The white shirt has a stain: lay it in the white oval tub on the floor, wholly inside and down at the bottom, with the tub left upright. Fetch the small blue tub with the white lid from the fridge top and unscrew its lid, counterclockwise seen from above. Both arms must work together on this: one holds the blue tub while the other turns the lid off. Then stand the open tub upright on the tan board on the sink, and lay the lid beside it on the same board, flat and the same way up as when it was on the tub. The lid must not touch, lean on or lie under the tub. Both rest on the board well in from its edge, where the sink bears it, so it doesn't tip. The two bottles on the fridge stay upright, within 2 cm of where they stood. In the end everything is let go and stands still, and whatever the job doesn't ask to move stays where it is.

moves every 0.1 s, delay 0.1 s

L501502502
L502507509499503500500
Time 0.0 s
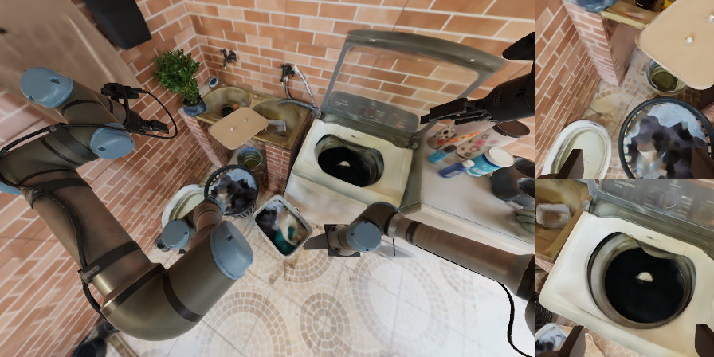C564 R615579331501587550600500497087 L387618361498588548600503500088

L506515519498506499500
L511524531497509499500
L520534540497511499500
L530544547496514499500
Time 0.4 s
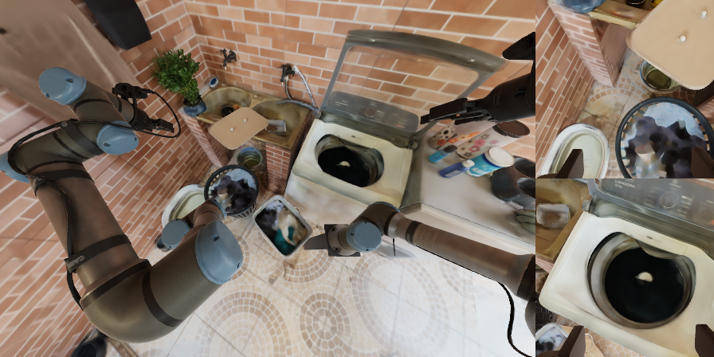C564 R615579331501587550600500497087 L390624369502589546600502492088

L542554551495517499500
L556565552494519500500
L572576549494520500500
L588585542494521501500
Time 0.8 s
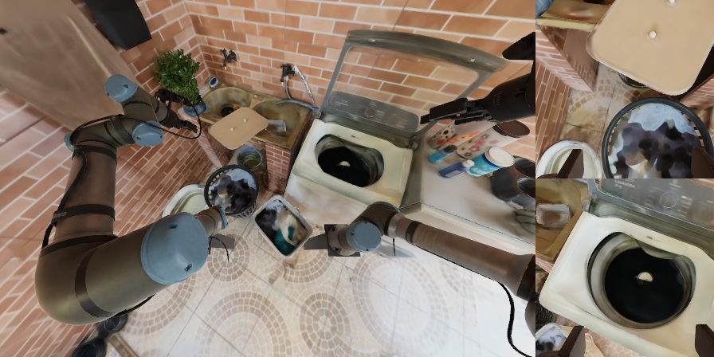C564 R615579331501587550600500497087 L406644388512591539596500470088

L602593530494522501500
L614600513493524502500
L576566502495515502500
L579569490496516503500
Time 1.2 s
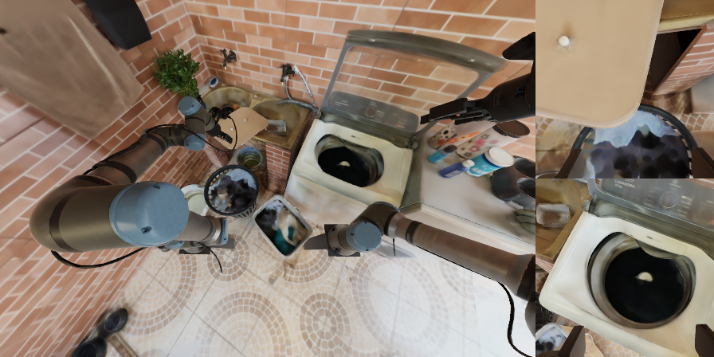C564 R615579331501587550600500497087 L442677397519594527584499445088

L589579476496517503500
L580571476496516502500
L575569464496515503500
L578576449497517504500
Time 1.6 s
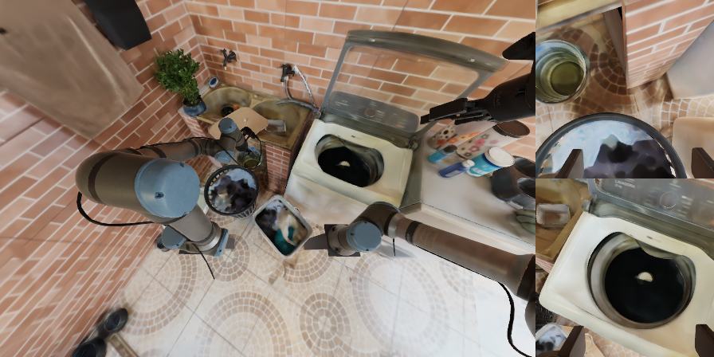C564 R615579331501587550600500497087 L470702390521596519572498430088

L569568452497515503500
L558563445498514503500
L557567433498515504500
L570589404497520505500
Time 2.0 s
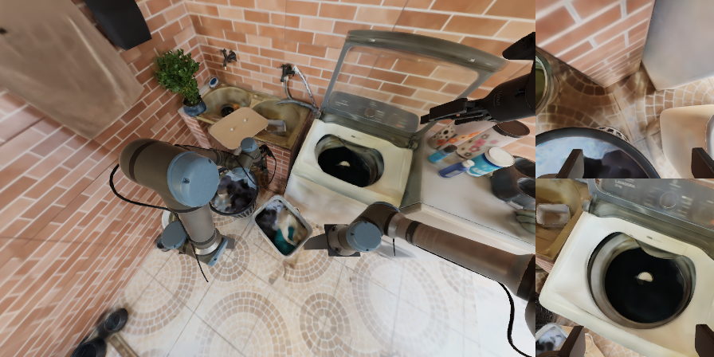C564 R615579331501587550600500497087 L495726372520597512557499418088

L552578406498518505500
L537568410499516504500
L524556420499514504500
L514545434499511503500
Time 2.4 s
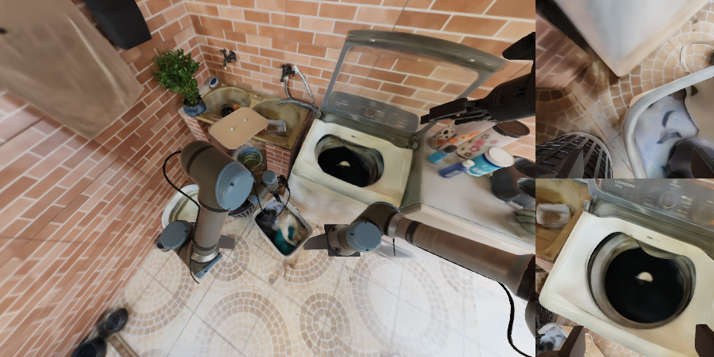C564 R615579331501587550600500497087 L513754338516599506537500407088

L508533451499509503500
L504520470500505502500
L501509487
L500502497
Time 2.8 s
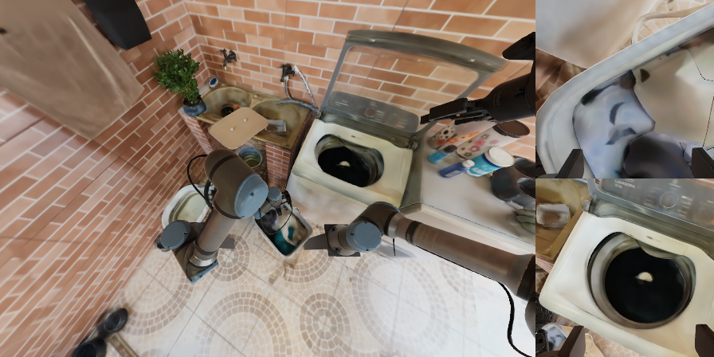C564 R615579331501587550600500497087 L516765322513599504528500404088

hold
hold
hold
L502505500500500500464
L505511501500500500464
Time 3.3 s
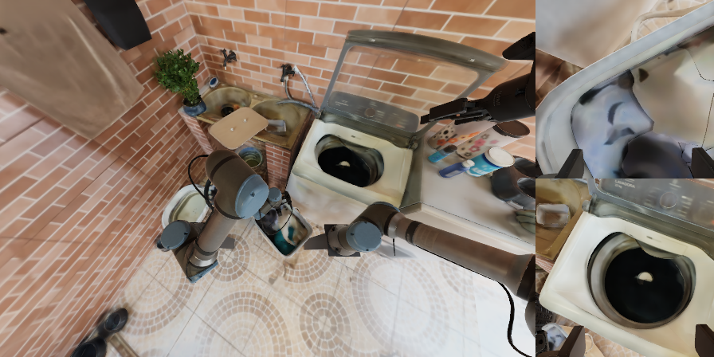C564 R615579331501587550600500497087 L516766321513599504528500404088

L508514503500500500465
L509514504500499500482
L508513503
L507512503
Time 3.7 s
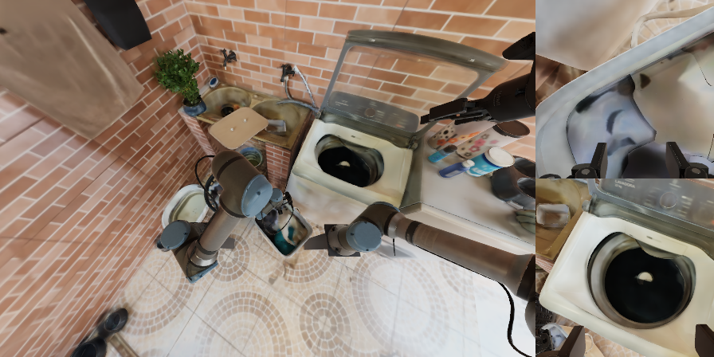C564 R615579331501587550600500497087 L519770322513599504528500404052

L507511502
L505510502
L503510501
L501509501
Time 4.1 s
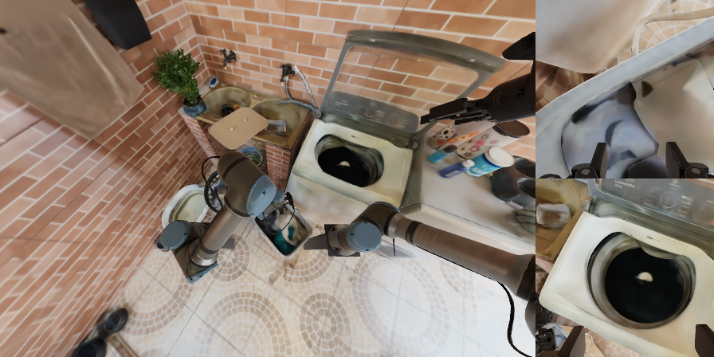C564 R615579331501587550600500497087 L521774323513599504529500404052

L501508501
L501507501
L501507501
L501506501
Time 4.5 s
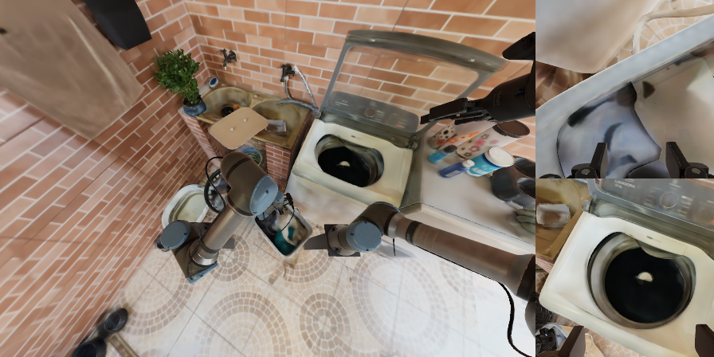C564 R615579331501587550600500497087 L521777323513599504529500404052

L501506501
L501505501
L501505501
L501504501
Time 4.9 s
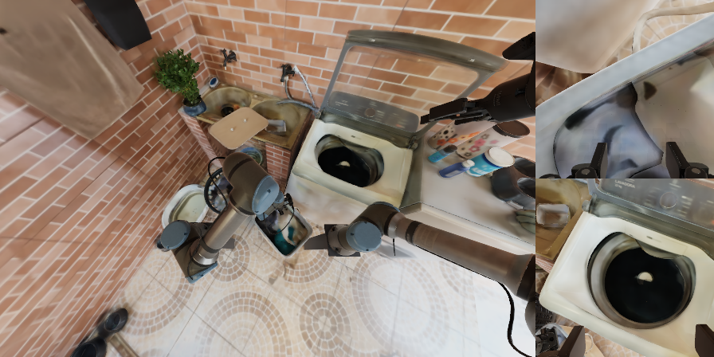C564 R615579331501587550600500497087 L521779323513599504529500404052

L501503501
L501503501
L501503501
L501503501
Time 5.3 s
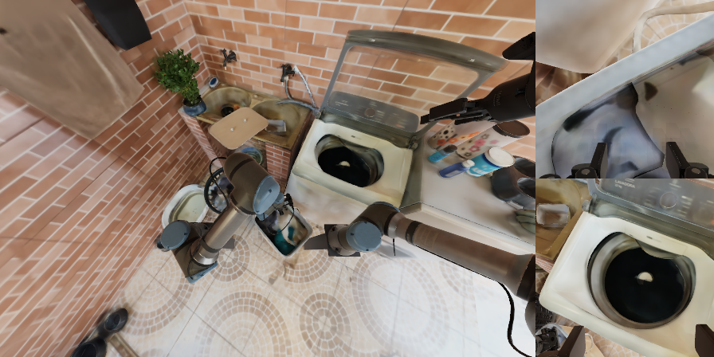C564 R615579331501587550600500497087 L521781323513599504529500404052

L501503500
L501503500
L501503500
L501502501
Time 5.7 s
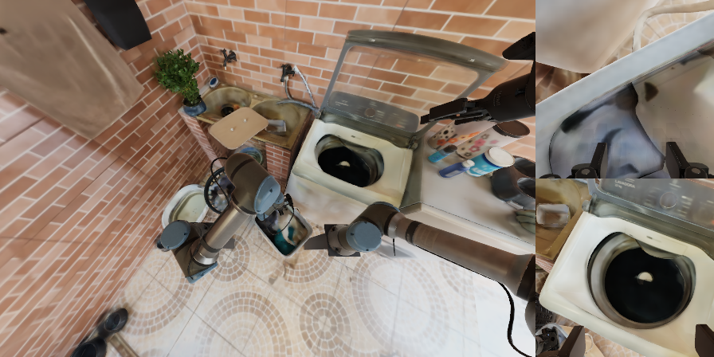C564 R615579331501587550600500497087 L521782323513599504529500404052

L501502501
L501503501
L501503501
L501503501
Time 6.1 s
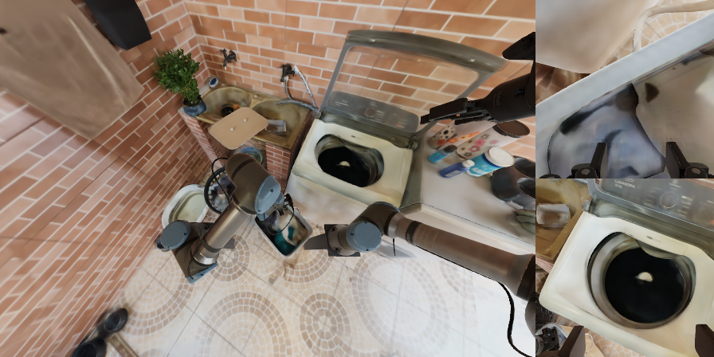C564 R615579331501587550600500497087 L521783323513599504529500404052

hold
hold
hold
hold
L501500500500499500460
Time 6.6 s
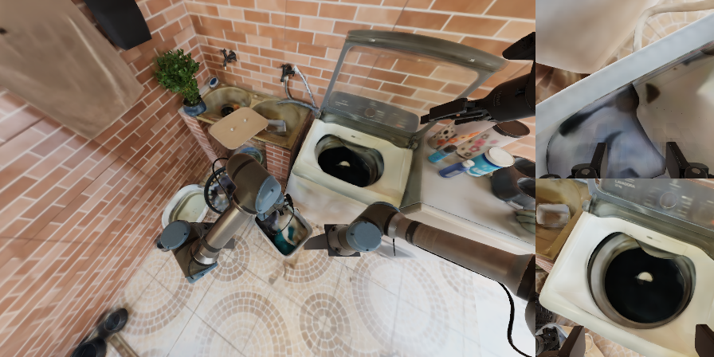C564 R615579331501587550600500497087 L521783323513599504529500404052

L500500500500499500460
L500500500500500500460
L499500501500500500464
L499500500500500500465
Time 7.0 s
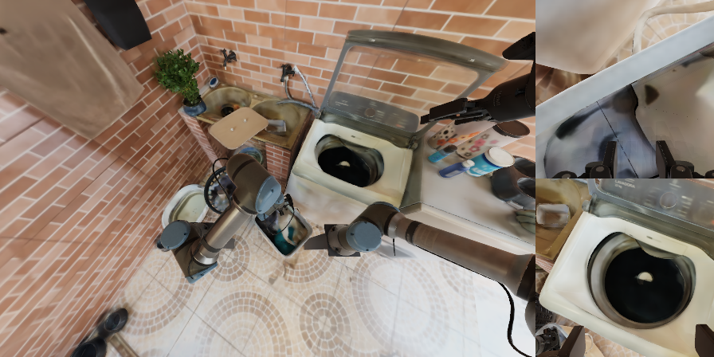C564 R615579331501587550600500497087 L522783323513599504529500404035

L500500500500499500466
L500500500500500500466
hold
hold
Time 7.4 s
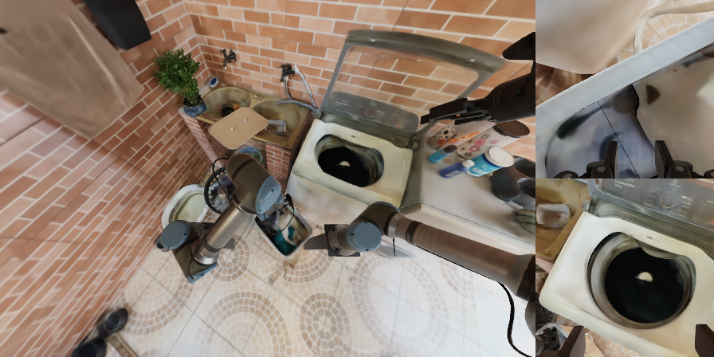C564 R615579331501587550600500497087 L521783323513599504529500404034

hold
hold
L499494498
L499488497
L499483496
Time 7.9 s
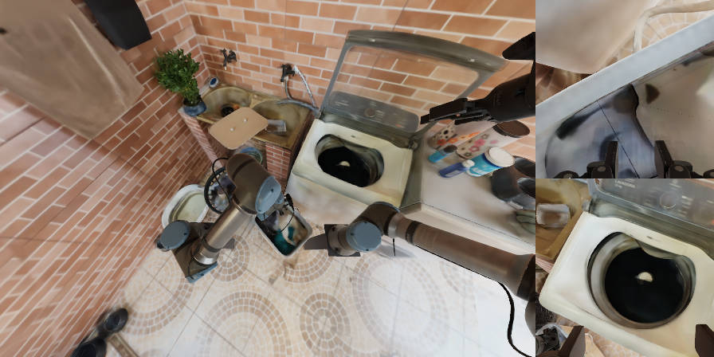C564 R615579331501587550600500497087 L521782323513599504529500404034

L500482497
L500487497
L500487497
L500486496
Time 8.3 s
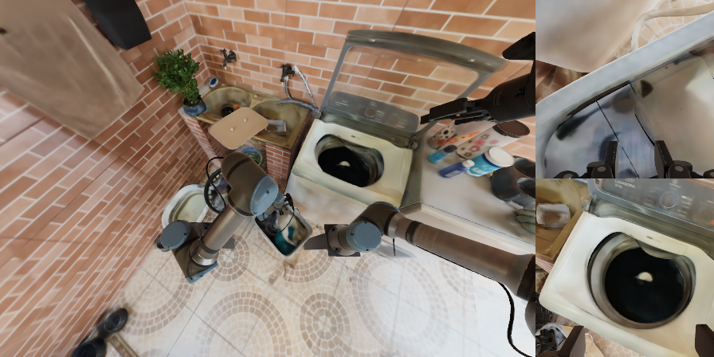C564 R615579331501587550600500497087 L521777322513599504529500404034

L500482495
L500482496
L501487497
L501493498
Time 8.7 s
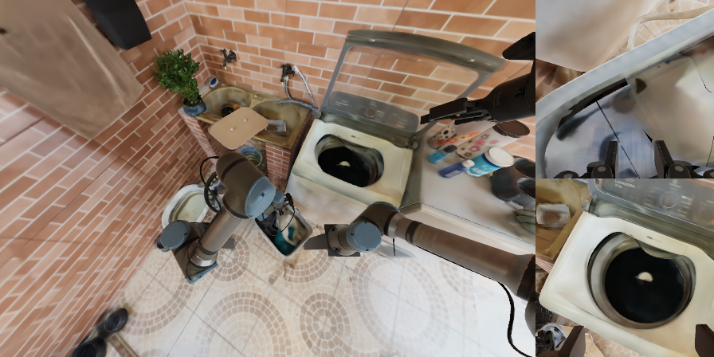C564 R615579331501587550600500497087 L520772321513599504529500404034

L501498498
L501498499
L501498499
L501498500
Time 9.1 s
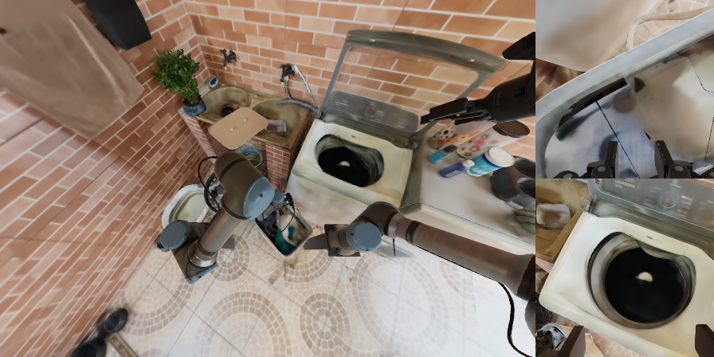C564 R615579331501587550600500497087 L520771321513599504529500404034

hold
hold
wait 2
L502493501
L504475503
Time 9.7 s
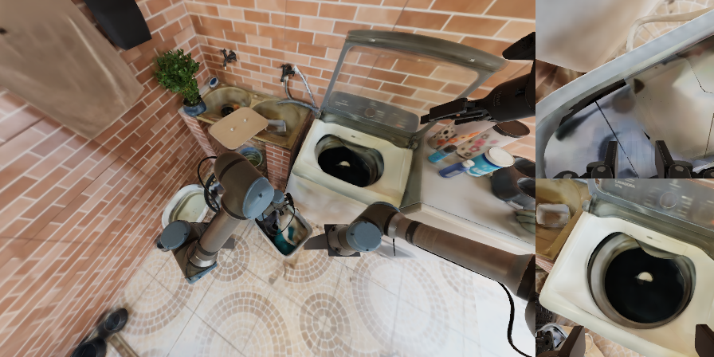C564 R615579331501587550600500497087 L520770321513599504529500404034

L505451504
L504430503
L500418500
L495415496
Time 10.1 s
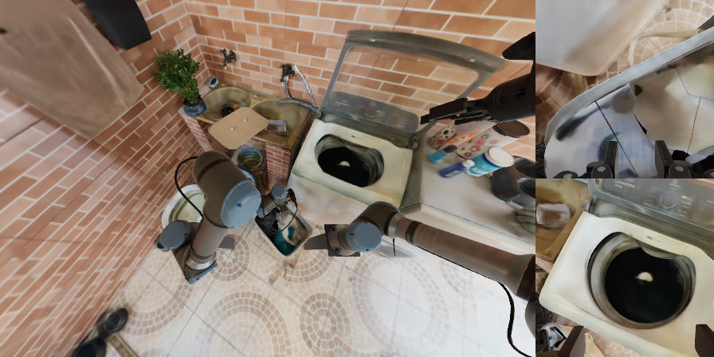C564 R615579331501587550600500497087 L522752322513599504529500404034

L491421493
L490436491
L492459493
L495482496
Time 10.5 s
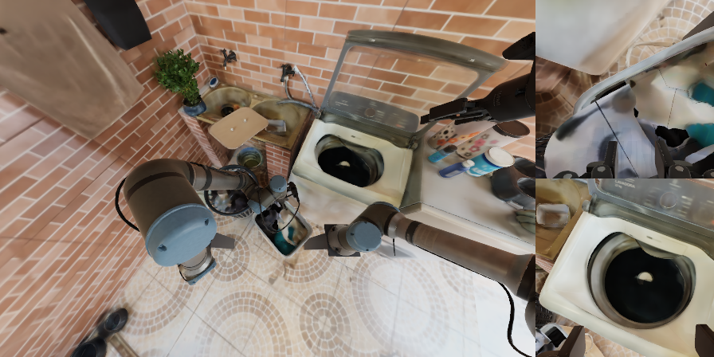C564 R615579331501587550600500497087 L519725319513599504529500404034

L498497499
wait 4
L498501502
L494501509
L486501520500499501490
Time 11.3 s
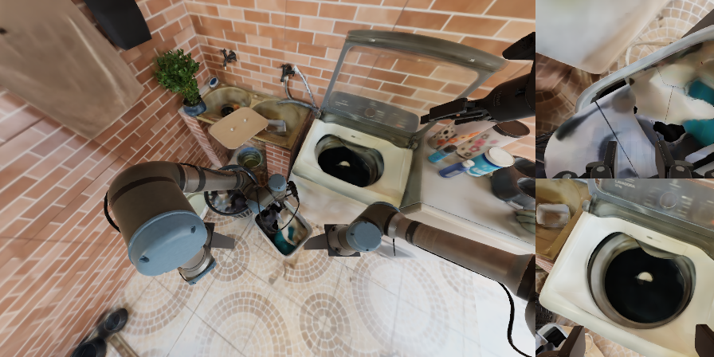C564 R615579331501587550600500497087 L518722319513599504529500404035

L478501531
L469501540501498501490
L461501547501498501490
L452501554501497502490
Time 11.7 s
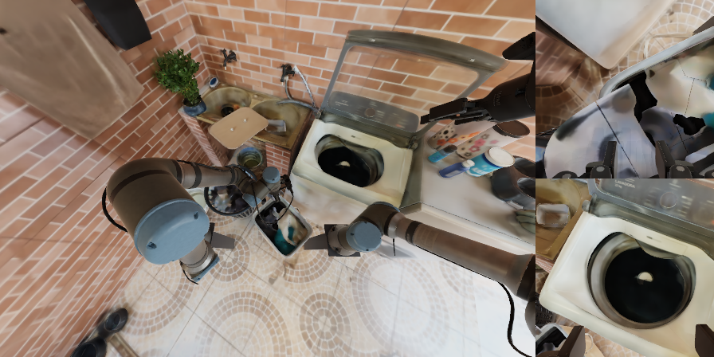C564 R615579331501587550600500497087 L509723331512599505531501405035

L442502557500497502490
L432502558500497502490
L423502556500497502490
L415502553500497502490
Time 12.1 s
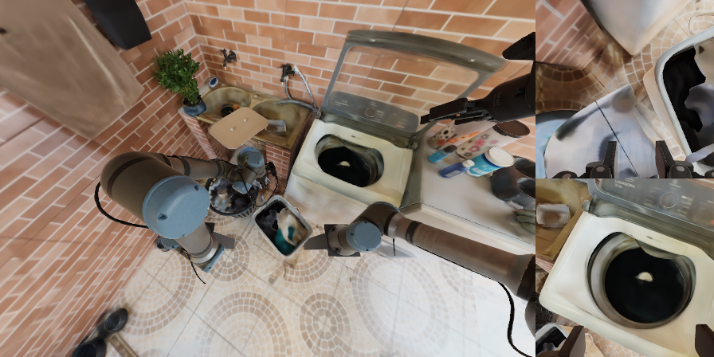C564 R615579331501587550600500497087 L488724352510599505534502406035

L407503548500496502490
L400503542500496502490
L396503533500496501490
L391503524499496501490
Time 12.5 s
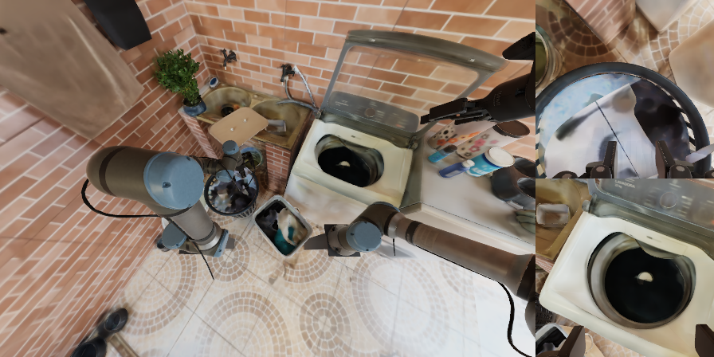C564 R615579331501587550600500497087 L454725369507600505538502408035

L389503514499496501490
L389503503499496501490
L391503492499496501490
L395503482499496501490
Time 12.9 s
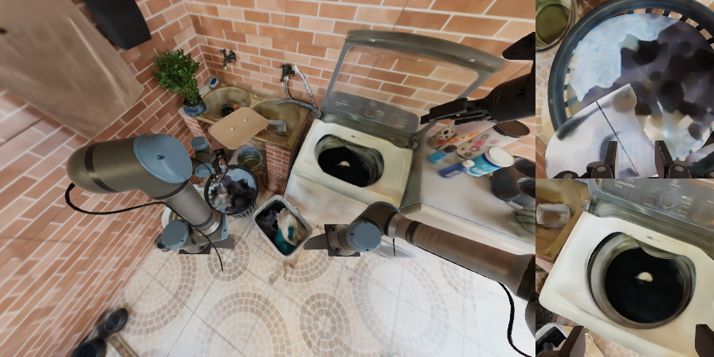C564 R615579331501587550600500497087 L413727373506600504543502410034

L400503474499496501490
L406503466500496500490
L413503460500496500490
L422503455500496500490
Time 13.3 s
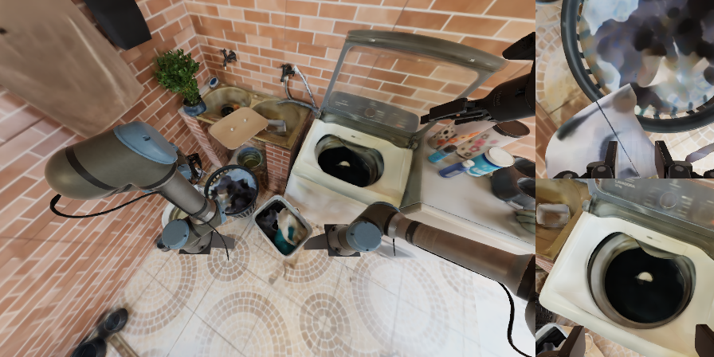C564 R615579331501587550600500497087 L377728363505600504548501412034

L431503452499496500490
L439502450499496500490
L448502450500497499490
L457502451500497499490
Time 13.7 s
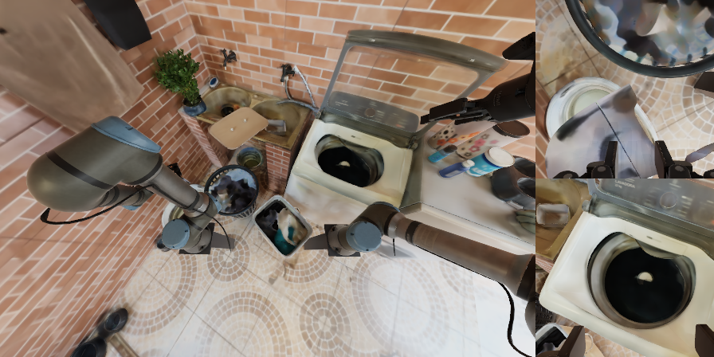C564 R615579331501587550600500497087 L352729346505600503552500415034

L465502455
L472502460500498500490
L477501465
L482501471500498500490
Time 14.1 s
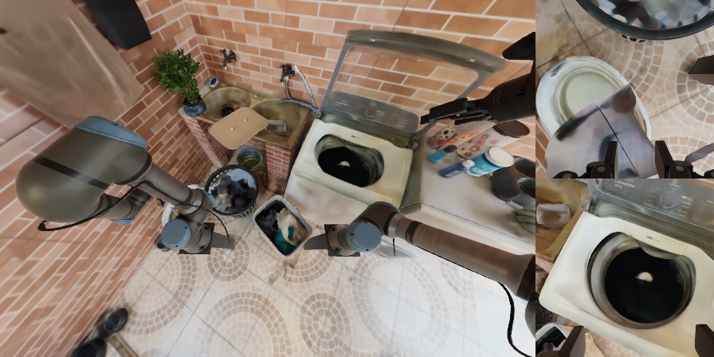C564 R615579331501587550600500497087 L339730330506600504554500416034

L488500479
L494501487
L498500495
hold
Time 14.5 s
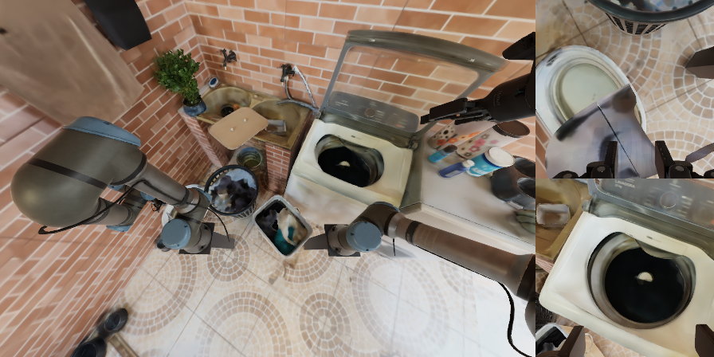C564 R615579331501587550600500497087 L335730323506600504555500417034

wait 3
L498500500
L491503502
L482507504500499500490
L471512507
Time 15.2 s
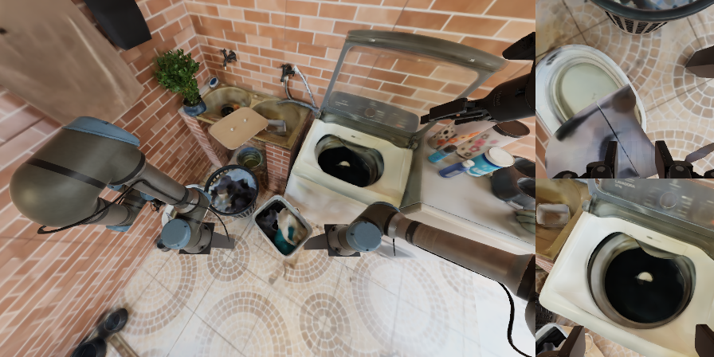C564 R615579331501587550600500497087 L334731323506600504555500417034

L463518509500498500490
L456525511
L451533512500497500490
L447542513
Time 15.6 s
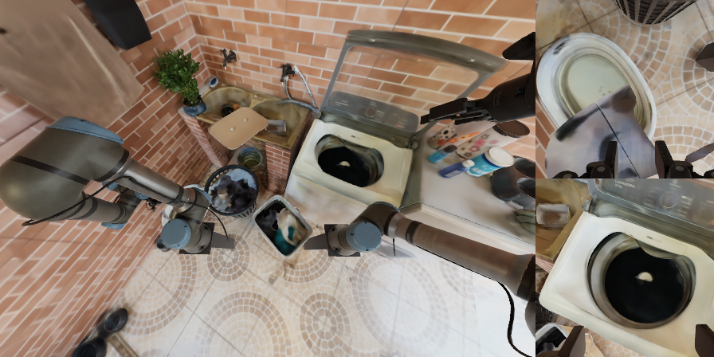C564 R615579331501587550600500497087 L320738327506600504557500418034

L445551513500497500490
L445562513500497500490
L447571512500497500490
L452581511500497500490
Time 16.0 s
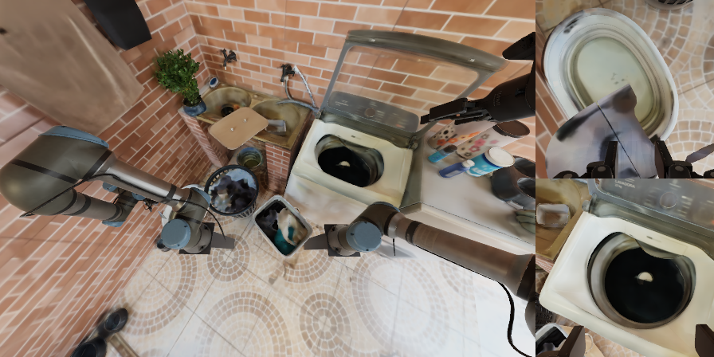C564 R615579331501587550600500497087 L300757332506600504560500420034

L458590510500497500490
L466598508500496500490
L475603506500497500490
L485606503500497500490
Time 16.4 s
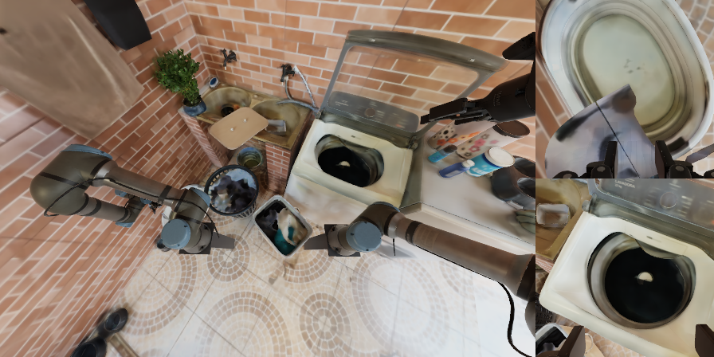C564 R615579331501587550600500497087 L286790335505600504563500422034

L494608500500497500490
L504607498500497500490
L513604495500497500490
L520598494500497500490
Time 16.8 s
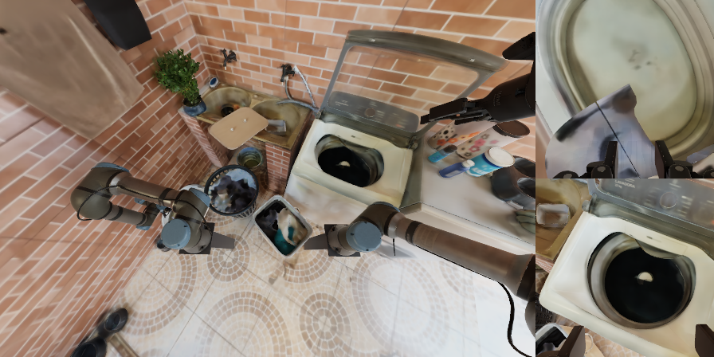C564 R615579331501587550600500497087 L284829336505600504566500425034

L526590492500497499490
L529581492
L531571492500498500490
L529560492
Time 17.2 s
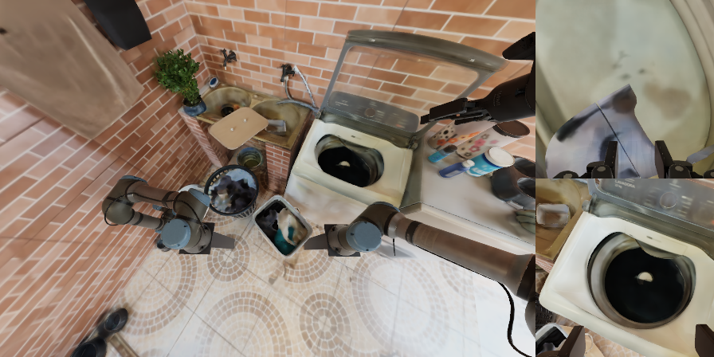C564 R615579331501587550600500497087 L293861333505600504568500427034

L526548493500498500490
L520535495
L513521497
L506509498
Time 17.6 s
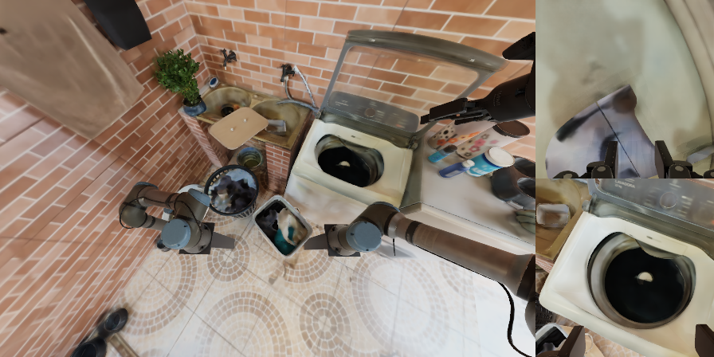C564 R615579331501587550600500497087 L302877331505600505569500428034

L502502499
hold
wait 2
L501507507
L505524525
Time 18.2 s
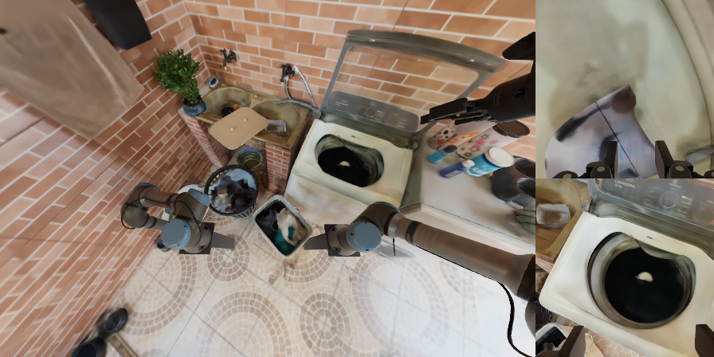C564 R615579331501587550600500497087 L303879331505600505569500428035

L511543548
L519552561
L523548558
L520533541
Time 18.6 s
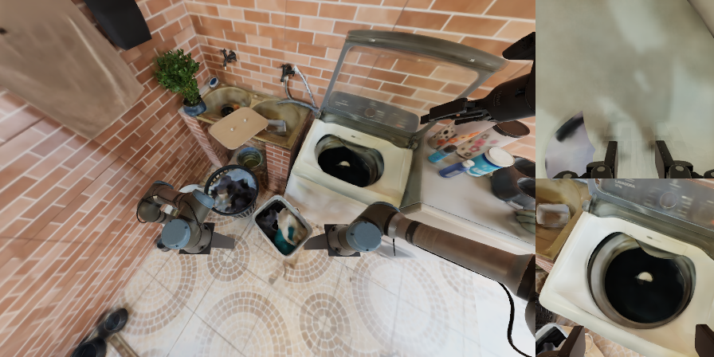C564 R615579331501587550600500497087 L307893347505600505569500428034

L511516520
L504504505
hold
hold
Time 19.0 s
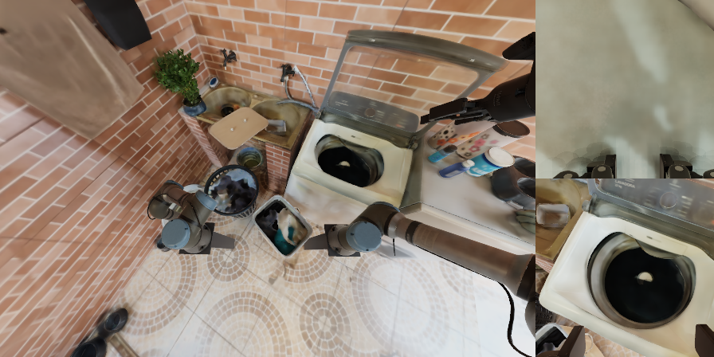C564 R615579331501587550600500497087 L310899355505600505569500428034

hold
L502495500500500500540
L502489499500500500540
L501483499500500500540
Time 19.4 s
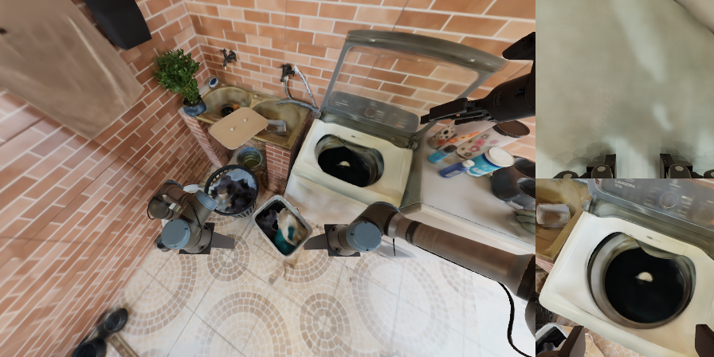C564 R615579331501587550600500497087 L311898354505600504569499428038

L499482500500500500540
L499482500500500500532
L499483500500500501519
L499483500501500501506
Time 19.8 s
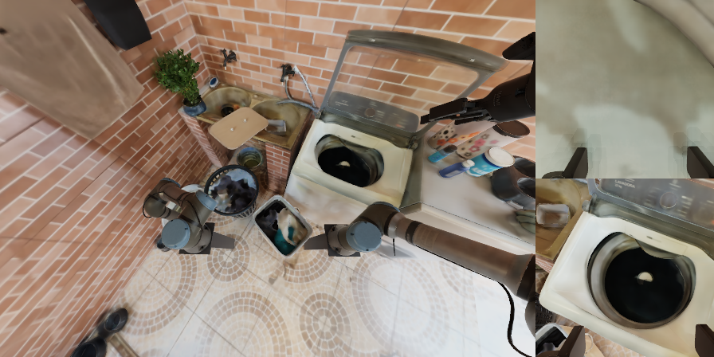C564 R615579331501587550600500497087 L312892354506600504569499428085

L502484498
L504484496
L505485495
L504485495
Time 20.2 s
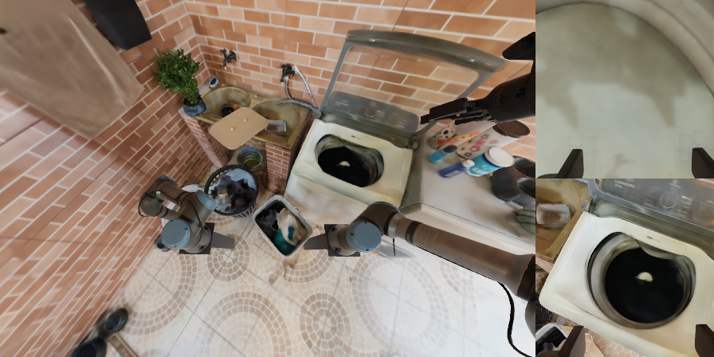C564 R615579331501587550600500497087 L314887353505600505569500428088

L505485496
L505485495
L505485495
L502490497
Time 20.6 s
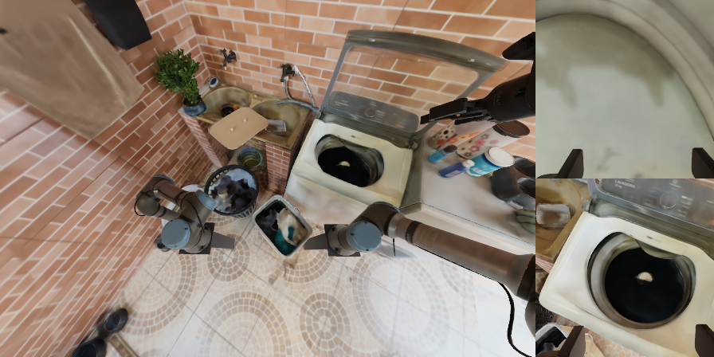C564 R615579331501587550600500497087 L316882351505600505569500428088

L500495499
L498499501
L498499501
L498499501
L498499501
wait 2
L497497501
L493490503
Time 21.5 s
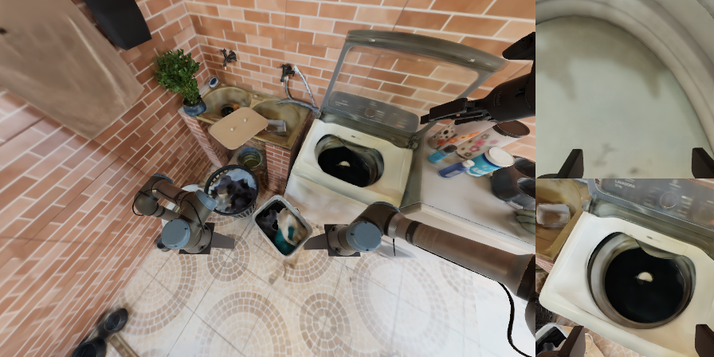C564 R615579331501587550600500497087 L316880350505600505569500428088

L486478505
L479466508
L473454510
L469443512
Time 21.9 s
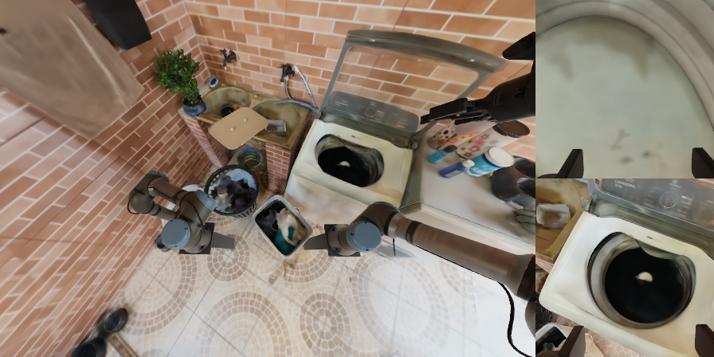C564 R615579331501587550600500497087 L311871353505600505569500428088

L468431512
L467421511
L470412509
L474405507
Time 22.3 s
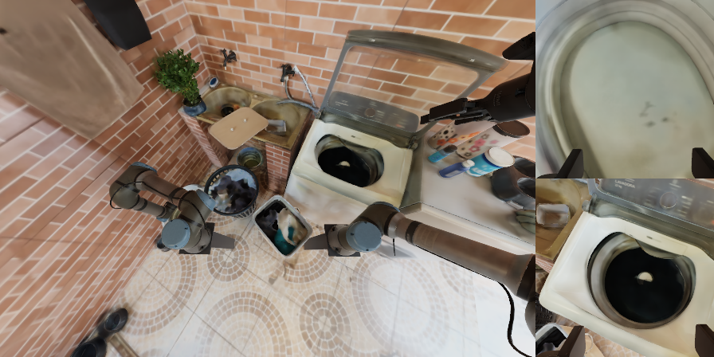C564 R615579331501587550600500497087 L299846357505600505569500428088

L480398504
L487394501
L495391496
L504391492
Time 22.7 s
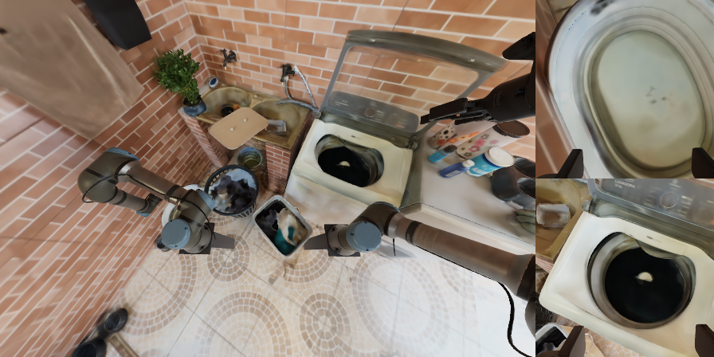C564 R615579331501587550600500497087 L292808358505600505569500428088

L514393488
L523397484
L532403481
L539411478
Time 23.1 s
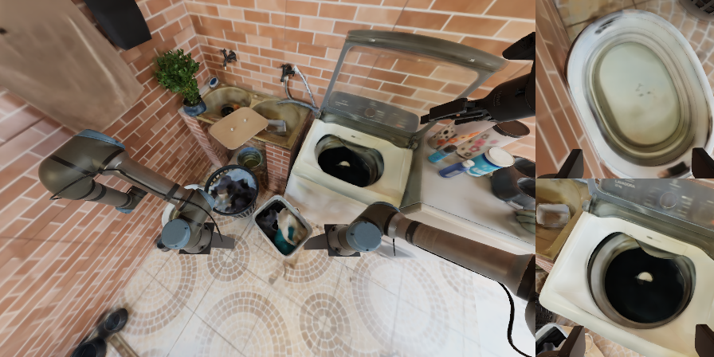C564 R615579331501587550600500497087 L298770354505600505569500428088

L546419476
L550428474
L553438473
L554448473
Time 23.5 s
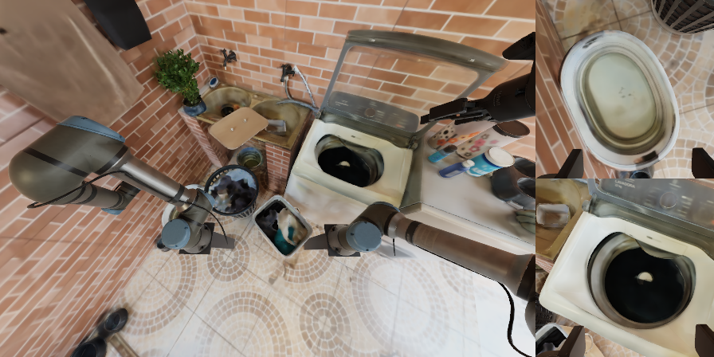C564 R615579331501587550600500497087 L314740345505600505569500428088

L554458474
L551467476
L548475478
L543482480
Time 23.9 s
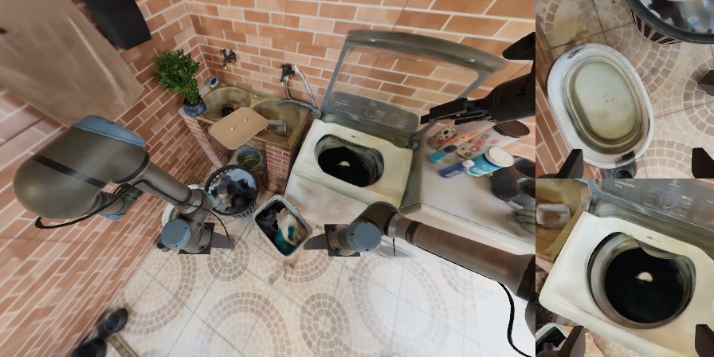C564 R615579331501587550600500497087 L333725336505600505569500428088

L538488483
L530492486
L522496490
L513498494
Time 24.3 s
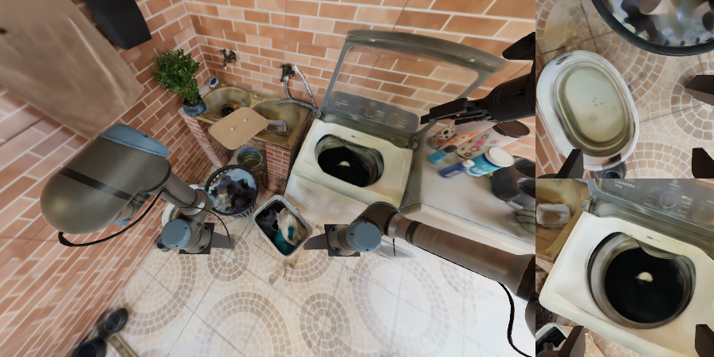C564 R615579331501587550600500497087 L346720330505600505569501428088

L507500497
L503500499
hold
hold
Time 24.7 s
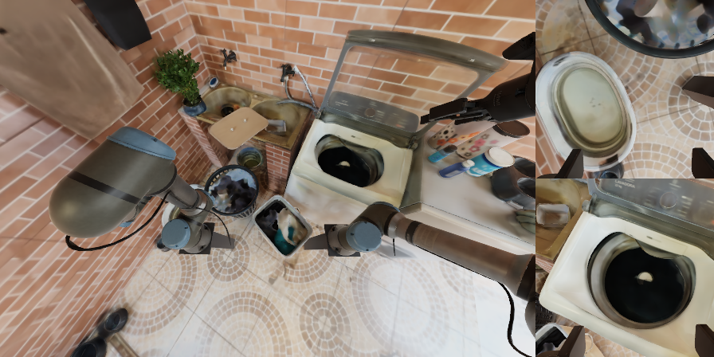C564 R615579331501587550600500497087 L349720329505600505569501428088

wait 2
R502500501499501500500
R504499503499502499500
R507499506498503499500
R510498508498504499500
R514499510497505499500
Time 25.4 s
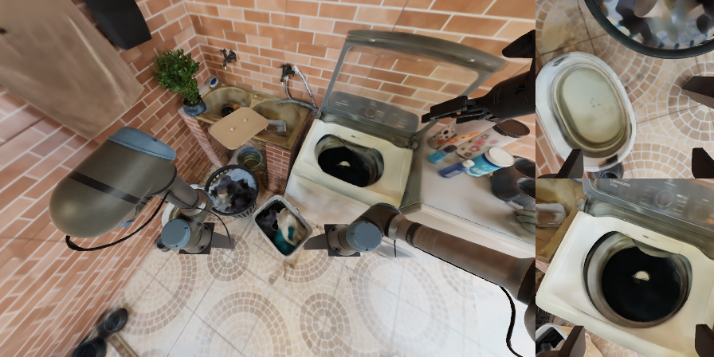C564 R617578332504587548600499494087 L349720329505600505569500428088

R517498511497505499500
R522499513497506499500
R528500515497507500500
R535501517496507500500
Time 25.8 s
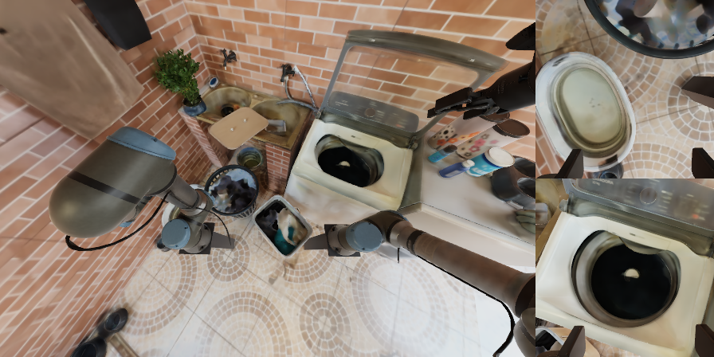C564 R624578336508589544599498487087 L349720329505600505569500428088

R542502517496507501500
R550503516497508501500
R557505513498508501500
R565506510498508501500
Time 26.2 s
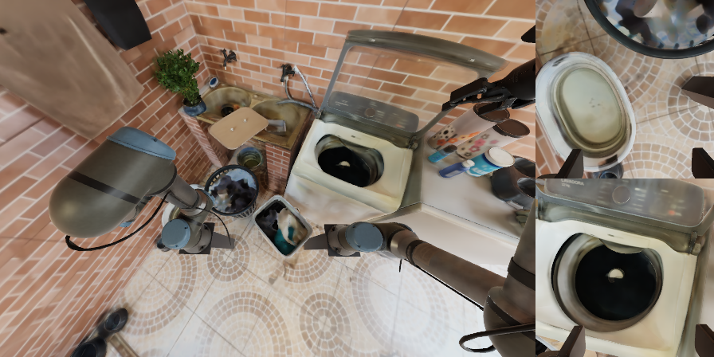C564 R640579342511591539597498478087 L349720329505600505569500428088

R572508504499508501500
R579509498500509501500
R584511489501509501500
R588512481501508501500
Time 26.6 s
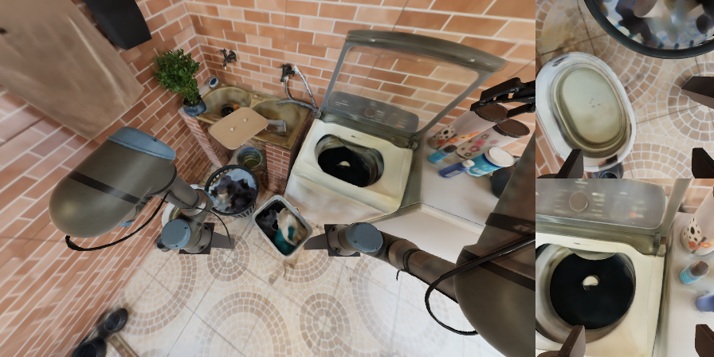C564 R667582343514592537595499467087 L349720329505600505569500428088

R589513471501508501500
R588514463502508501500
R585514455502508500500
R580515448503508499500
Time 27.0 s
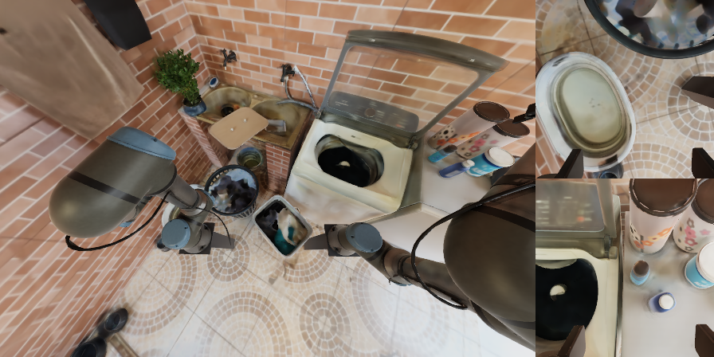C564 R699588332517591537591501458087 L349720329505600505569500428088

R574515443502507499500
R566515441503507499500
R558514442502506498500
R549513444502505498500
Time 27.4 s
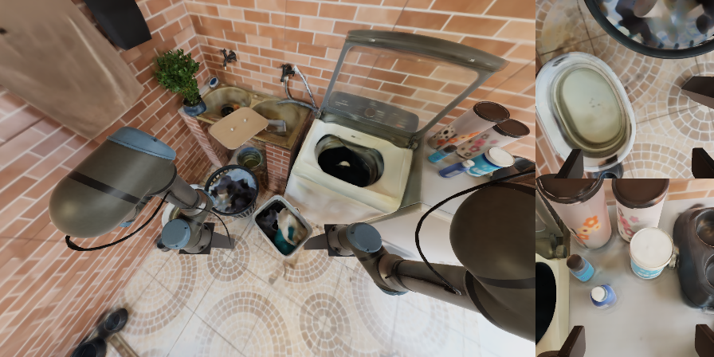C564 R725593311521590538586501450087 L349720329505600505569500428088

R540511449502504498500
R531508457502504499500
R522506467501503499500
R514504480
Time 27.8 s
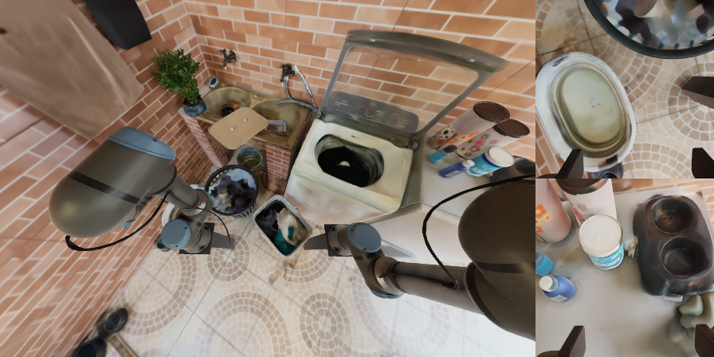C564 R739597293525589539583500445087 L349720329505600505569500428088

R506502492
R502500499
hold
hold
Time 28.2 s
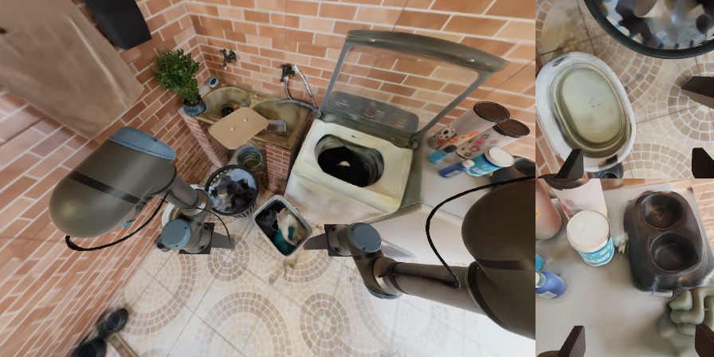C564 R741598289526589538583500444087 L349720329505600505569500428088

hold
R502503504502499500500
R508515516505494500500
R516532531510488501500
R521548544514482501500
R522558552519478500500
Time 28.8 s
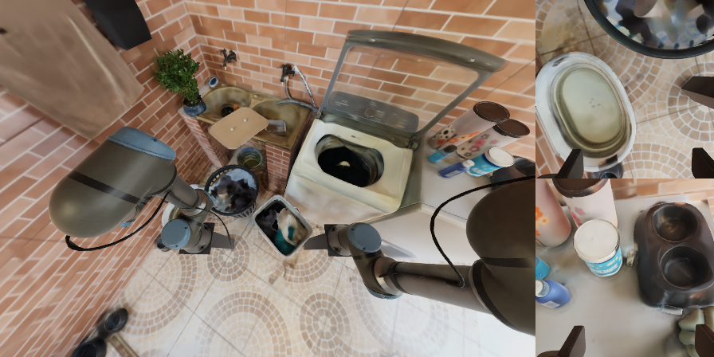C564 R745604297521585548588505453087 L349720329505600505569500428088

R519563555522476498500
R515564553525475496500
R509561547527477495500
R503555538527479494500
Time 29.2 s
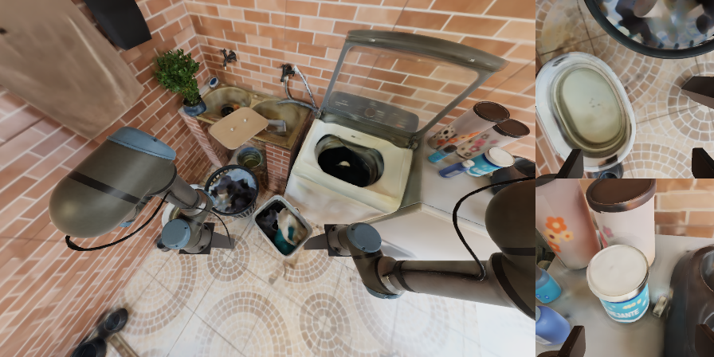C564 R752626317505567574598510484087 L349720329505600505569500428088

R497547529526483493500
R494538521523487493500
R493528513518491495500
R496518507511494497500
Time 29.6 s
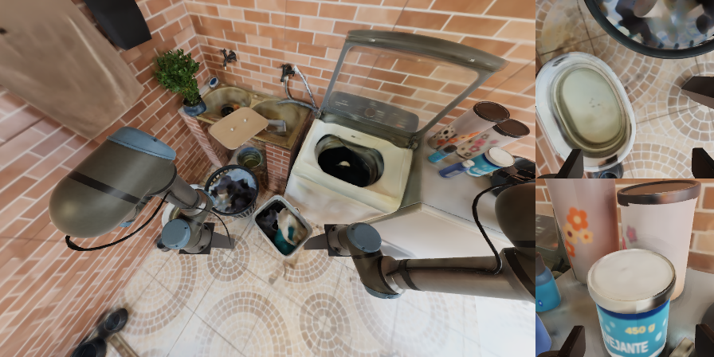C564 R751642327493540591600503507087 L349720329505600505569500428088

R498509502505497498500
R499504500
R499502499
hold
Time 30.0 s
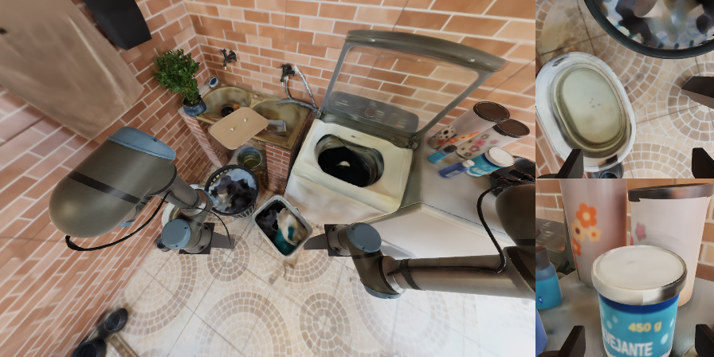C564 R750645329490534594599499511087 L349720329505600505569500428088

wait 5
R500502505
R499505511
R499507516
R498508516
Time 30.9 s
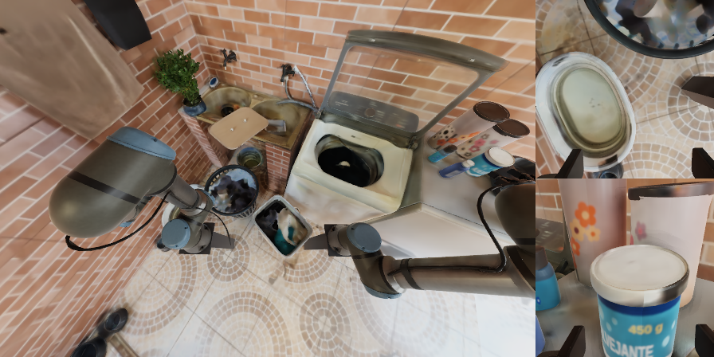C564 R750646331490534594599499511087 L349720329505600505569500428088

R499507515
R498507514
R499507513
R499505509
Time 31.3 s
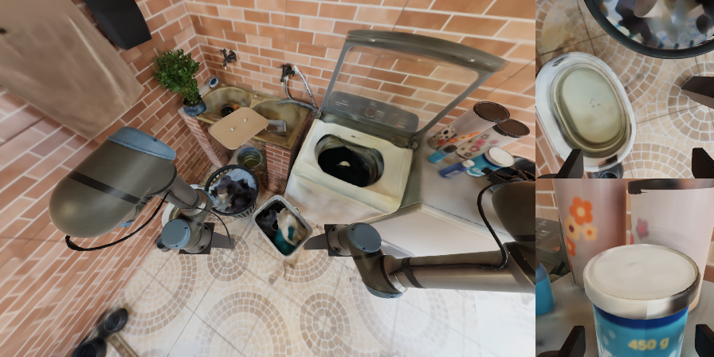C564 R749648336490534594599499511087 L349720329505600505569500428088

R499504508
R499504508
R499505509
R499505508
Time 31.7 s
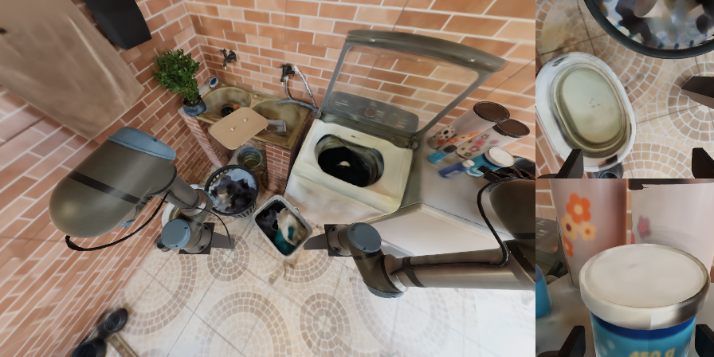C564 R749650339490534594599499511087 L349720329505600505569500428088

R499505508
R499505508
R500504507
R499503506
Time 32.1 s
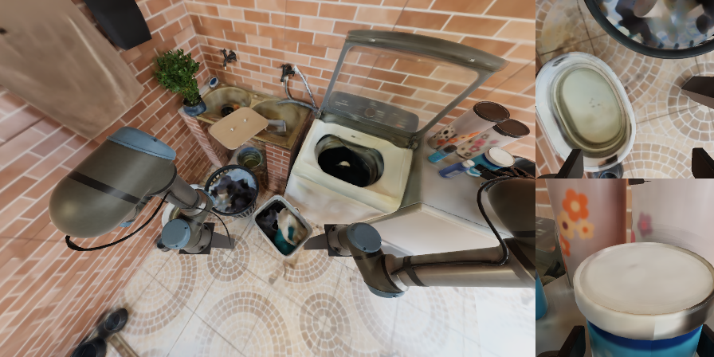C564 R749651341490534594599499511087 L349720329505600505569500428088

R499503505
R499503505
R500503504
R500503504
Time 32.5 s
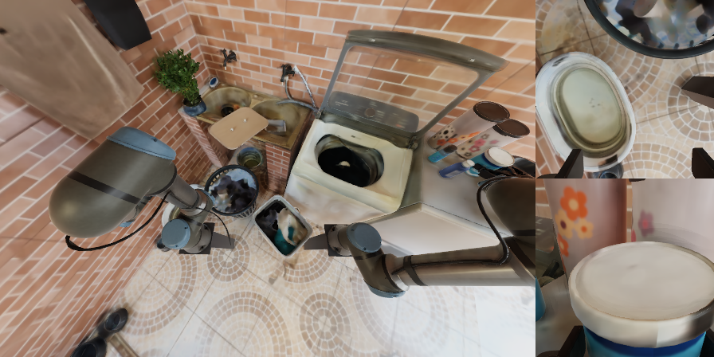C564 R749652343490534594599499511087 L349720329505600505569500428088

R500502504
R500502504
R500502504
R500502503
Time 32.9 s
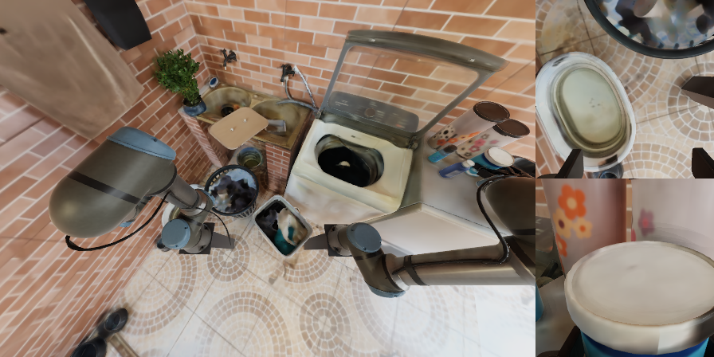C564 R749652344490534594599500511087 L349720329505600505569500428088

R500502503
R500502503
R499502504
R499502504
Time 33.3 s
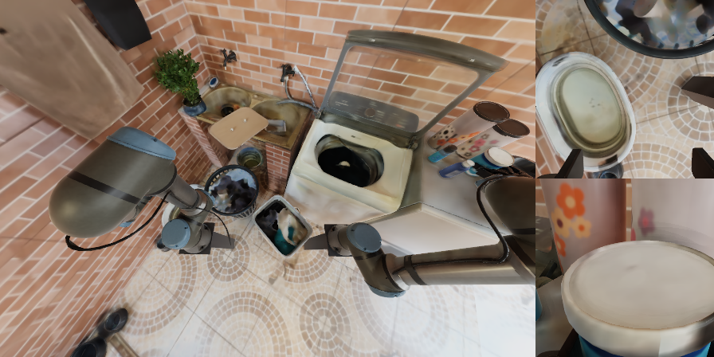C564 R749653345490534594599500511087 L349720329505600505569500428088

R499503503
R500503503
R500502503
R500502503
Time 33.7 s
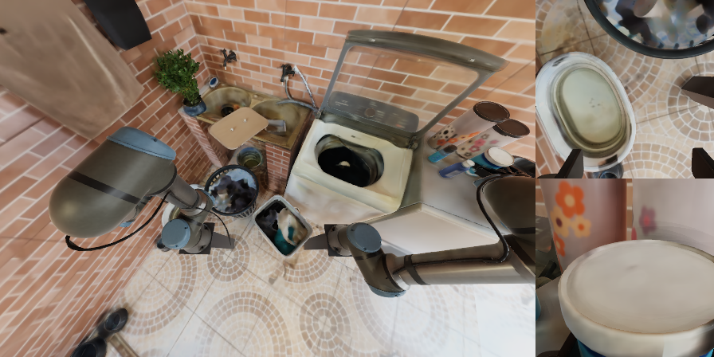C564 R748653346490534594599500511087 L349720329505600505569500428088

hold
hold
hold
hold
R500500501499500501460
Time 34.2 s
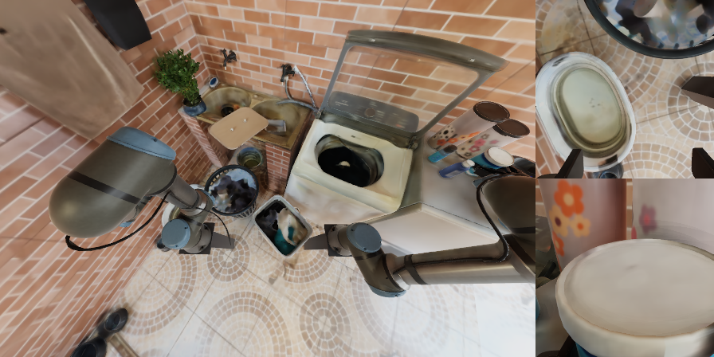C564 R748653346490534594599500511087 L349720329505600505569500428088

R500500500500500500460
R500499500500500500460
R500499500500500499460
R500500500500500501460
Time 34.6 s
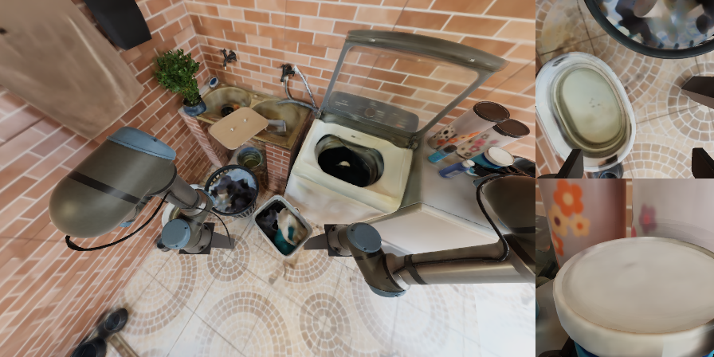C564 R748654346490534593599500511086 L349720329505600505569500428088

R500499500500500500460
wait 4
R500493499
R500487498
R500483497
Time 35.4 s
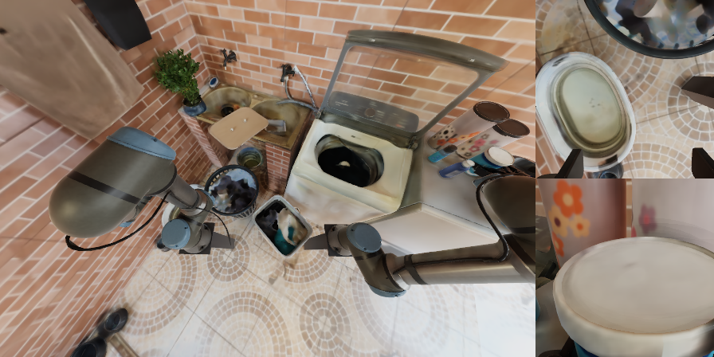C564 R748653346490534593599500511086 L349720329505600505569500428088

R500483496
R500483496
R500483496
R500487497
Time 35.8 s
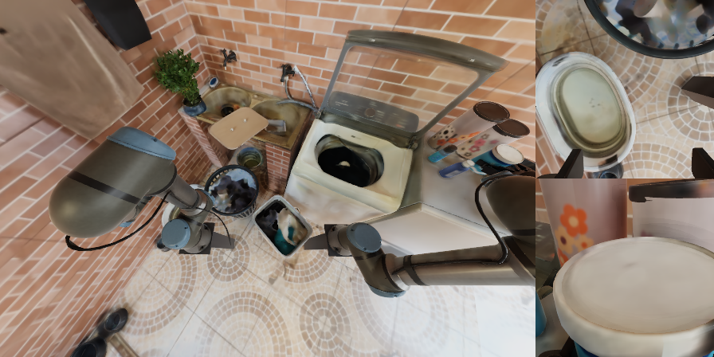C564 R748647345490534593599500511086 L349720329505600505569500428088

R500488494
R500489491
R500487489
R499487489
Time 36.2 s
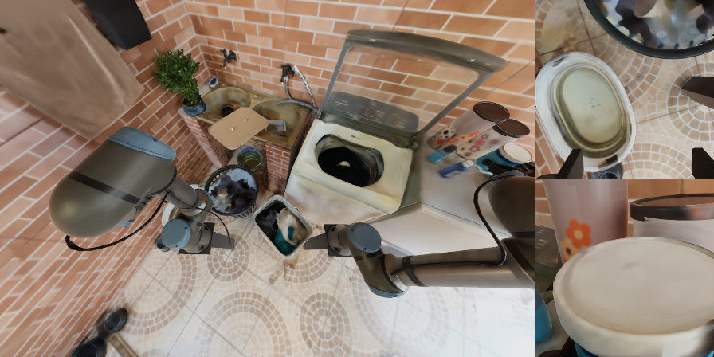C564 R748642343490534593599500511085 L349720329505600505569500428088

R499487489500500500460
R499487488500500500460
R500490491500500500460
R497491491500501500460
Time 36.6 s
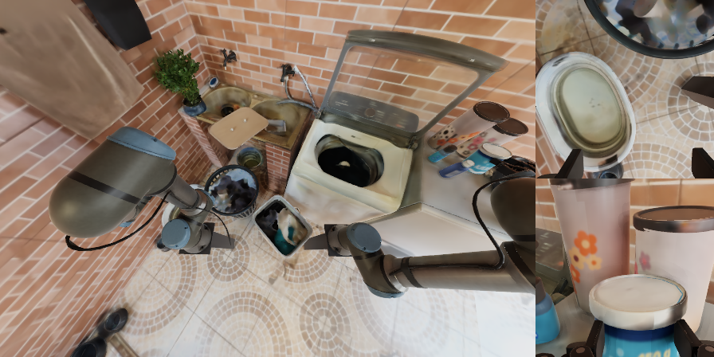C564 R748638339490534593599500511054 L349720329505600505569500428088

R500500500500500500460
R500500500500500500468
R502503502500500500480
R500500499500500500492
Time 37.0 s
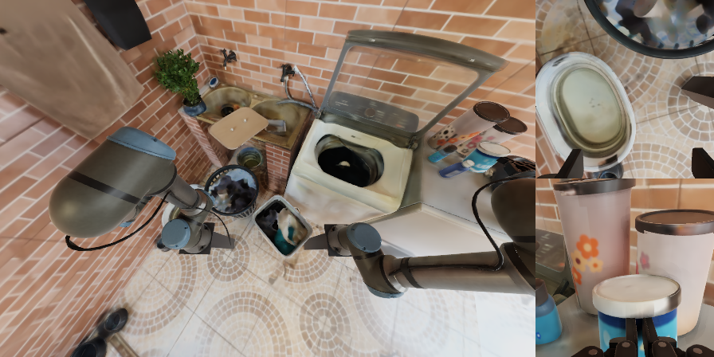C564 R748637338490534593599500511005 L349720329505600505569500428088

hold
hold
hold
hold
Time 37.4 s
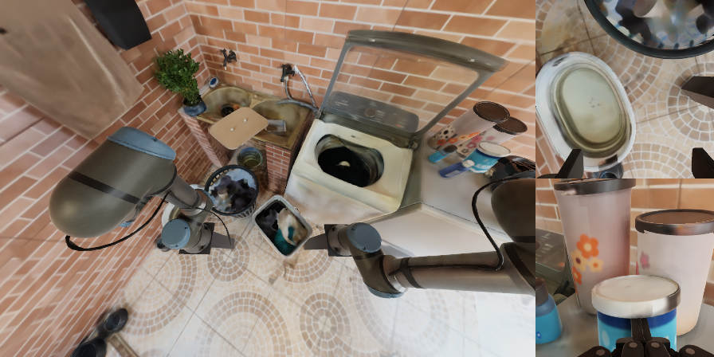C564 R748637338490534593599499511000 L349720329505600505569500428088

R501503495500500500540
R501506491500500500540
R501508489500500501540
R501509490500500501540
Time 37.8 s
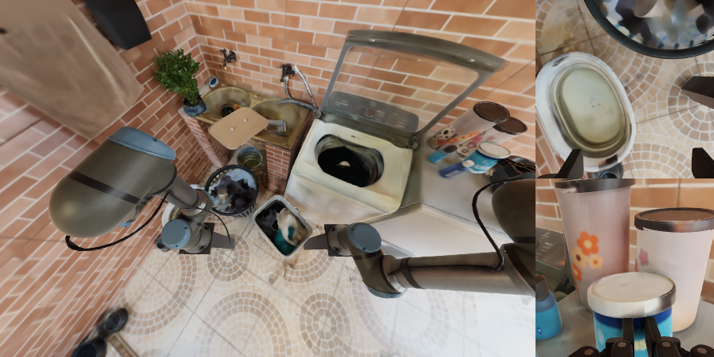C564 R748637336490534593599499511019 L349720329505600505569500428088

R501509491500500501540
R501509492500500500540
R500508494500500501536
R501507494500500501523
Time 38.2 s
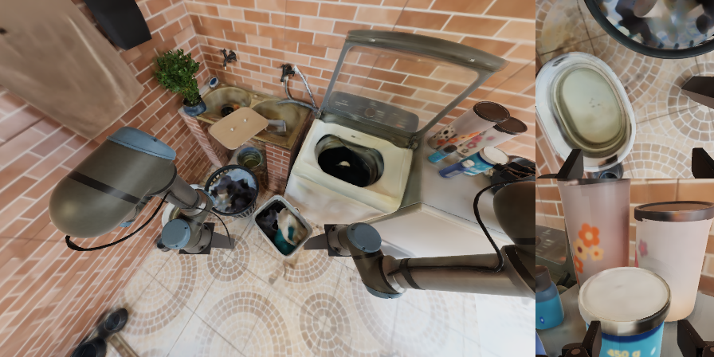C564 R748639333490534594599499511070 L349720329505600505569500428088

R501508494500500501511
R501507494
R500507495
R500507495
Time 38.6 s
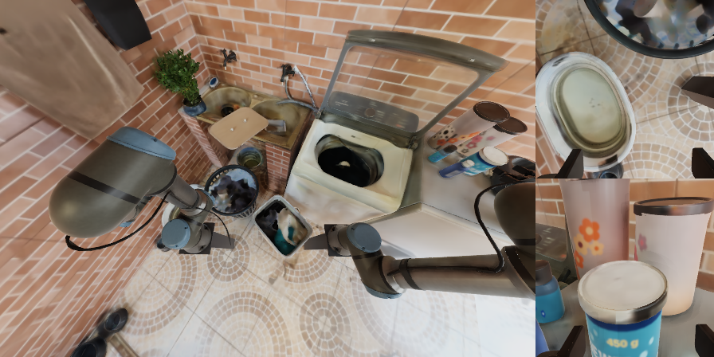C564 R749641331490534594599499511087 L349720329505600505569500428088

R500507496
R501506496
R501506497
R501505497
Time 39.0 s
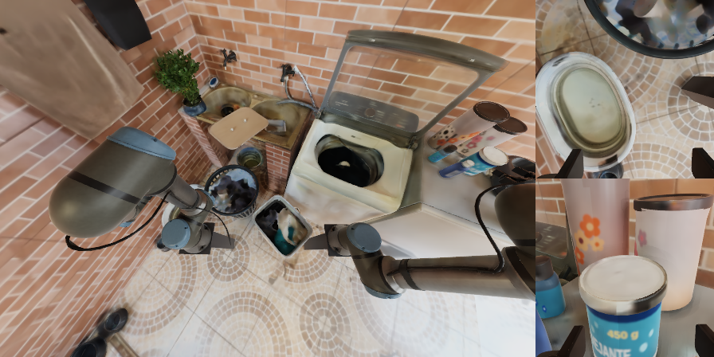C564 R749642329490534594599499511087 L349720329505600505569500428088

R500504497
R500504497
R500504497
R500504498
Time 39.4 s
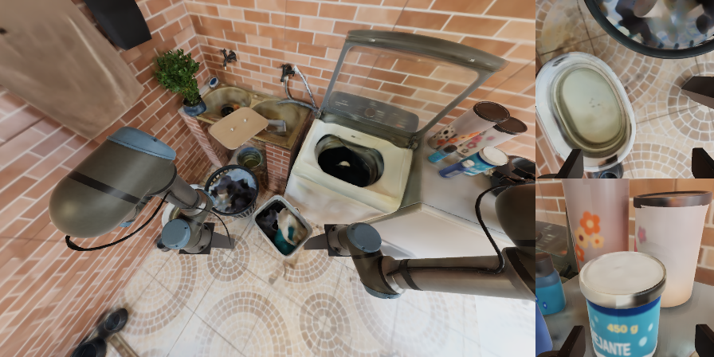C564 R749642328490534594599499511087 L349720329505600505569500428088

R500505498
R500505498
R500505497
R500505497
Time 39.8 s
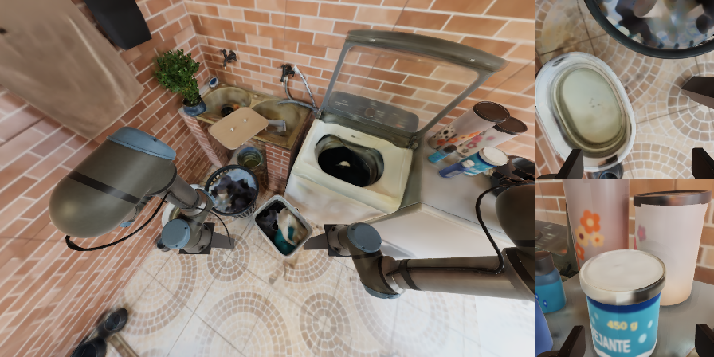C564 R749643328490534594599499511087 L349720329505600505569500428088

R500505497
R500505498
R500505498
R500505499
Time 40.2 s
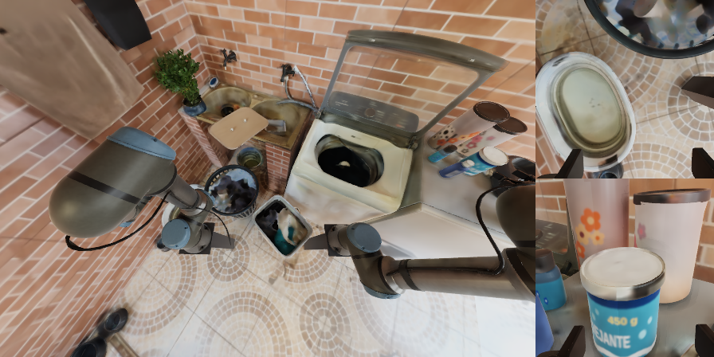C564 R749643327490534594599499511087 L349720329505600505569500428088

R500504499
R500504500
R500504500
R500503500
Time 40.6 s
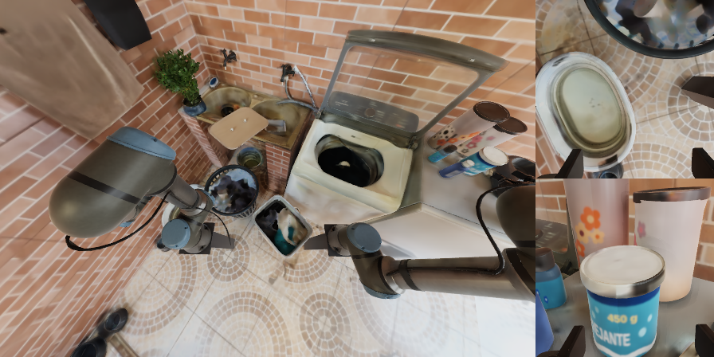C564 R749644327490534594599500511087 L349720329505600505569500428088

hold
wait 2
R497502505
R495504510
R492505514
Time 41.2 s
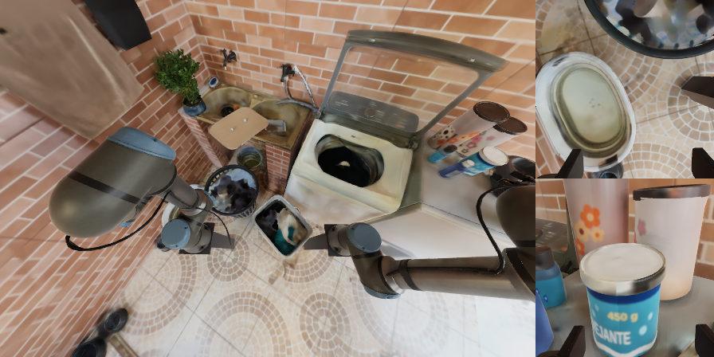C564 R749645327490534594599500511087 L349720329505600505569500428088

R492505514
R492506514
R494503511
R496504511
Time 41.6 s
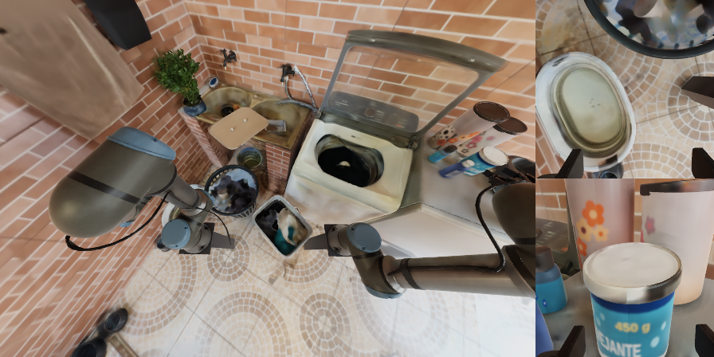C564 R746647332490534594599500511087 L349720329505600505569500428088

R497505513
R496506515
R496506514
R497506512
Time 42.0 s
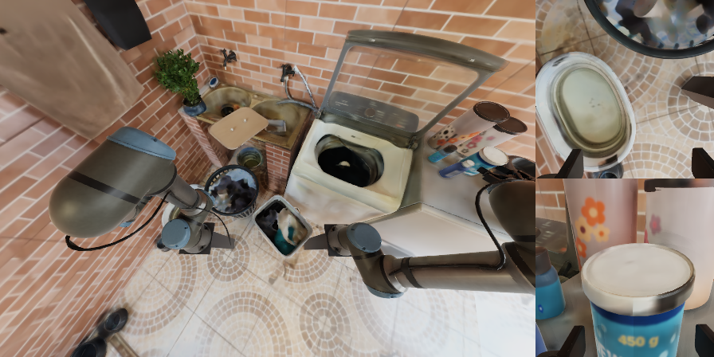C564 R745648337490534594599500511087 L349720329505600505569500428088

R498505511
R498504508
R498503508
R499504508
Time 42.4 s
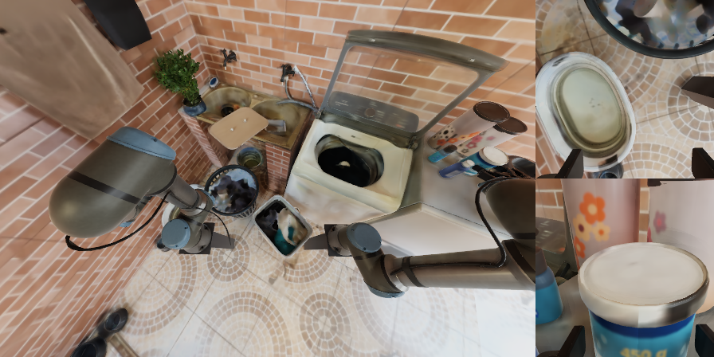C564 R744650340490534594599500511087 L349720329505600505569500428088

R499504508
R499504507
R499503506
R500502506
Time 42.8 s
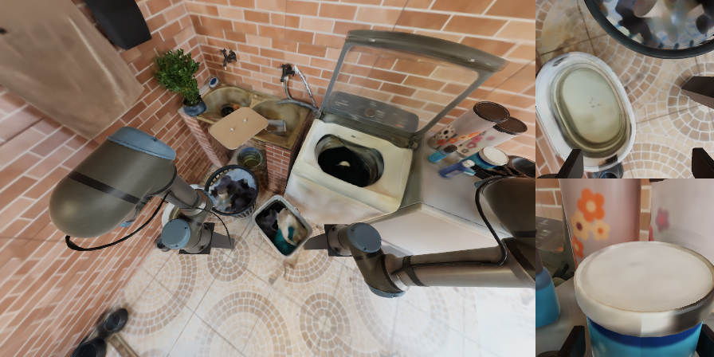C564 R744651343490534594599500511087 L349720329505600505569500428088

R500502505
R500502505
R500502505
R499502504
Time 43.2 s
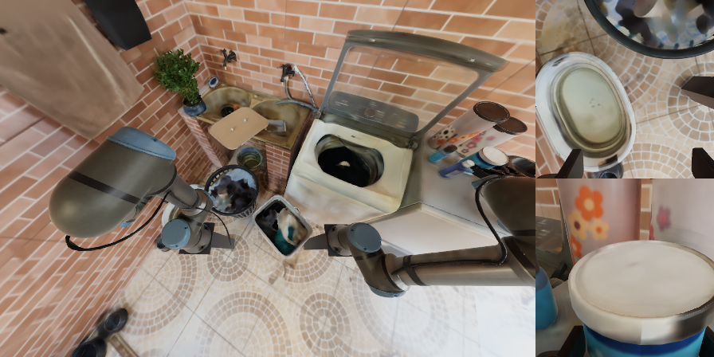C564 R744652344490534594599500511087 L349720329505600505569500428088

R499501504
R499501503
R500501503
R500502503
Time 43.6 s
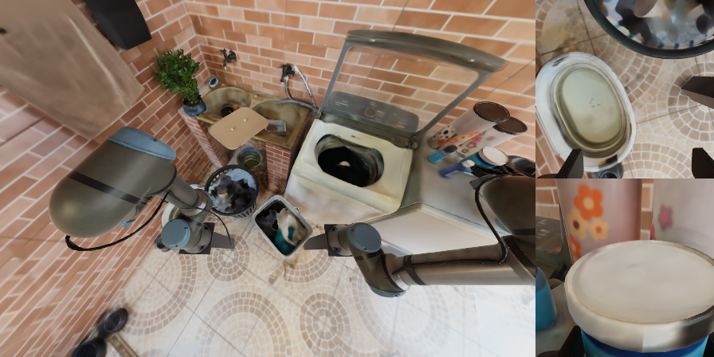C564 R743652345490534594599500511087 L349720329505600505569500428088

R500502503
R500501504
R500501503
R500501503
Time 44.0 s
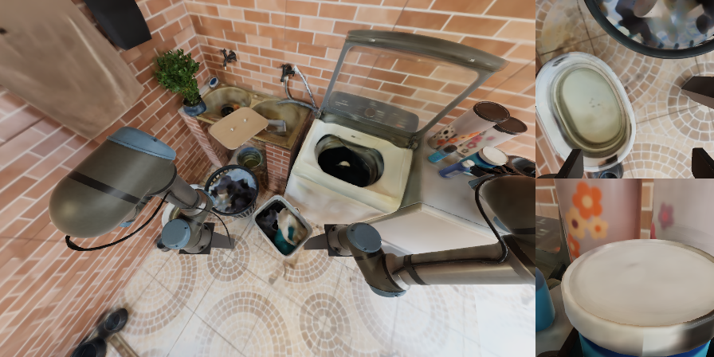C564 R743653346490534594599500511087 L349720329505600505569500428088

R500501503
R500501503
R500501503
R500501502
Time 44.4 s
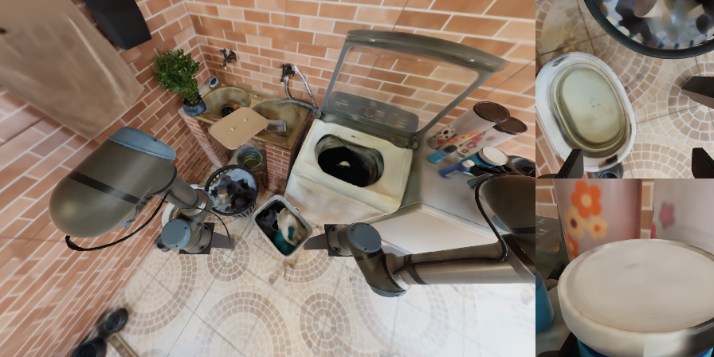C564 R743653347490534594599500511087 L349720329505600505569500428088

R500500502
hold
hold
hold
R500500501499500500460
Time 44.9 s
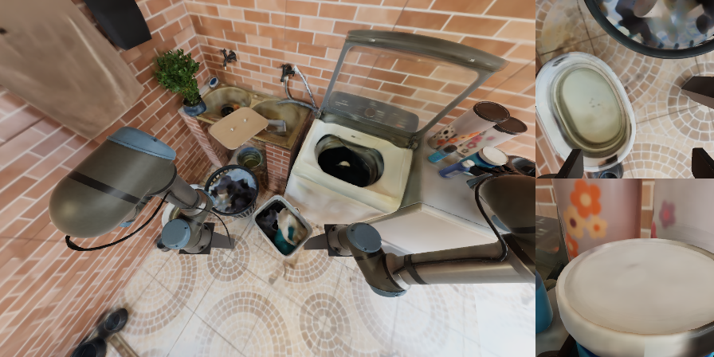C564 R743654348490534594599500511087 L349720329505600505569500428088

R500500500500500500460
R500499500500500500460
R500499500500500500460
R500500500500500500460
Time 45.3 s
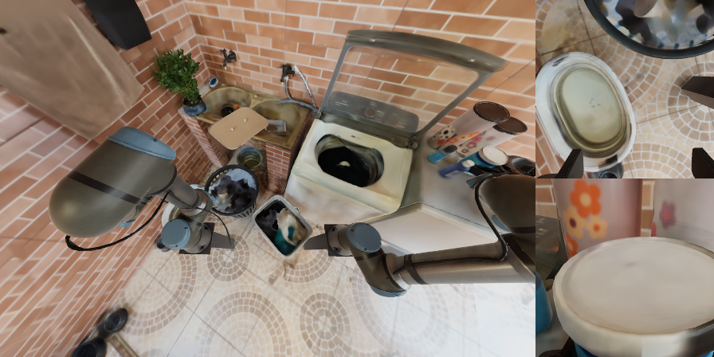C564 R743654348490534593599500511085 L349720329505600505569500428088

R500499500500500500460
hold
hold
hold
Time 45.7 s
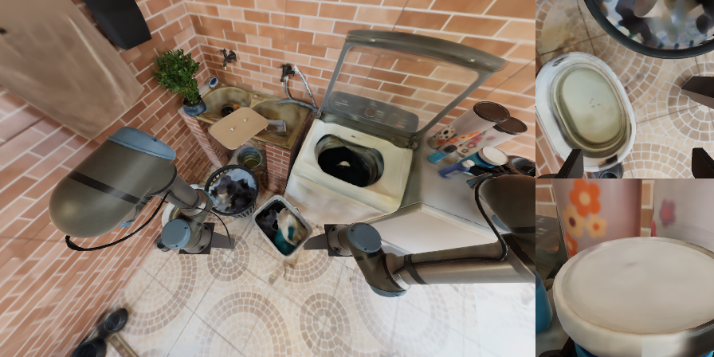C564 R743654348490534593599500511085 L349720329505600505569500428088

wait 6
R500494498
R500489497
R500484495
R500485495
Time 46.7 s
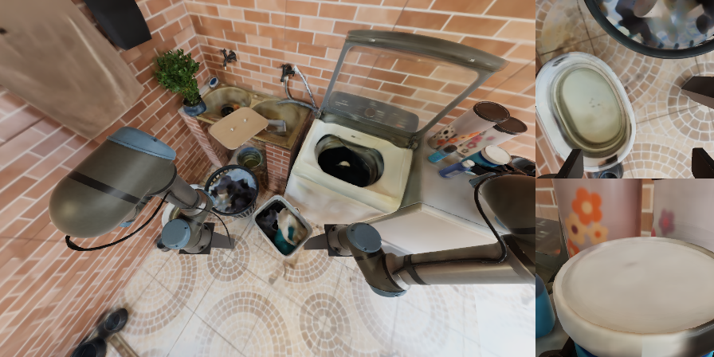C564 R743651347490534593599500511085 L349720329505600505569500428088

R500484495
R500484495
R500484495
R500488496
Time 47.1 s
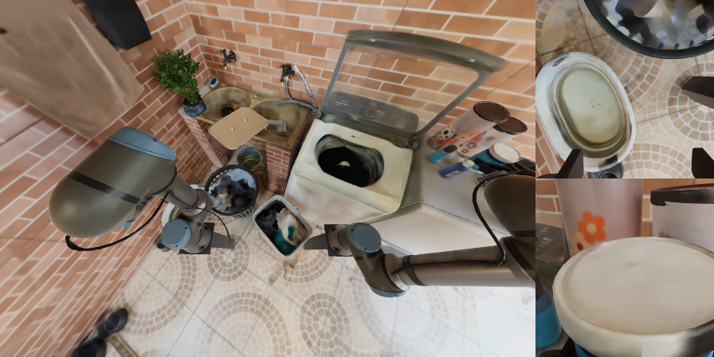C564 R743645346490534593599500511085 L349720329505600505569500428088

R500490494
R499490491
R499488489
R498488489
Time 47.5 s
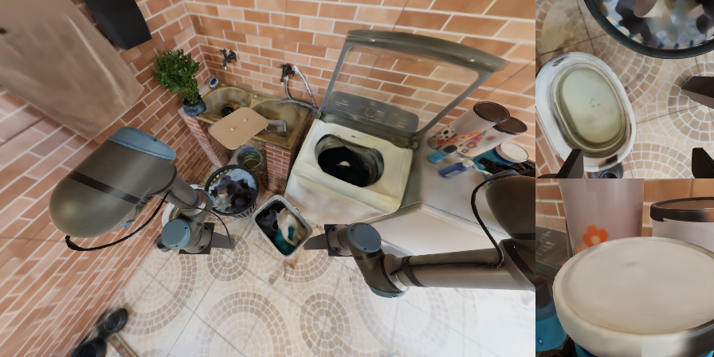C564 R743641343490534593599500511085 L349720329505600505569500428088

R498489489
R498489488
R498488488
R499490490
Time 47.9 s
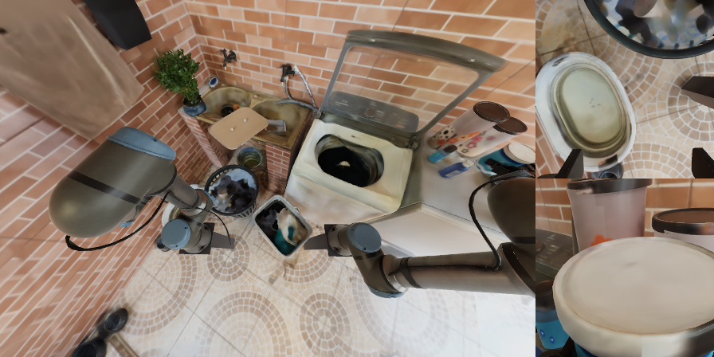C564 R742637339490534593599500511085 L349720329505600505569500428088

R496491491
R493491492
R490490490
R490492490
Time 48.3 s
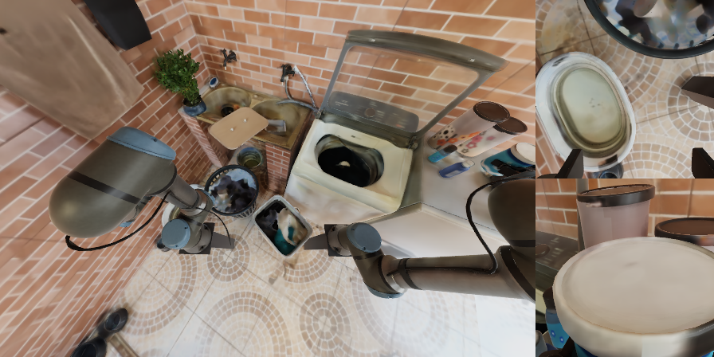C564 R740633336490534593599500511085 L349720329505600505569500428088

R490493490
R490492491
R490492490
R492493491
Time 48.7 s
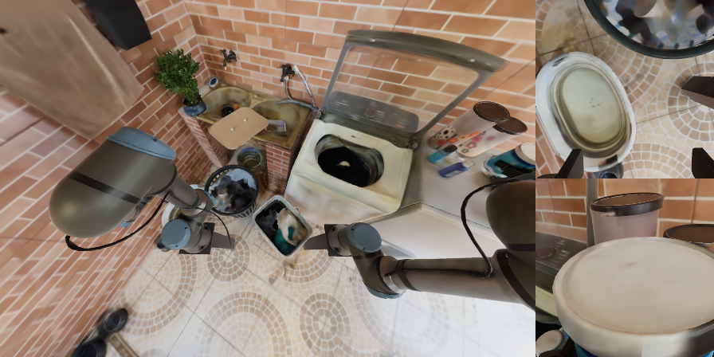C564 R737629333490534593599500511085 L349720329505600505569500428088

R491494491
R491494492
R489493491
R489493491
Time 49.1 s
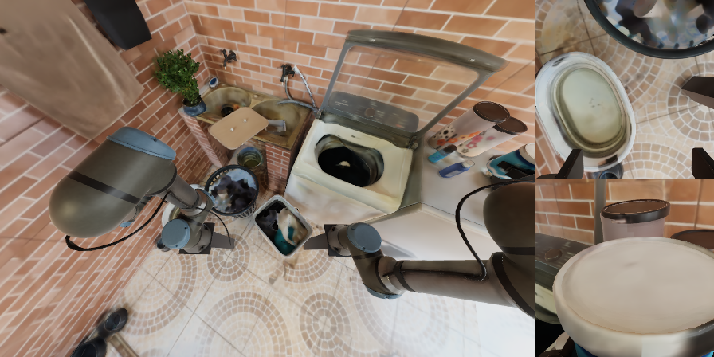C564 R734626329490534593599500511085 L349720329505600505569500428088

R489493491
R489493491
R489492491
R490494492
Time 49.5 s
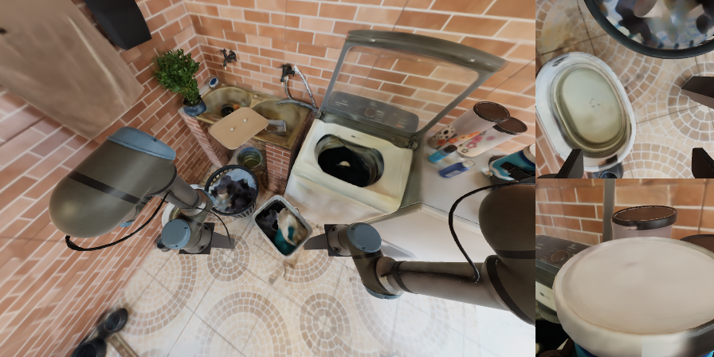C564 R730623326490534593599500511085 L349720329505600505569500428088

R495497495
R498501498
hold
hold
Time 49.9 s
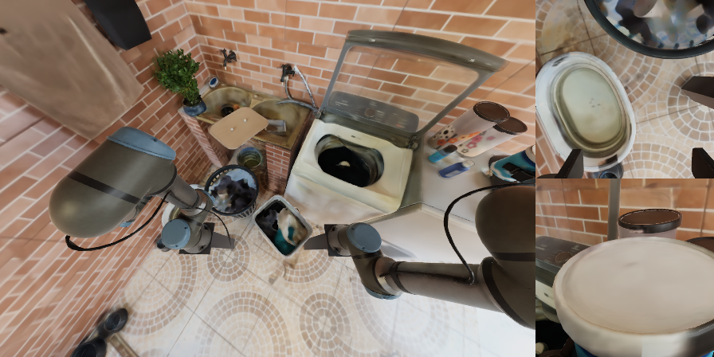C564 R728621325490534593599500511085 L349720329505600505569500428088

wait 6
R497500504
R489499515499497500490
R475497533499494500490
R459494549498491500490
R444492561498489499490
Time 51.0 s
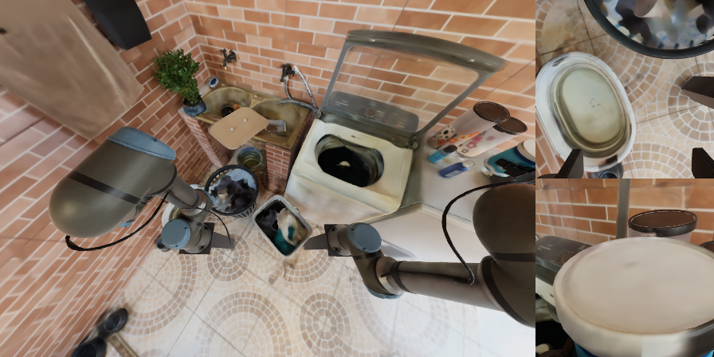C564 R722621332486535593599500515085 L349720329505600505569500428088

R429491568497486499490
R416491571498484499490
R402490570498483499490
R392490565499482499490
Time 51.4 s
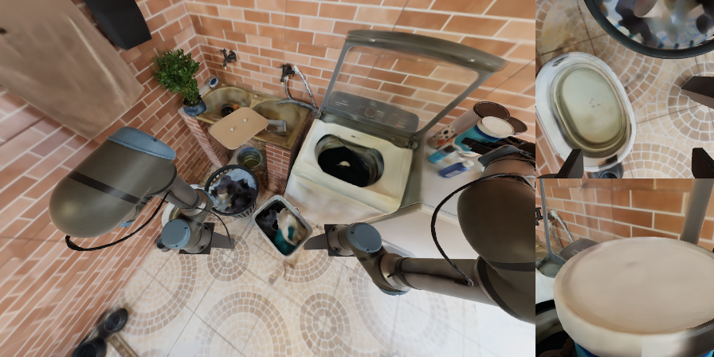C564 R696618357470538588595500532085 L349720329505600505569500428088

R383490556499481499490
R378490545499481499490
R376490533500481499490
R377490521500482500490
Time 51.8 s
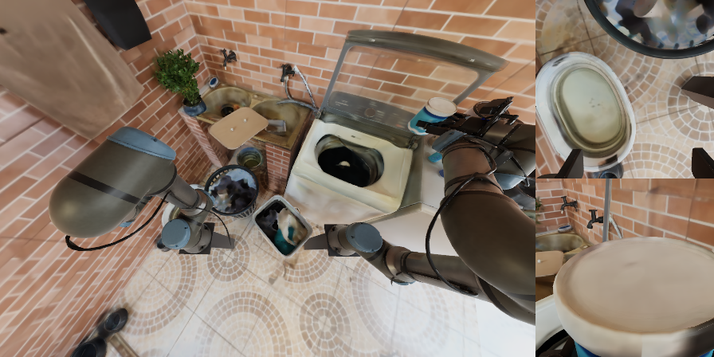C564 R653614376451539578584499554085 L349720329505600505569500428088

R383491509501483501490
R390492498501484501490
R401493490502485502490
R413493485501486502490
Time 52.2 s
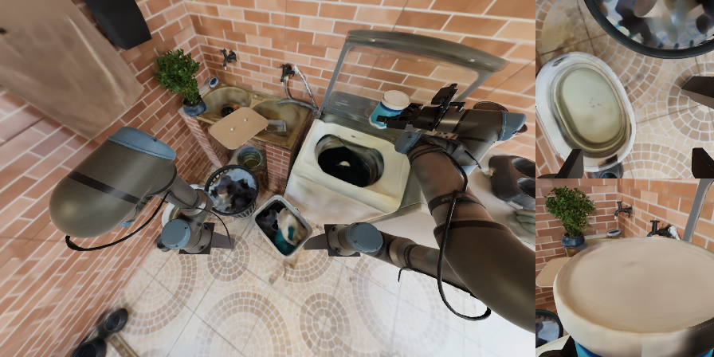C564 R611611380435538566571499571085 L349720329505600505569500428088

R427494482501488502490
R441495482501490502490
R458497485501493502490
R475498490501496501490
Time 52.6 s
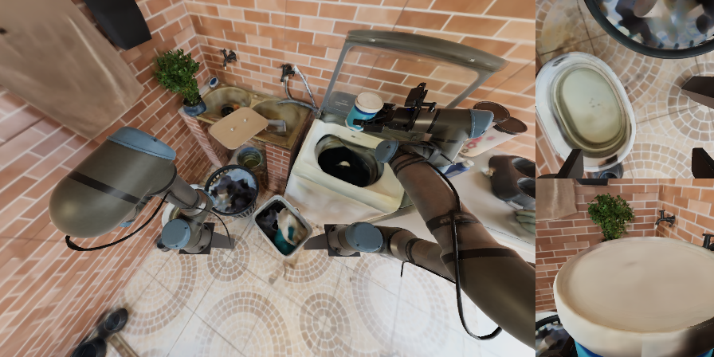C564 R585609374424535556559500581085 L349720329505600505569500428088

R489499496
R497500499
hold
hold
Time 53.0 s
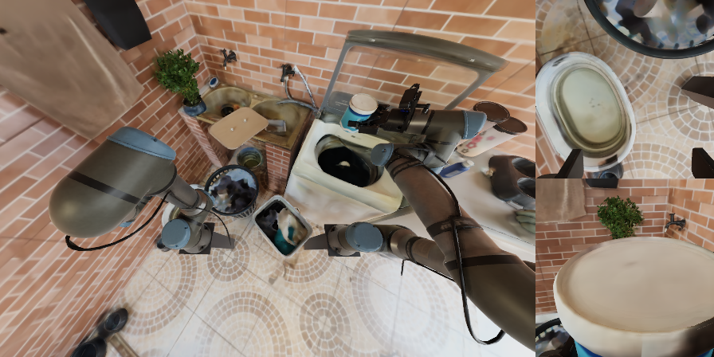C564 R581609372423534554557500582085 L349720329505600505569500428088

hold
R499501504
R495502517498501499490
R489504535497502497490
R481505555497504496490
R471510572497505495490
R458514587496506494490
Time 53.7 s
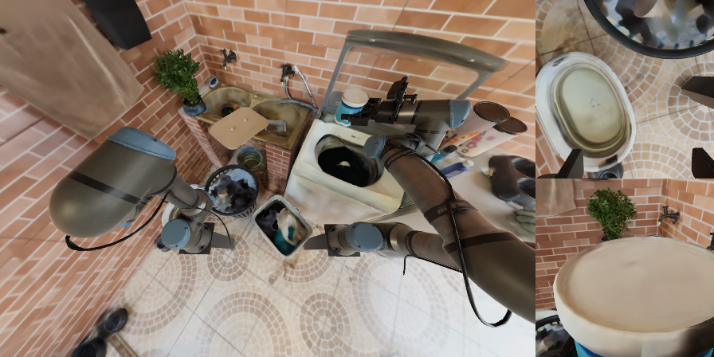C564 R576611386426539555560500580085 L349720329505600505569500428088

R444520596496507494490
R428526602497508494490
R412534602498510495490
R394541598499510495490
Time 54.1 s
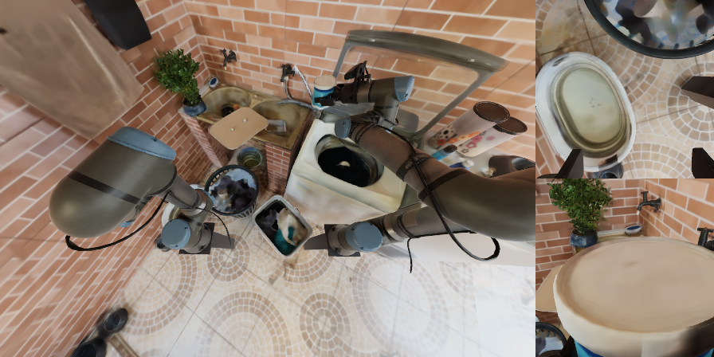C564 R555619421435547560567499574085 L349720329505600505569500428088

R379549588500511497490
R418532553501507498490
R413536542502508500490
R397544536503509500490
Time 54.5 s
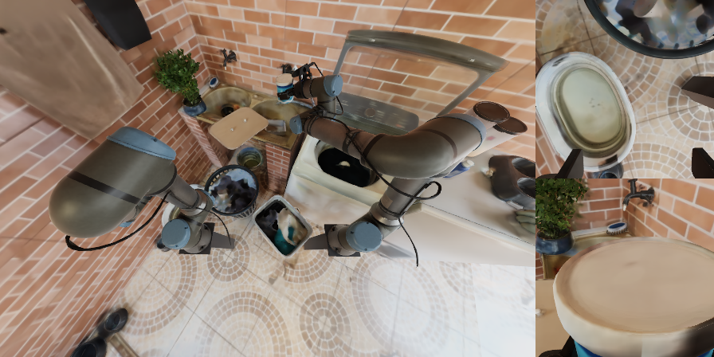C564 R519634449444549567576496565085 L349720329505600505569500428088

R406540529502507501490
R410541516502507501490
R400547507503508503490
R410542504503507502490
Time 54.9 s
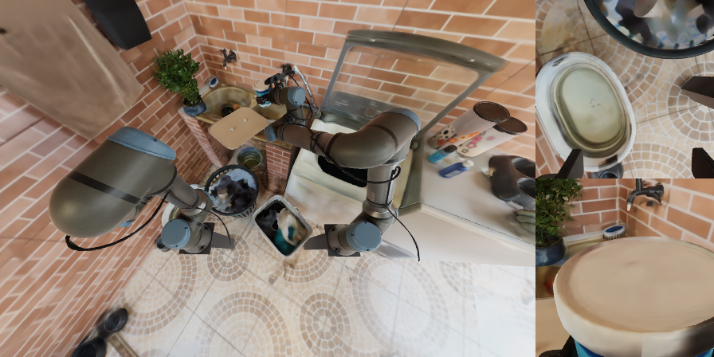C564 R485649458451547574582495558085 L349720329505600505569500428088

R419543494504507503490
R417546485504507504490
R392561471505508506490
R413554467504507505490
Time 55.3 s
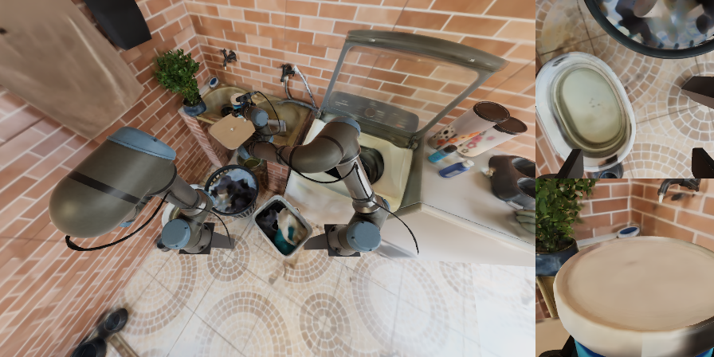C564 R451667455456541580587496549085 L349720329505600505569500428088

R433545468504506505490
R452533473503505504490
R472521483502503503490
R488508492
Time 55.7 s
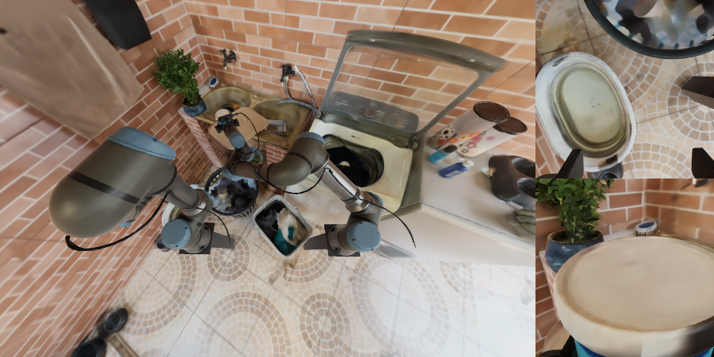C564 R427683444460535585590499543085 L349720329505600505569500428088

R497502499
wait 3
L498499502
L495495509
L491490519499499500500
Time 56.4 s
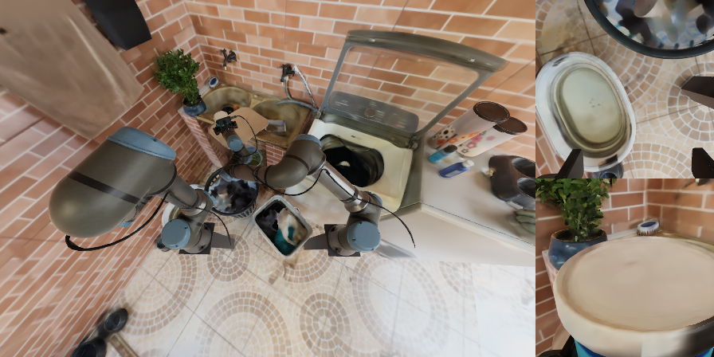C564 R425685443460534585591500542085 L348720330505600505569500428088

L487484531
L485479543
L486474555499500500500
L490469566498499500500
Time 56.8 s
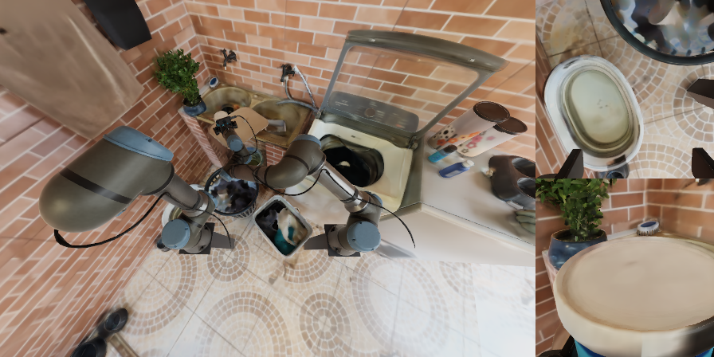C564 R425684443460534585591500542085 L344714342505600504570500428088

L496465576
L505462586
L516459593499499500500
L529458596498499500500
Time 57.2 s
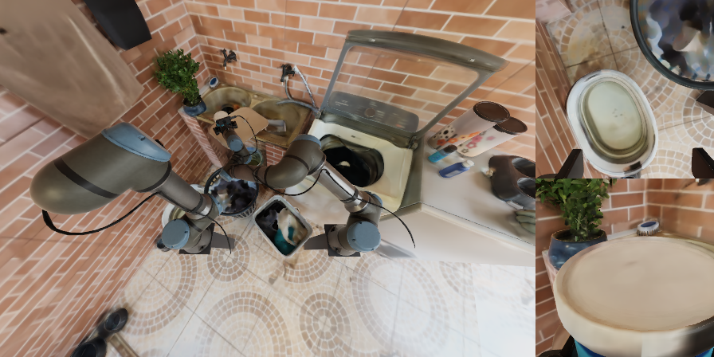C564 R425684443460534585591500542085 L344701370505600503571498429088

L542455599
L557455597498499501500
L569456592
L581457585499499502500
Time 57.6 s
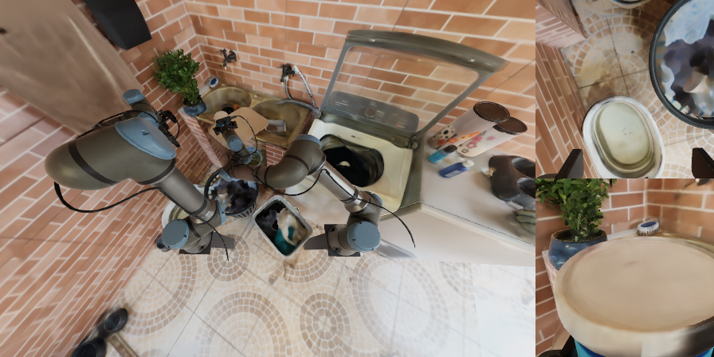C564 R425684443460534585591500542085 L360684406504600500572497430088

L589459576
L594461564499499502500
L595464553
L593468541500499502500
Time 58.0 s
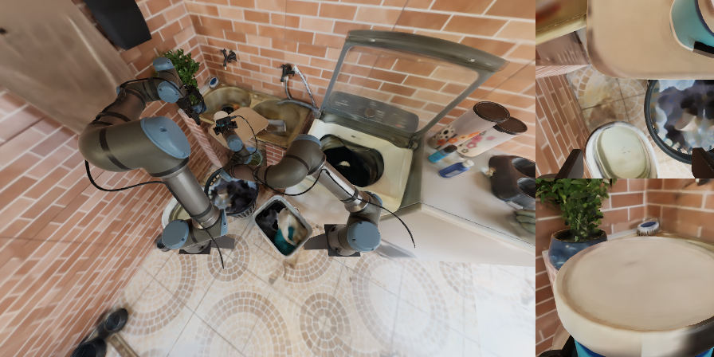C564 R425684443460534585591500542085 L392669432502600500572498431088

L588472531
L578476521
L564481514
L548487509500499501500
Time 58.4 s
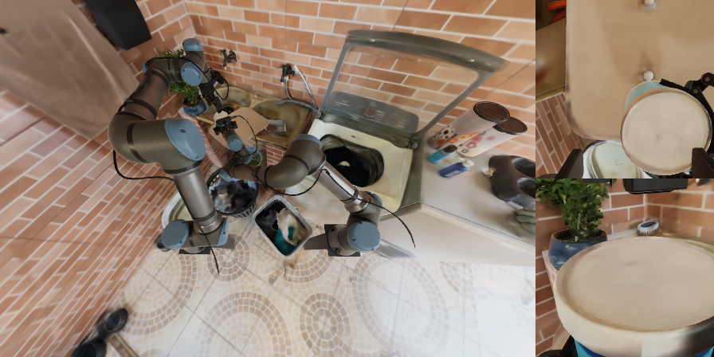C564 R425684443460534585591500542085 L423659443501600500573499431088

L529492505
L513497502
L502500500
hold
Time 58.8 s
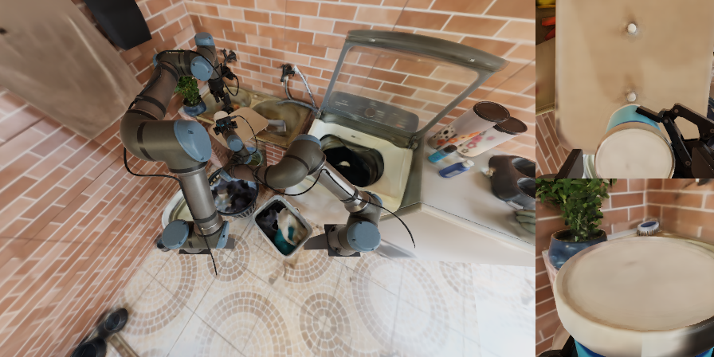C564 R425684443460534585591500542085 L433656445500600500573500432088

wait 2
L500506500
L499511499
L499514499
L499514499
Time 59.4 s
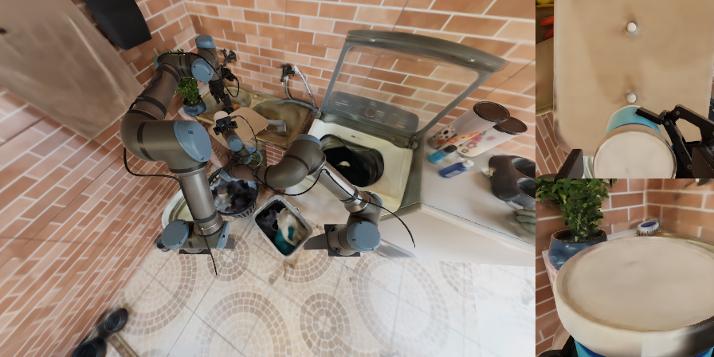C564 R425684443460534585591500542085 L433659445500600500573500432088

L499512499
L498513499
L498508499
L498506500
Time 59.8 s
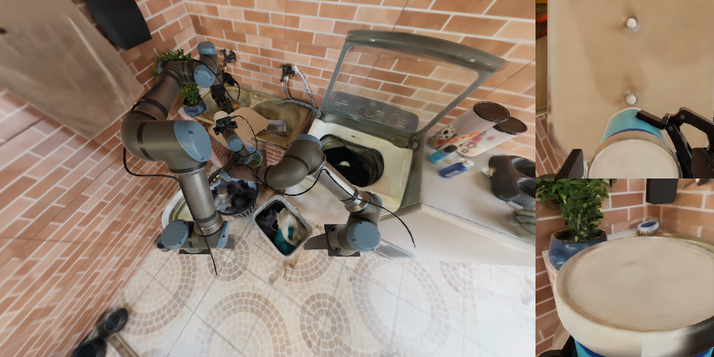C564 R425684443460534585591500542085 L433664444500600500573500432088

L499507499
L499508499
L499508499
L499506500
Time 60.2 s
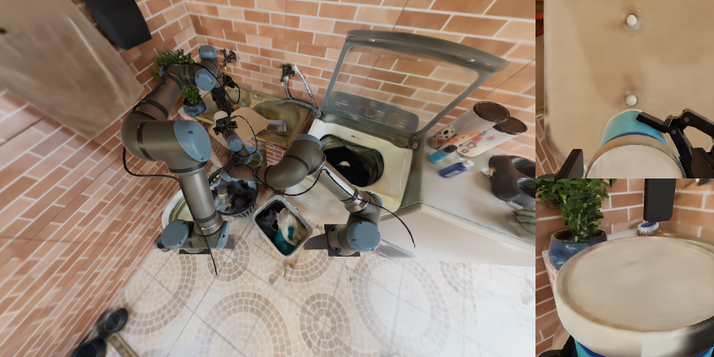C564 R425684443460534585591500542085 L433667444500600500573500432088

L499506500
L499505500
L499504499
L498504499
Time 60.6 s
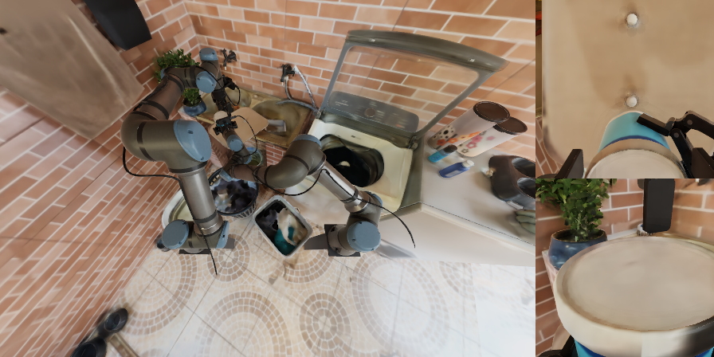C564 R425684443460534585591500542085 L433669444500600500573500432088

L498504499
L498503500
L499503500
L499503500
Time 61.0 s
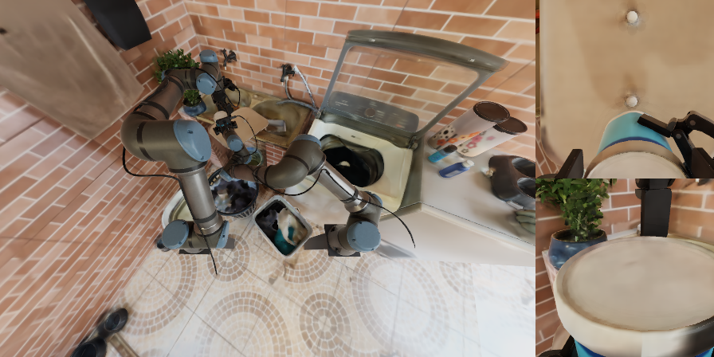C564 R425684443460534585591500542085 L433670444500600500573500432088

L499503499
L499503499
L499502499
L499501500
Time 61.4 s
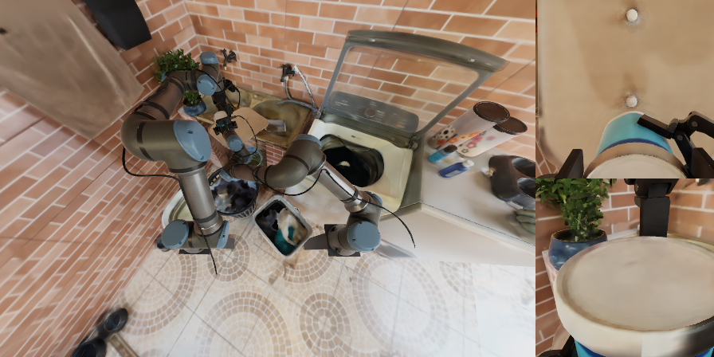C564 R425684443460534585591500542085 L432672444500600500573500432088

L498501499
L498501499
L498501498
L498500498
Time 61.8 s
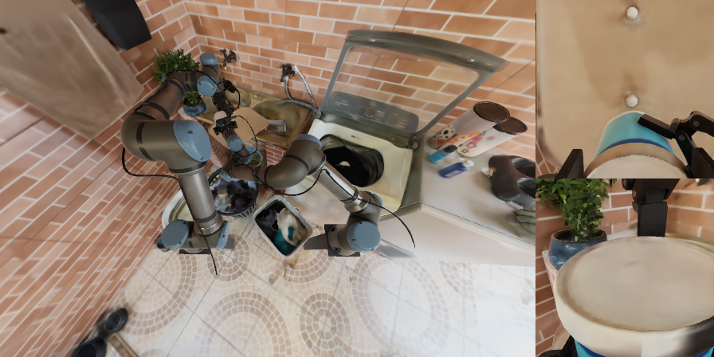C564 R425684443460534585591500542085 L432673443500600500573500432088

L497500498
L497500499
L498500499
L498500498
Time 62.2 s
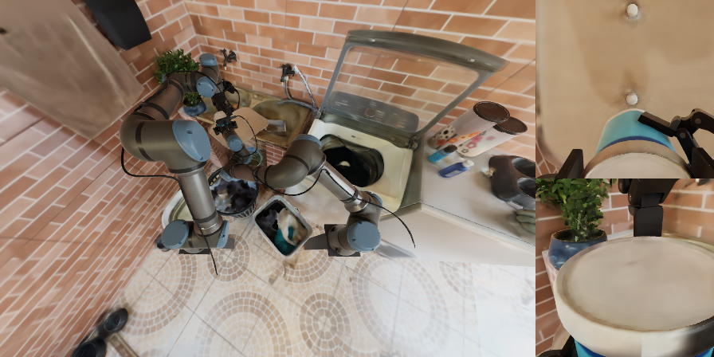C564 R425684443460534585591500542085 L431673443500600500573500432088

L499499499
hold
hold
hold
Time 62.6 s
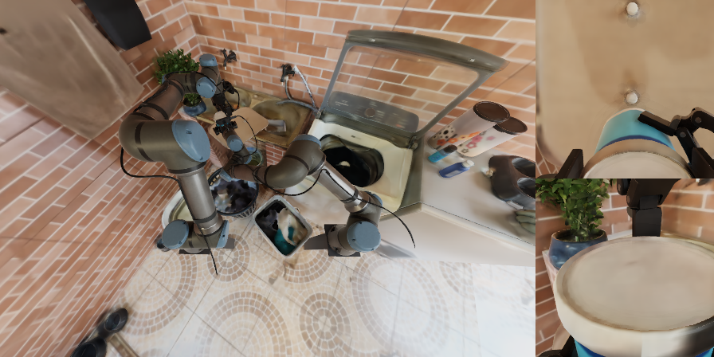C564 R425684443460534585591500542085 L431673442500600500573500432088

hold
L499499500500500500460
L499499500500500500460
L500499500500500500460
L500500500500500500460
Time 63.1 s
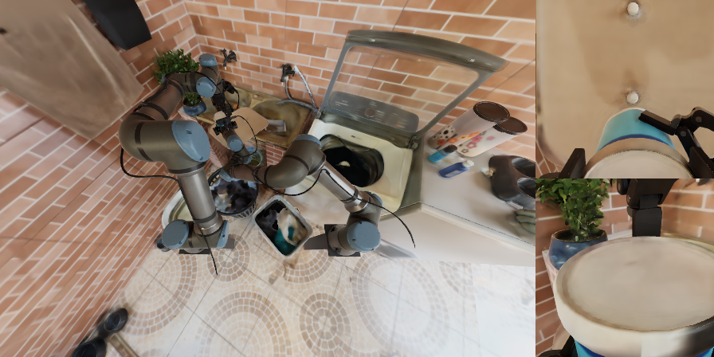C564 R425685443460534585591500542085 L431673442500600500573500432085

L500500500500500500460
L500500500500500500460
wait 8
L498500500500492500490
L496500501500484500490
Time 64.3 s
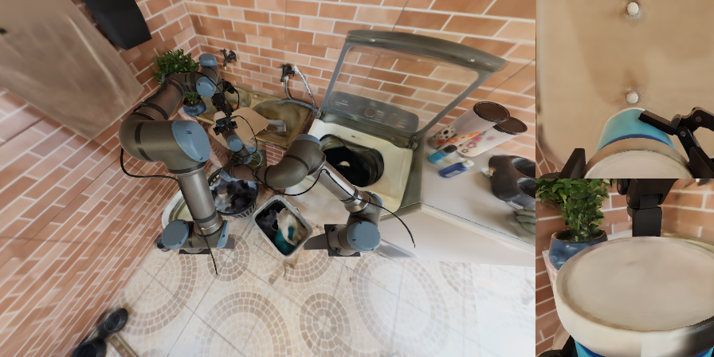C564 R425685443460534585591500542085 L431673442500600500574500432085

L495500501500478500490
L495500501500478500490
L495500501500477500490
L495500501499477500490
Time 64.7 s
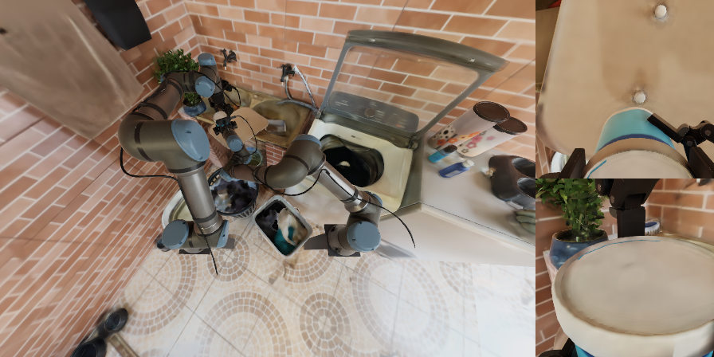C564 R425684443460534585591500543085 L430673443500600500588500453085

L495501501499477500490
L495501501500478500490
L495501501500478500490
L495501501500478500490
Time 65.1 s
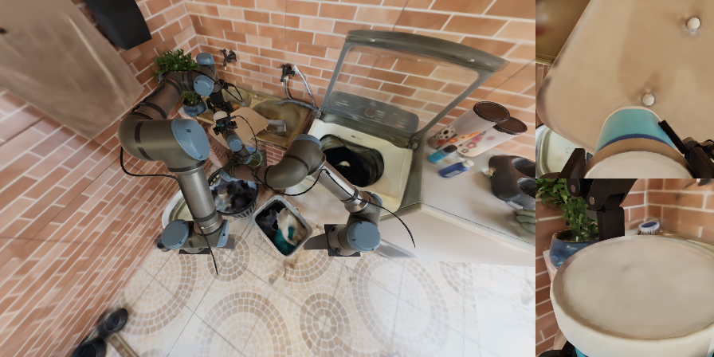C564 R425684443460534585591500542085 L428673443500600500598500480085

L494500500500478500490
L494501500500478500490
L494501500500478500490
L494500499500477500490
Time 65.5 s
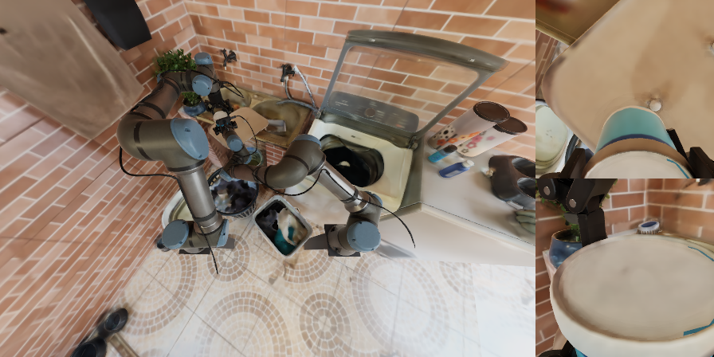C564 R425684443460534585591500542085 L426673444500600500600500508085

L494500499500477500490
L494501498500478500490
L494501498500478500490
L494501497500478500490
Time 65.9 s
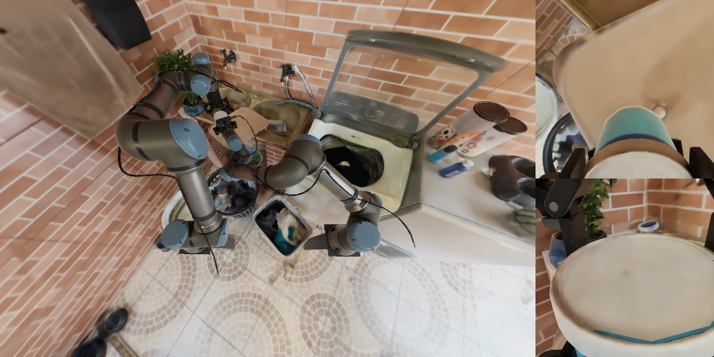C564 R425684443460534585591500542085 L425673443500600500593500536085

L494501497499477500490
L495501497499478500490
L495501497499478500490
L495501497500478500490
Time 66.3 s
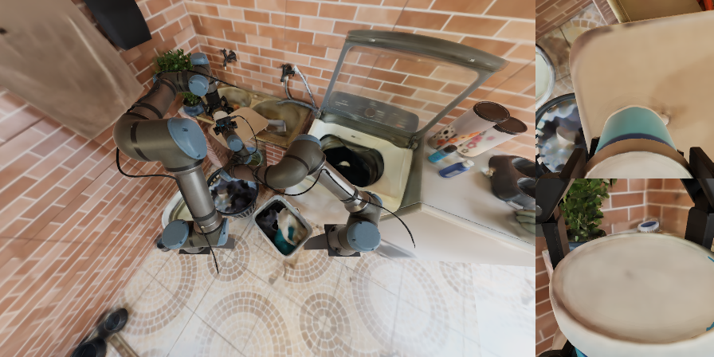C564 R425685443460534585591500542085 L423673442500600500580500560085

L495500496500477500490
L495500496500477501490
L496501496500478501490
L496501496500478500490
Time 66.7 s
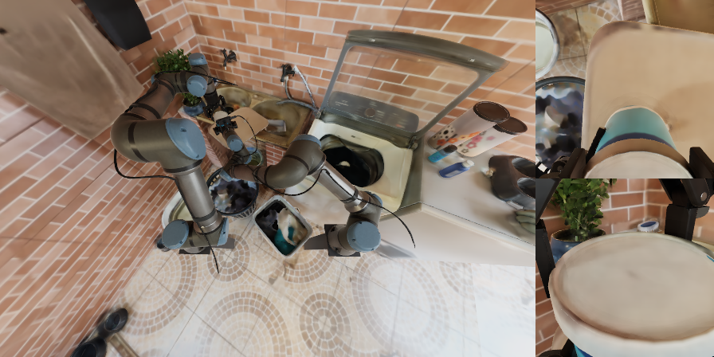C564 R425685443460534585591500542085 L422672441500600500559500580085

L497501497500486500490
L497500497500487500490
L498500497500487500490
L498500497500485500490
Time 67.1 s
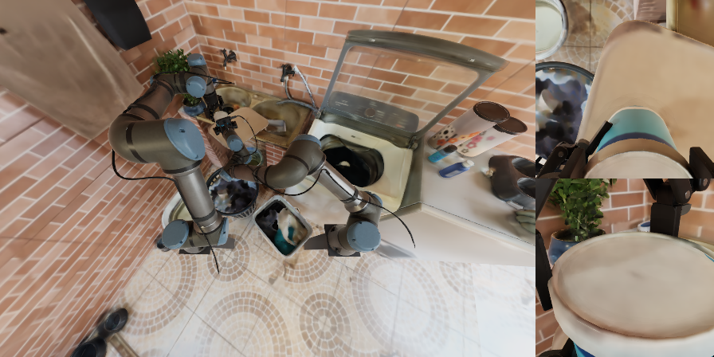C564 R425685443460534585591500542085 L421672440500600500542500591085

L498501497500487500490
L498501497500488500490
L498502497500487500490
L499502498499490500490
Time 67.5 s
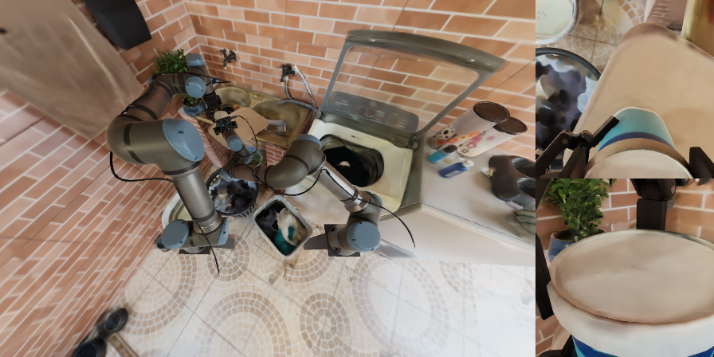C564 R426685443460534585591500542085 L421672439500600500526500597085

L499501498499490500490
L498501498499490500490
L498501498500488500490
L498501497500489500490
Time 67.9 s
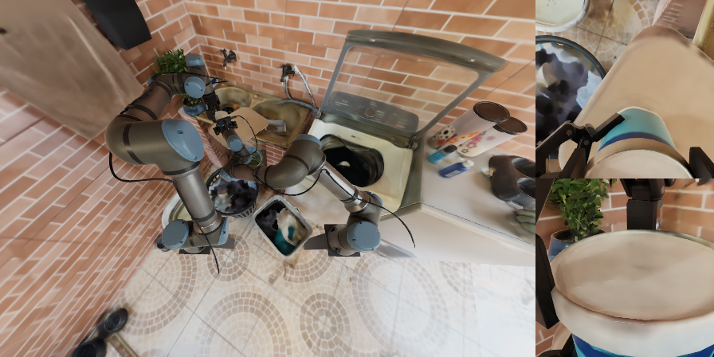C564 R426685443460534585591500542085 L421672438500600500513500599085

L498501497500489501490
L498500498500490501490
L498500498500489501490
L498500498500489500490
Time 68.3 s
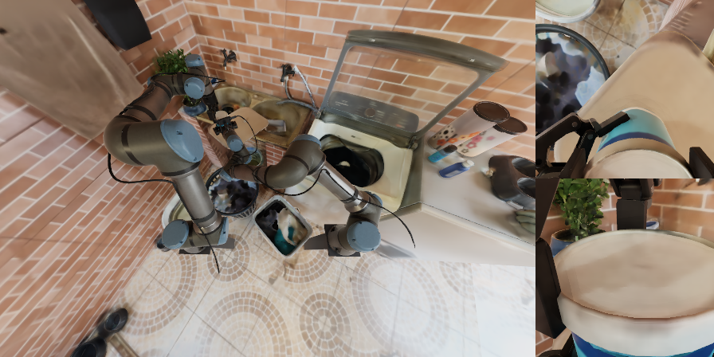C564 R425685443460534585591500542085 L420672437500600500499500600085

L498500498500492500490
L498501499500497500490
L498501500
L498501500
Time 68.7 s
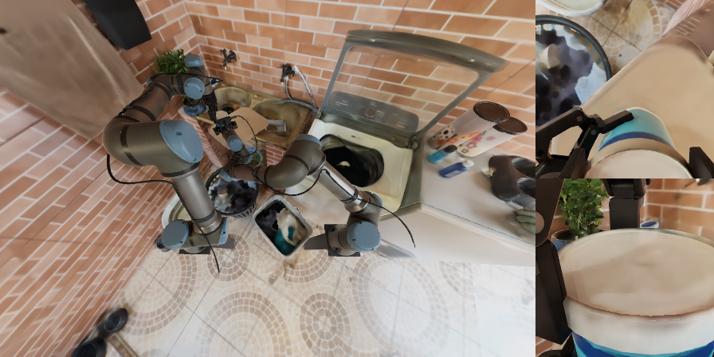C564 R425685443460534585591500542085 L420671437500600500491500600085

L498501500
L498501500
L498501500
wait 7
L498495500
L498489500
L498483500
L500483500
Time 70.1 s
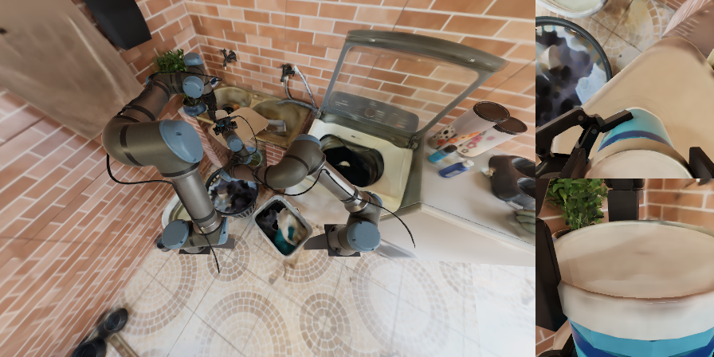C564 R425685443460534585591500542085 L420669437500600499491501600085

L501487501
L501493501
L501498500
hold
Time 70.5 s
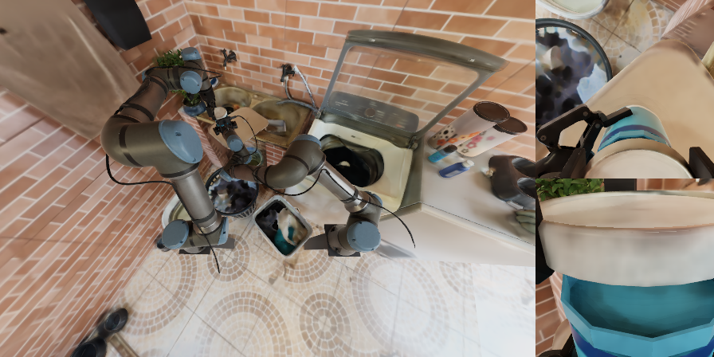C564 R425685443460534585591500542085 L420665437500600500491500600085

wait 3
R519504509
R562513527
R602520539
R597516533
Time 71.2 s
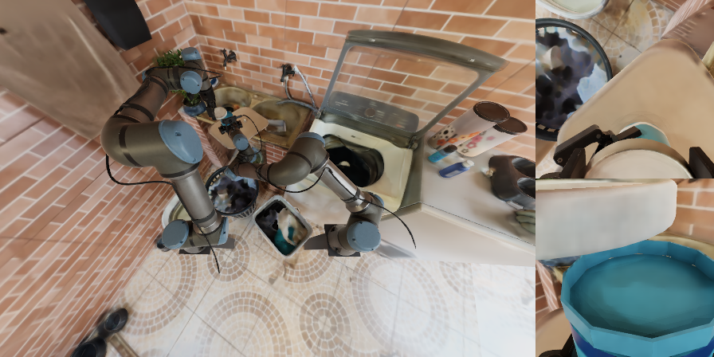C564 R438688449460534585591500542085 L420665437500600500491500600085

R552507515
R514500503
hold
hold
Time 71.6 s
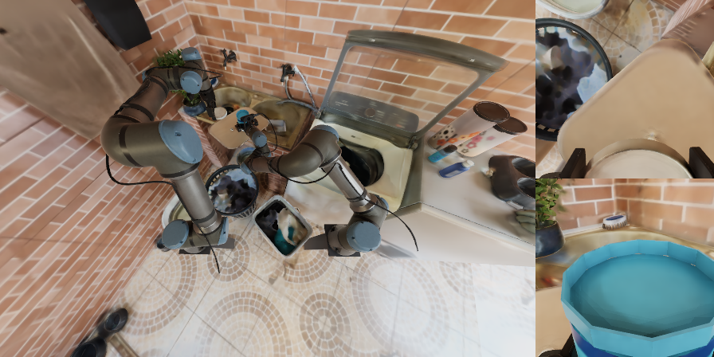C564 R457691455460534585591500542085 L420665437500600500491500600085

hold
L501504506500502500490
L503514522500509500490
L507531544500519500490
L512548560500528500490
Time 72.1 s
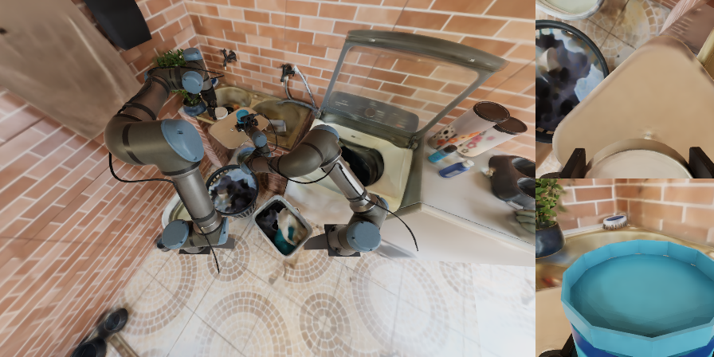C564 R457690455460534585591500542085 L421668441500600500498500600085

L516562566500533500490
L519570564500534500490
L519570556500531500490
L516561544500526500490
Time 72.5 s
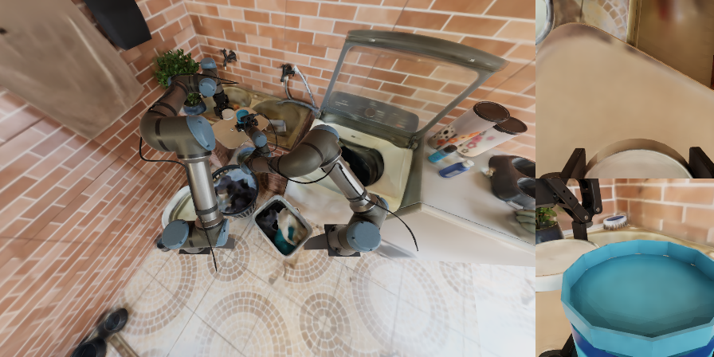C564 R457690455460534585591500542085 L427690464500600500537500593085

L511541527500517500490
L505520512500508500490
L501506503
L499502500
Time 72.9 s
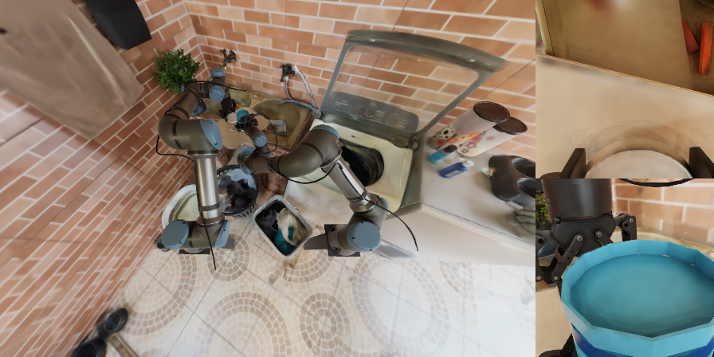C564 R457690455460534585591500542085 L430703473500600500555500584085

L499502500
L499502500
hold
R500502500 L499503500
R500503500 L499504500
R500504500 L499504500
R500505500 L500505500
R500506500 L500504500
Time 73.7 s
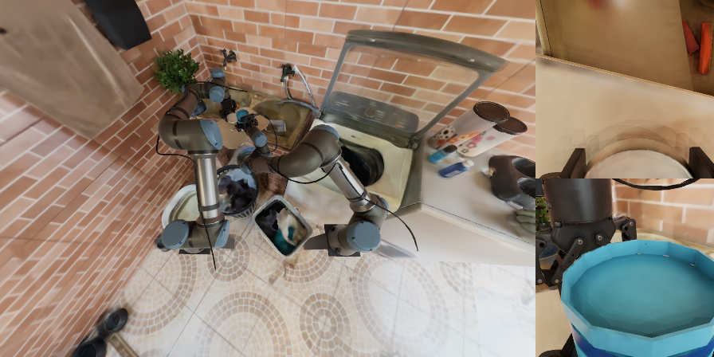C564 R457690455460534585591500542085 L430704473500600500555500583085

R500506500 L500504500
R500506500 L500503500
R500506500 L500504500
R500506500 L500505499
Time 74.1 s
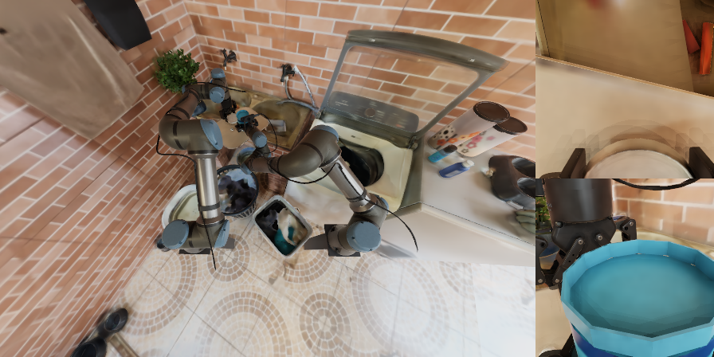C564 R457691455460534585591500542085 L430705473500600500555500583085

R500507500 L500505499
R500506500 L500505499
R499506500 L500504500
R499506500 L500504499
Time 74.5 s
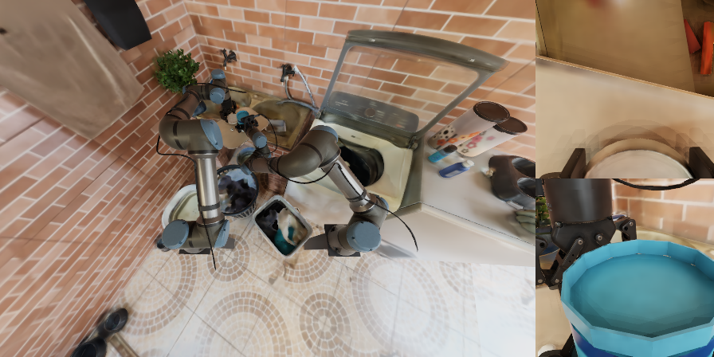C564 R457692455460534585591500542085 L430706473500600500555500583085

R500505500 L500504499
R500504500 L500502499
R500503501 L500501500
R500503501
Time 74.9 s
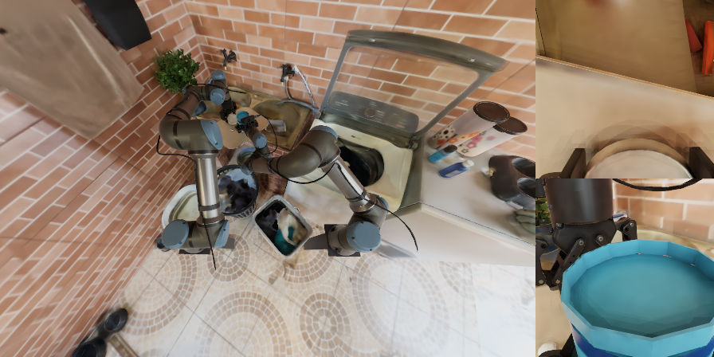C564 R457693455460534585591500542085 L430707473500600500555500583085

R500503501
R500503500
R500502500
hold
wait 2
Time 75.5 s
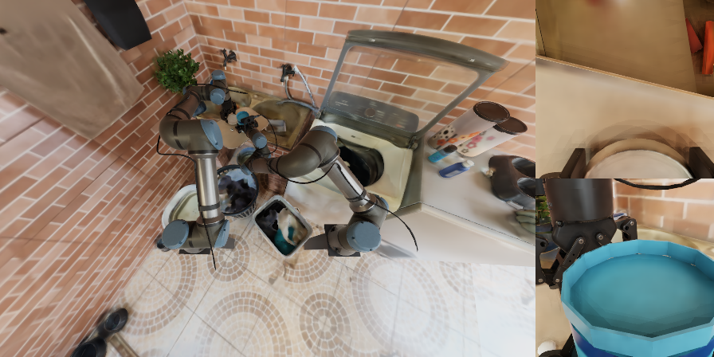C564 R457693455460534585591500542085 L430707473500600500555500584085

hold
hold
R500500500500500500514 L500500500500500500514
hold
hold
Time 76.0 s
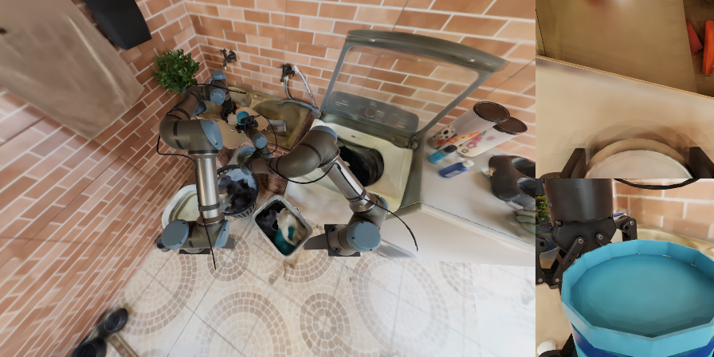C564 R457693455460534585591500542085 L430707473500600500555500584085

hold
hold
hold
hold
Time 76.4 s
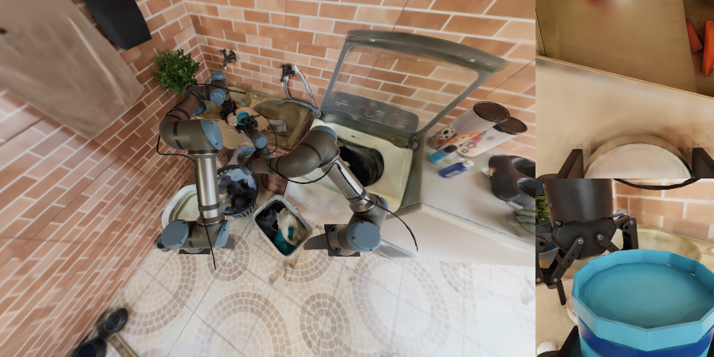C564 R457693455460534585591500542087 L430707473500600500555500584088

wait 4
R503497495 L498494501
R505495491 L497488502
R506491487 L496483503
R506489487 L496482503
R506489486 L496481503
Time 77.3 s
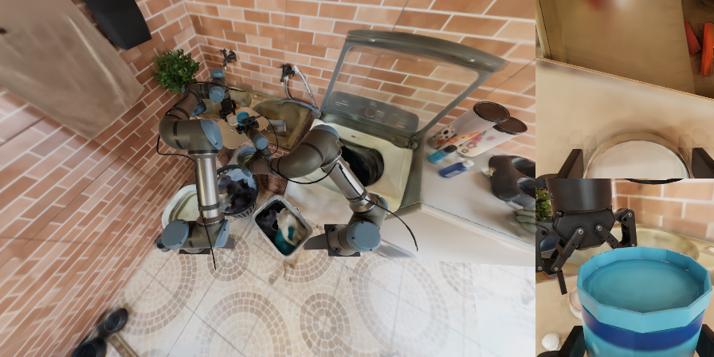C564 R459692452460534585591500542087 L430704474500600499555500584088

R506489487 L496479503
R506489487 L496479503
R505490489 L496482503
R505489489 L497481503
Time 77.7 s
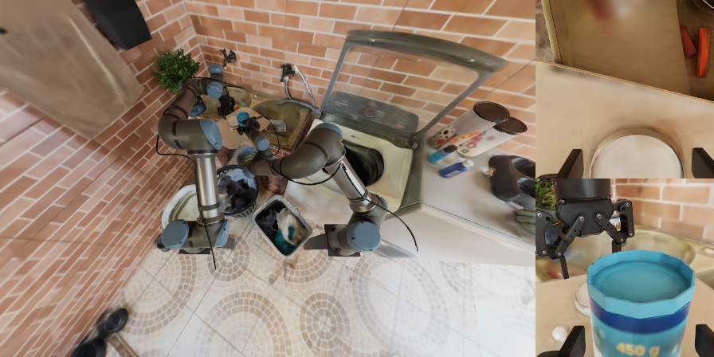C564 R461689447460534585591500542087 L429698474500600499555500584088

R505488489 L497481503
R506486488 L498480502
R506487488 L497479502
R505486489 L498479502
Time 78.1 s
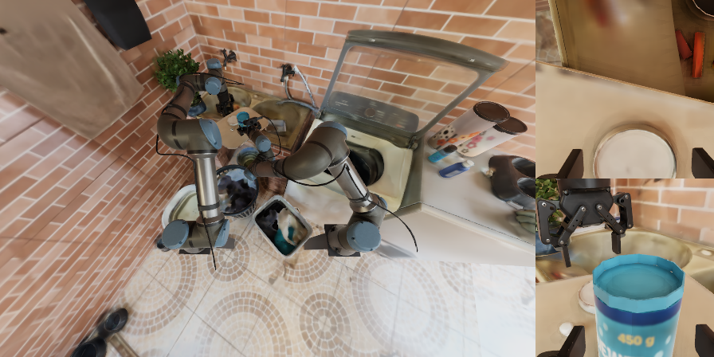C564 R463686443460534585591500542087 L428693475500600499555500584088

R505487489 L497479502
R505486489 L498479502
R505488489 L497482502
R503492494 L498487502
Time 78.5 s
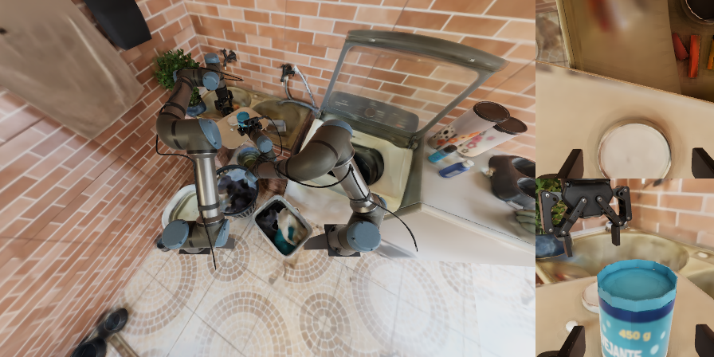C564 R465682439460534585591500542087 L427687475500600500555500584088

R501496497 L499494501
R500498500
R500498500
R500498500
R500498500
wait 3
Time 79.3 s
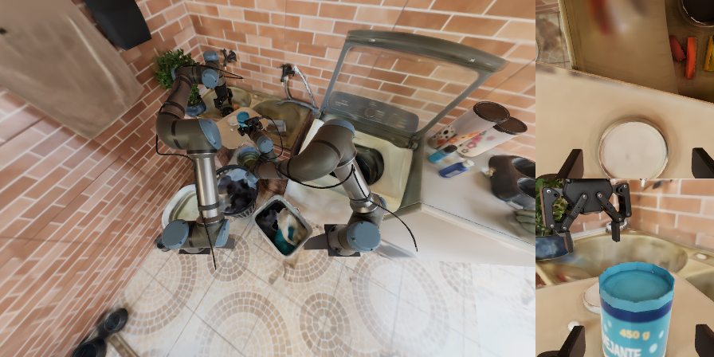C564 R465681438460534585591500542087 L427684475500600500555500584088

hold
hold
hold
hold
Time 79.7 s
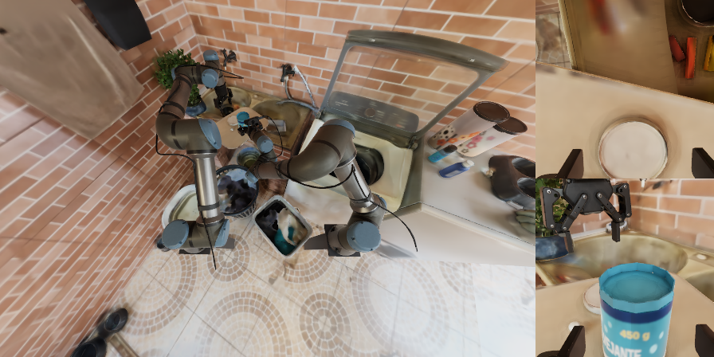C564 R465680438460534585591500542087 L427684475500600500555500584088

hold
hold
hold
hold
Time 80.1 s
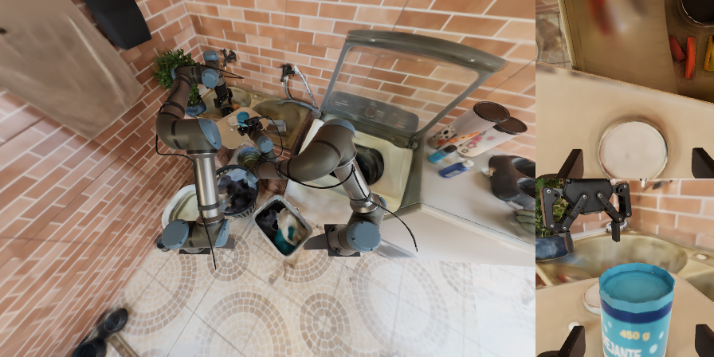C564 R465680438460534585591500542087 L427684475500600500555500584088

hold
hold
hold
hold
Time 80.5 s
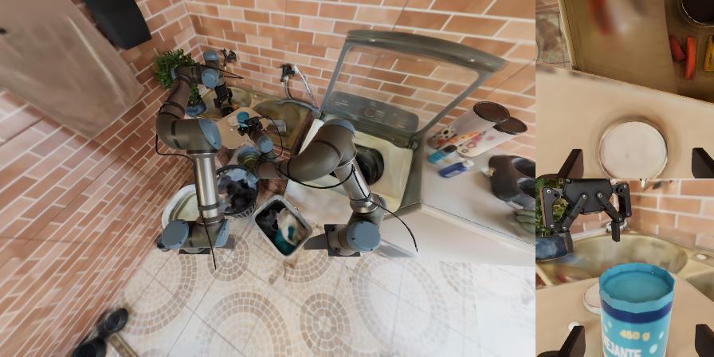C564 R465680438460534585591500542087 L427684475500600500555500584088

done
